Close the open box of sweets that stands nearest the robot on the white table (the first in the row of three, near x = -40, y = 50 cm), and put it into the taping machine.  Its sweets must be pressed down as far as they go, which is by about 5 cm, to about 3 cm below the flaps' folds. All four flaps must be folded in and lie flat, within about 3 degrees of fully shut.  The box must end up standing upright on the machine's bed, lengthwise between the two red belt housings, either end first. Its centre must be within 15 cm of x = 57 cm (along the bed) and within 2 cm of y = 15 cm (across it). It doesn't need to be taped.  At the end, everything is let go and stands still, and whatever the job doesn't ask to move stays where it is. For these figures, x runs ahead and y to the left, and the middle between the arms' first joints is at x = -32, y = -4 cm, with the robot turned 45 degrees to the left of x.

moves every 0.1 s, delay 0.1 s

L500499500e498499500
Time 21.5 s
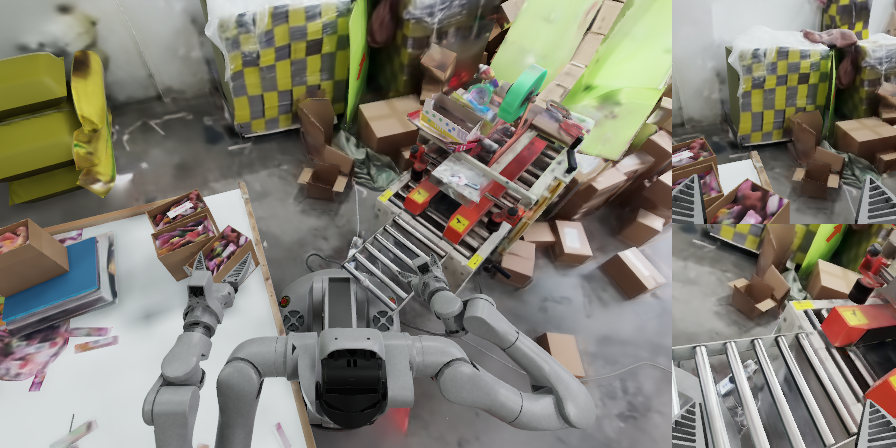C557 R571774385496565576588467533119e632738273 L428719364501534594600498499119e442729216

L499497500500502501500e494497500
L498494501500504503500e488493500
L496493501499505504500e481488500
L495492502498506504500e475484501
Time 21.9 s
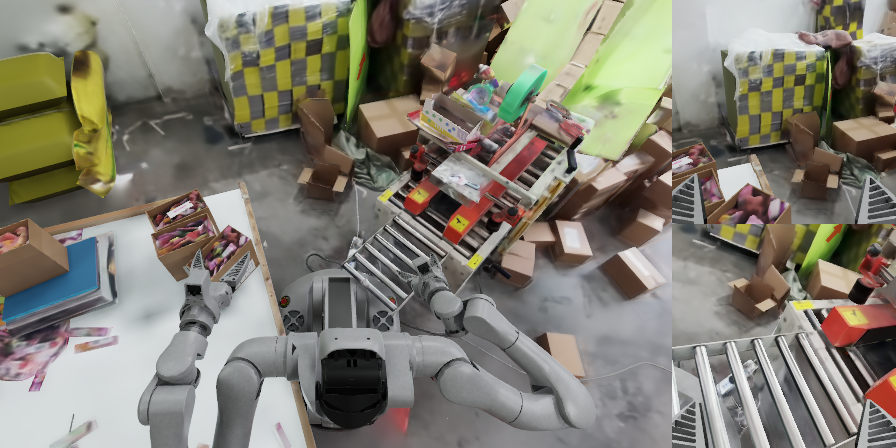C557 R571774385496565576588467533119e632738273 L427717364504533594600501496119e439727216

L494492503498508505500e470481503
L493493505497510505500e467479505
L492495507496510505500e464476508
L491499509495510505500e462474512
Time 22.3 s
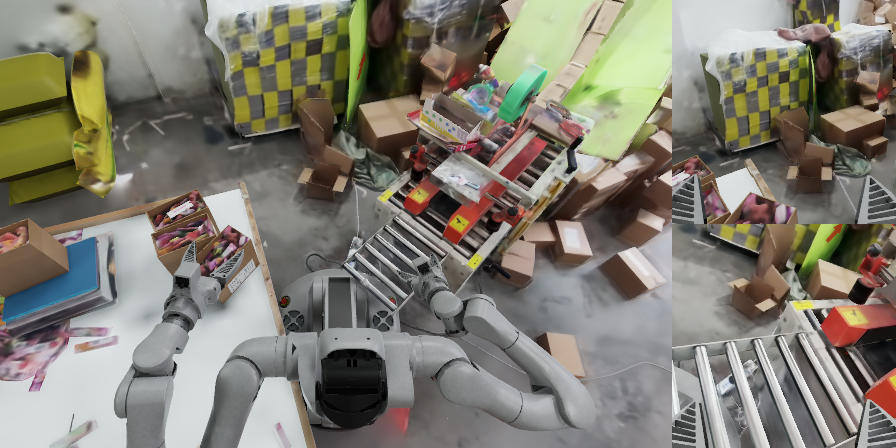C557 R571774385496565576588467533119e632738273 L423713366512536592598508484119e427720218

L490503510493510504500e461473516
L488508512492511504500e460471520
L487513514491511504500e461471524
L487518515489510503500e463472528
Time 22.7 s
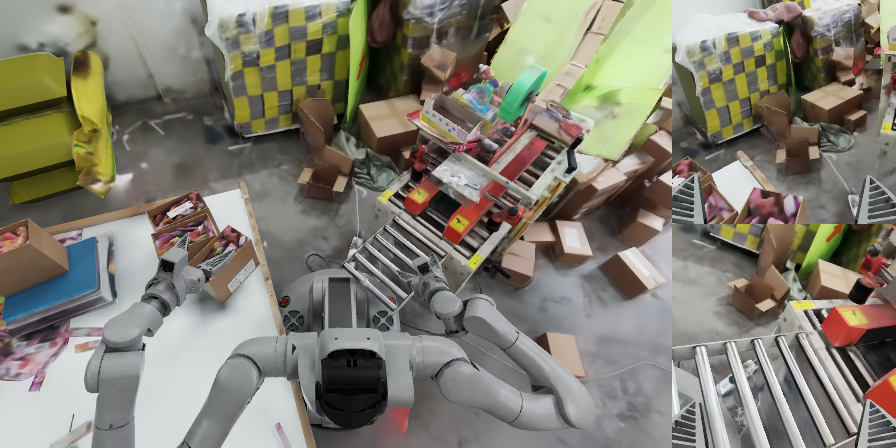C557 R571774385496565576588467533119e632738273 L417715371523547585594513468119e410708226

L486524515488509503500e464472531
L487529515487509502500e468475533
L488533514487508502500e471477535
L488536512486507502500e474480536
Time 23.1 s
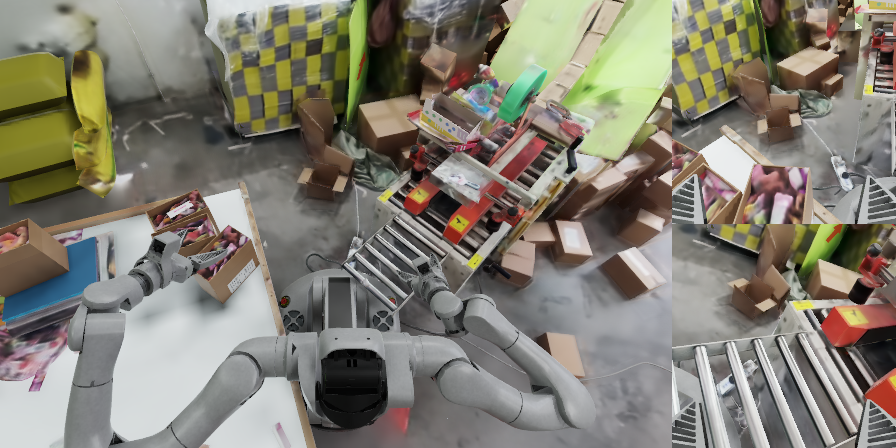C557 R571774385496565576588467533119e632738273 L411724377529560575590510457119e398700237

L489537509486506502500e478483536
L491536507487505501500e481486534
L493534505488505501500e485489532
L493530503489504501500e488491529
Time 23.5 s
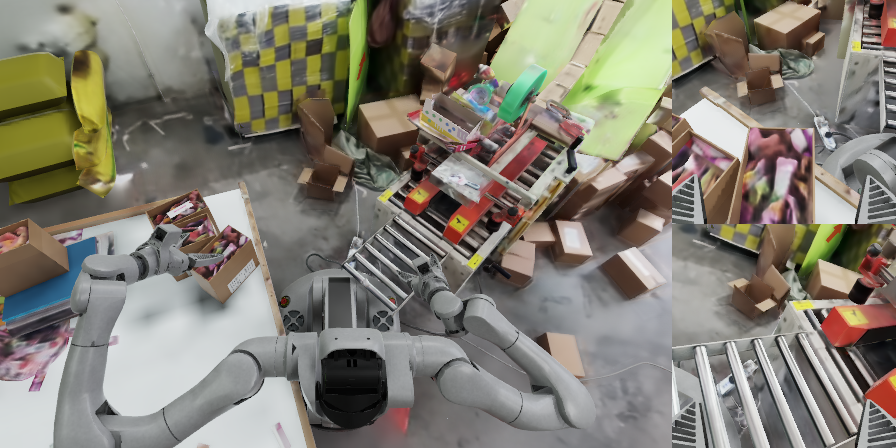C557 R571774385496565576588467533119e632738273 L406739380533573560586504448119e390694250

L495525502490503501500e491493524
L497520501493502501500e494495518
L499513500496501500500e497497510
L499505499e499498504
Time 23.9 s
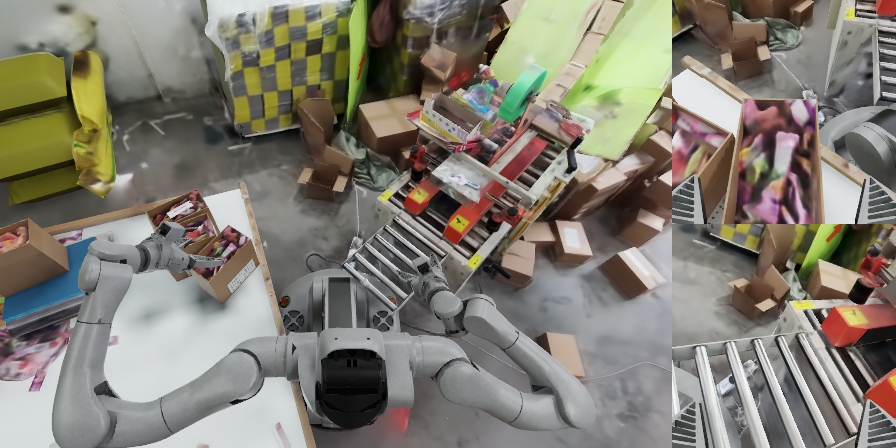C557 R571774385496565576588467533119e632738273 L404748381534580550584499445119e386691258

hold
hold
hold
hold
R506500499500502500500 L501506502499501501460
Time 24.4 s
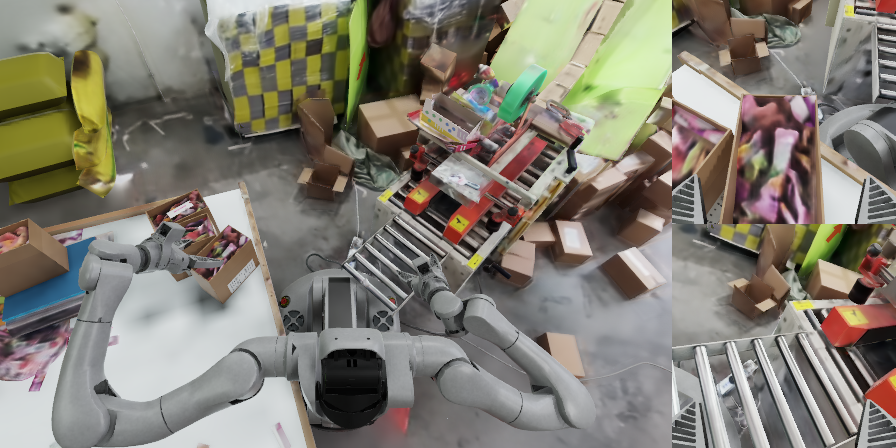C557 R571774385496565576588467533119e632739272 L403749381534580549584499445119e386691259

R512501498500503499500 L502511504498502502460
R514502496499503499500 L503514504497502502460
R515501496499504499500e502485484 L503514504498501501460e495512512
R515502496499504500500e502482482 L502514505498500501460e495516511
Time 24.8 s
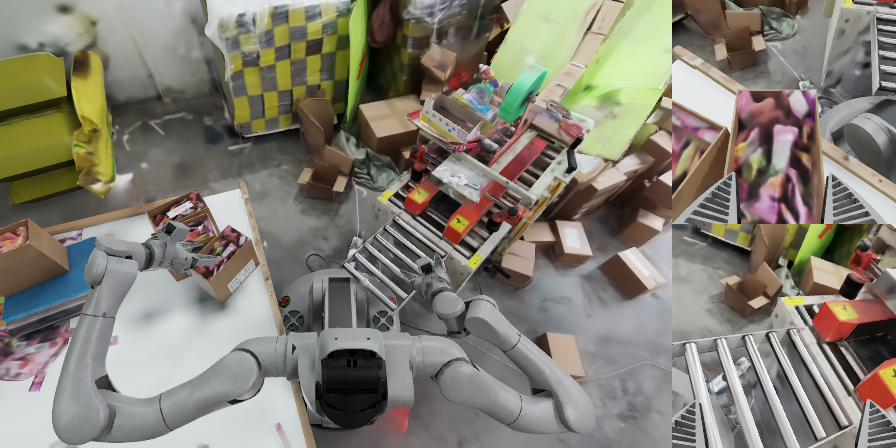C557 R576773384499565576589466530119e631739270 L404753382533582546582499443054e385691262

R513506494499503500500 L504506508500501501460
R515504495499504499500 L504507507499501501473
R516501497499504499500e500489489 L502510508499500501494
R514502496499504499500e501487488 L502511508
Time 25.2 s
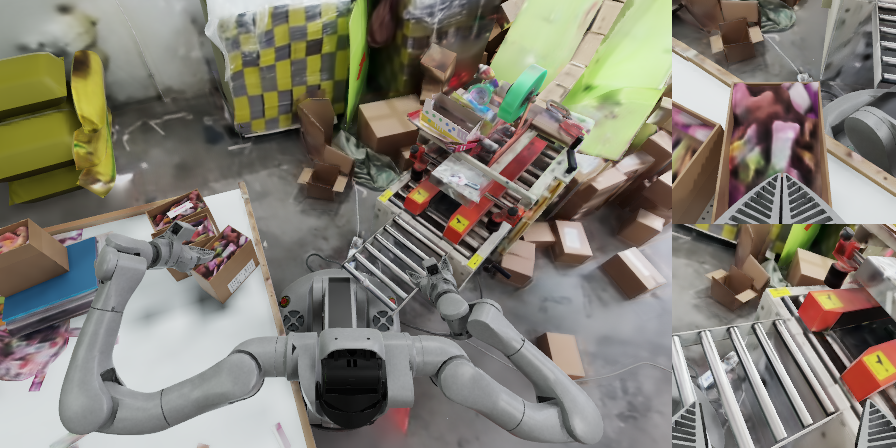C557 R583774383504566575591466525119e631734264 L405759385532584544582499443000e383694266

R514504496499504499500 L503510507499500501500
R516501497500504499500 L503510507e497508511
R517499498501504499500 L502511507499500500500e497509511
R517501497500504499500e498493488 L502506508500500500500
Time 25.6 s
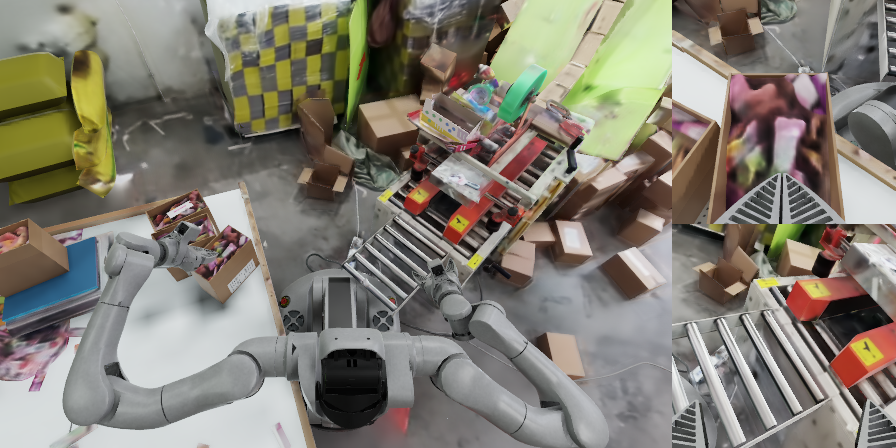C557 R587775382508566574592466521119e631732261 L406764387532585542582498442000e383695270

R516501497500504499500e499490490 L502509506
R514502497499504499500 L502511504499500501500
R515501498499504499500 L503511504
R514502497499504500500 L503513503
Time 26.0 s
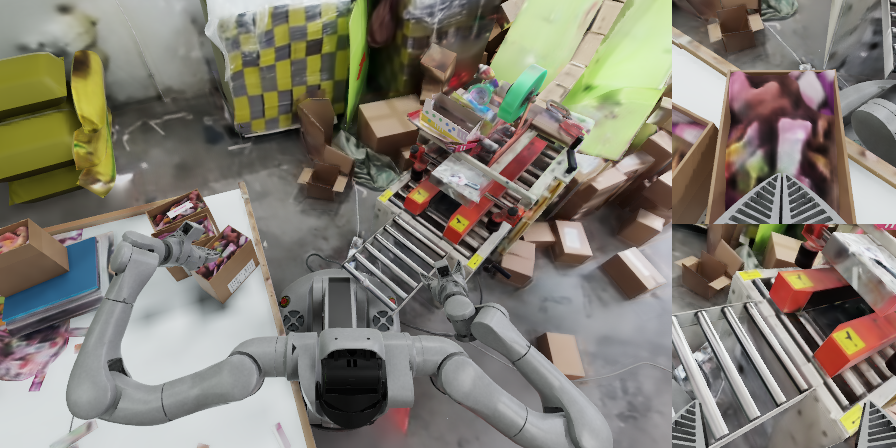C557 R593775381513566574592464516119e630730257 L406768389531586541582499442000e382697272

R514502496500504500500 L503511503
R515501496500504500500 L503510503
R515501497500503499500 L503511503500500500500e499508504
R514501497499503499500 L503510502e499508505
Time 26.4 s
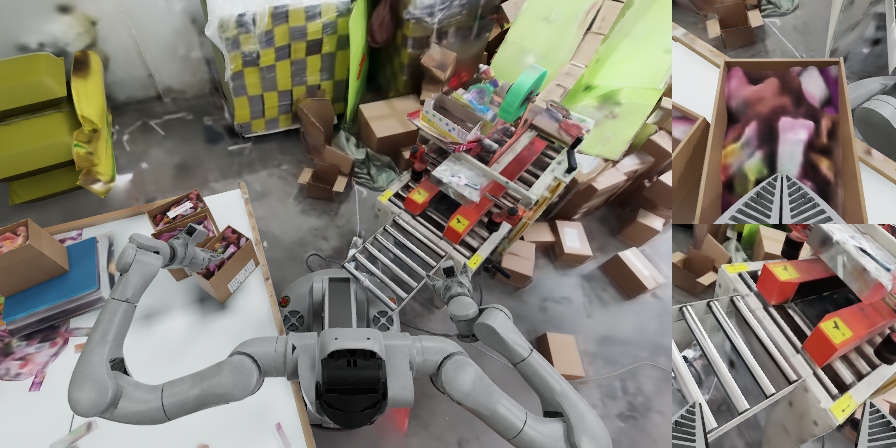C557 R598776379517567573593464512119e629730255 L407773390530586541582498443000e382698273

R511500498 L502504503
R509501497499502499500 L501505502
R509502497500502499500 L502507502500500500500
R509502497500503500500 L502507502
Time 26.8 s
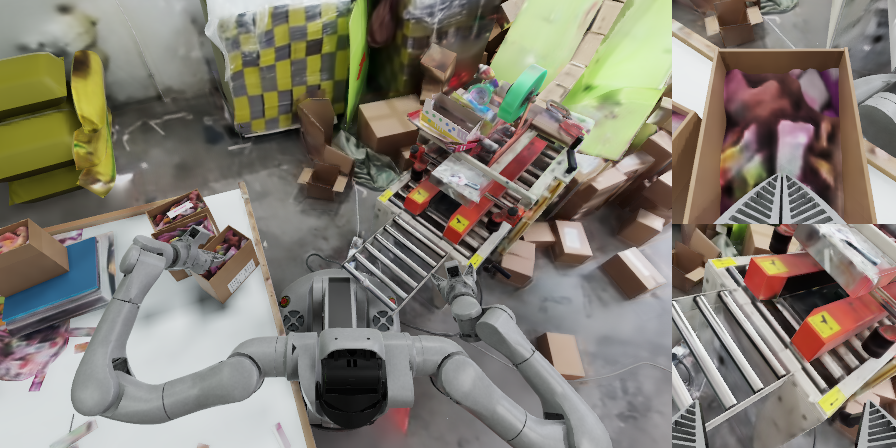C557 R603775379520566572593463508119e628730253 L408777390530586541582498443000e382700274

R508502498 L502506502
R507501498499502500500 L502505501
R506501499 L502504501
R505501498500501499500 L501503501
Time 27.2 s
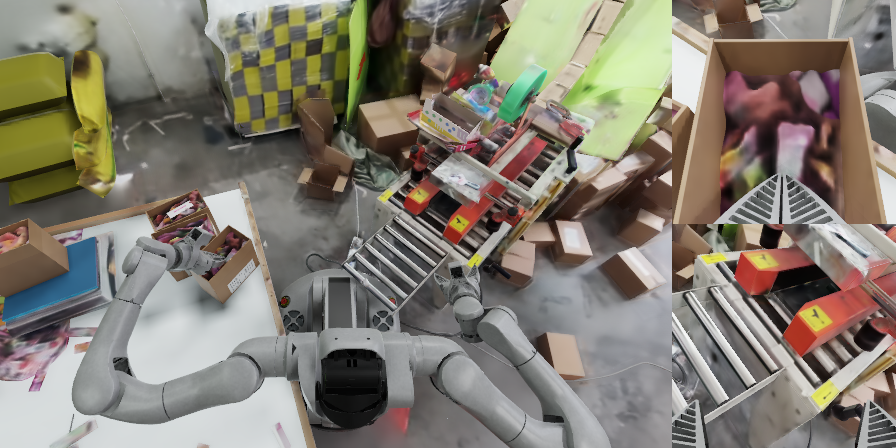C557 R606776378522567571593463506119e628730252 L408780390530586540582498442000e381700274

R505501498 L501503501
R505501498500501500500 L501503500
R505500499e501497500 L501503500
R505500500500502499500e502497501 L501503501499500500500
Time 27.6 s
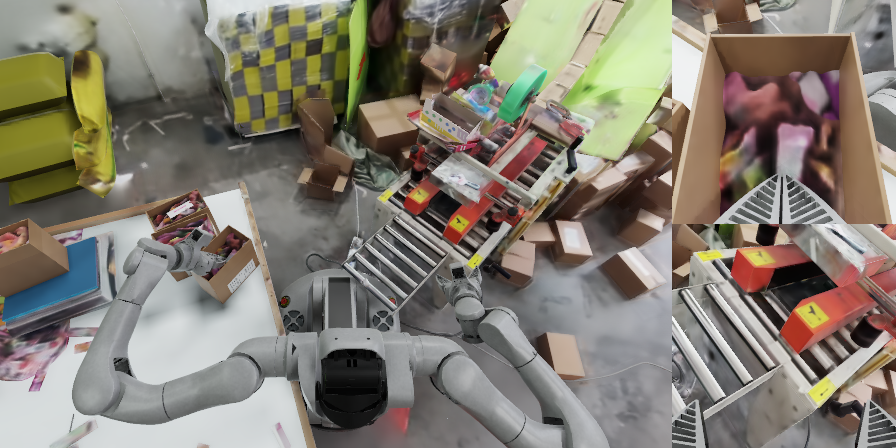C557 R607776377523567571593463505119e627731251 L408781391530586541582498442000e381700275

R506499500e502498502 L501502501
R501502499 L501502500
R501502498 L500503498
R503501499 L500504499
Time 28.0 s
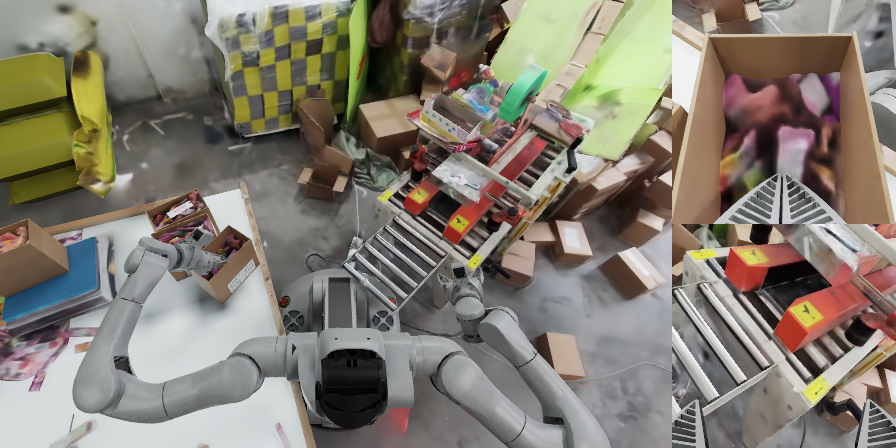C557 R609776377525566571592462503119e627730251 L408781391530586540581498442000e381700275

R505500500500501500500 L500504499
R506498501 L500503499
R505498500500501499500 L500503499
R504499500 L500503499
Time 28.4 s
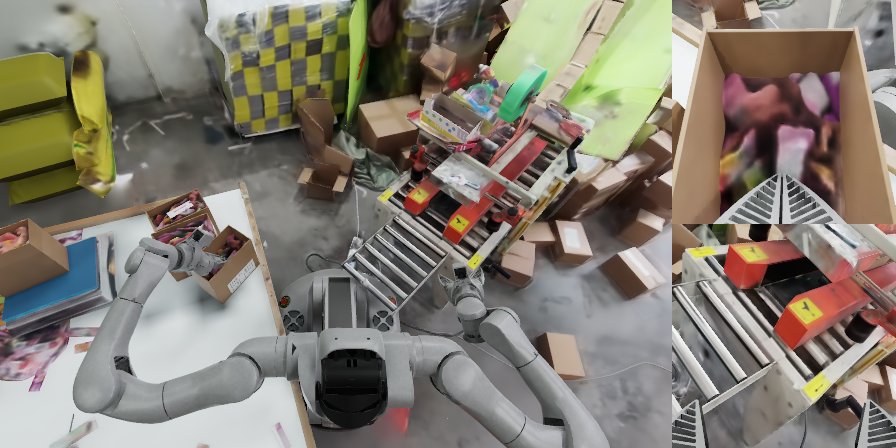C557 R610776377525567570593462503119e627730251 L408782391530587540581498442000e381700275

L501503499
L501503500
L501503500
L501503499e500506499
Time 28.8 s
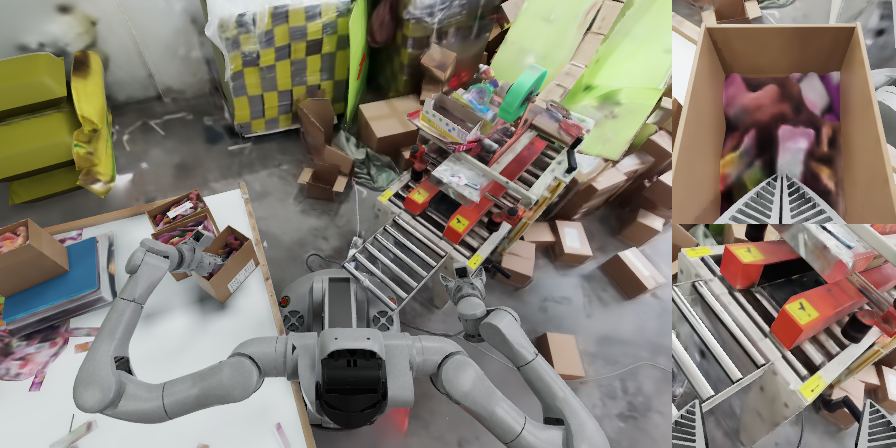C557 R611776377526566570592462502119e627730251 L408783391530587540582498442000e381701275

L501503500e500506499
hold
hold
L500502499
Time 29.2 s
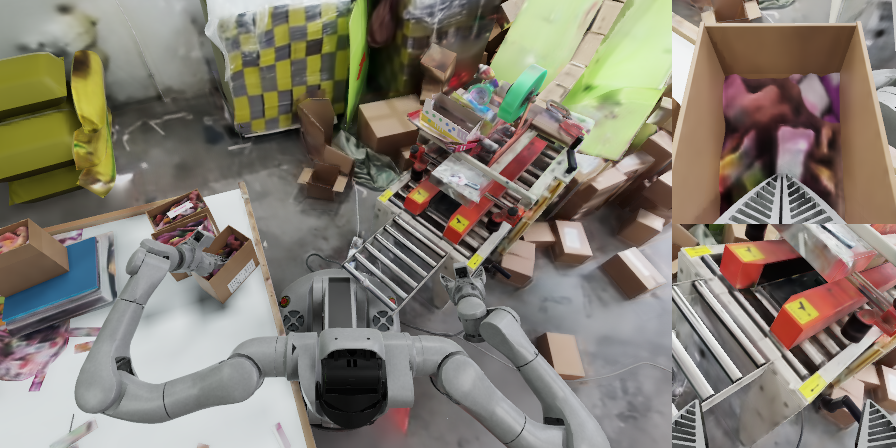C557 R611776377526566570592462502119e627730251 L408784391530586540582498442000e381702275

L500502499
L500502499
L500502499
L500502499
L500502499
L500502499
L500502499
L500502499
L500502499
L500502499
L501496500
L502490502501500500500
L502486504
L503486504501500499500
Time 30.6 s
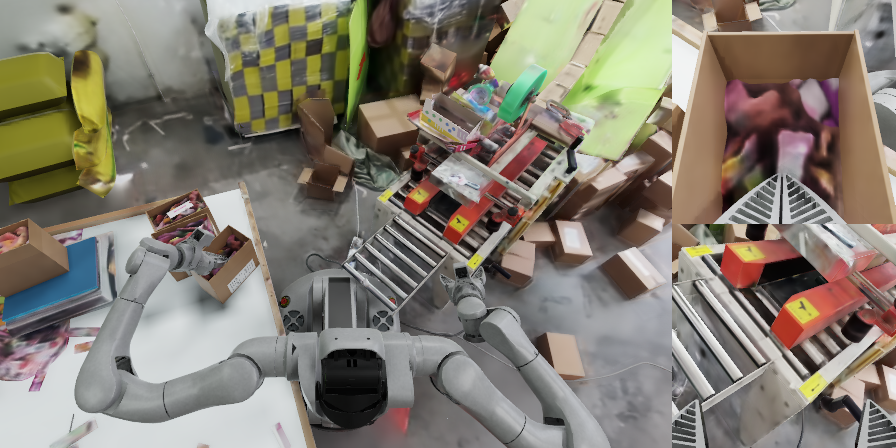C557 R611776377526567570592462503119e627730251 L409782392530586541582499442000e381701276

L504486505501499499500
L504486505502499499500
L503486506
L504486505502500499500
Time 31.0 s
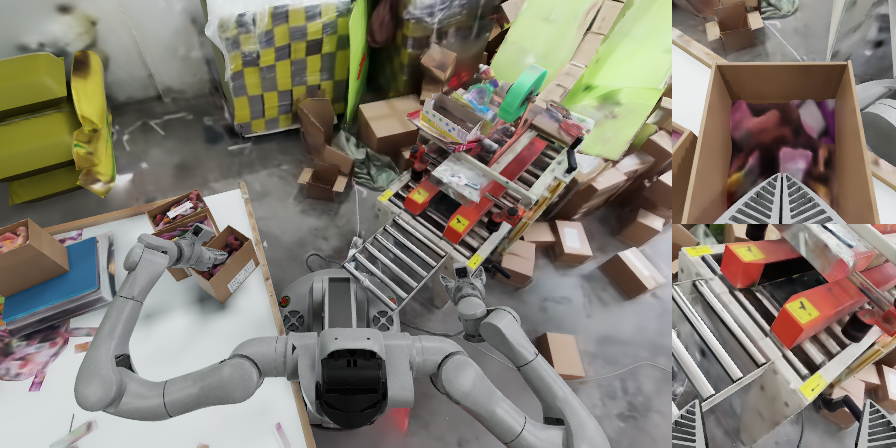C557 R611776377526567570592462503119e627730251 L410776394531585542582499443000e381701276

L505487505
L505487506501500498500
L505486506
L505486506502500499500
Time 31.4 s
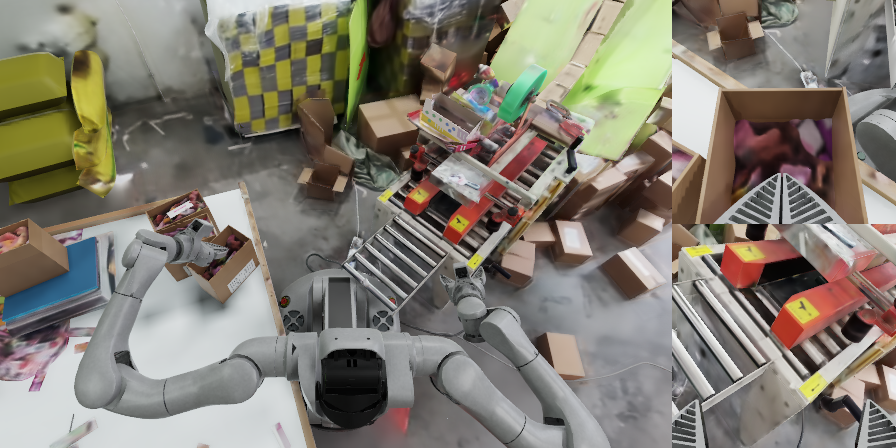C557 R611776377526567570592462503119e627730251 L411771396532584544582499442000e381700277

L506487506e500493500
L505487507502500499500e501492501
L505493504
L505491506501500499500
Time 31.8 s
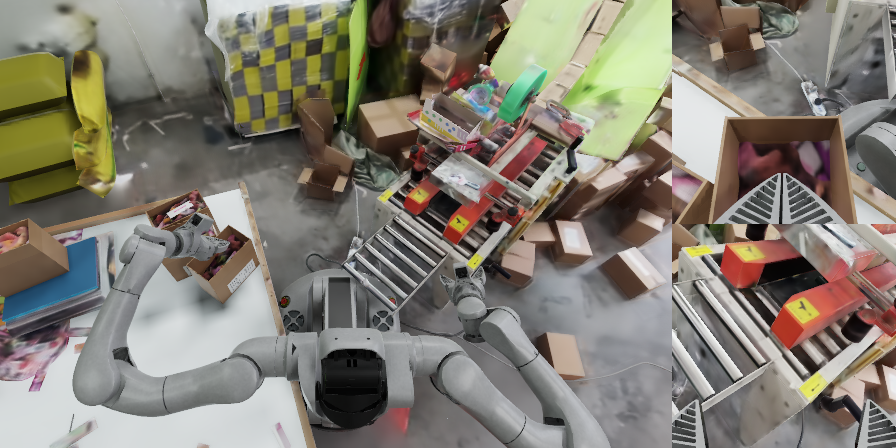C557 R611776377526567570592462503119e627730251 L413766399533582546582500442000e381698278

L506489507502500499500
L505488507502499499500
L505488508502499499500
L506488509502500499500
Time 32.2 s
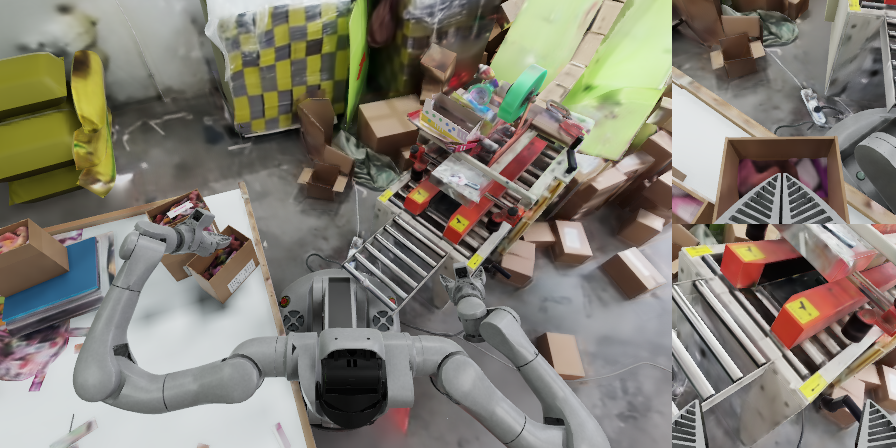C557 R611776377526567570592462503119e627730251 L415762401534581548582500442000e381698280

L506489509502500499500
L507492510503500499500
L508494512503500498500
L509495512
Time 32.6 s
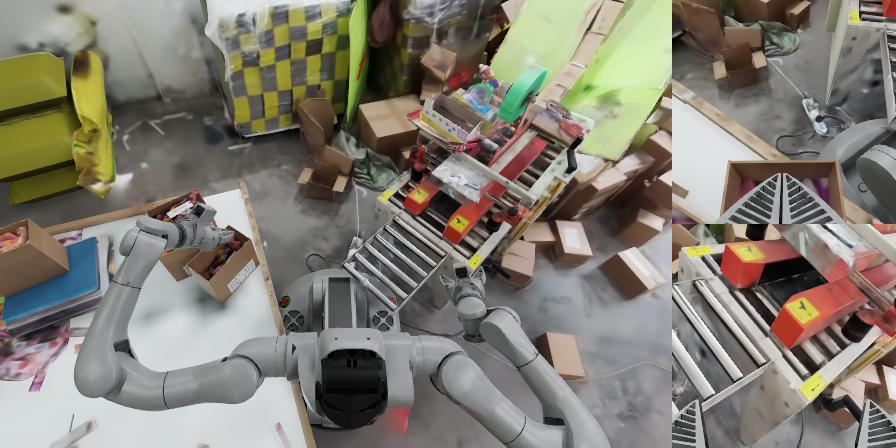C557 R611776377526567570592462503119e627730251 L418759405535579550582500442000e381697282

L508495512502500499500
L509497512503500499500
L509497512
L510497512502500499500e501494506
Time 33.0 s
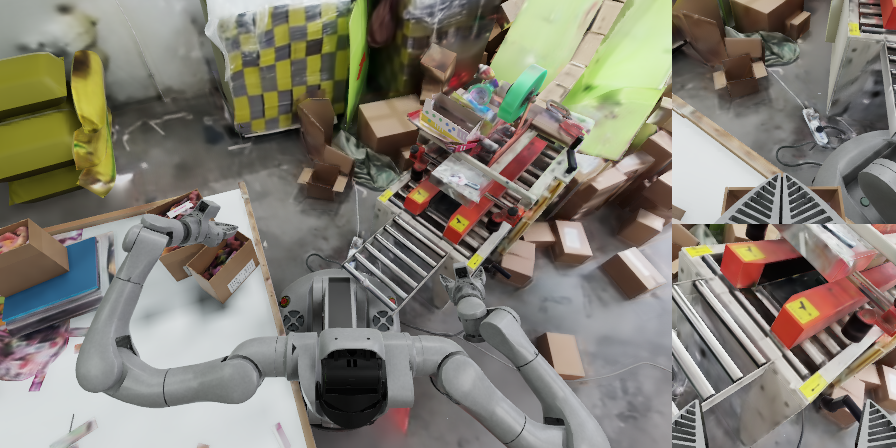C557 R611776377526567570592462503119e627730251 L421758410536577553582501443000e382696284

L510497512503500499500e501494505
L509504509
L509506508501501499500
L510508509502501499500
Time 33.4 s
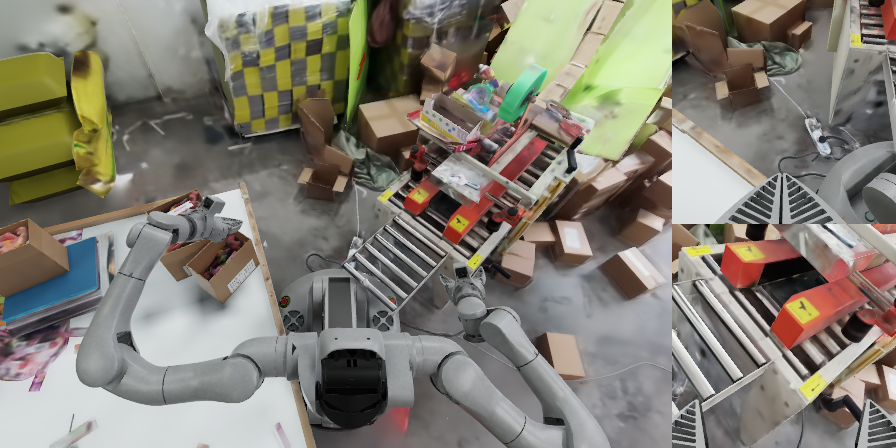C557 R611776377526567570592462503119e627730251 L424757414537575555582502442000e382695286

L508509508502500499500
L507511505
L505513503
L505513501
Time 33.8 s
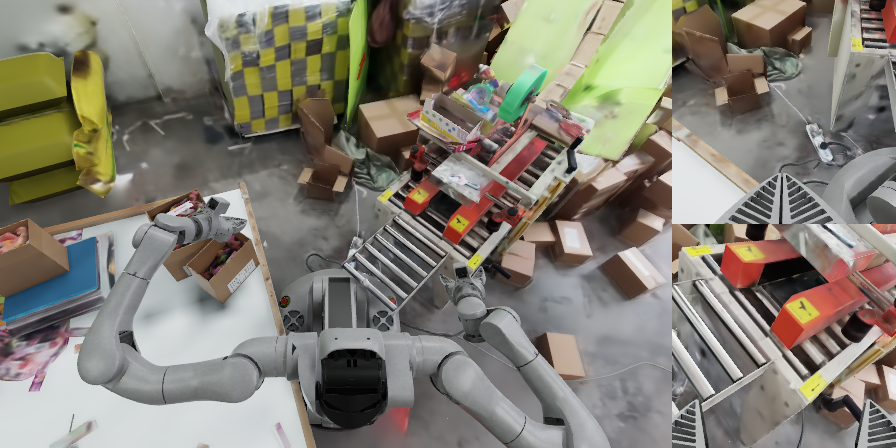C557 R611776377526567570592462503119e627730251 L427762418538573557582503442000e382696287

L501512497
L498512493498500501500
L495511493497499502500
L494507491497500501500
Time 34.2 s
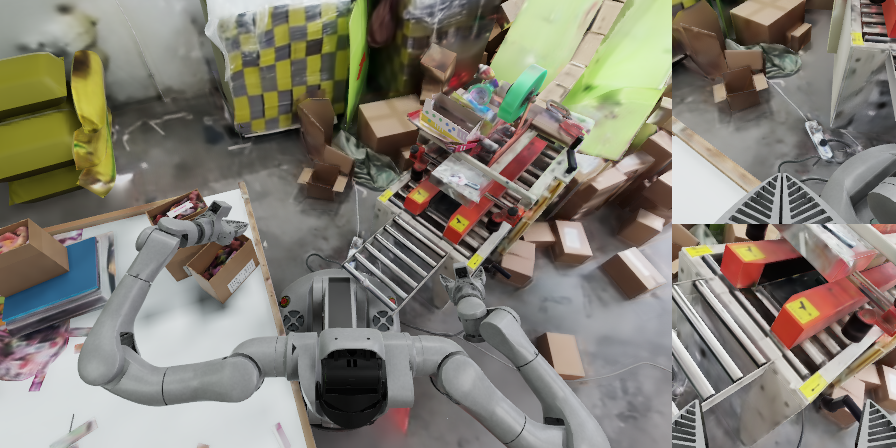C557 R611776377526567570592462503119e627730251 L426766416537574556582502442000e382696287

L491503489497500501500
L490502488497499501500
L490503488497500501500
L490504487497500501500
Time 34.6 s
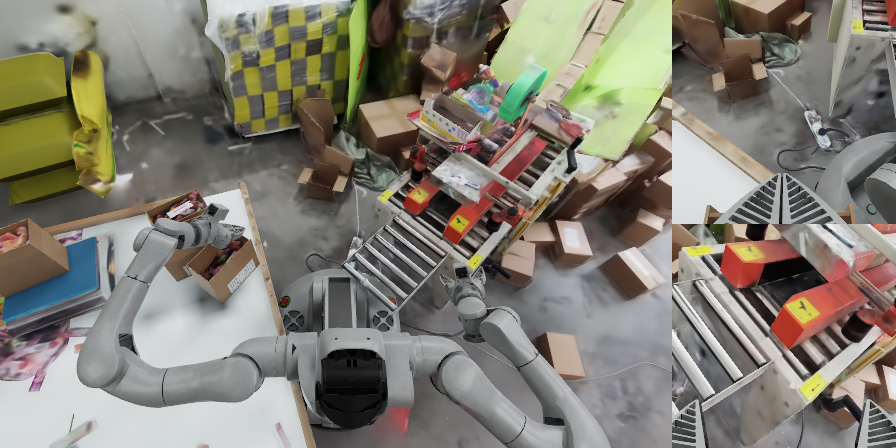C557 R611776377526567570592462503119e627730251 L424767413536577553582502442000e382696286

L491504488497500501500
L492507489497500500500
L493510489497500500500
L492511490
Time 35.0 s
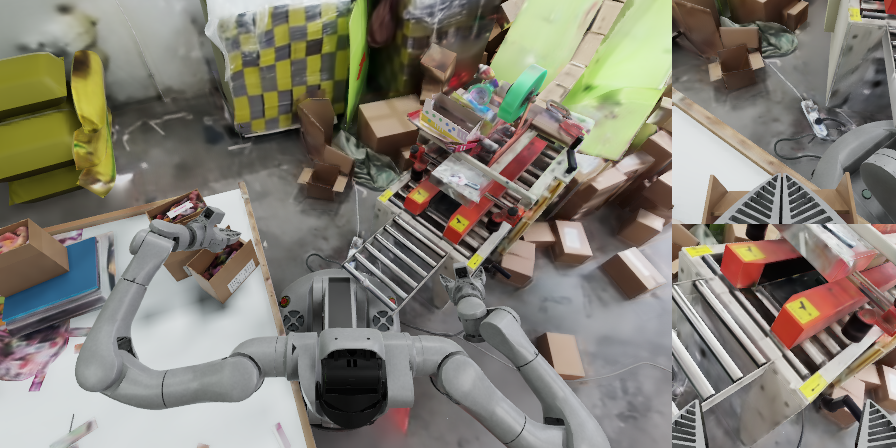C557 R611776377526567570592462503119e627730251 L420768408536579550581500442000e381696284

L495513492498500501500
L497514494
L498511495498500500500e499507500
L498508497e499507501
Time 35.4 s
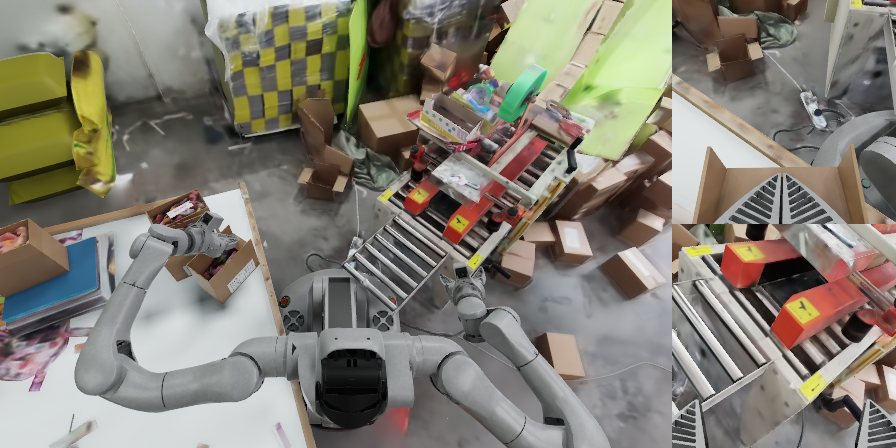C557 R611776377526567570592462503119e627730251 L418775405535581547581498441000e381697283

L499500502
L499504501
L499505501
L499504500
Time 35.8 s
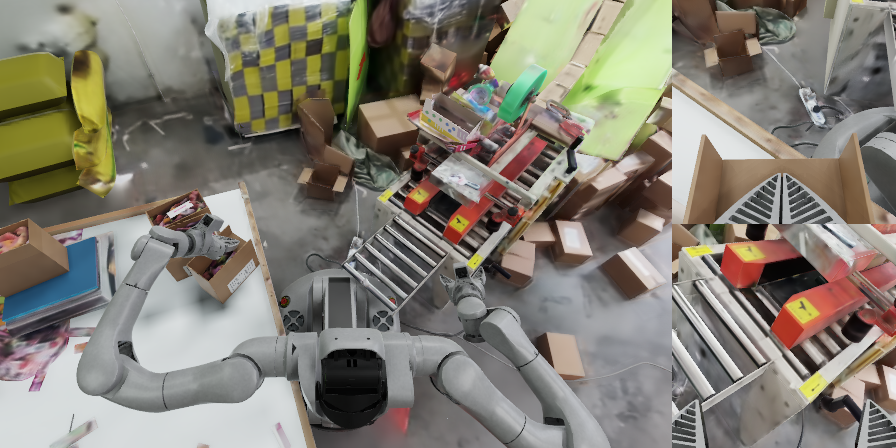C557 R611776377526567570592462503119e627730251 L418775405535581547581499442000e381699283

L499504498
L498498497
L497492495500500500500
L497490495
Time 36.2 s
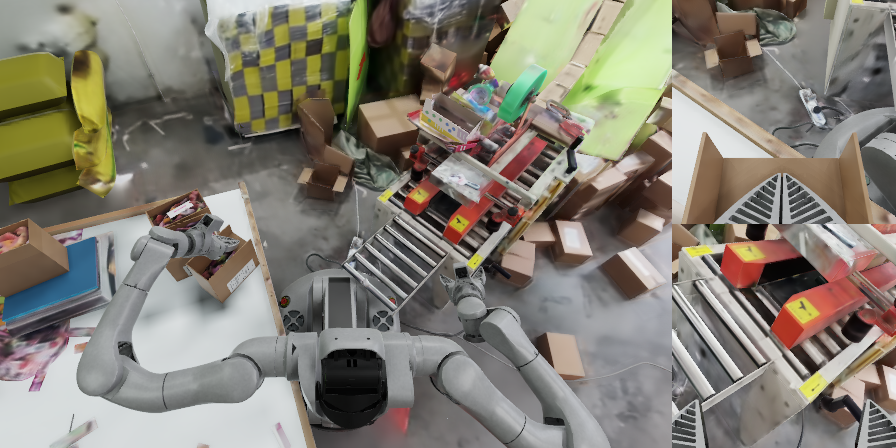C557 R611776377526567570592462503119e627730251 L418774405535580548581499441000e381699282

L497489496501500499500
L497486497
L497487497501500499500
L497488497501500499500
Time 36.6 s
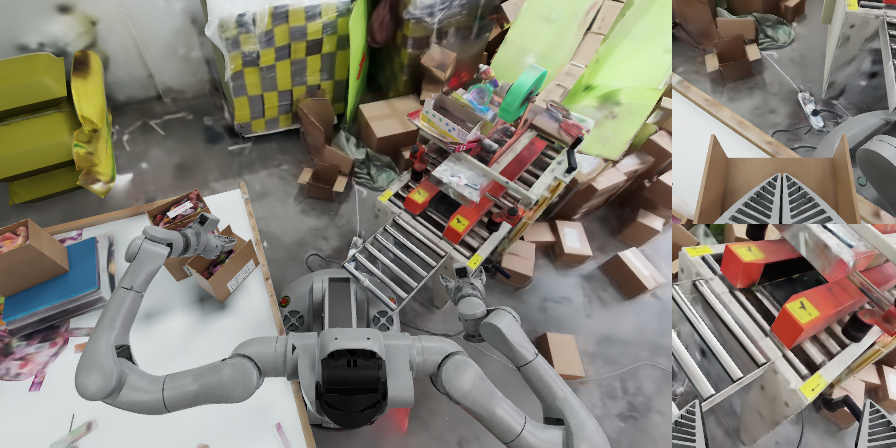C557 R611776377526567570592462503119e627730251 L417770404537580548581499441000e381699280

L496487496502499499500
L496488497
L497488496
L497486496501500499500
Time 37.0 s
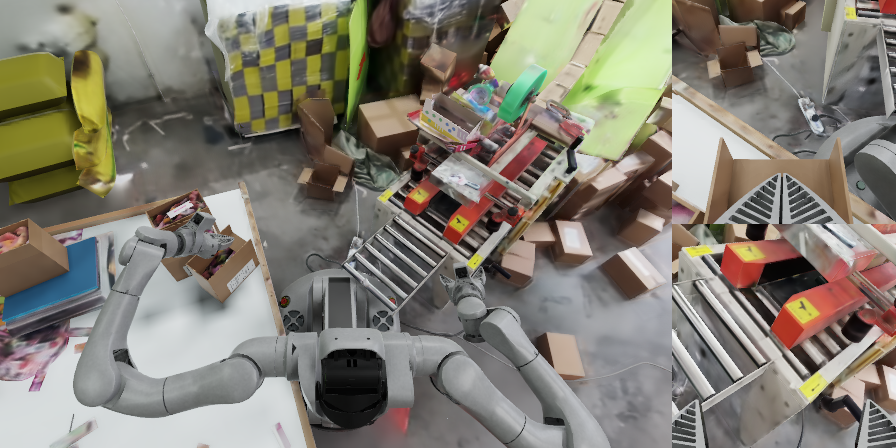C557 R611776377526567570592462503119e627730251 L416765402537578550581499441000e381699277

L497488497
L496488497501500499500
L496486497502499499500
L496488497
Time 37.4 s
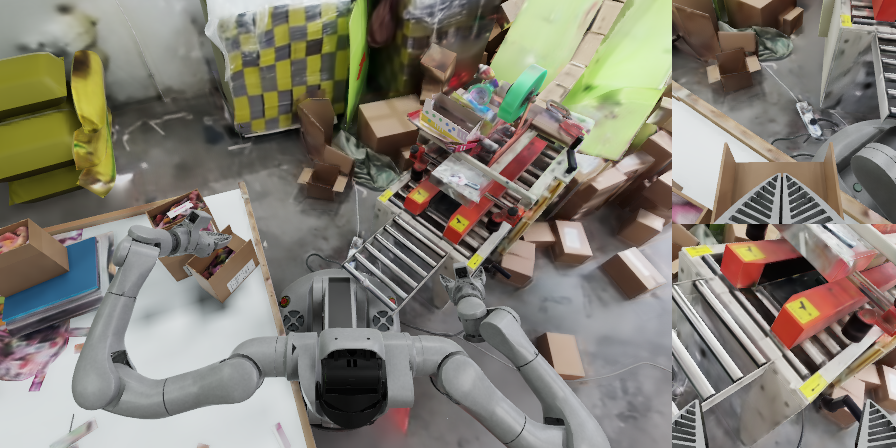C557 R611776377526567570592462503119e627730251 L415760401538577551581499441000e381699276

L499494498
L500498499
hold
hold
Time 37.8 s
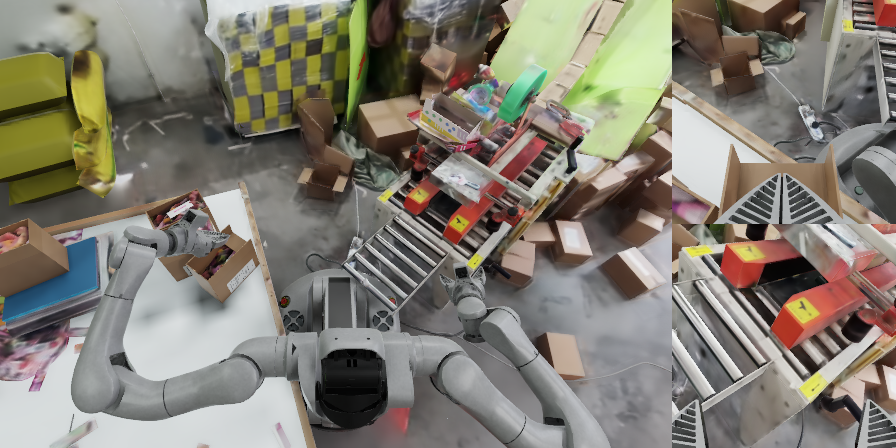C557 R611776377526567570592462503119e627730251 L414758401538576552581499441000e382700273

L499499497e500501496
L495499490501500497500e502504485
L489499481503500494500e504508471
L483500471505499493500e508510458
L479500462505498493500e514510448
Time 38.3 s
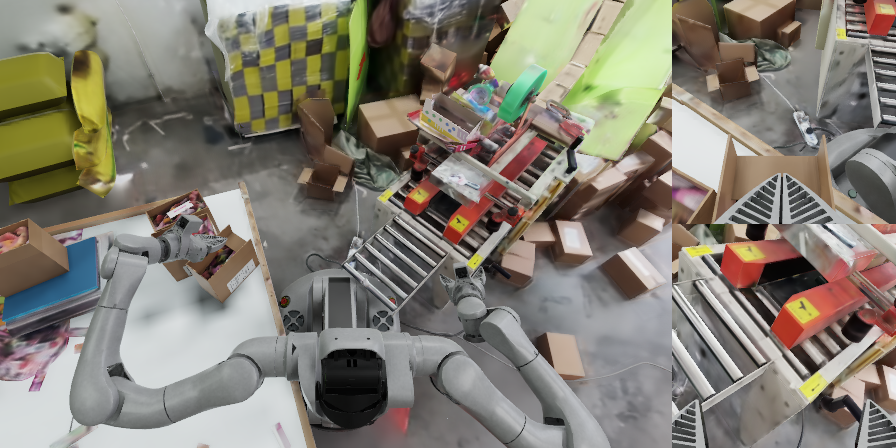C557 R611776377526567570592462503119e627730251 L412757395543572554581496441000e383701267

L476500453505498494500e520508444
L477499447505498496500e527505442
L479499445505498497500e532501445
L483499446504498498500e534498451
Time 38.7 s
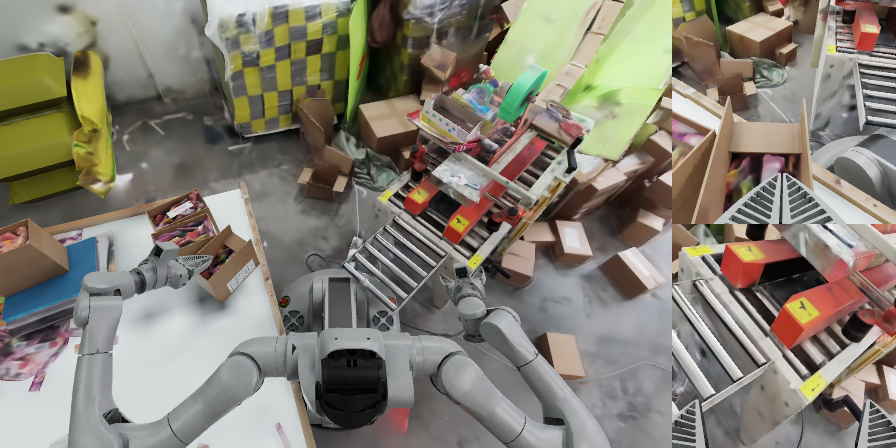C557 R611776377526567570592462503119e627730251 L404756377547565560581495441000e391704246

L486499451503498500500e533496459
L491500460e527495470
L495501475e518496482
L497501489e508498492
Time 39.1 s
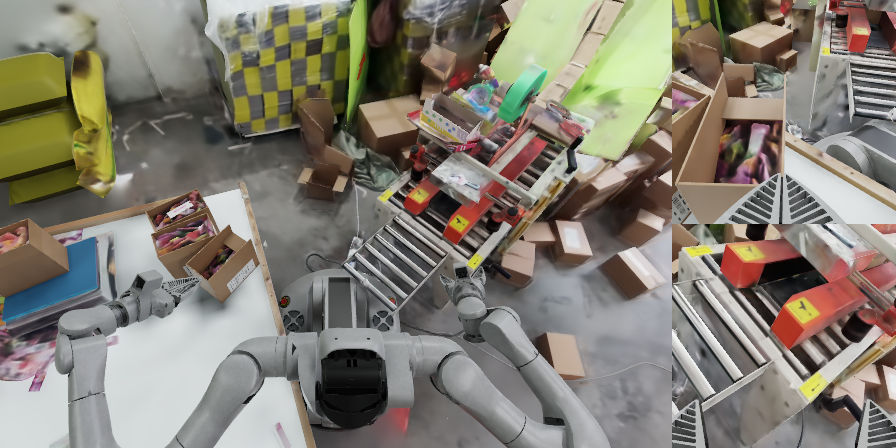C557 R611776377526567570592462503119e627730251 L400755359547562563582496443000e402703232

L499501497
hold
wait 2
L500506500501501501540
L500512500500501501540
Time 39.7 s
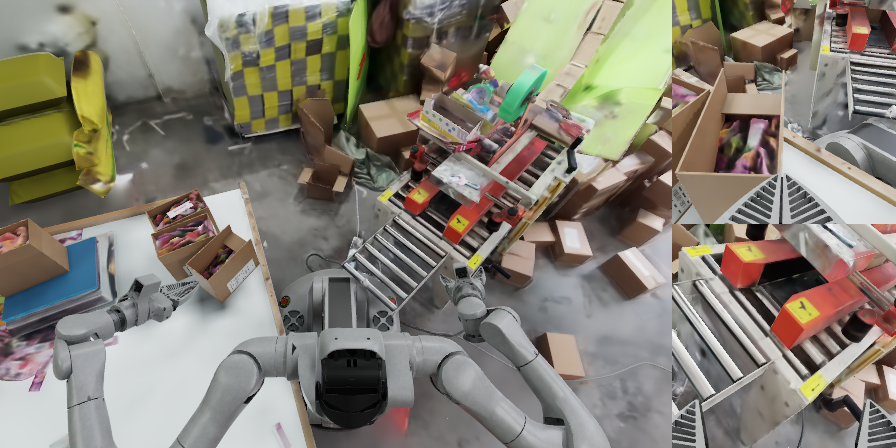C557 R611776377526567570592462503119e627730251 L399756358547562563582497443006e403703230

L500512501500500500540
L500512502501500500522e499511501
L501512503501501500512e499512501
L502510503
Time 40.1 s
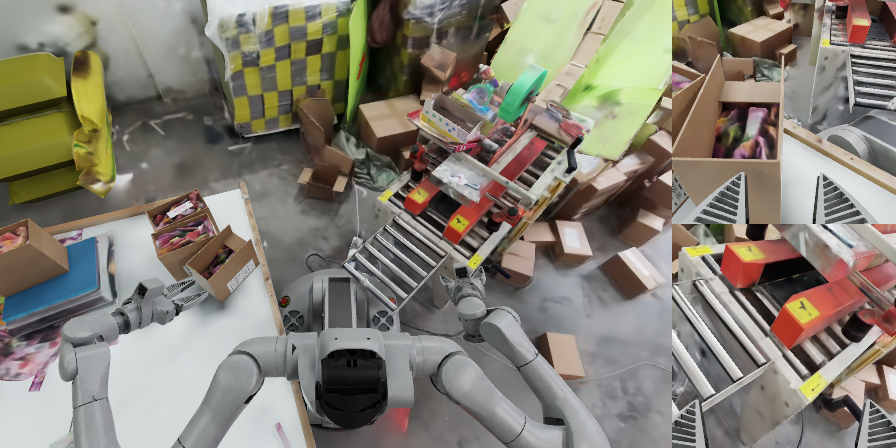C557 R611776377526567570592462503119e627730251 L399762358547563562581497442053e403705230

L503509506
L504509508
L504507508
L506504510
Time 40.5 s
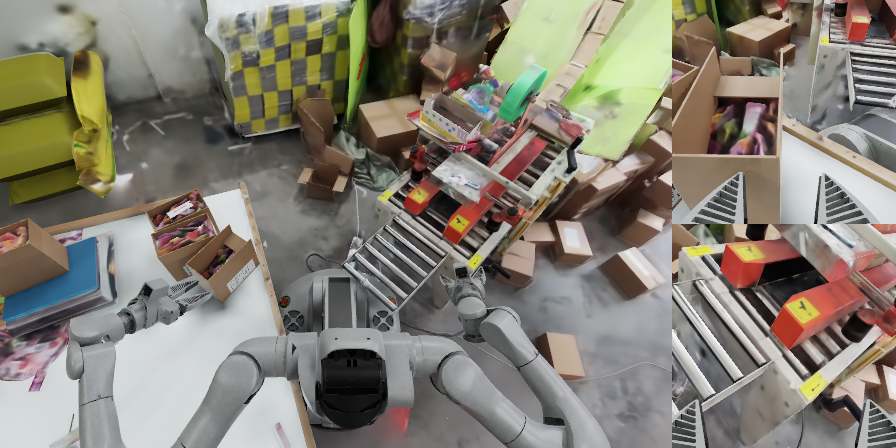C557 R611776377526567570592462503119e627730251 L401767360547562562581497442055e402708231

L508502512
L509501511
L510502512501501499500
L510503512
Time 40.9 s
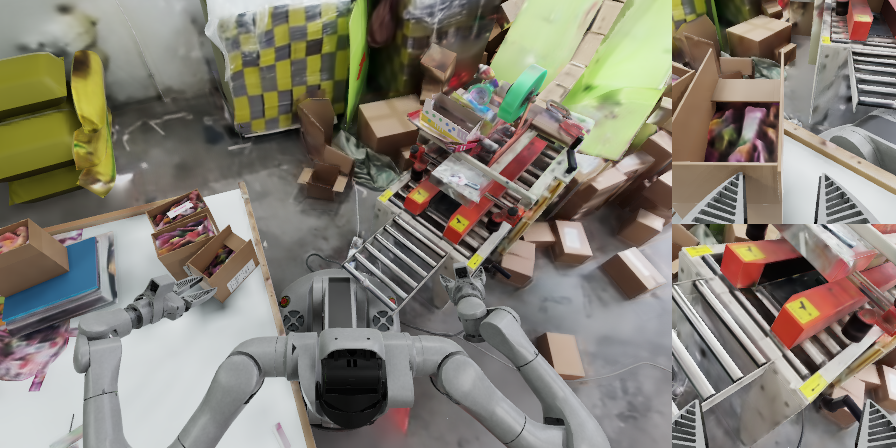C557 R611776377526567570592462503119e627730251 L403768363547562562581497441055e401708233

L509502512
L509503511
L509505511e497511505
L508506510e497512505
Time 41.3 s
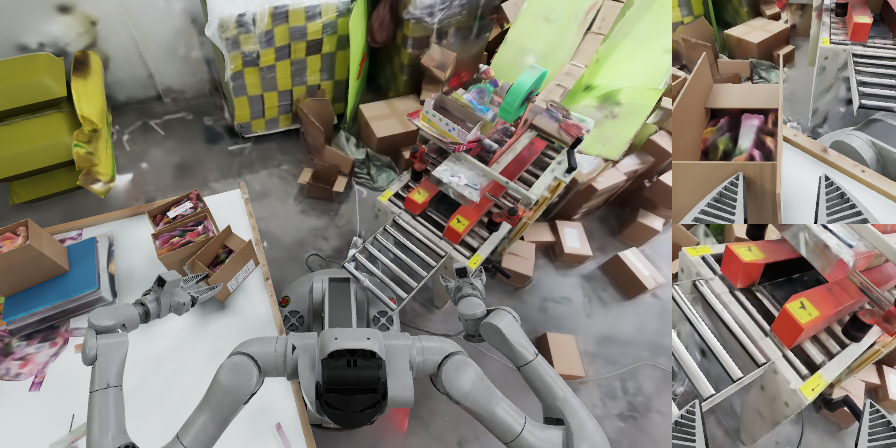C557 R611776377526567570592462503119e627730251 L406770367548562562581497441055e399710235

L506507509
L505510508
L503507505
L502503503
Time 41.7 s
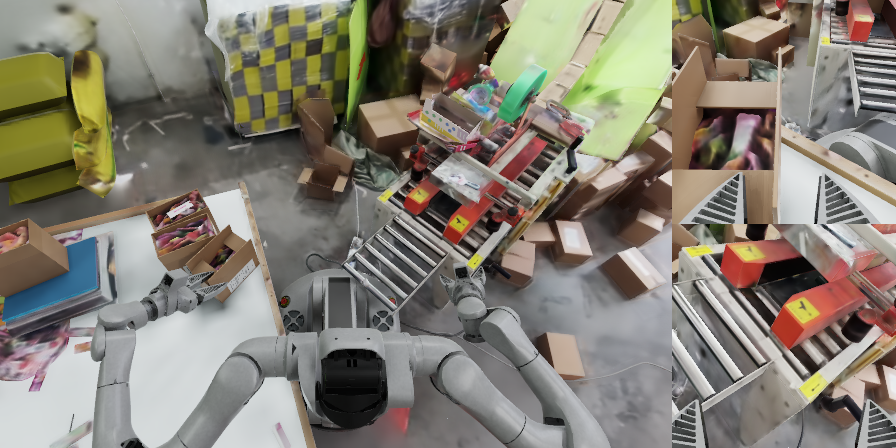C557 R611776377526567570592462503119e627730251 L409773370548562562581497441055e398713237

L501503503
L501504503
L501506503
L500505501
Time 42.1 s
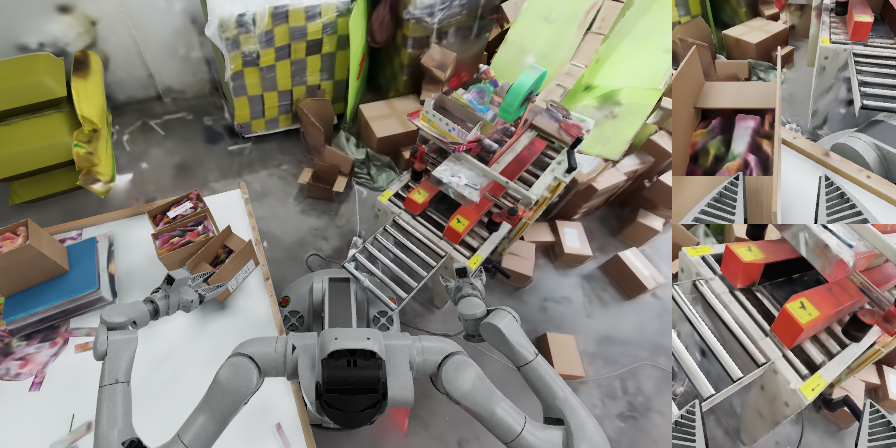C557 R611776377526567570592462503119e627730251 L409774371548561563580498440055e398714237

L500500500
L500500500
L501503500
L501502500
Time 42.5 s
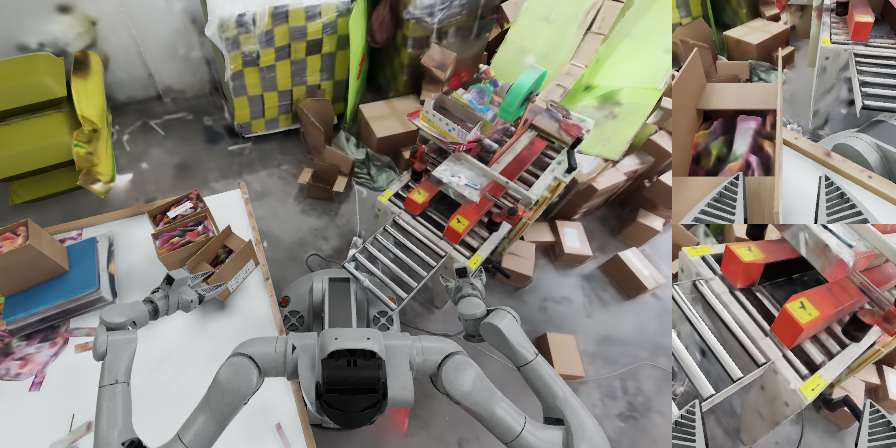C557 R611776377526567570592462503119e627730251 L409774371548561563580498441055e398714237

hold
hold
L504500505
L508499510500500500500
L510498512
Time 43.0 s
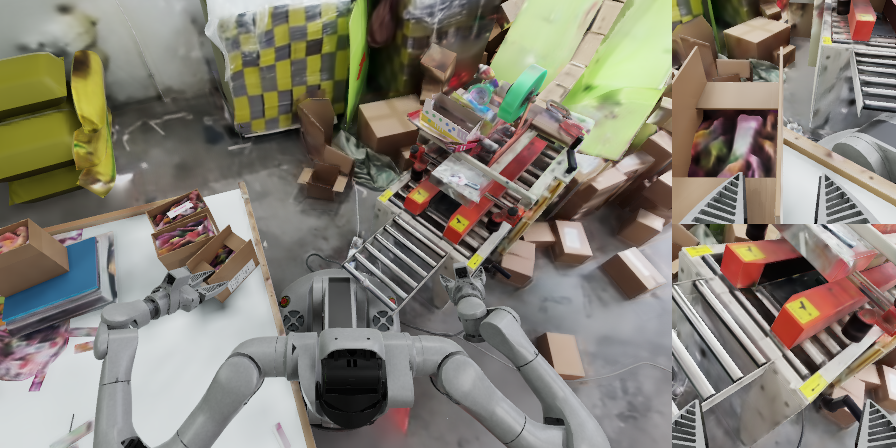C557 R611776377526567570592462503119e627730251 L410774373548562563581498441055e397714238

L510498513
L510499513
L510499513501501499500
L509502512
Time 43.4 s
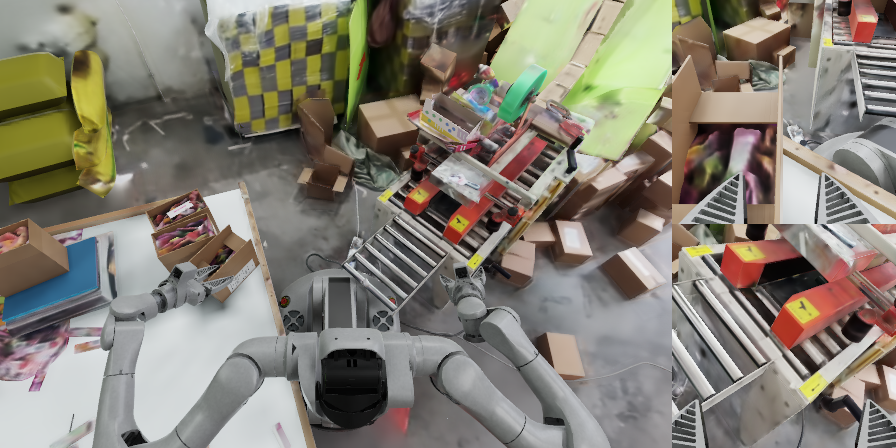C557 R611776377526567570592462503119e627730251 L413774377548562562580498441055e395714241

L508505511
L507507510e497509507
L507508509e497509506
L505509509
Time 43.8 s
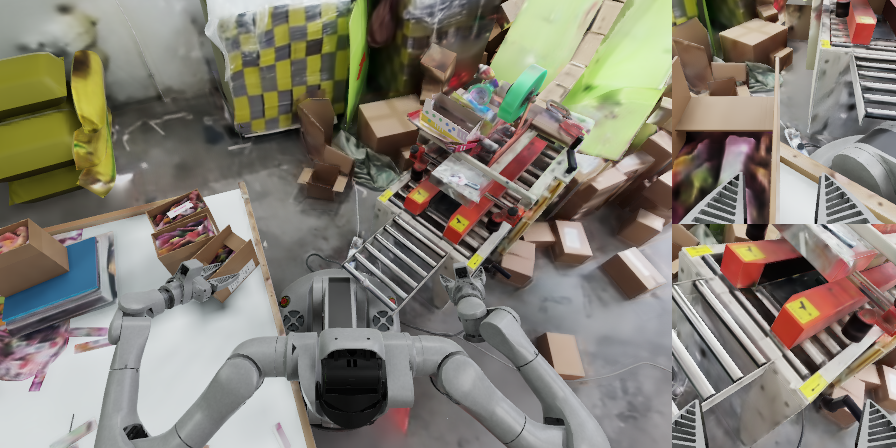C557 R611776377526567570592462503119e627730251 L416777380549561562580497440055e393716244

L505510508
L503504506
L500499503
L499499502501500501460
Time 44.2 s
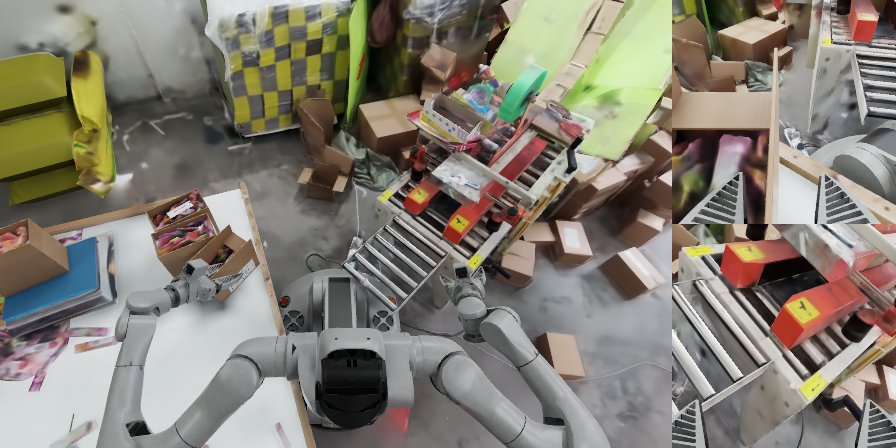C557 R611776377526567570592462503119e627730251 L418781382549561562580497440055e392718245

L499499502501500501460
L500498502500500500464
L500499501500500500489
L501499500500500500495
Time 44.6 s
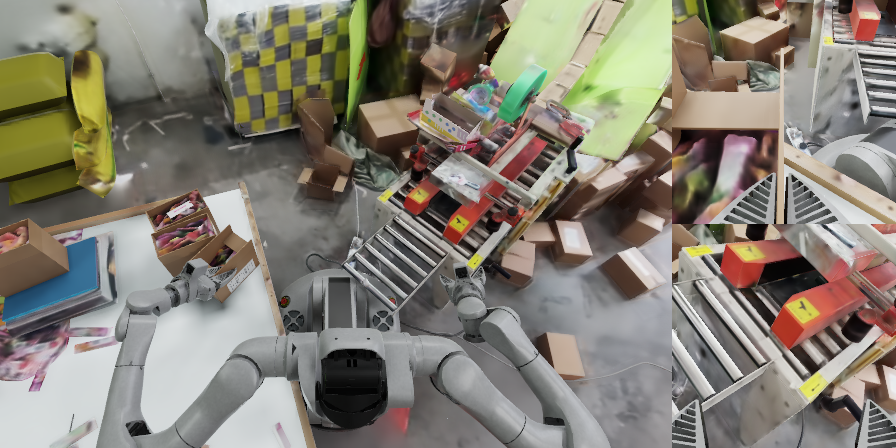C557 R611776377526567570592462503119e627730251 L418781383548561563580498440006e392718245

L501499500500500500495
L501499500500500500495
hold
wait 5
L501493499
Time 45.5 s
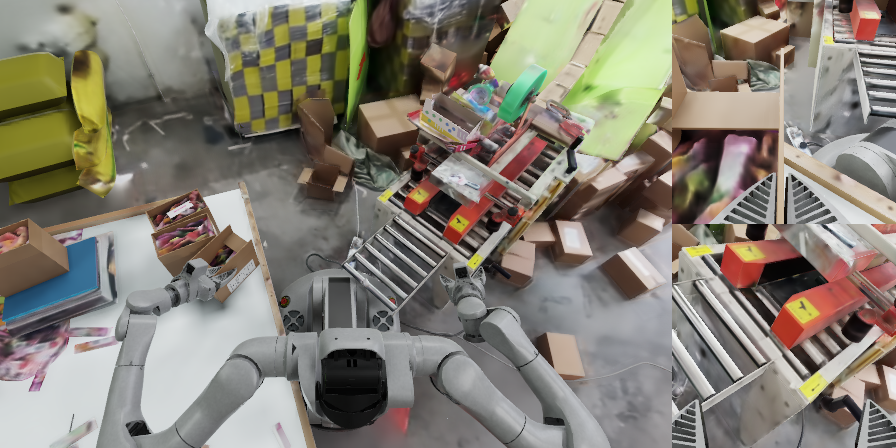C557 R611776377526567570592462503119e627730251 L418781382548562562580498440005e392718245

L501488497
L501488496
L501489495
L501488494
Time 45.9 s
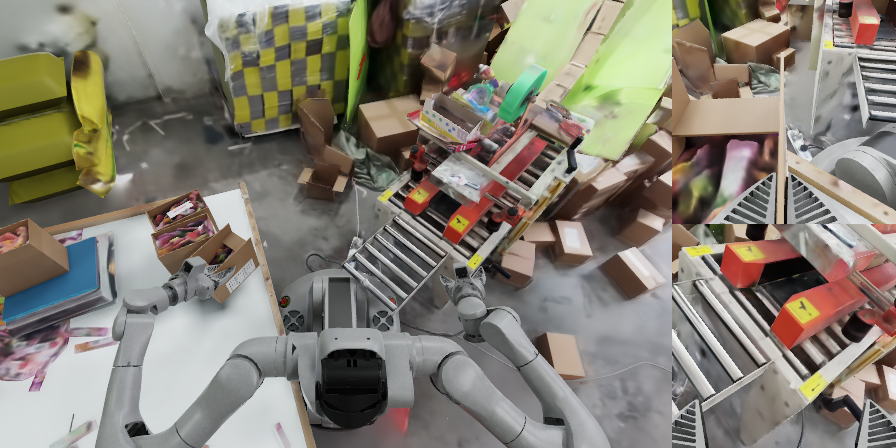C557 R611776377526567570592462503119e627730251 L417775382548561563580498441005e393717244

L501489494
L499490495
L501489495
L501490496
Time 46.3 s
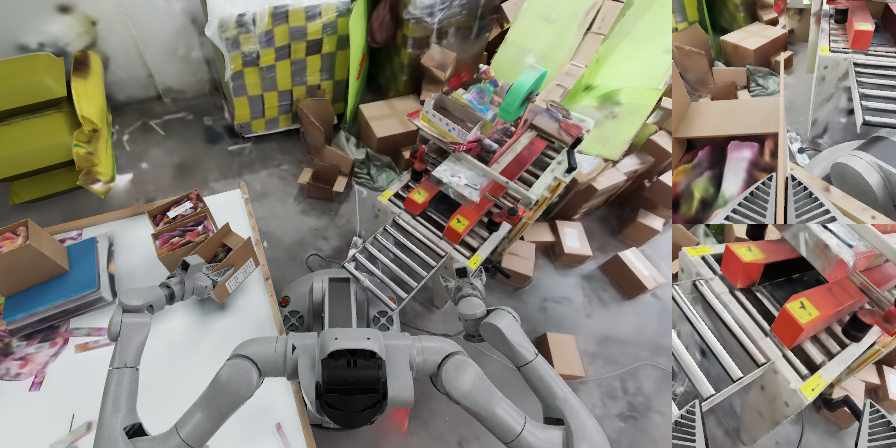C557 R611776377526567570592462503119e627730251 L418770380548561563580498440005e393716243

L502491497
L503490497
L503490498
L501495499
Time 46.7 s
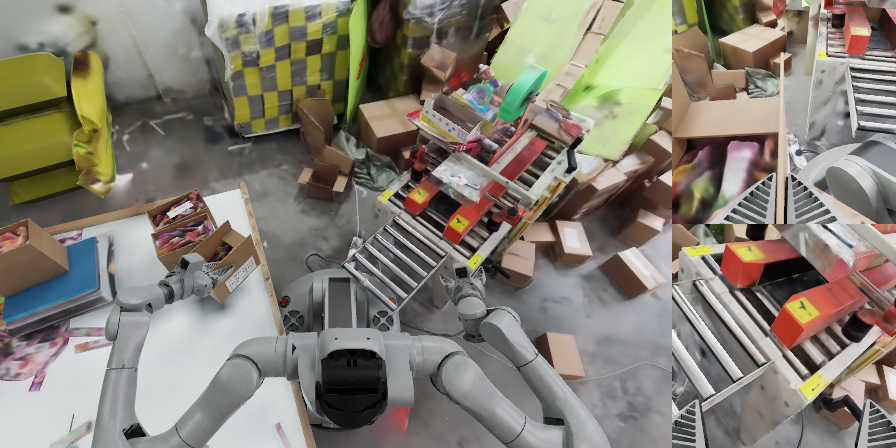C557 R611776377526567570592462503119e627730251 L420765379549561563580498440005e394715242

hold
hold
L498501501
L498501501
L498501500
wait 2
L500501501e500502501
L505501504501501499495e499506503
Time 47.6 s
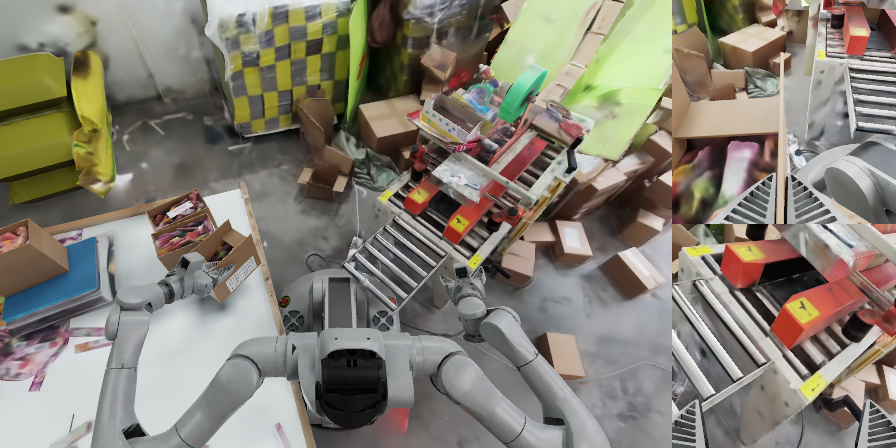C557 R611776377526567570592462503119e627730251 L420765379548561562580498440005e394715242

L513500507502503497495e497513508
L520498511502504496495e495519513
L527496515503505496495e494524518
L532495518503506496495e493528524
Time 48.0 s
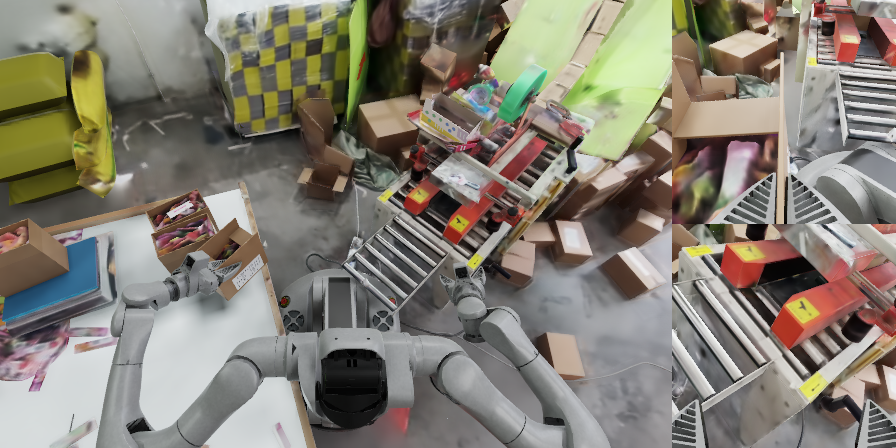C557 R611776377526567570592462503119e627730251 L426766382553558561578495437005e393720246

L538493520504508495495e492529529
L542490522504510496495e492530535
L545487522504510497495e492529541
L547483523505511498495e492526545
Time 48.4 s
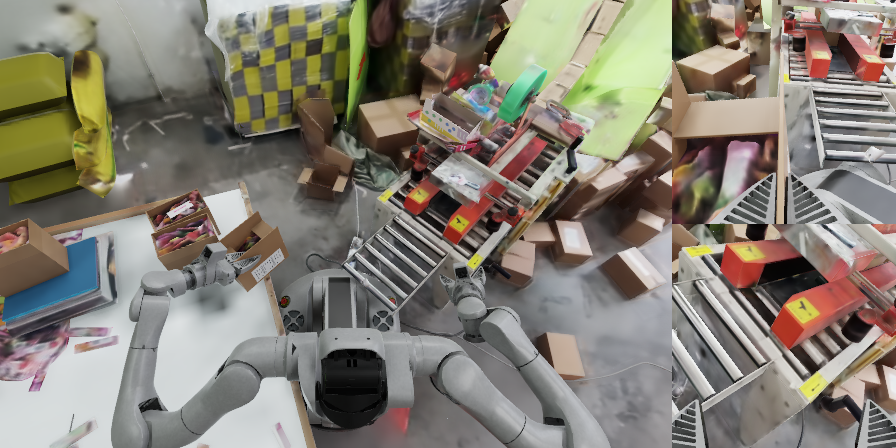C557 R611776377526567570592462503119e627730251 L445765390565552555568492427005e389733260

L548481521505512499495e493521549
L546480520505512500495e493516552
L544479519505512502495e494511554
L540479518505511504495e495504556
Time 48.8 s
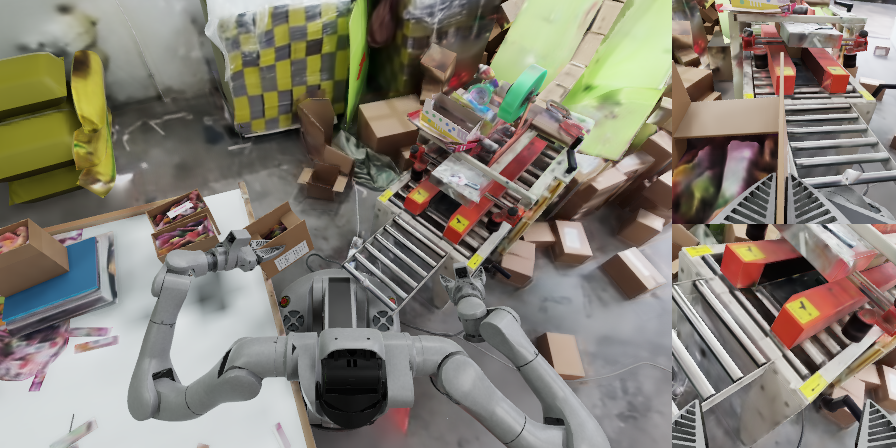C557 R611776377526567570592462503119e627730251 L463762396573550546556494417005e387739277

L535478517505510506495e496498555
L531479515505510508495e497492553
L526479514505509509495e497486550
L520480514505507509495e498482545
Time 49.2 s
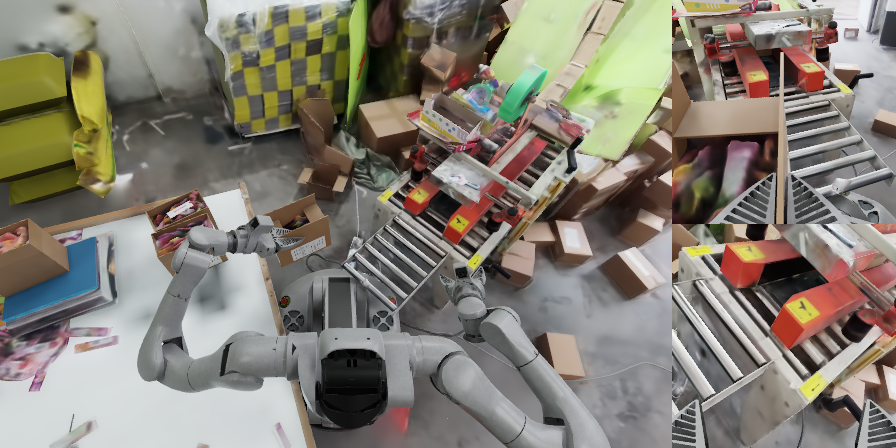C557 R611776377526567570592462503119e627730251 L478757401575555537543501410005e386739298

L513482514505505510495e499479539
L508483513504503510495e499477534
L504484513504502509495e500476529
L500484513504502509495e500477524
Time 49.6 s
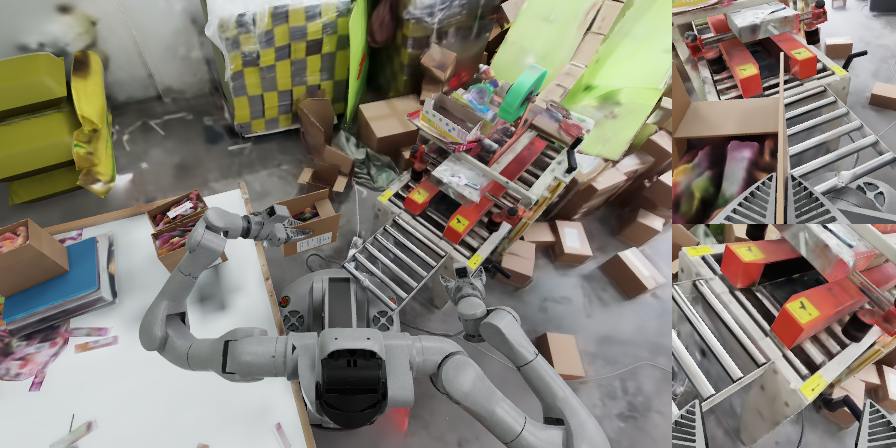C557 R611776377526567570592462503119e627730251 L484753405570563533535509407005e385731313

L497486512504501508495e500478520
L496486511504499507495e500481514
L495490509503499506495e500484511
L495491507502499504495e500488507
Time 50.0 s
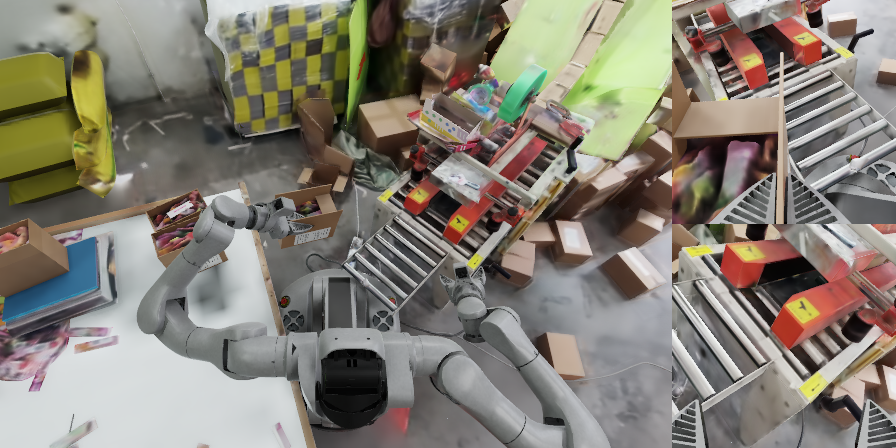C557 R611776377526567570592462503119e627730251 L484749408563570534532517407005e385723321

L496493505e500492504
L498496503e500496501
L499499502
hold
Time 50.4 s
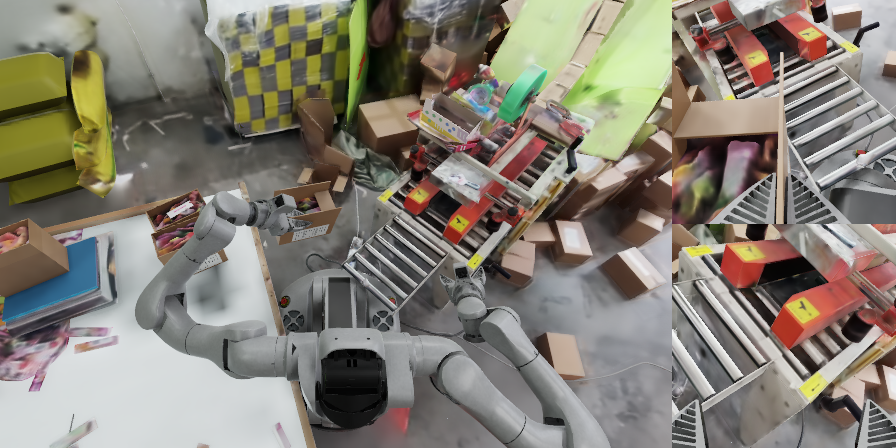C557 R611776377526567570592462503119e627730251 L483748410562570535533518407005e386721322

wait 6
L501500501e500500501
L505501506501500499495e502503504
L510502514501499496495e504508508
L517503521501498494495e507513512
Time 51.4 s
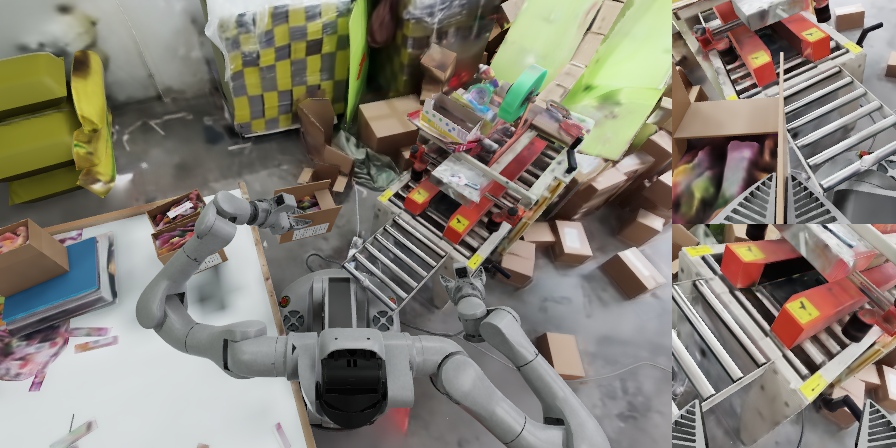C557 R611776377526567570592462503119e627730251 L484748413562569537534519408005e387722324

L523506526500498492495e510517516
L529506530500498491495e513520520
L534508534500496490495e517523522
L540510535500496489495e521525523
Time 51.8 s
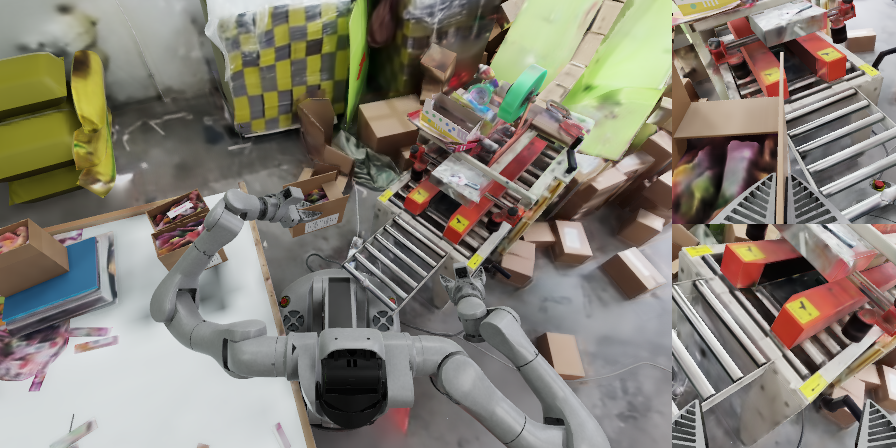C557 R611776377526567570592462503119e627730251 L492752424567563540540515410005e391728330

L546513536500496489495e525526525
L553517535499495489495e529526526
L559520532498495489495e534525527
L564522529497495490495e538524527
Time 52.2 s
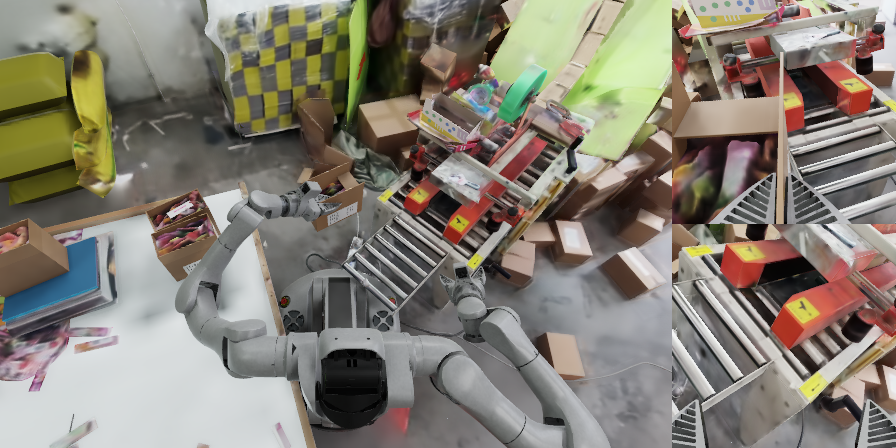C557 R611776377526567570592462503119e627730251 L510760439572554545549507413005e401738340

L568524524497494492495e543522527
L572525518497494494495e546520525
L575525510497495495495e549517523
L576525504497495496495e550514520
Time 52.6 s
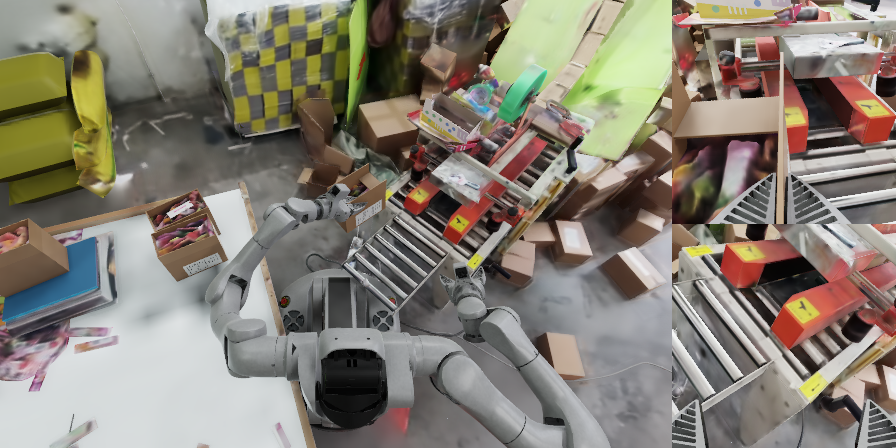C557 R611776377526567570592462503119e627730251 L536774449571550549558499418005e418747350

L576524497498496498495e551511517
L573522491499496500495e552507514
L569519485499496501495e551505511
L564517481500496502495e549502508
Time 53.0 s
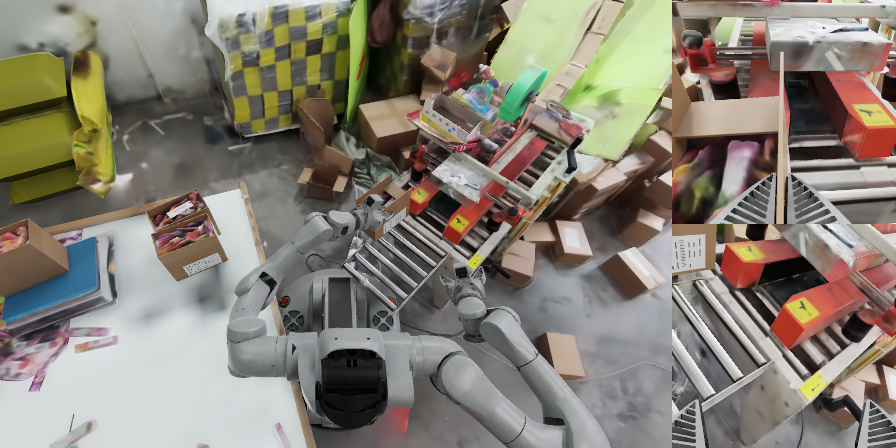C557 R611776377526567570592462503119e627730251 L564787447566552553564497423005e438751356

L558513479501496502495e547500505
L551509478501497503495e543498503
L543506479502497503495e540496501
L538503480502498503495e535495500
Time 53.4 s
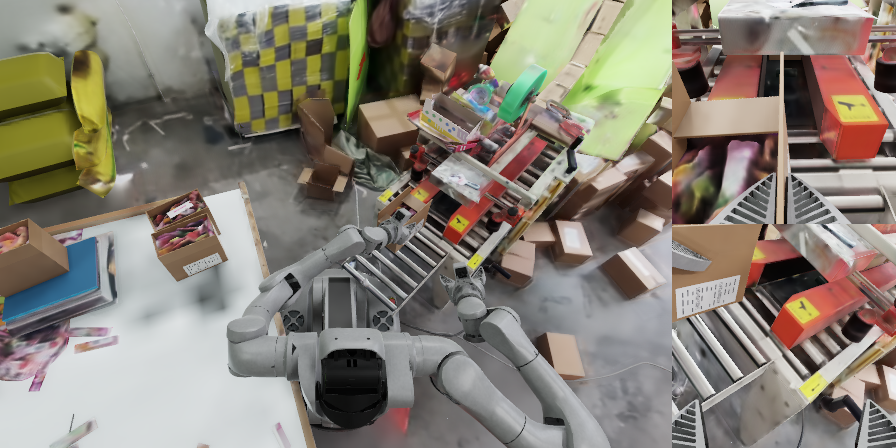C557 R611776377526567570592462503119e627730251 L584795439560556558569501428005e456751358

L531501482502498503495e529495499
L524498485503498502495e524496498
L518497488502499501495e516497498
L511497494e510498499
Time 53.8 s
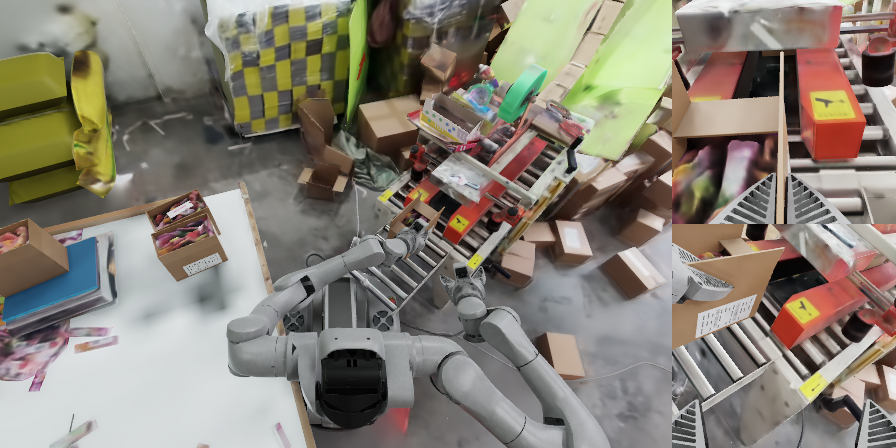C557 R611776377526567570592462503119e627730251 L594798433554557562572507430005e467750358

L507497497e505499500
L504497498
L503497499
L503497499
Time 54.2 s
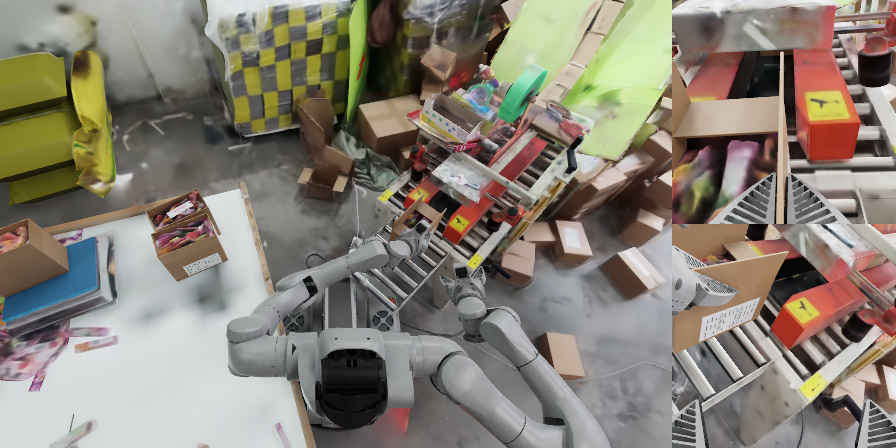C557 R611776377526567570592462503119e627730251 L595798432554557562572507430005e468749358

L503497499
L503497499
L502497499
L502498499
L501499499
hold
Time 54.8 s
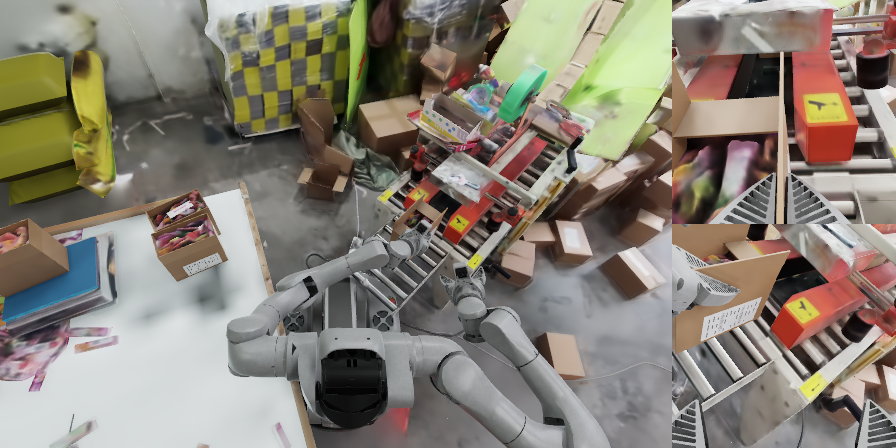C557 R611776377526567570592462503119e627730251 L596797432555557562571507430005e469749358

hold
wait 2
L505502503
L510504505
L511504505
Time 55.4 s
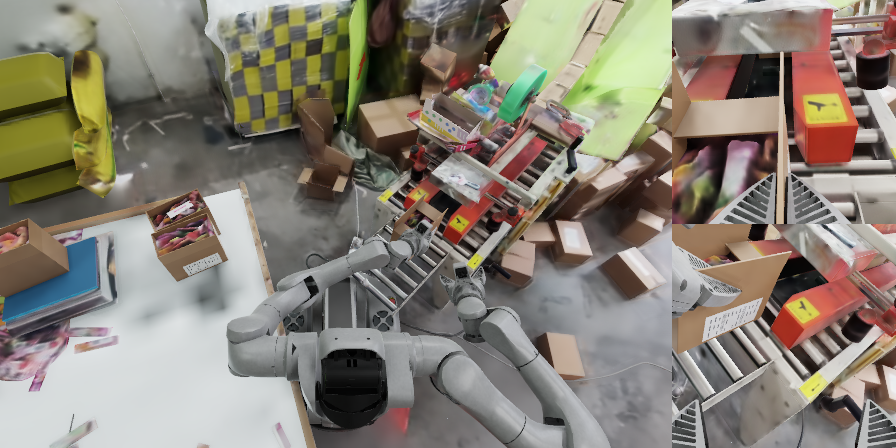C557 R611776377526567570592462503119e627730251 L597798432555557562571507430005e470749358

L511504505
L511505506
L509504506
L509504507
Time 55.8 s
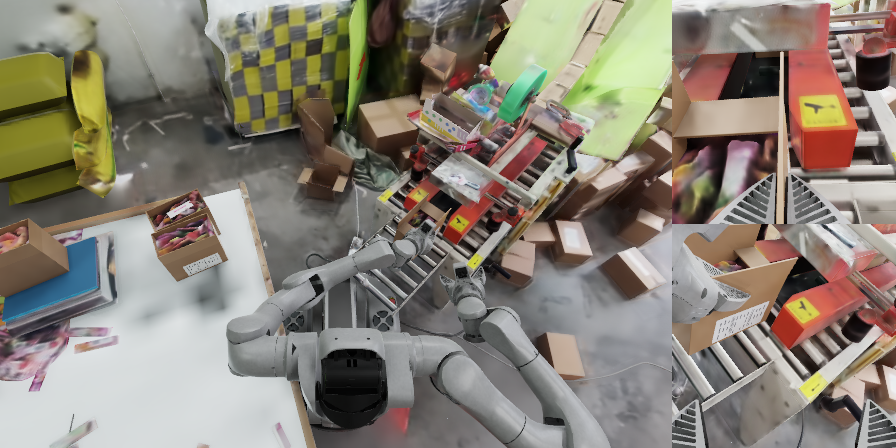C557 R611776377526567570592462503119e627730251 L601800435555557562571507430005e474746358

L510505508
L509505507
L507503506e507488504
L505503505e506488504
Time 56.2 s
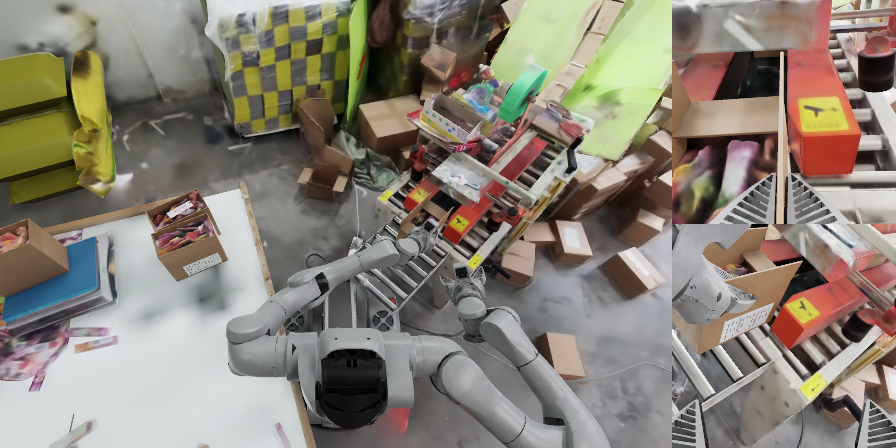C557 R611776377526567570592462503119e627730251 L604803437555557561571507430005e478743358

L502502506
L502503503
L502505500
L501505500
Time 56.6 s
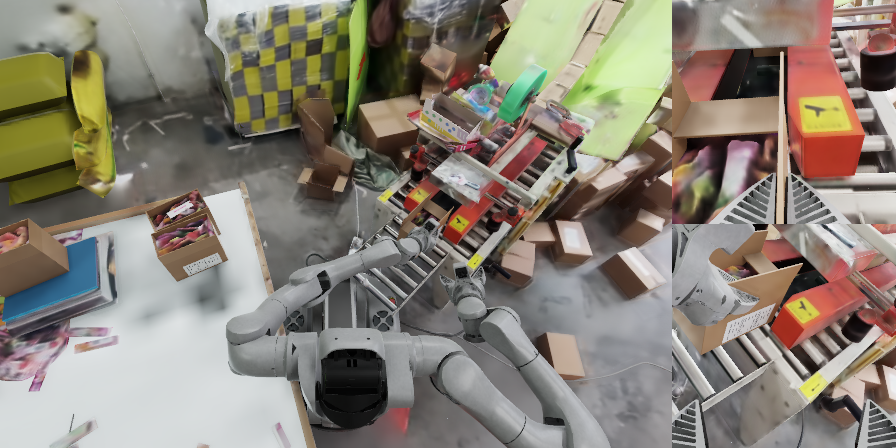C557 R611776377526567570592462503119e627730251 L605804439555556562571507430005e480740359

L500504500
L500503499
L500502499500500500540
L500501499500500500540
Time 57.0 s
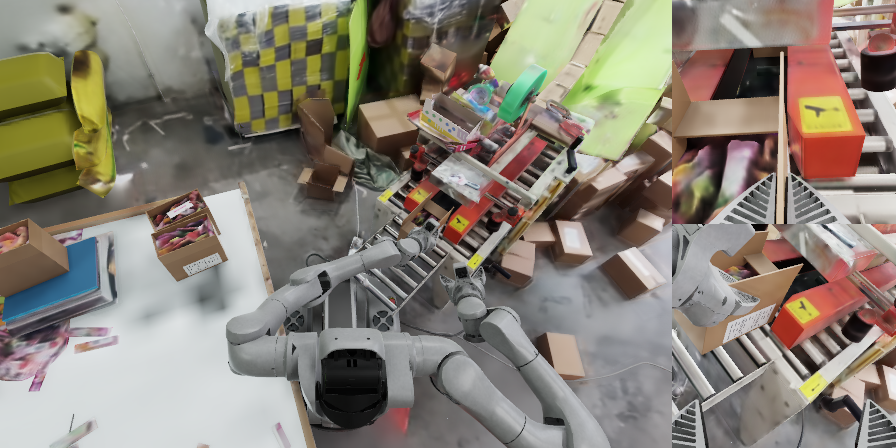C557 R611776377526567570592462503119e627730251 L606804439555556562571507430011e480740359

L498497496500500501540e497495504
L496492494500500502540e495494506
L495488499501500501540
L495490497501501501540
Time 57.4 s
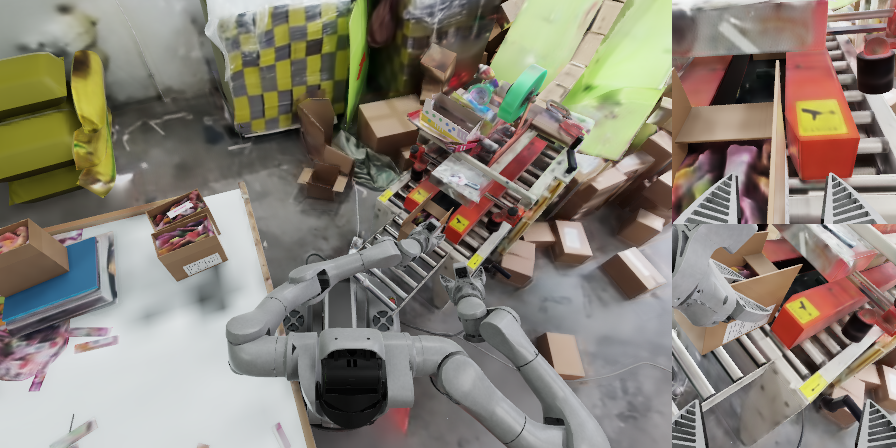C557 R611776377526567570592462503119e627730251 L606801437555556562571508430073e479739360

L493491496500500502539
L494492496500500502525
L494491495500501502510
L492491495
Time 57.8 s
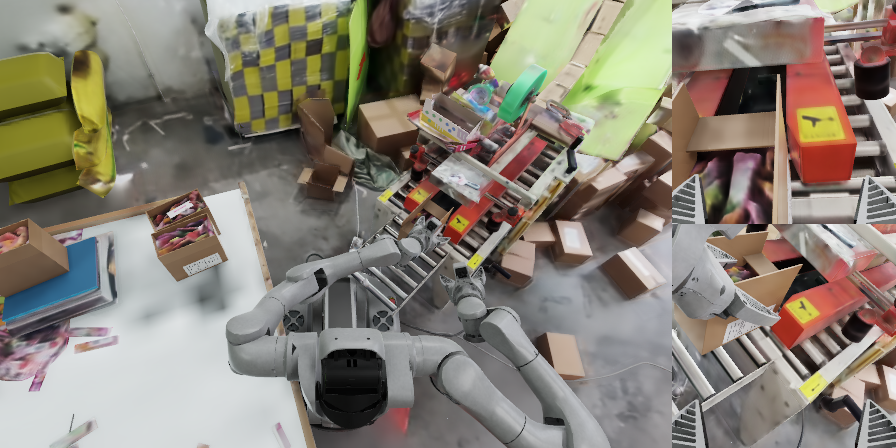C557 R611776377526567570592462503119e627730251 L604797436554556563571510430118e477739361

L493492497501500501500
L492493496
L491493494501500502500e492496505
L491496494e494495505
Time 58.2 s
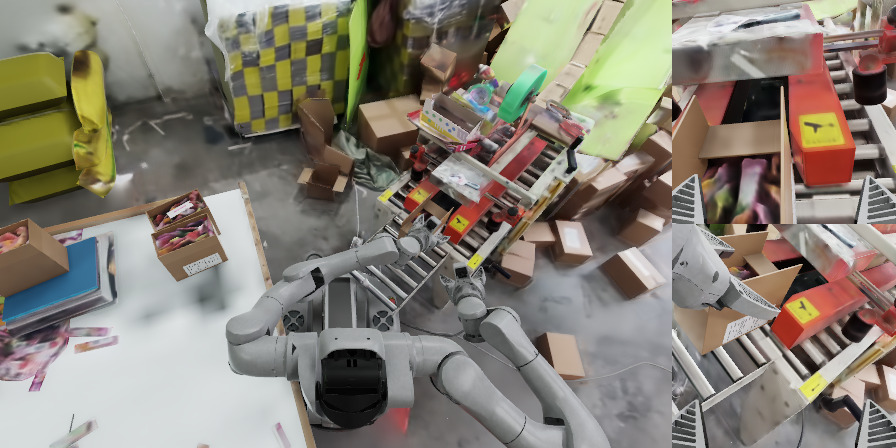C557 R611776377526567570592462503119e627730251 L602792434554555564570512430119e474739362

L490492498502500502500
L489492498
L490494497501500502500
L489495497
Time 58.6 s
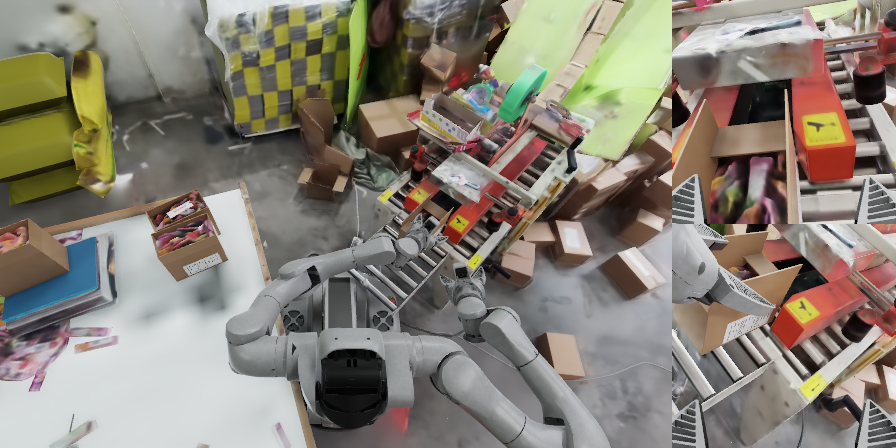C557 R611776377526567570592462503119e627730251 L599788433553555565570515430119e471739363

L489494495502500502500
L489496496
L494502496
L496505498e499506497
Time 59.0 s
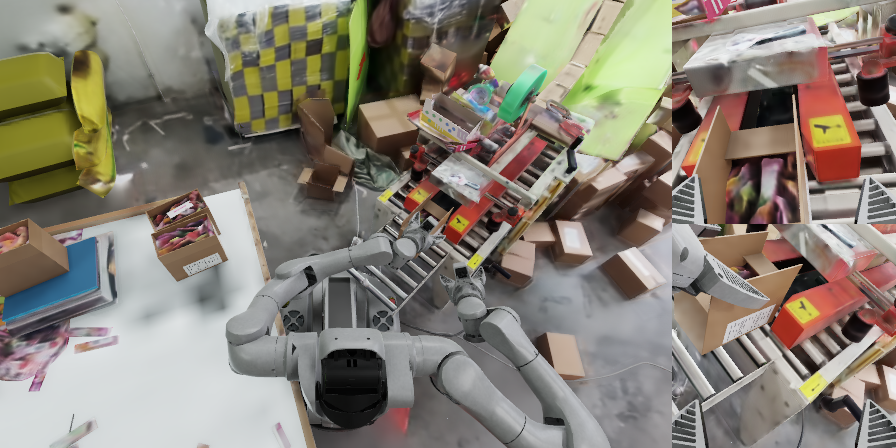C557 R611776377526567570592462503119e627730251 L595785432552553567570518431119e469740363

L498505499e500506497
L500505497
L499504497
L498504498
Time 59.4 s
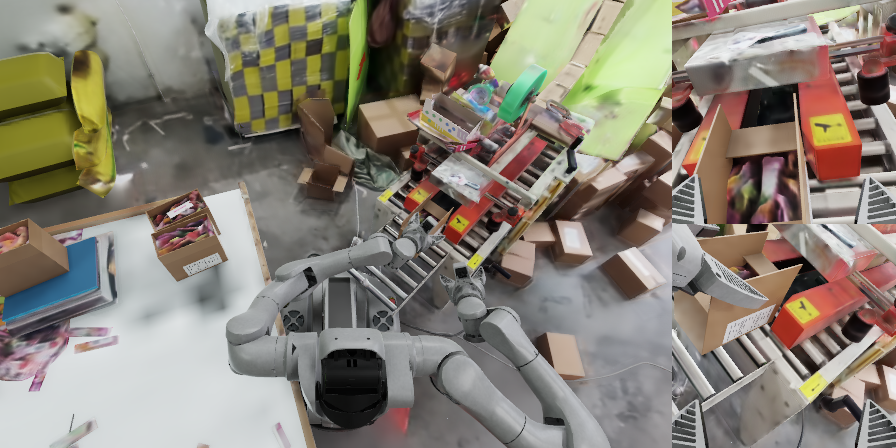C557 R611776377526567570592462503119e627730251 L595785432552554566570518431119e469741363

L499503499
L499502500
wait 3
L495500503
L490500506
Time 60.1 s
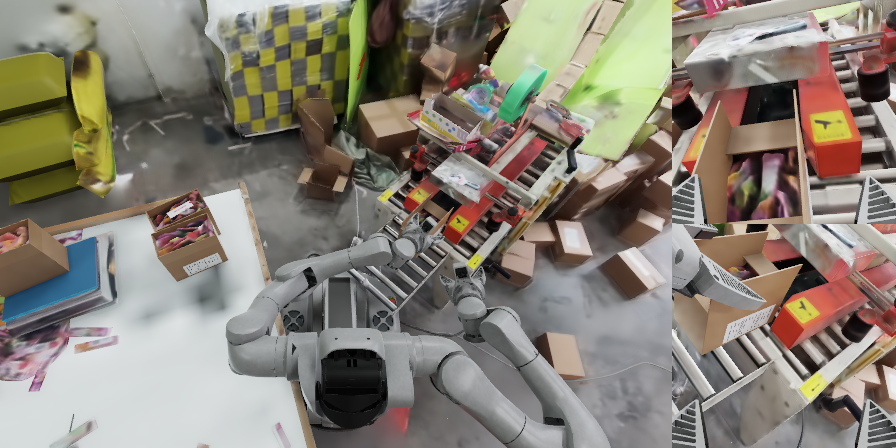C557 R611776377526567570592462503119e627730251 L594786432552554566570518431119e468741363

L490500507500501500500
L490500508
L489498511
L491497510
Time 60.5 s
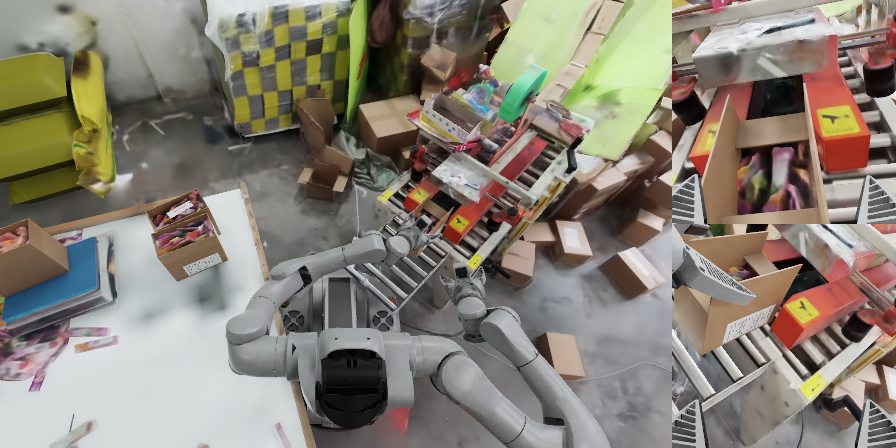C557 R611776377526567570592462503119e627730251 L591787434552555565569517430119e464741364

L491498510500501499500e492503500
L491500511e490504499
L491505508499500499500
L496507504497500497500
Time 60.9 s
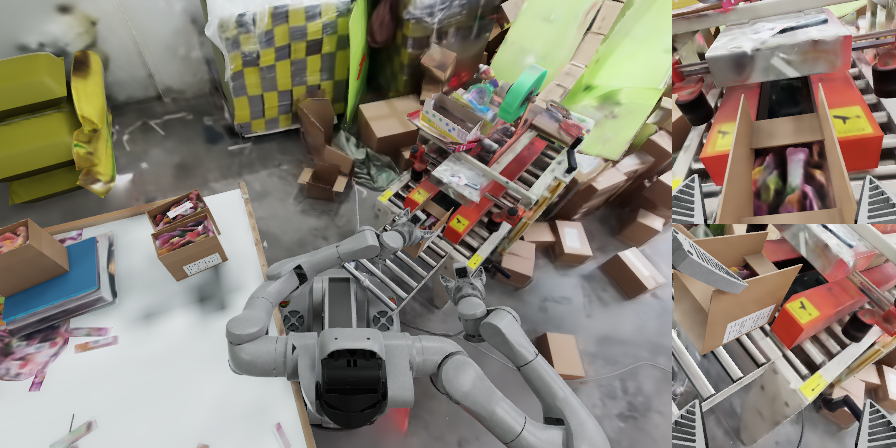C557 R611776377526567570592462503119e627730251 L587787438554555564569516429119e461742364

L499508502495499495500
L500510502495499494500
L501509501496500496500
L500506501496500496477
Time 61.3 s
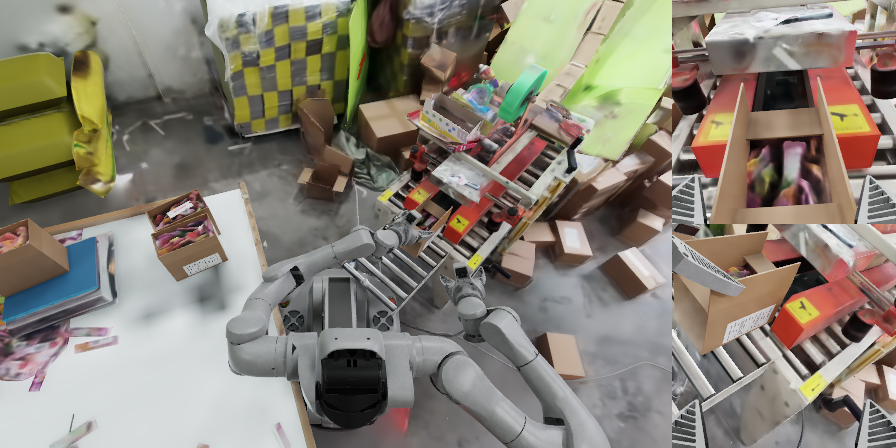C557 R611776377526567570592462503119e627730251 L587791438557555561570506428119e458744363

L501503501495500495477
L501503501497500497467
L501503501499500499478
L502503501500500500469
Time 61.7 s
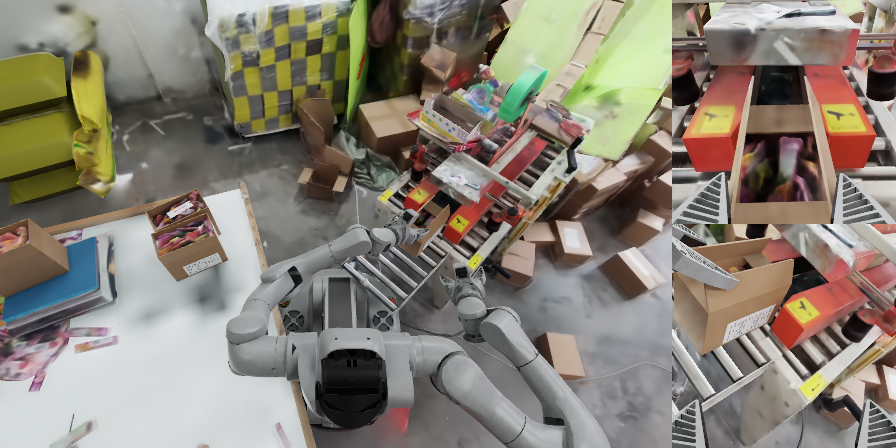C557 R611776377526567570592462503119e627730251 L587792438560556558570500428076e457744363

L502504501501500500481
L502504502501500499478
L501504502500499499487
L500505502500499500494
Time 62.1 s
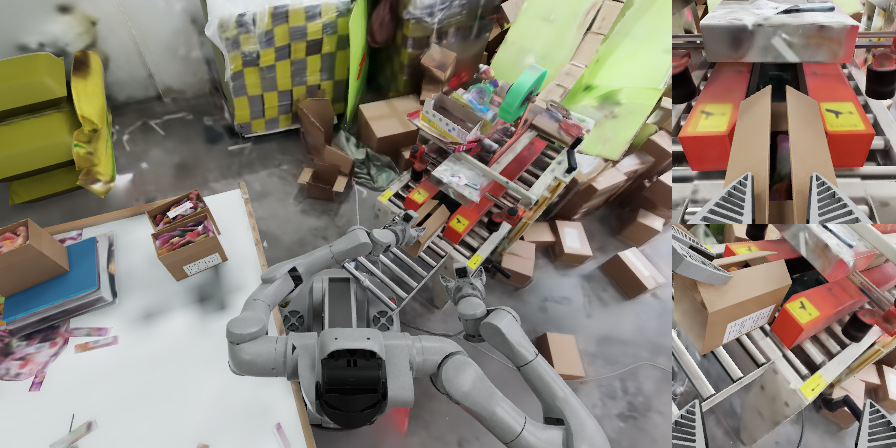C557 R611776377526567570592462503119e627730251 L588794438560555558569500428038e457745362

L501503501
L501502501
L501502501
L501503501
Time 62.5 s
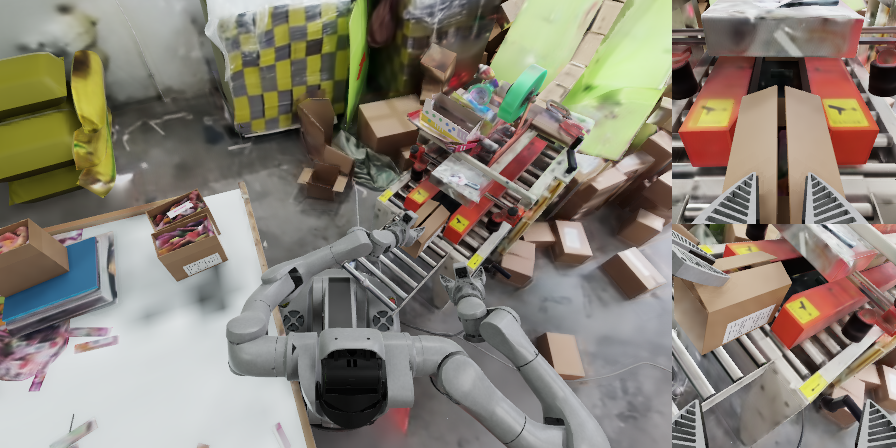C557 R611776377526567570592462503119e627730251 L588796439560556558570500428035e457745362

L500504501
L500504501
L500503501
L500503501
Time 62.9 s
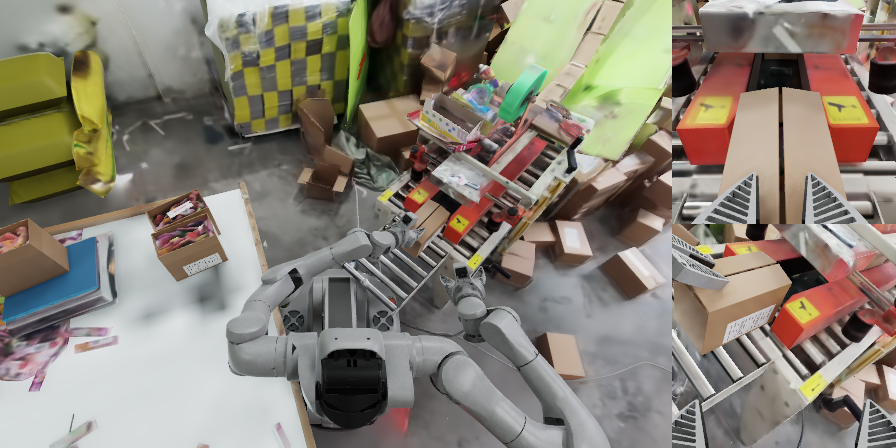C557 R611776377526567570592462503119e627730251 L588797438560556558570500428035e457746362

L500503501
L500504502
L500504502
L500504501
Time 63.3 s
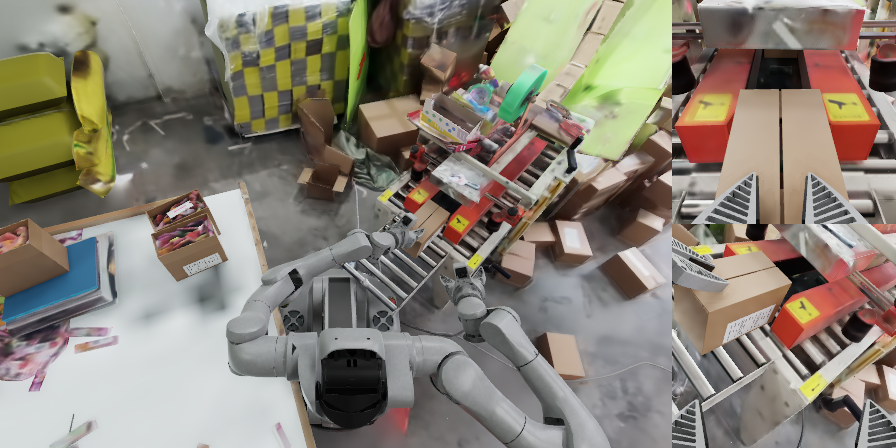C557 R611776377526567570592462503119e627730251 L588798439560555558570500428035e457746362

L500504501
L499504500
L499504500
L499504500
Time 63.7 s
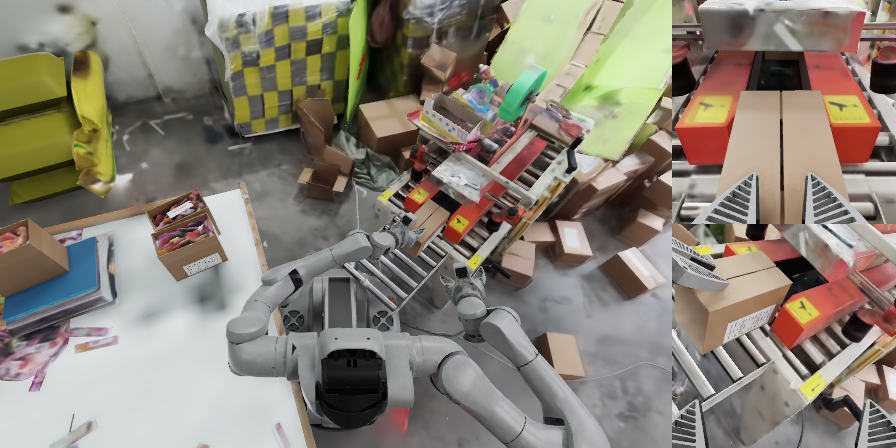C557 R611776377526567570592462503119e627730251 L588798439560555558570499429035e457746362

L499504499
L499504499
L499504500
L499504500
L499504499
L499504499
L499504499
L499504499
L499504499
L499504499
L497499497
L495494494
L494490494500499501500
L492493493
L491497490501500499500
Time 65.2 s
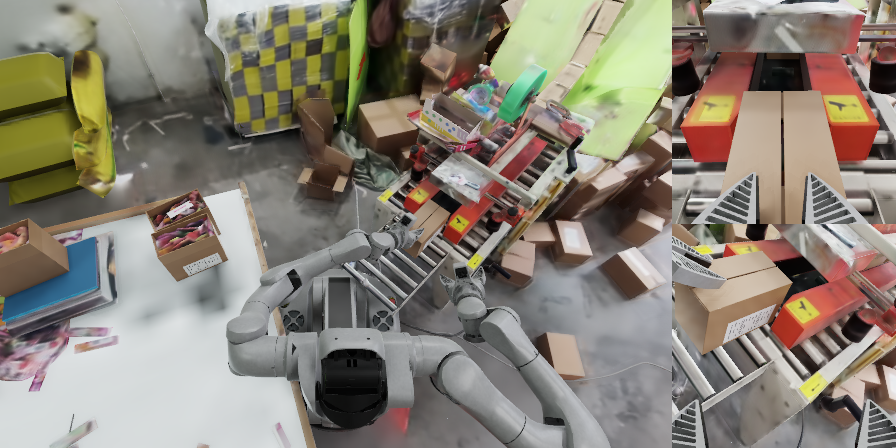C557 R611776377526567570592462503119e627730251 L586795437559555559571500429035e455747361

L490500490
L489500491501499499513
L489500491501499499513
L489501489500500500507
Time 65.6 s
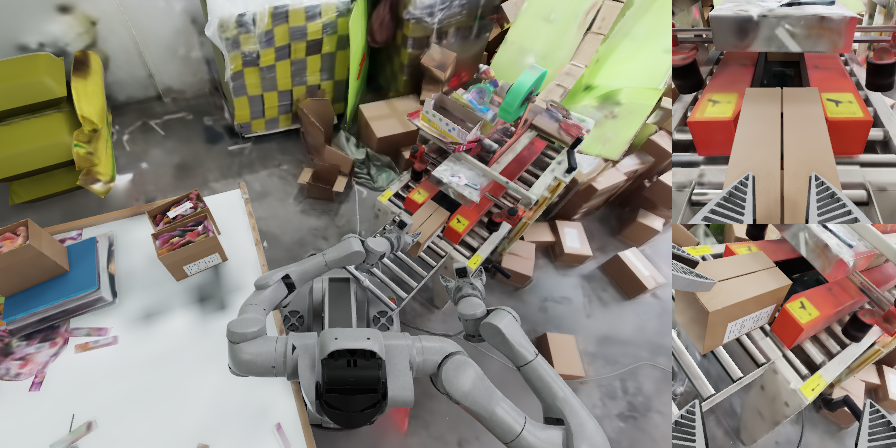C557 R611776377526567570592462503119e627730251 L582795432560554560571500429046e451750359

L489503490500500500500
L490505491
L490507492501500499500
L492509494
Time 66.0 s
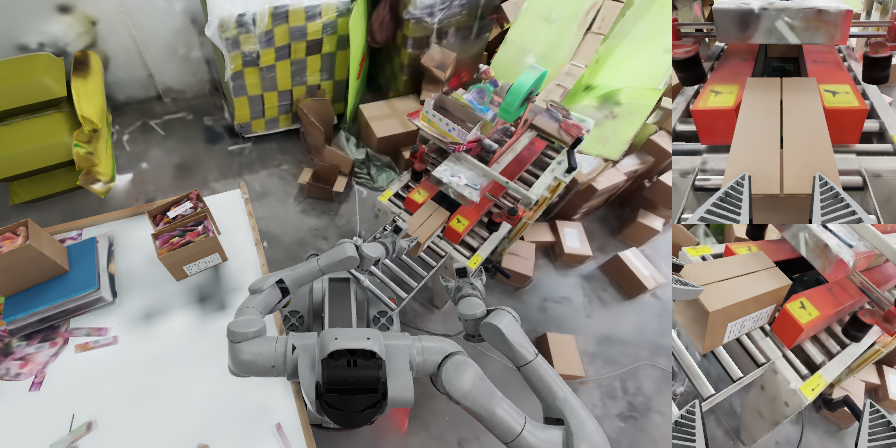C557 R611776377526567570592462503119e627730251 L578797429560554559571500429046e447753357

L494512495
L496512496501500499500
L497512498
L498513499501499499500
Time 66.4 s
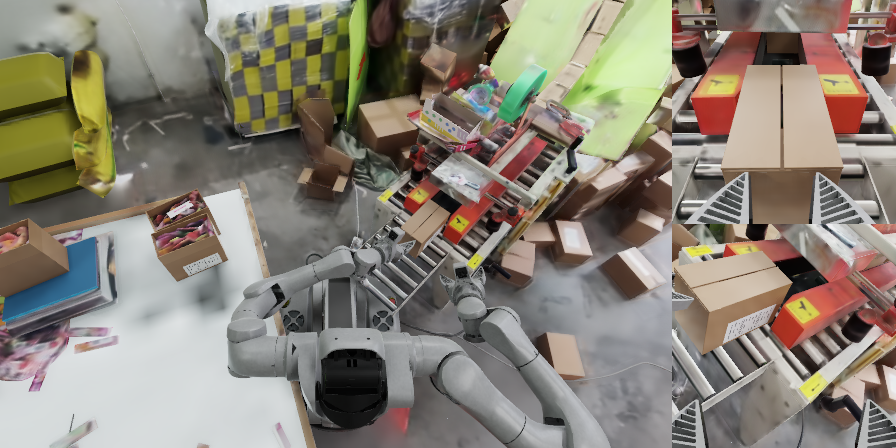C557 R611776377526567570592462503119e627730251 L576802427561553560570500429046e443756354

L499514500
L500515500501500499500
L499514501
L498514501
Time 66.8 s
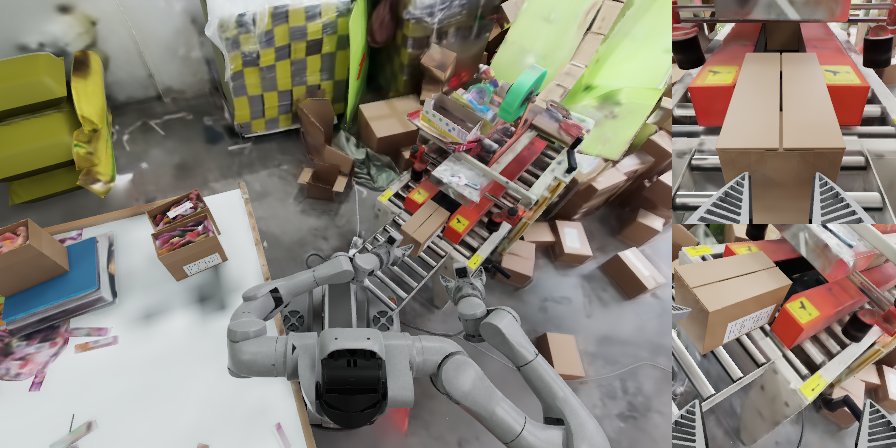C557 R611776377526567570592462503119e627730251 L576807426561551560571500429046e443757353

L500514502
L501514502
L502513502501500499500
L506509504
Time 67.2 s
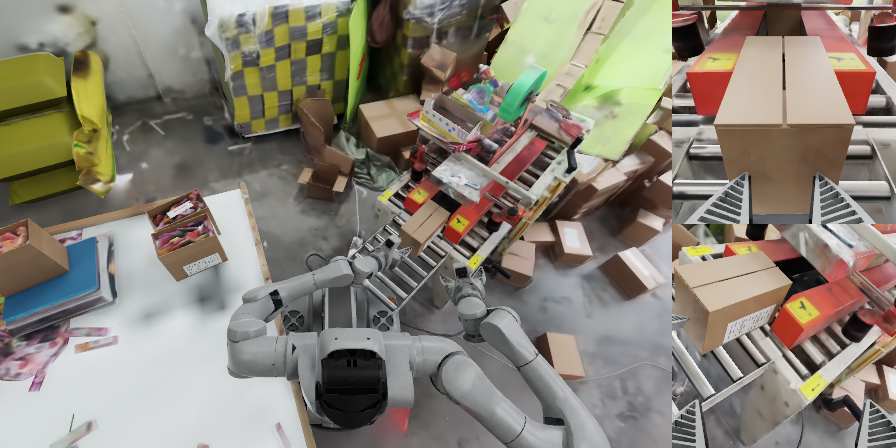C557 R611776377526567570592462503119e627730251 L576813427561551561571500429046e443759352

L508507508
L510504509
L511499511
L512496512
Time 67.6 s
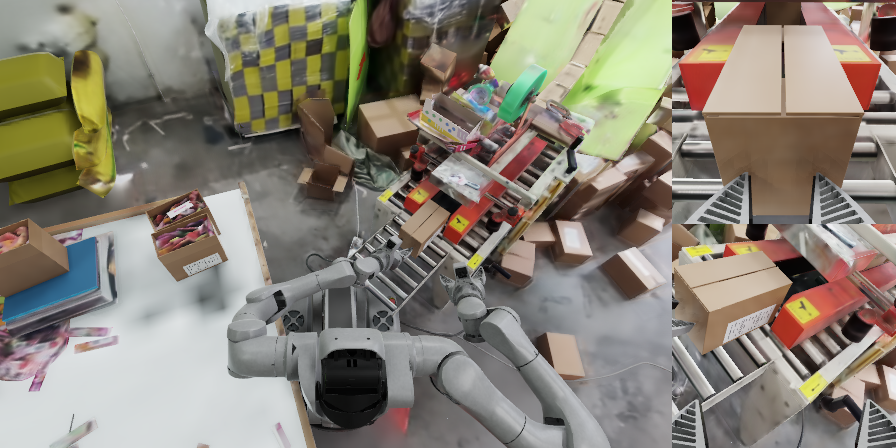C557 R611776377526567570592462503119e627730251 L578817429561551561571499429046e446759352

L512495513
L512494513
L512494513
L513494513
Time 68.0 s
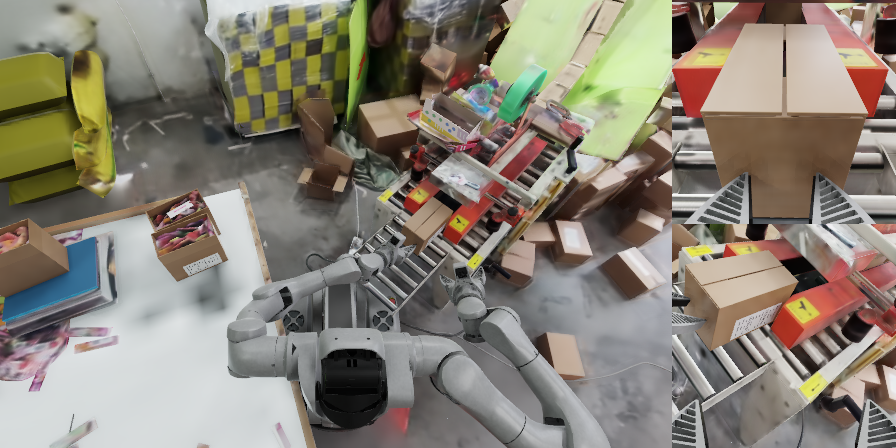C557 R611776377526567570592462503119e627730251 L582817433561551561571499429046e451757354

L513495513
L513494513
L512494512
L513494512
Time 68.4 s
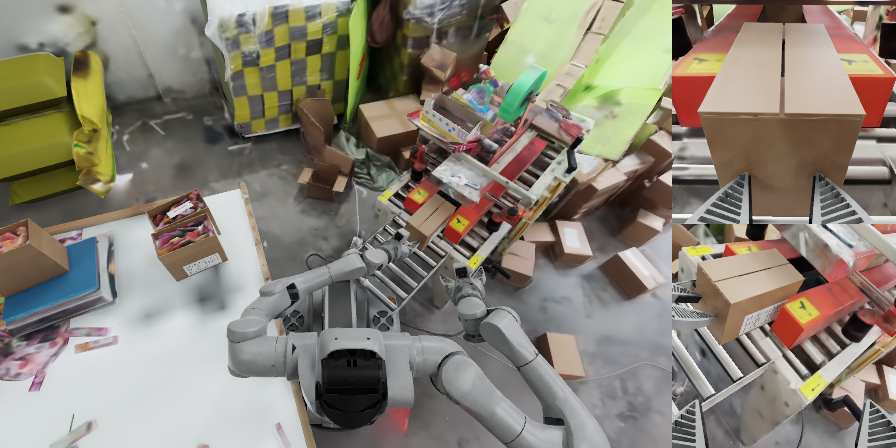C557 R611776377526567570592462503119e627730251 L586818437561551560571499429047e456755356

L513494513
L513493513
L513494513
L513494512
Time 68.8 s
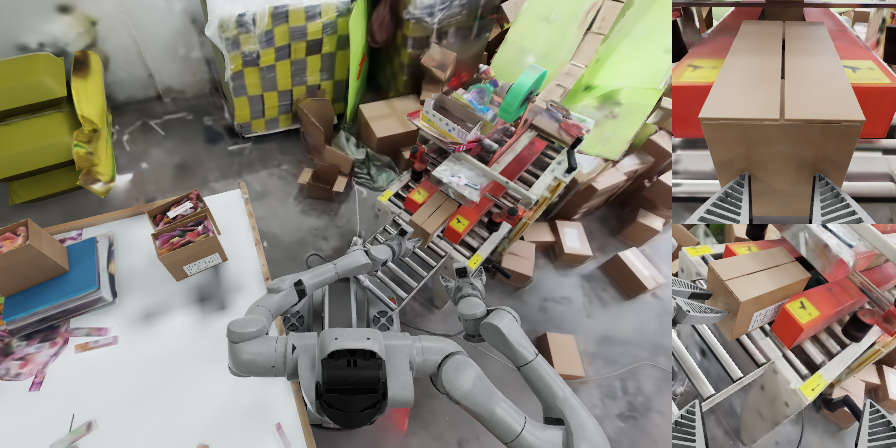C557 R611776377526567570592462503119e627730251 L590817442561551560571499429047e462752357

L512494512
L512494512
L513495513
L513494512
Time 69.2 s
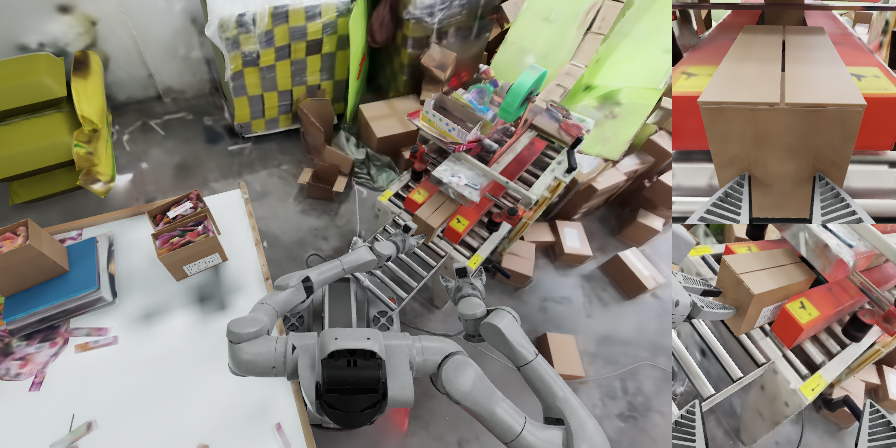C557 R611776377526567570592462503119e627730251 L594818446561551560571499429047e468748358

L513493512
L513494513
L513494513
L511493510
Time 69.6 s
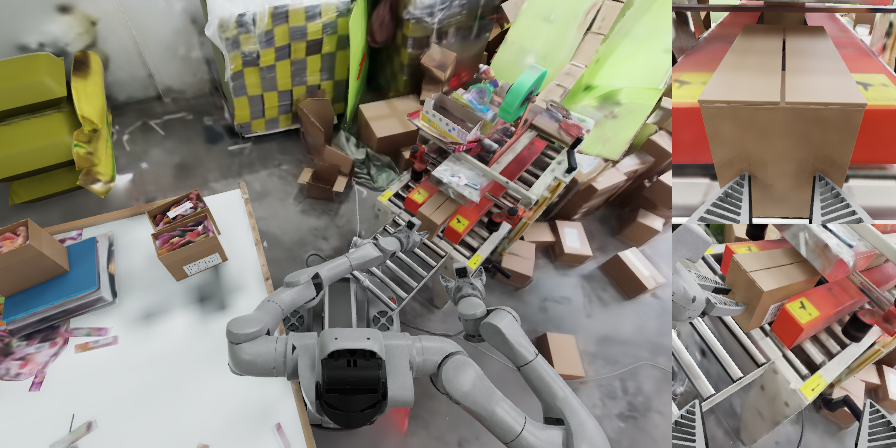C557 R611776377526567570592462503119e627730251 L599818451561551560571499429047e476743359

L509493507
L501492501
L495491495
L492496493
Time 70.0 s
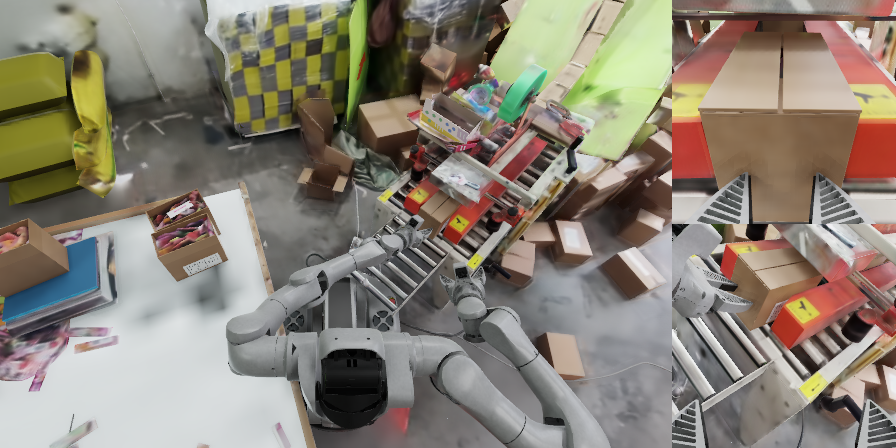C557 R611776377526567570592462503119e627730251 L600815451561550561571500429047e479742359

L491497493500500500540
L491495493500500500540
L492495494500500500540e485502504
L492493494500500500537e486501504
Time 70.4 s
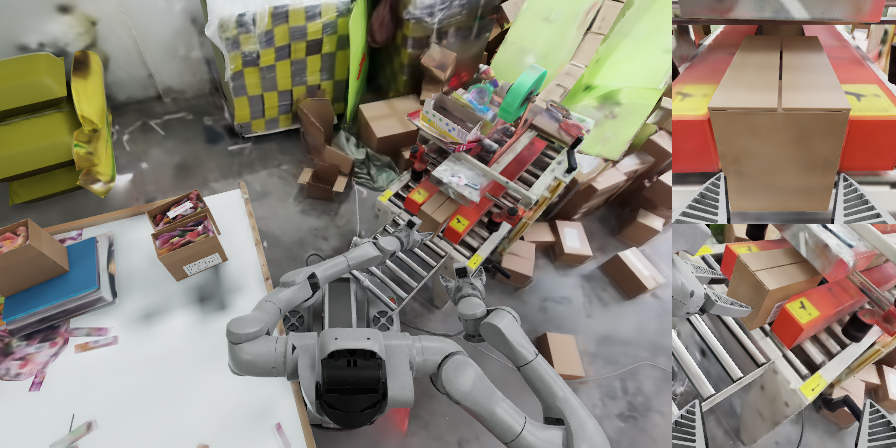C557 R611776377526567570592462503119e627730251 L597814448562550561570499429088e471745359

L492487498501499500526
L493489499501499500510
L495490497
L496488497
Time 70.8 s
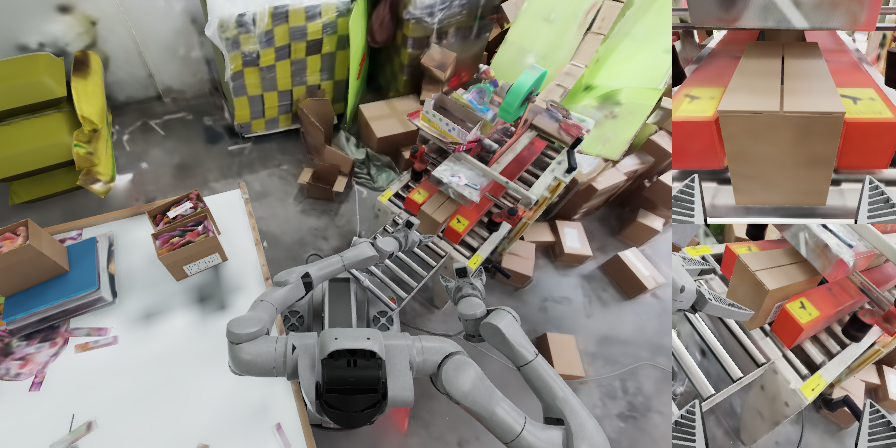C557 R611776377526567570592462503119e627730251 L595810446561550561571500429118e467746360

L497489498
L498488499
L498486500
L499486500
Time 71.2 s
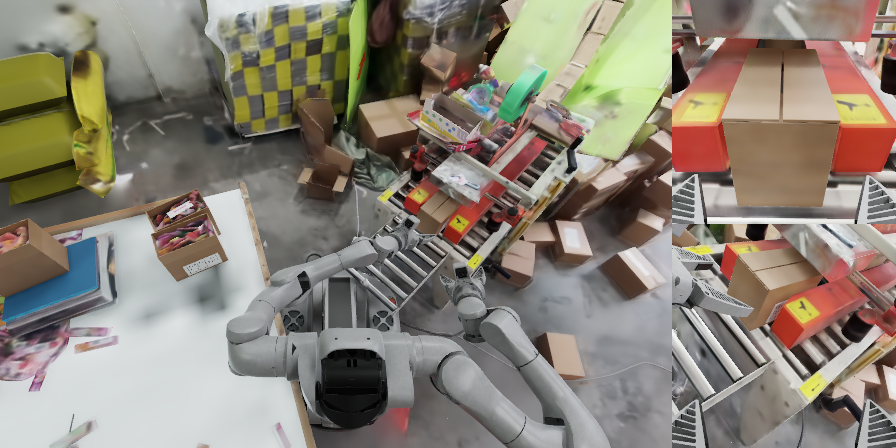C557 R611776377526567570592462503119e627730251 L594806444561550561571499429118e464746361

L499491502
L499496502
L499497502
L500497502
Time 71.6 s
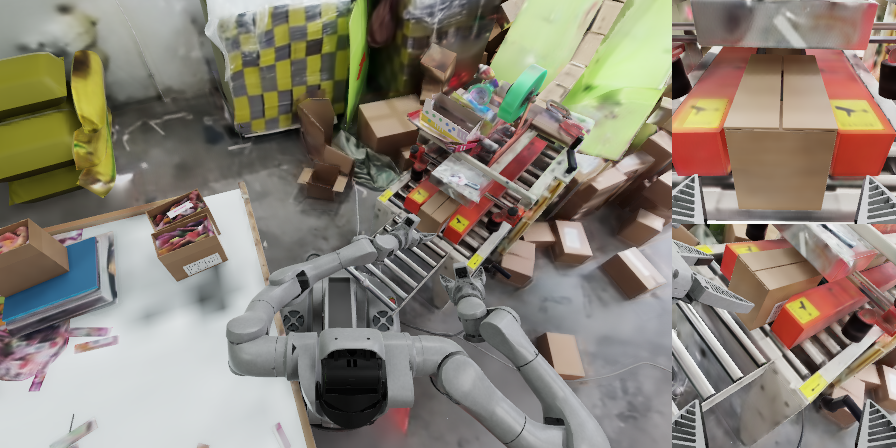C557 R611776377526567570592462503119e627730251 L594804444561550561571499429118e463746361

L500497502
L500497502
L500498501
hold
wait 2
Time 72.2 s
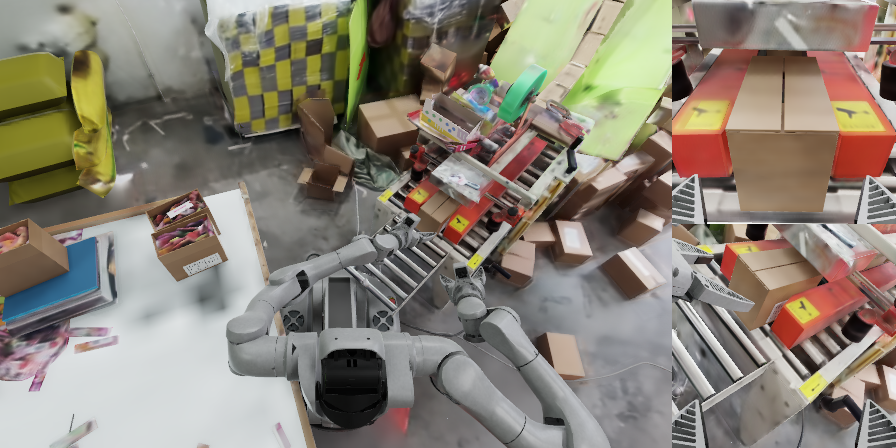C557 R611776377526567570592462503119e627730251 L594804445561550561571500430118e463746361

hold
hold
hold
hold
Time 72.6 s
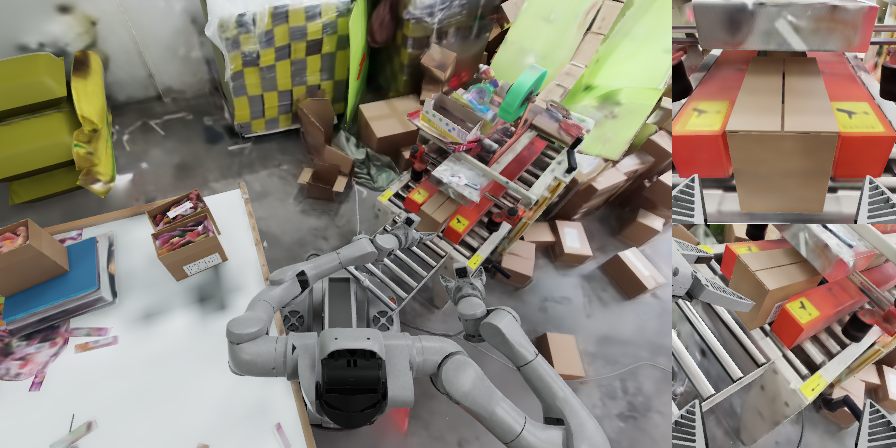C557 R611776377526567570592462503119e627730251 L594803445561550561571500430118e463746361

hold
hold
hold
hold
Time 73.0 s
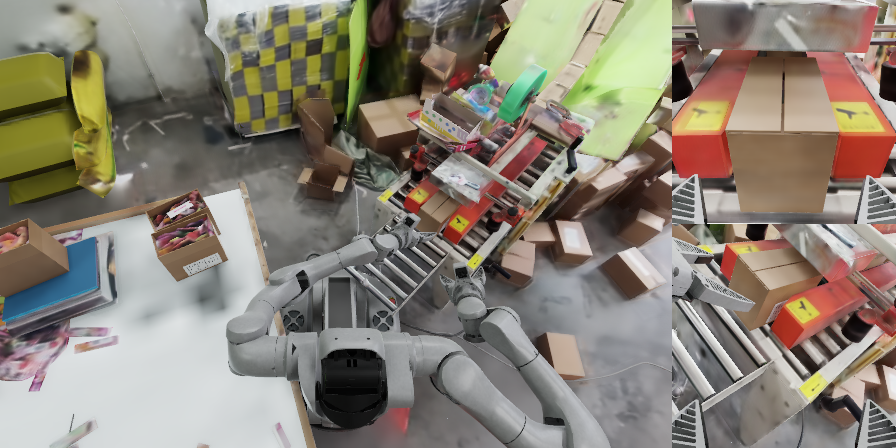C557 R611776377526567570592462503119e627730251 L594803445561550561571500430118e463746361

hold
hold
hold
hold
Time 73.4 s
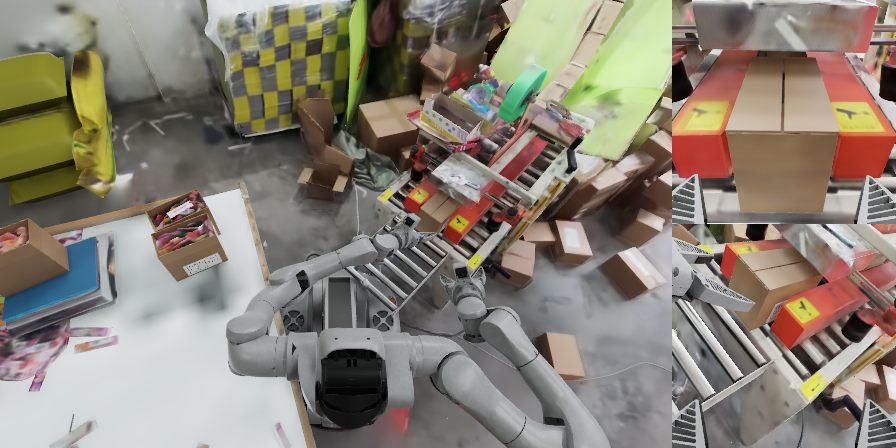C557 R611776377526567570592462503119e627730251 L594803445561550561571500430118e463746361

done
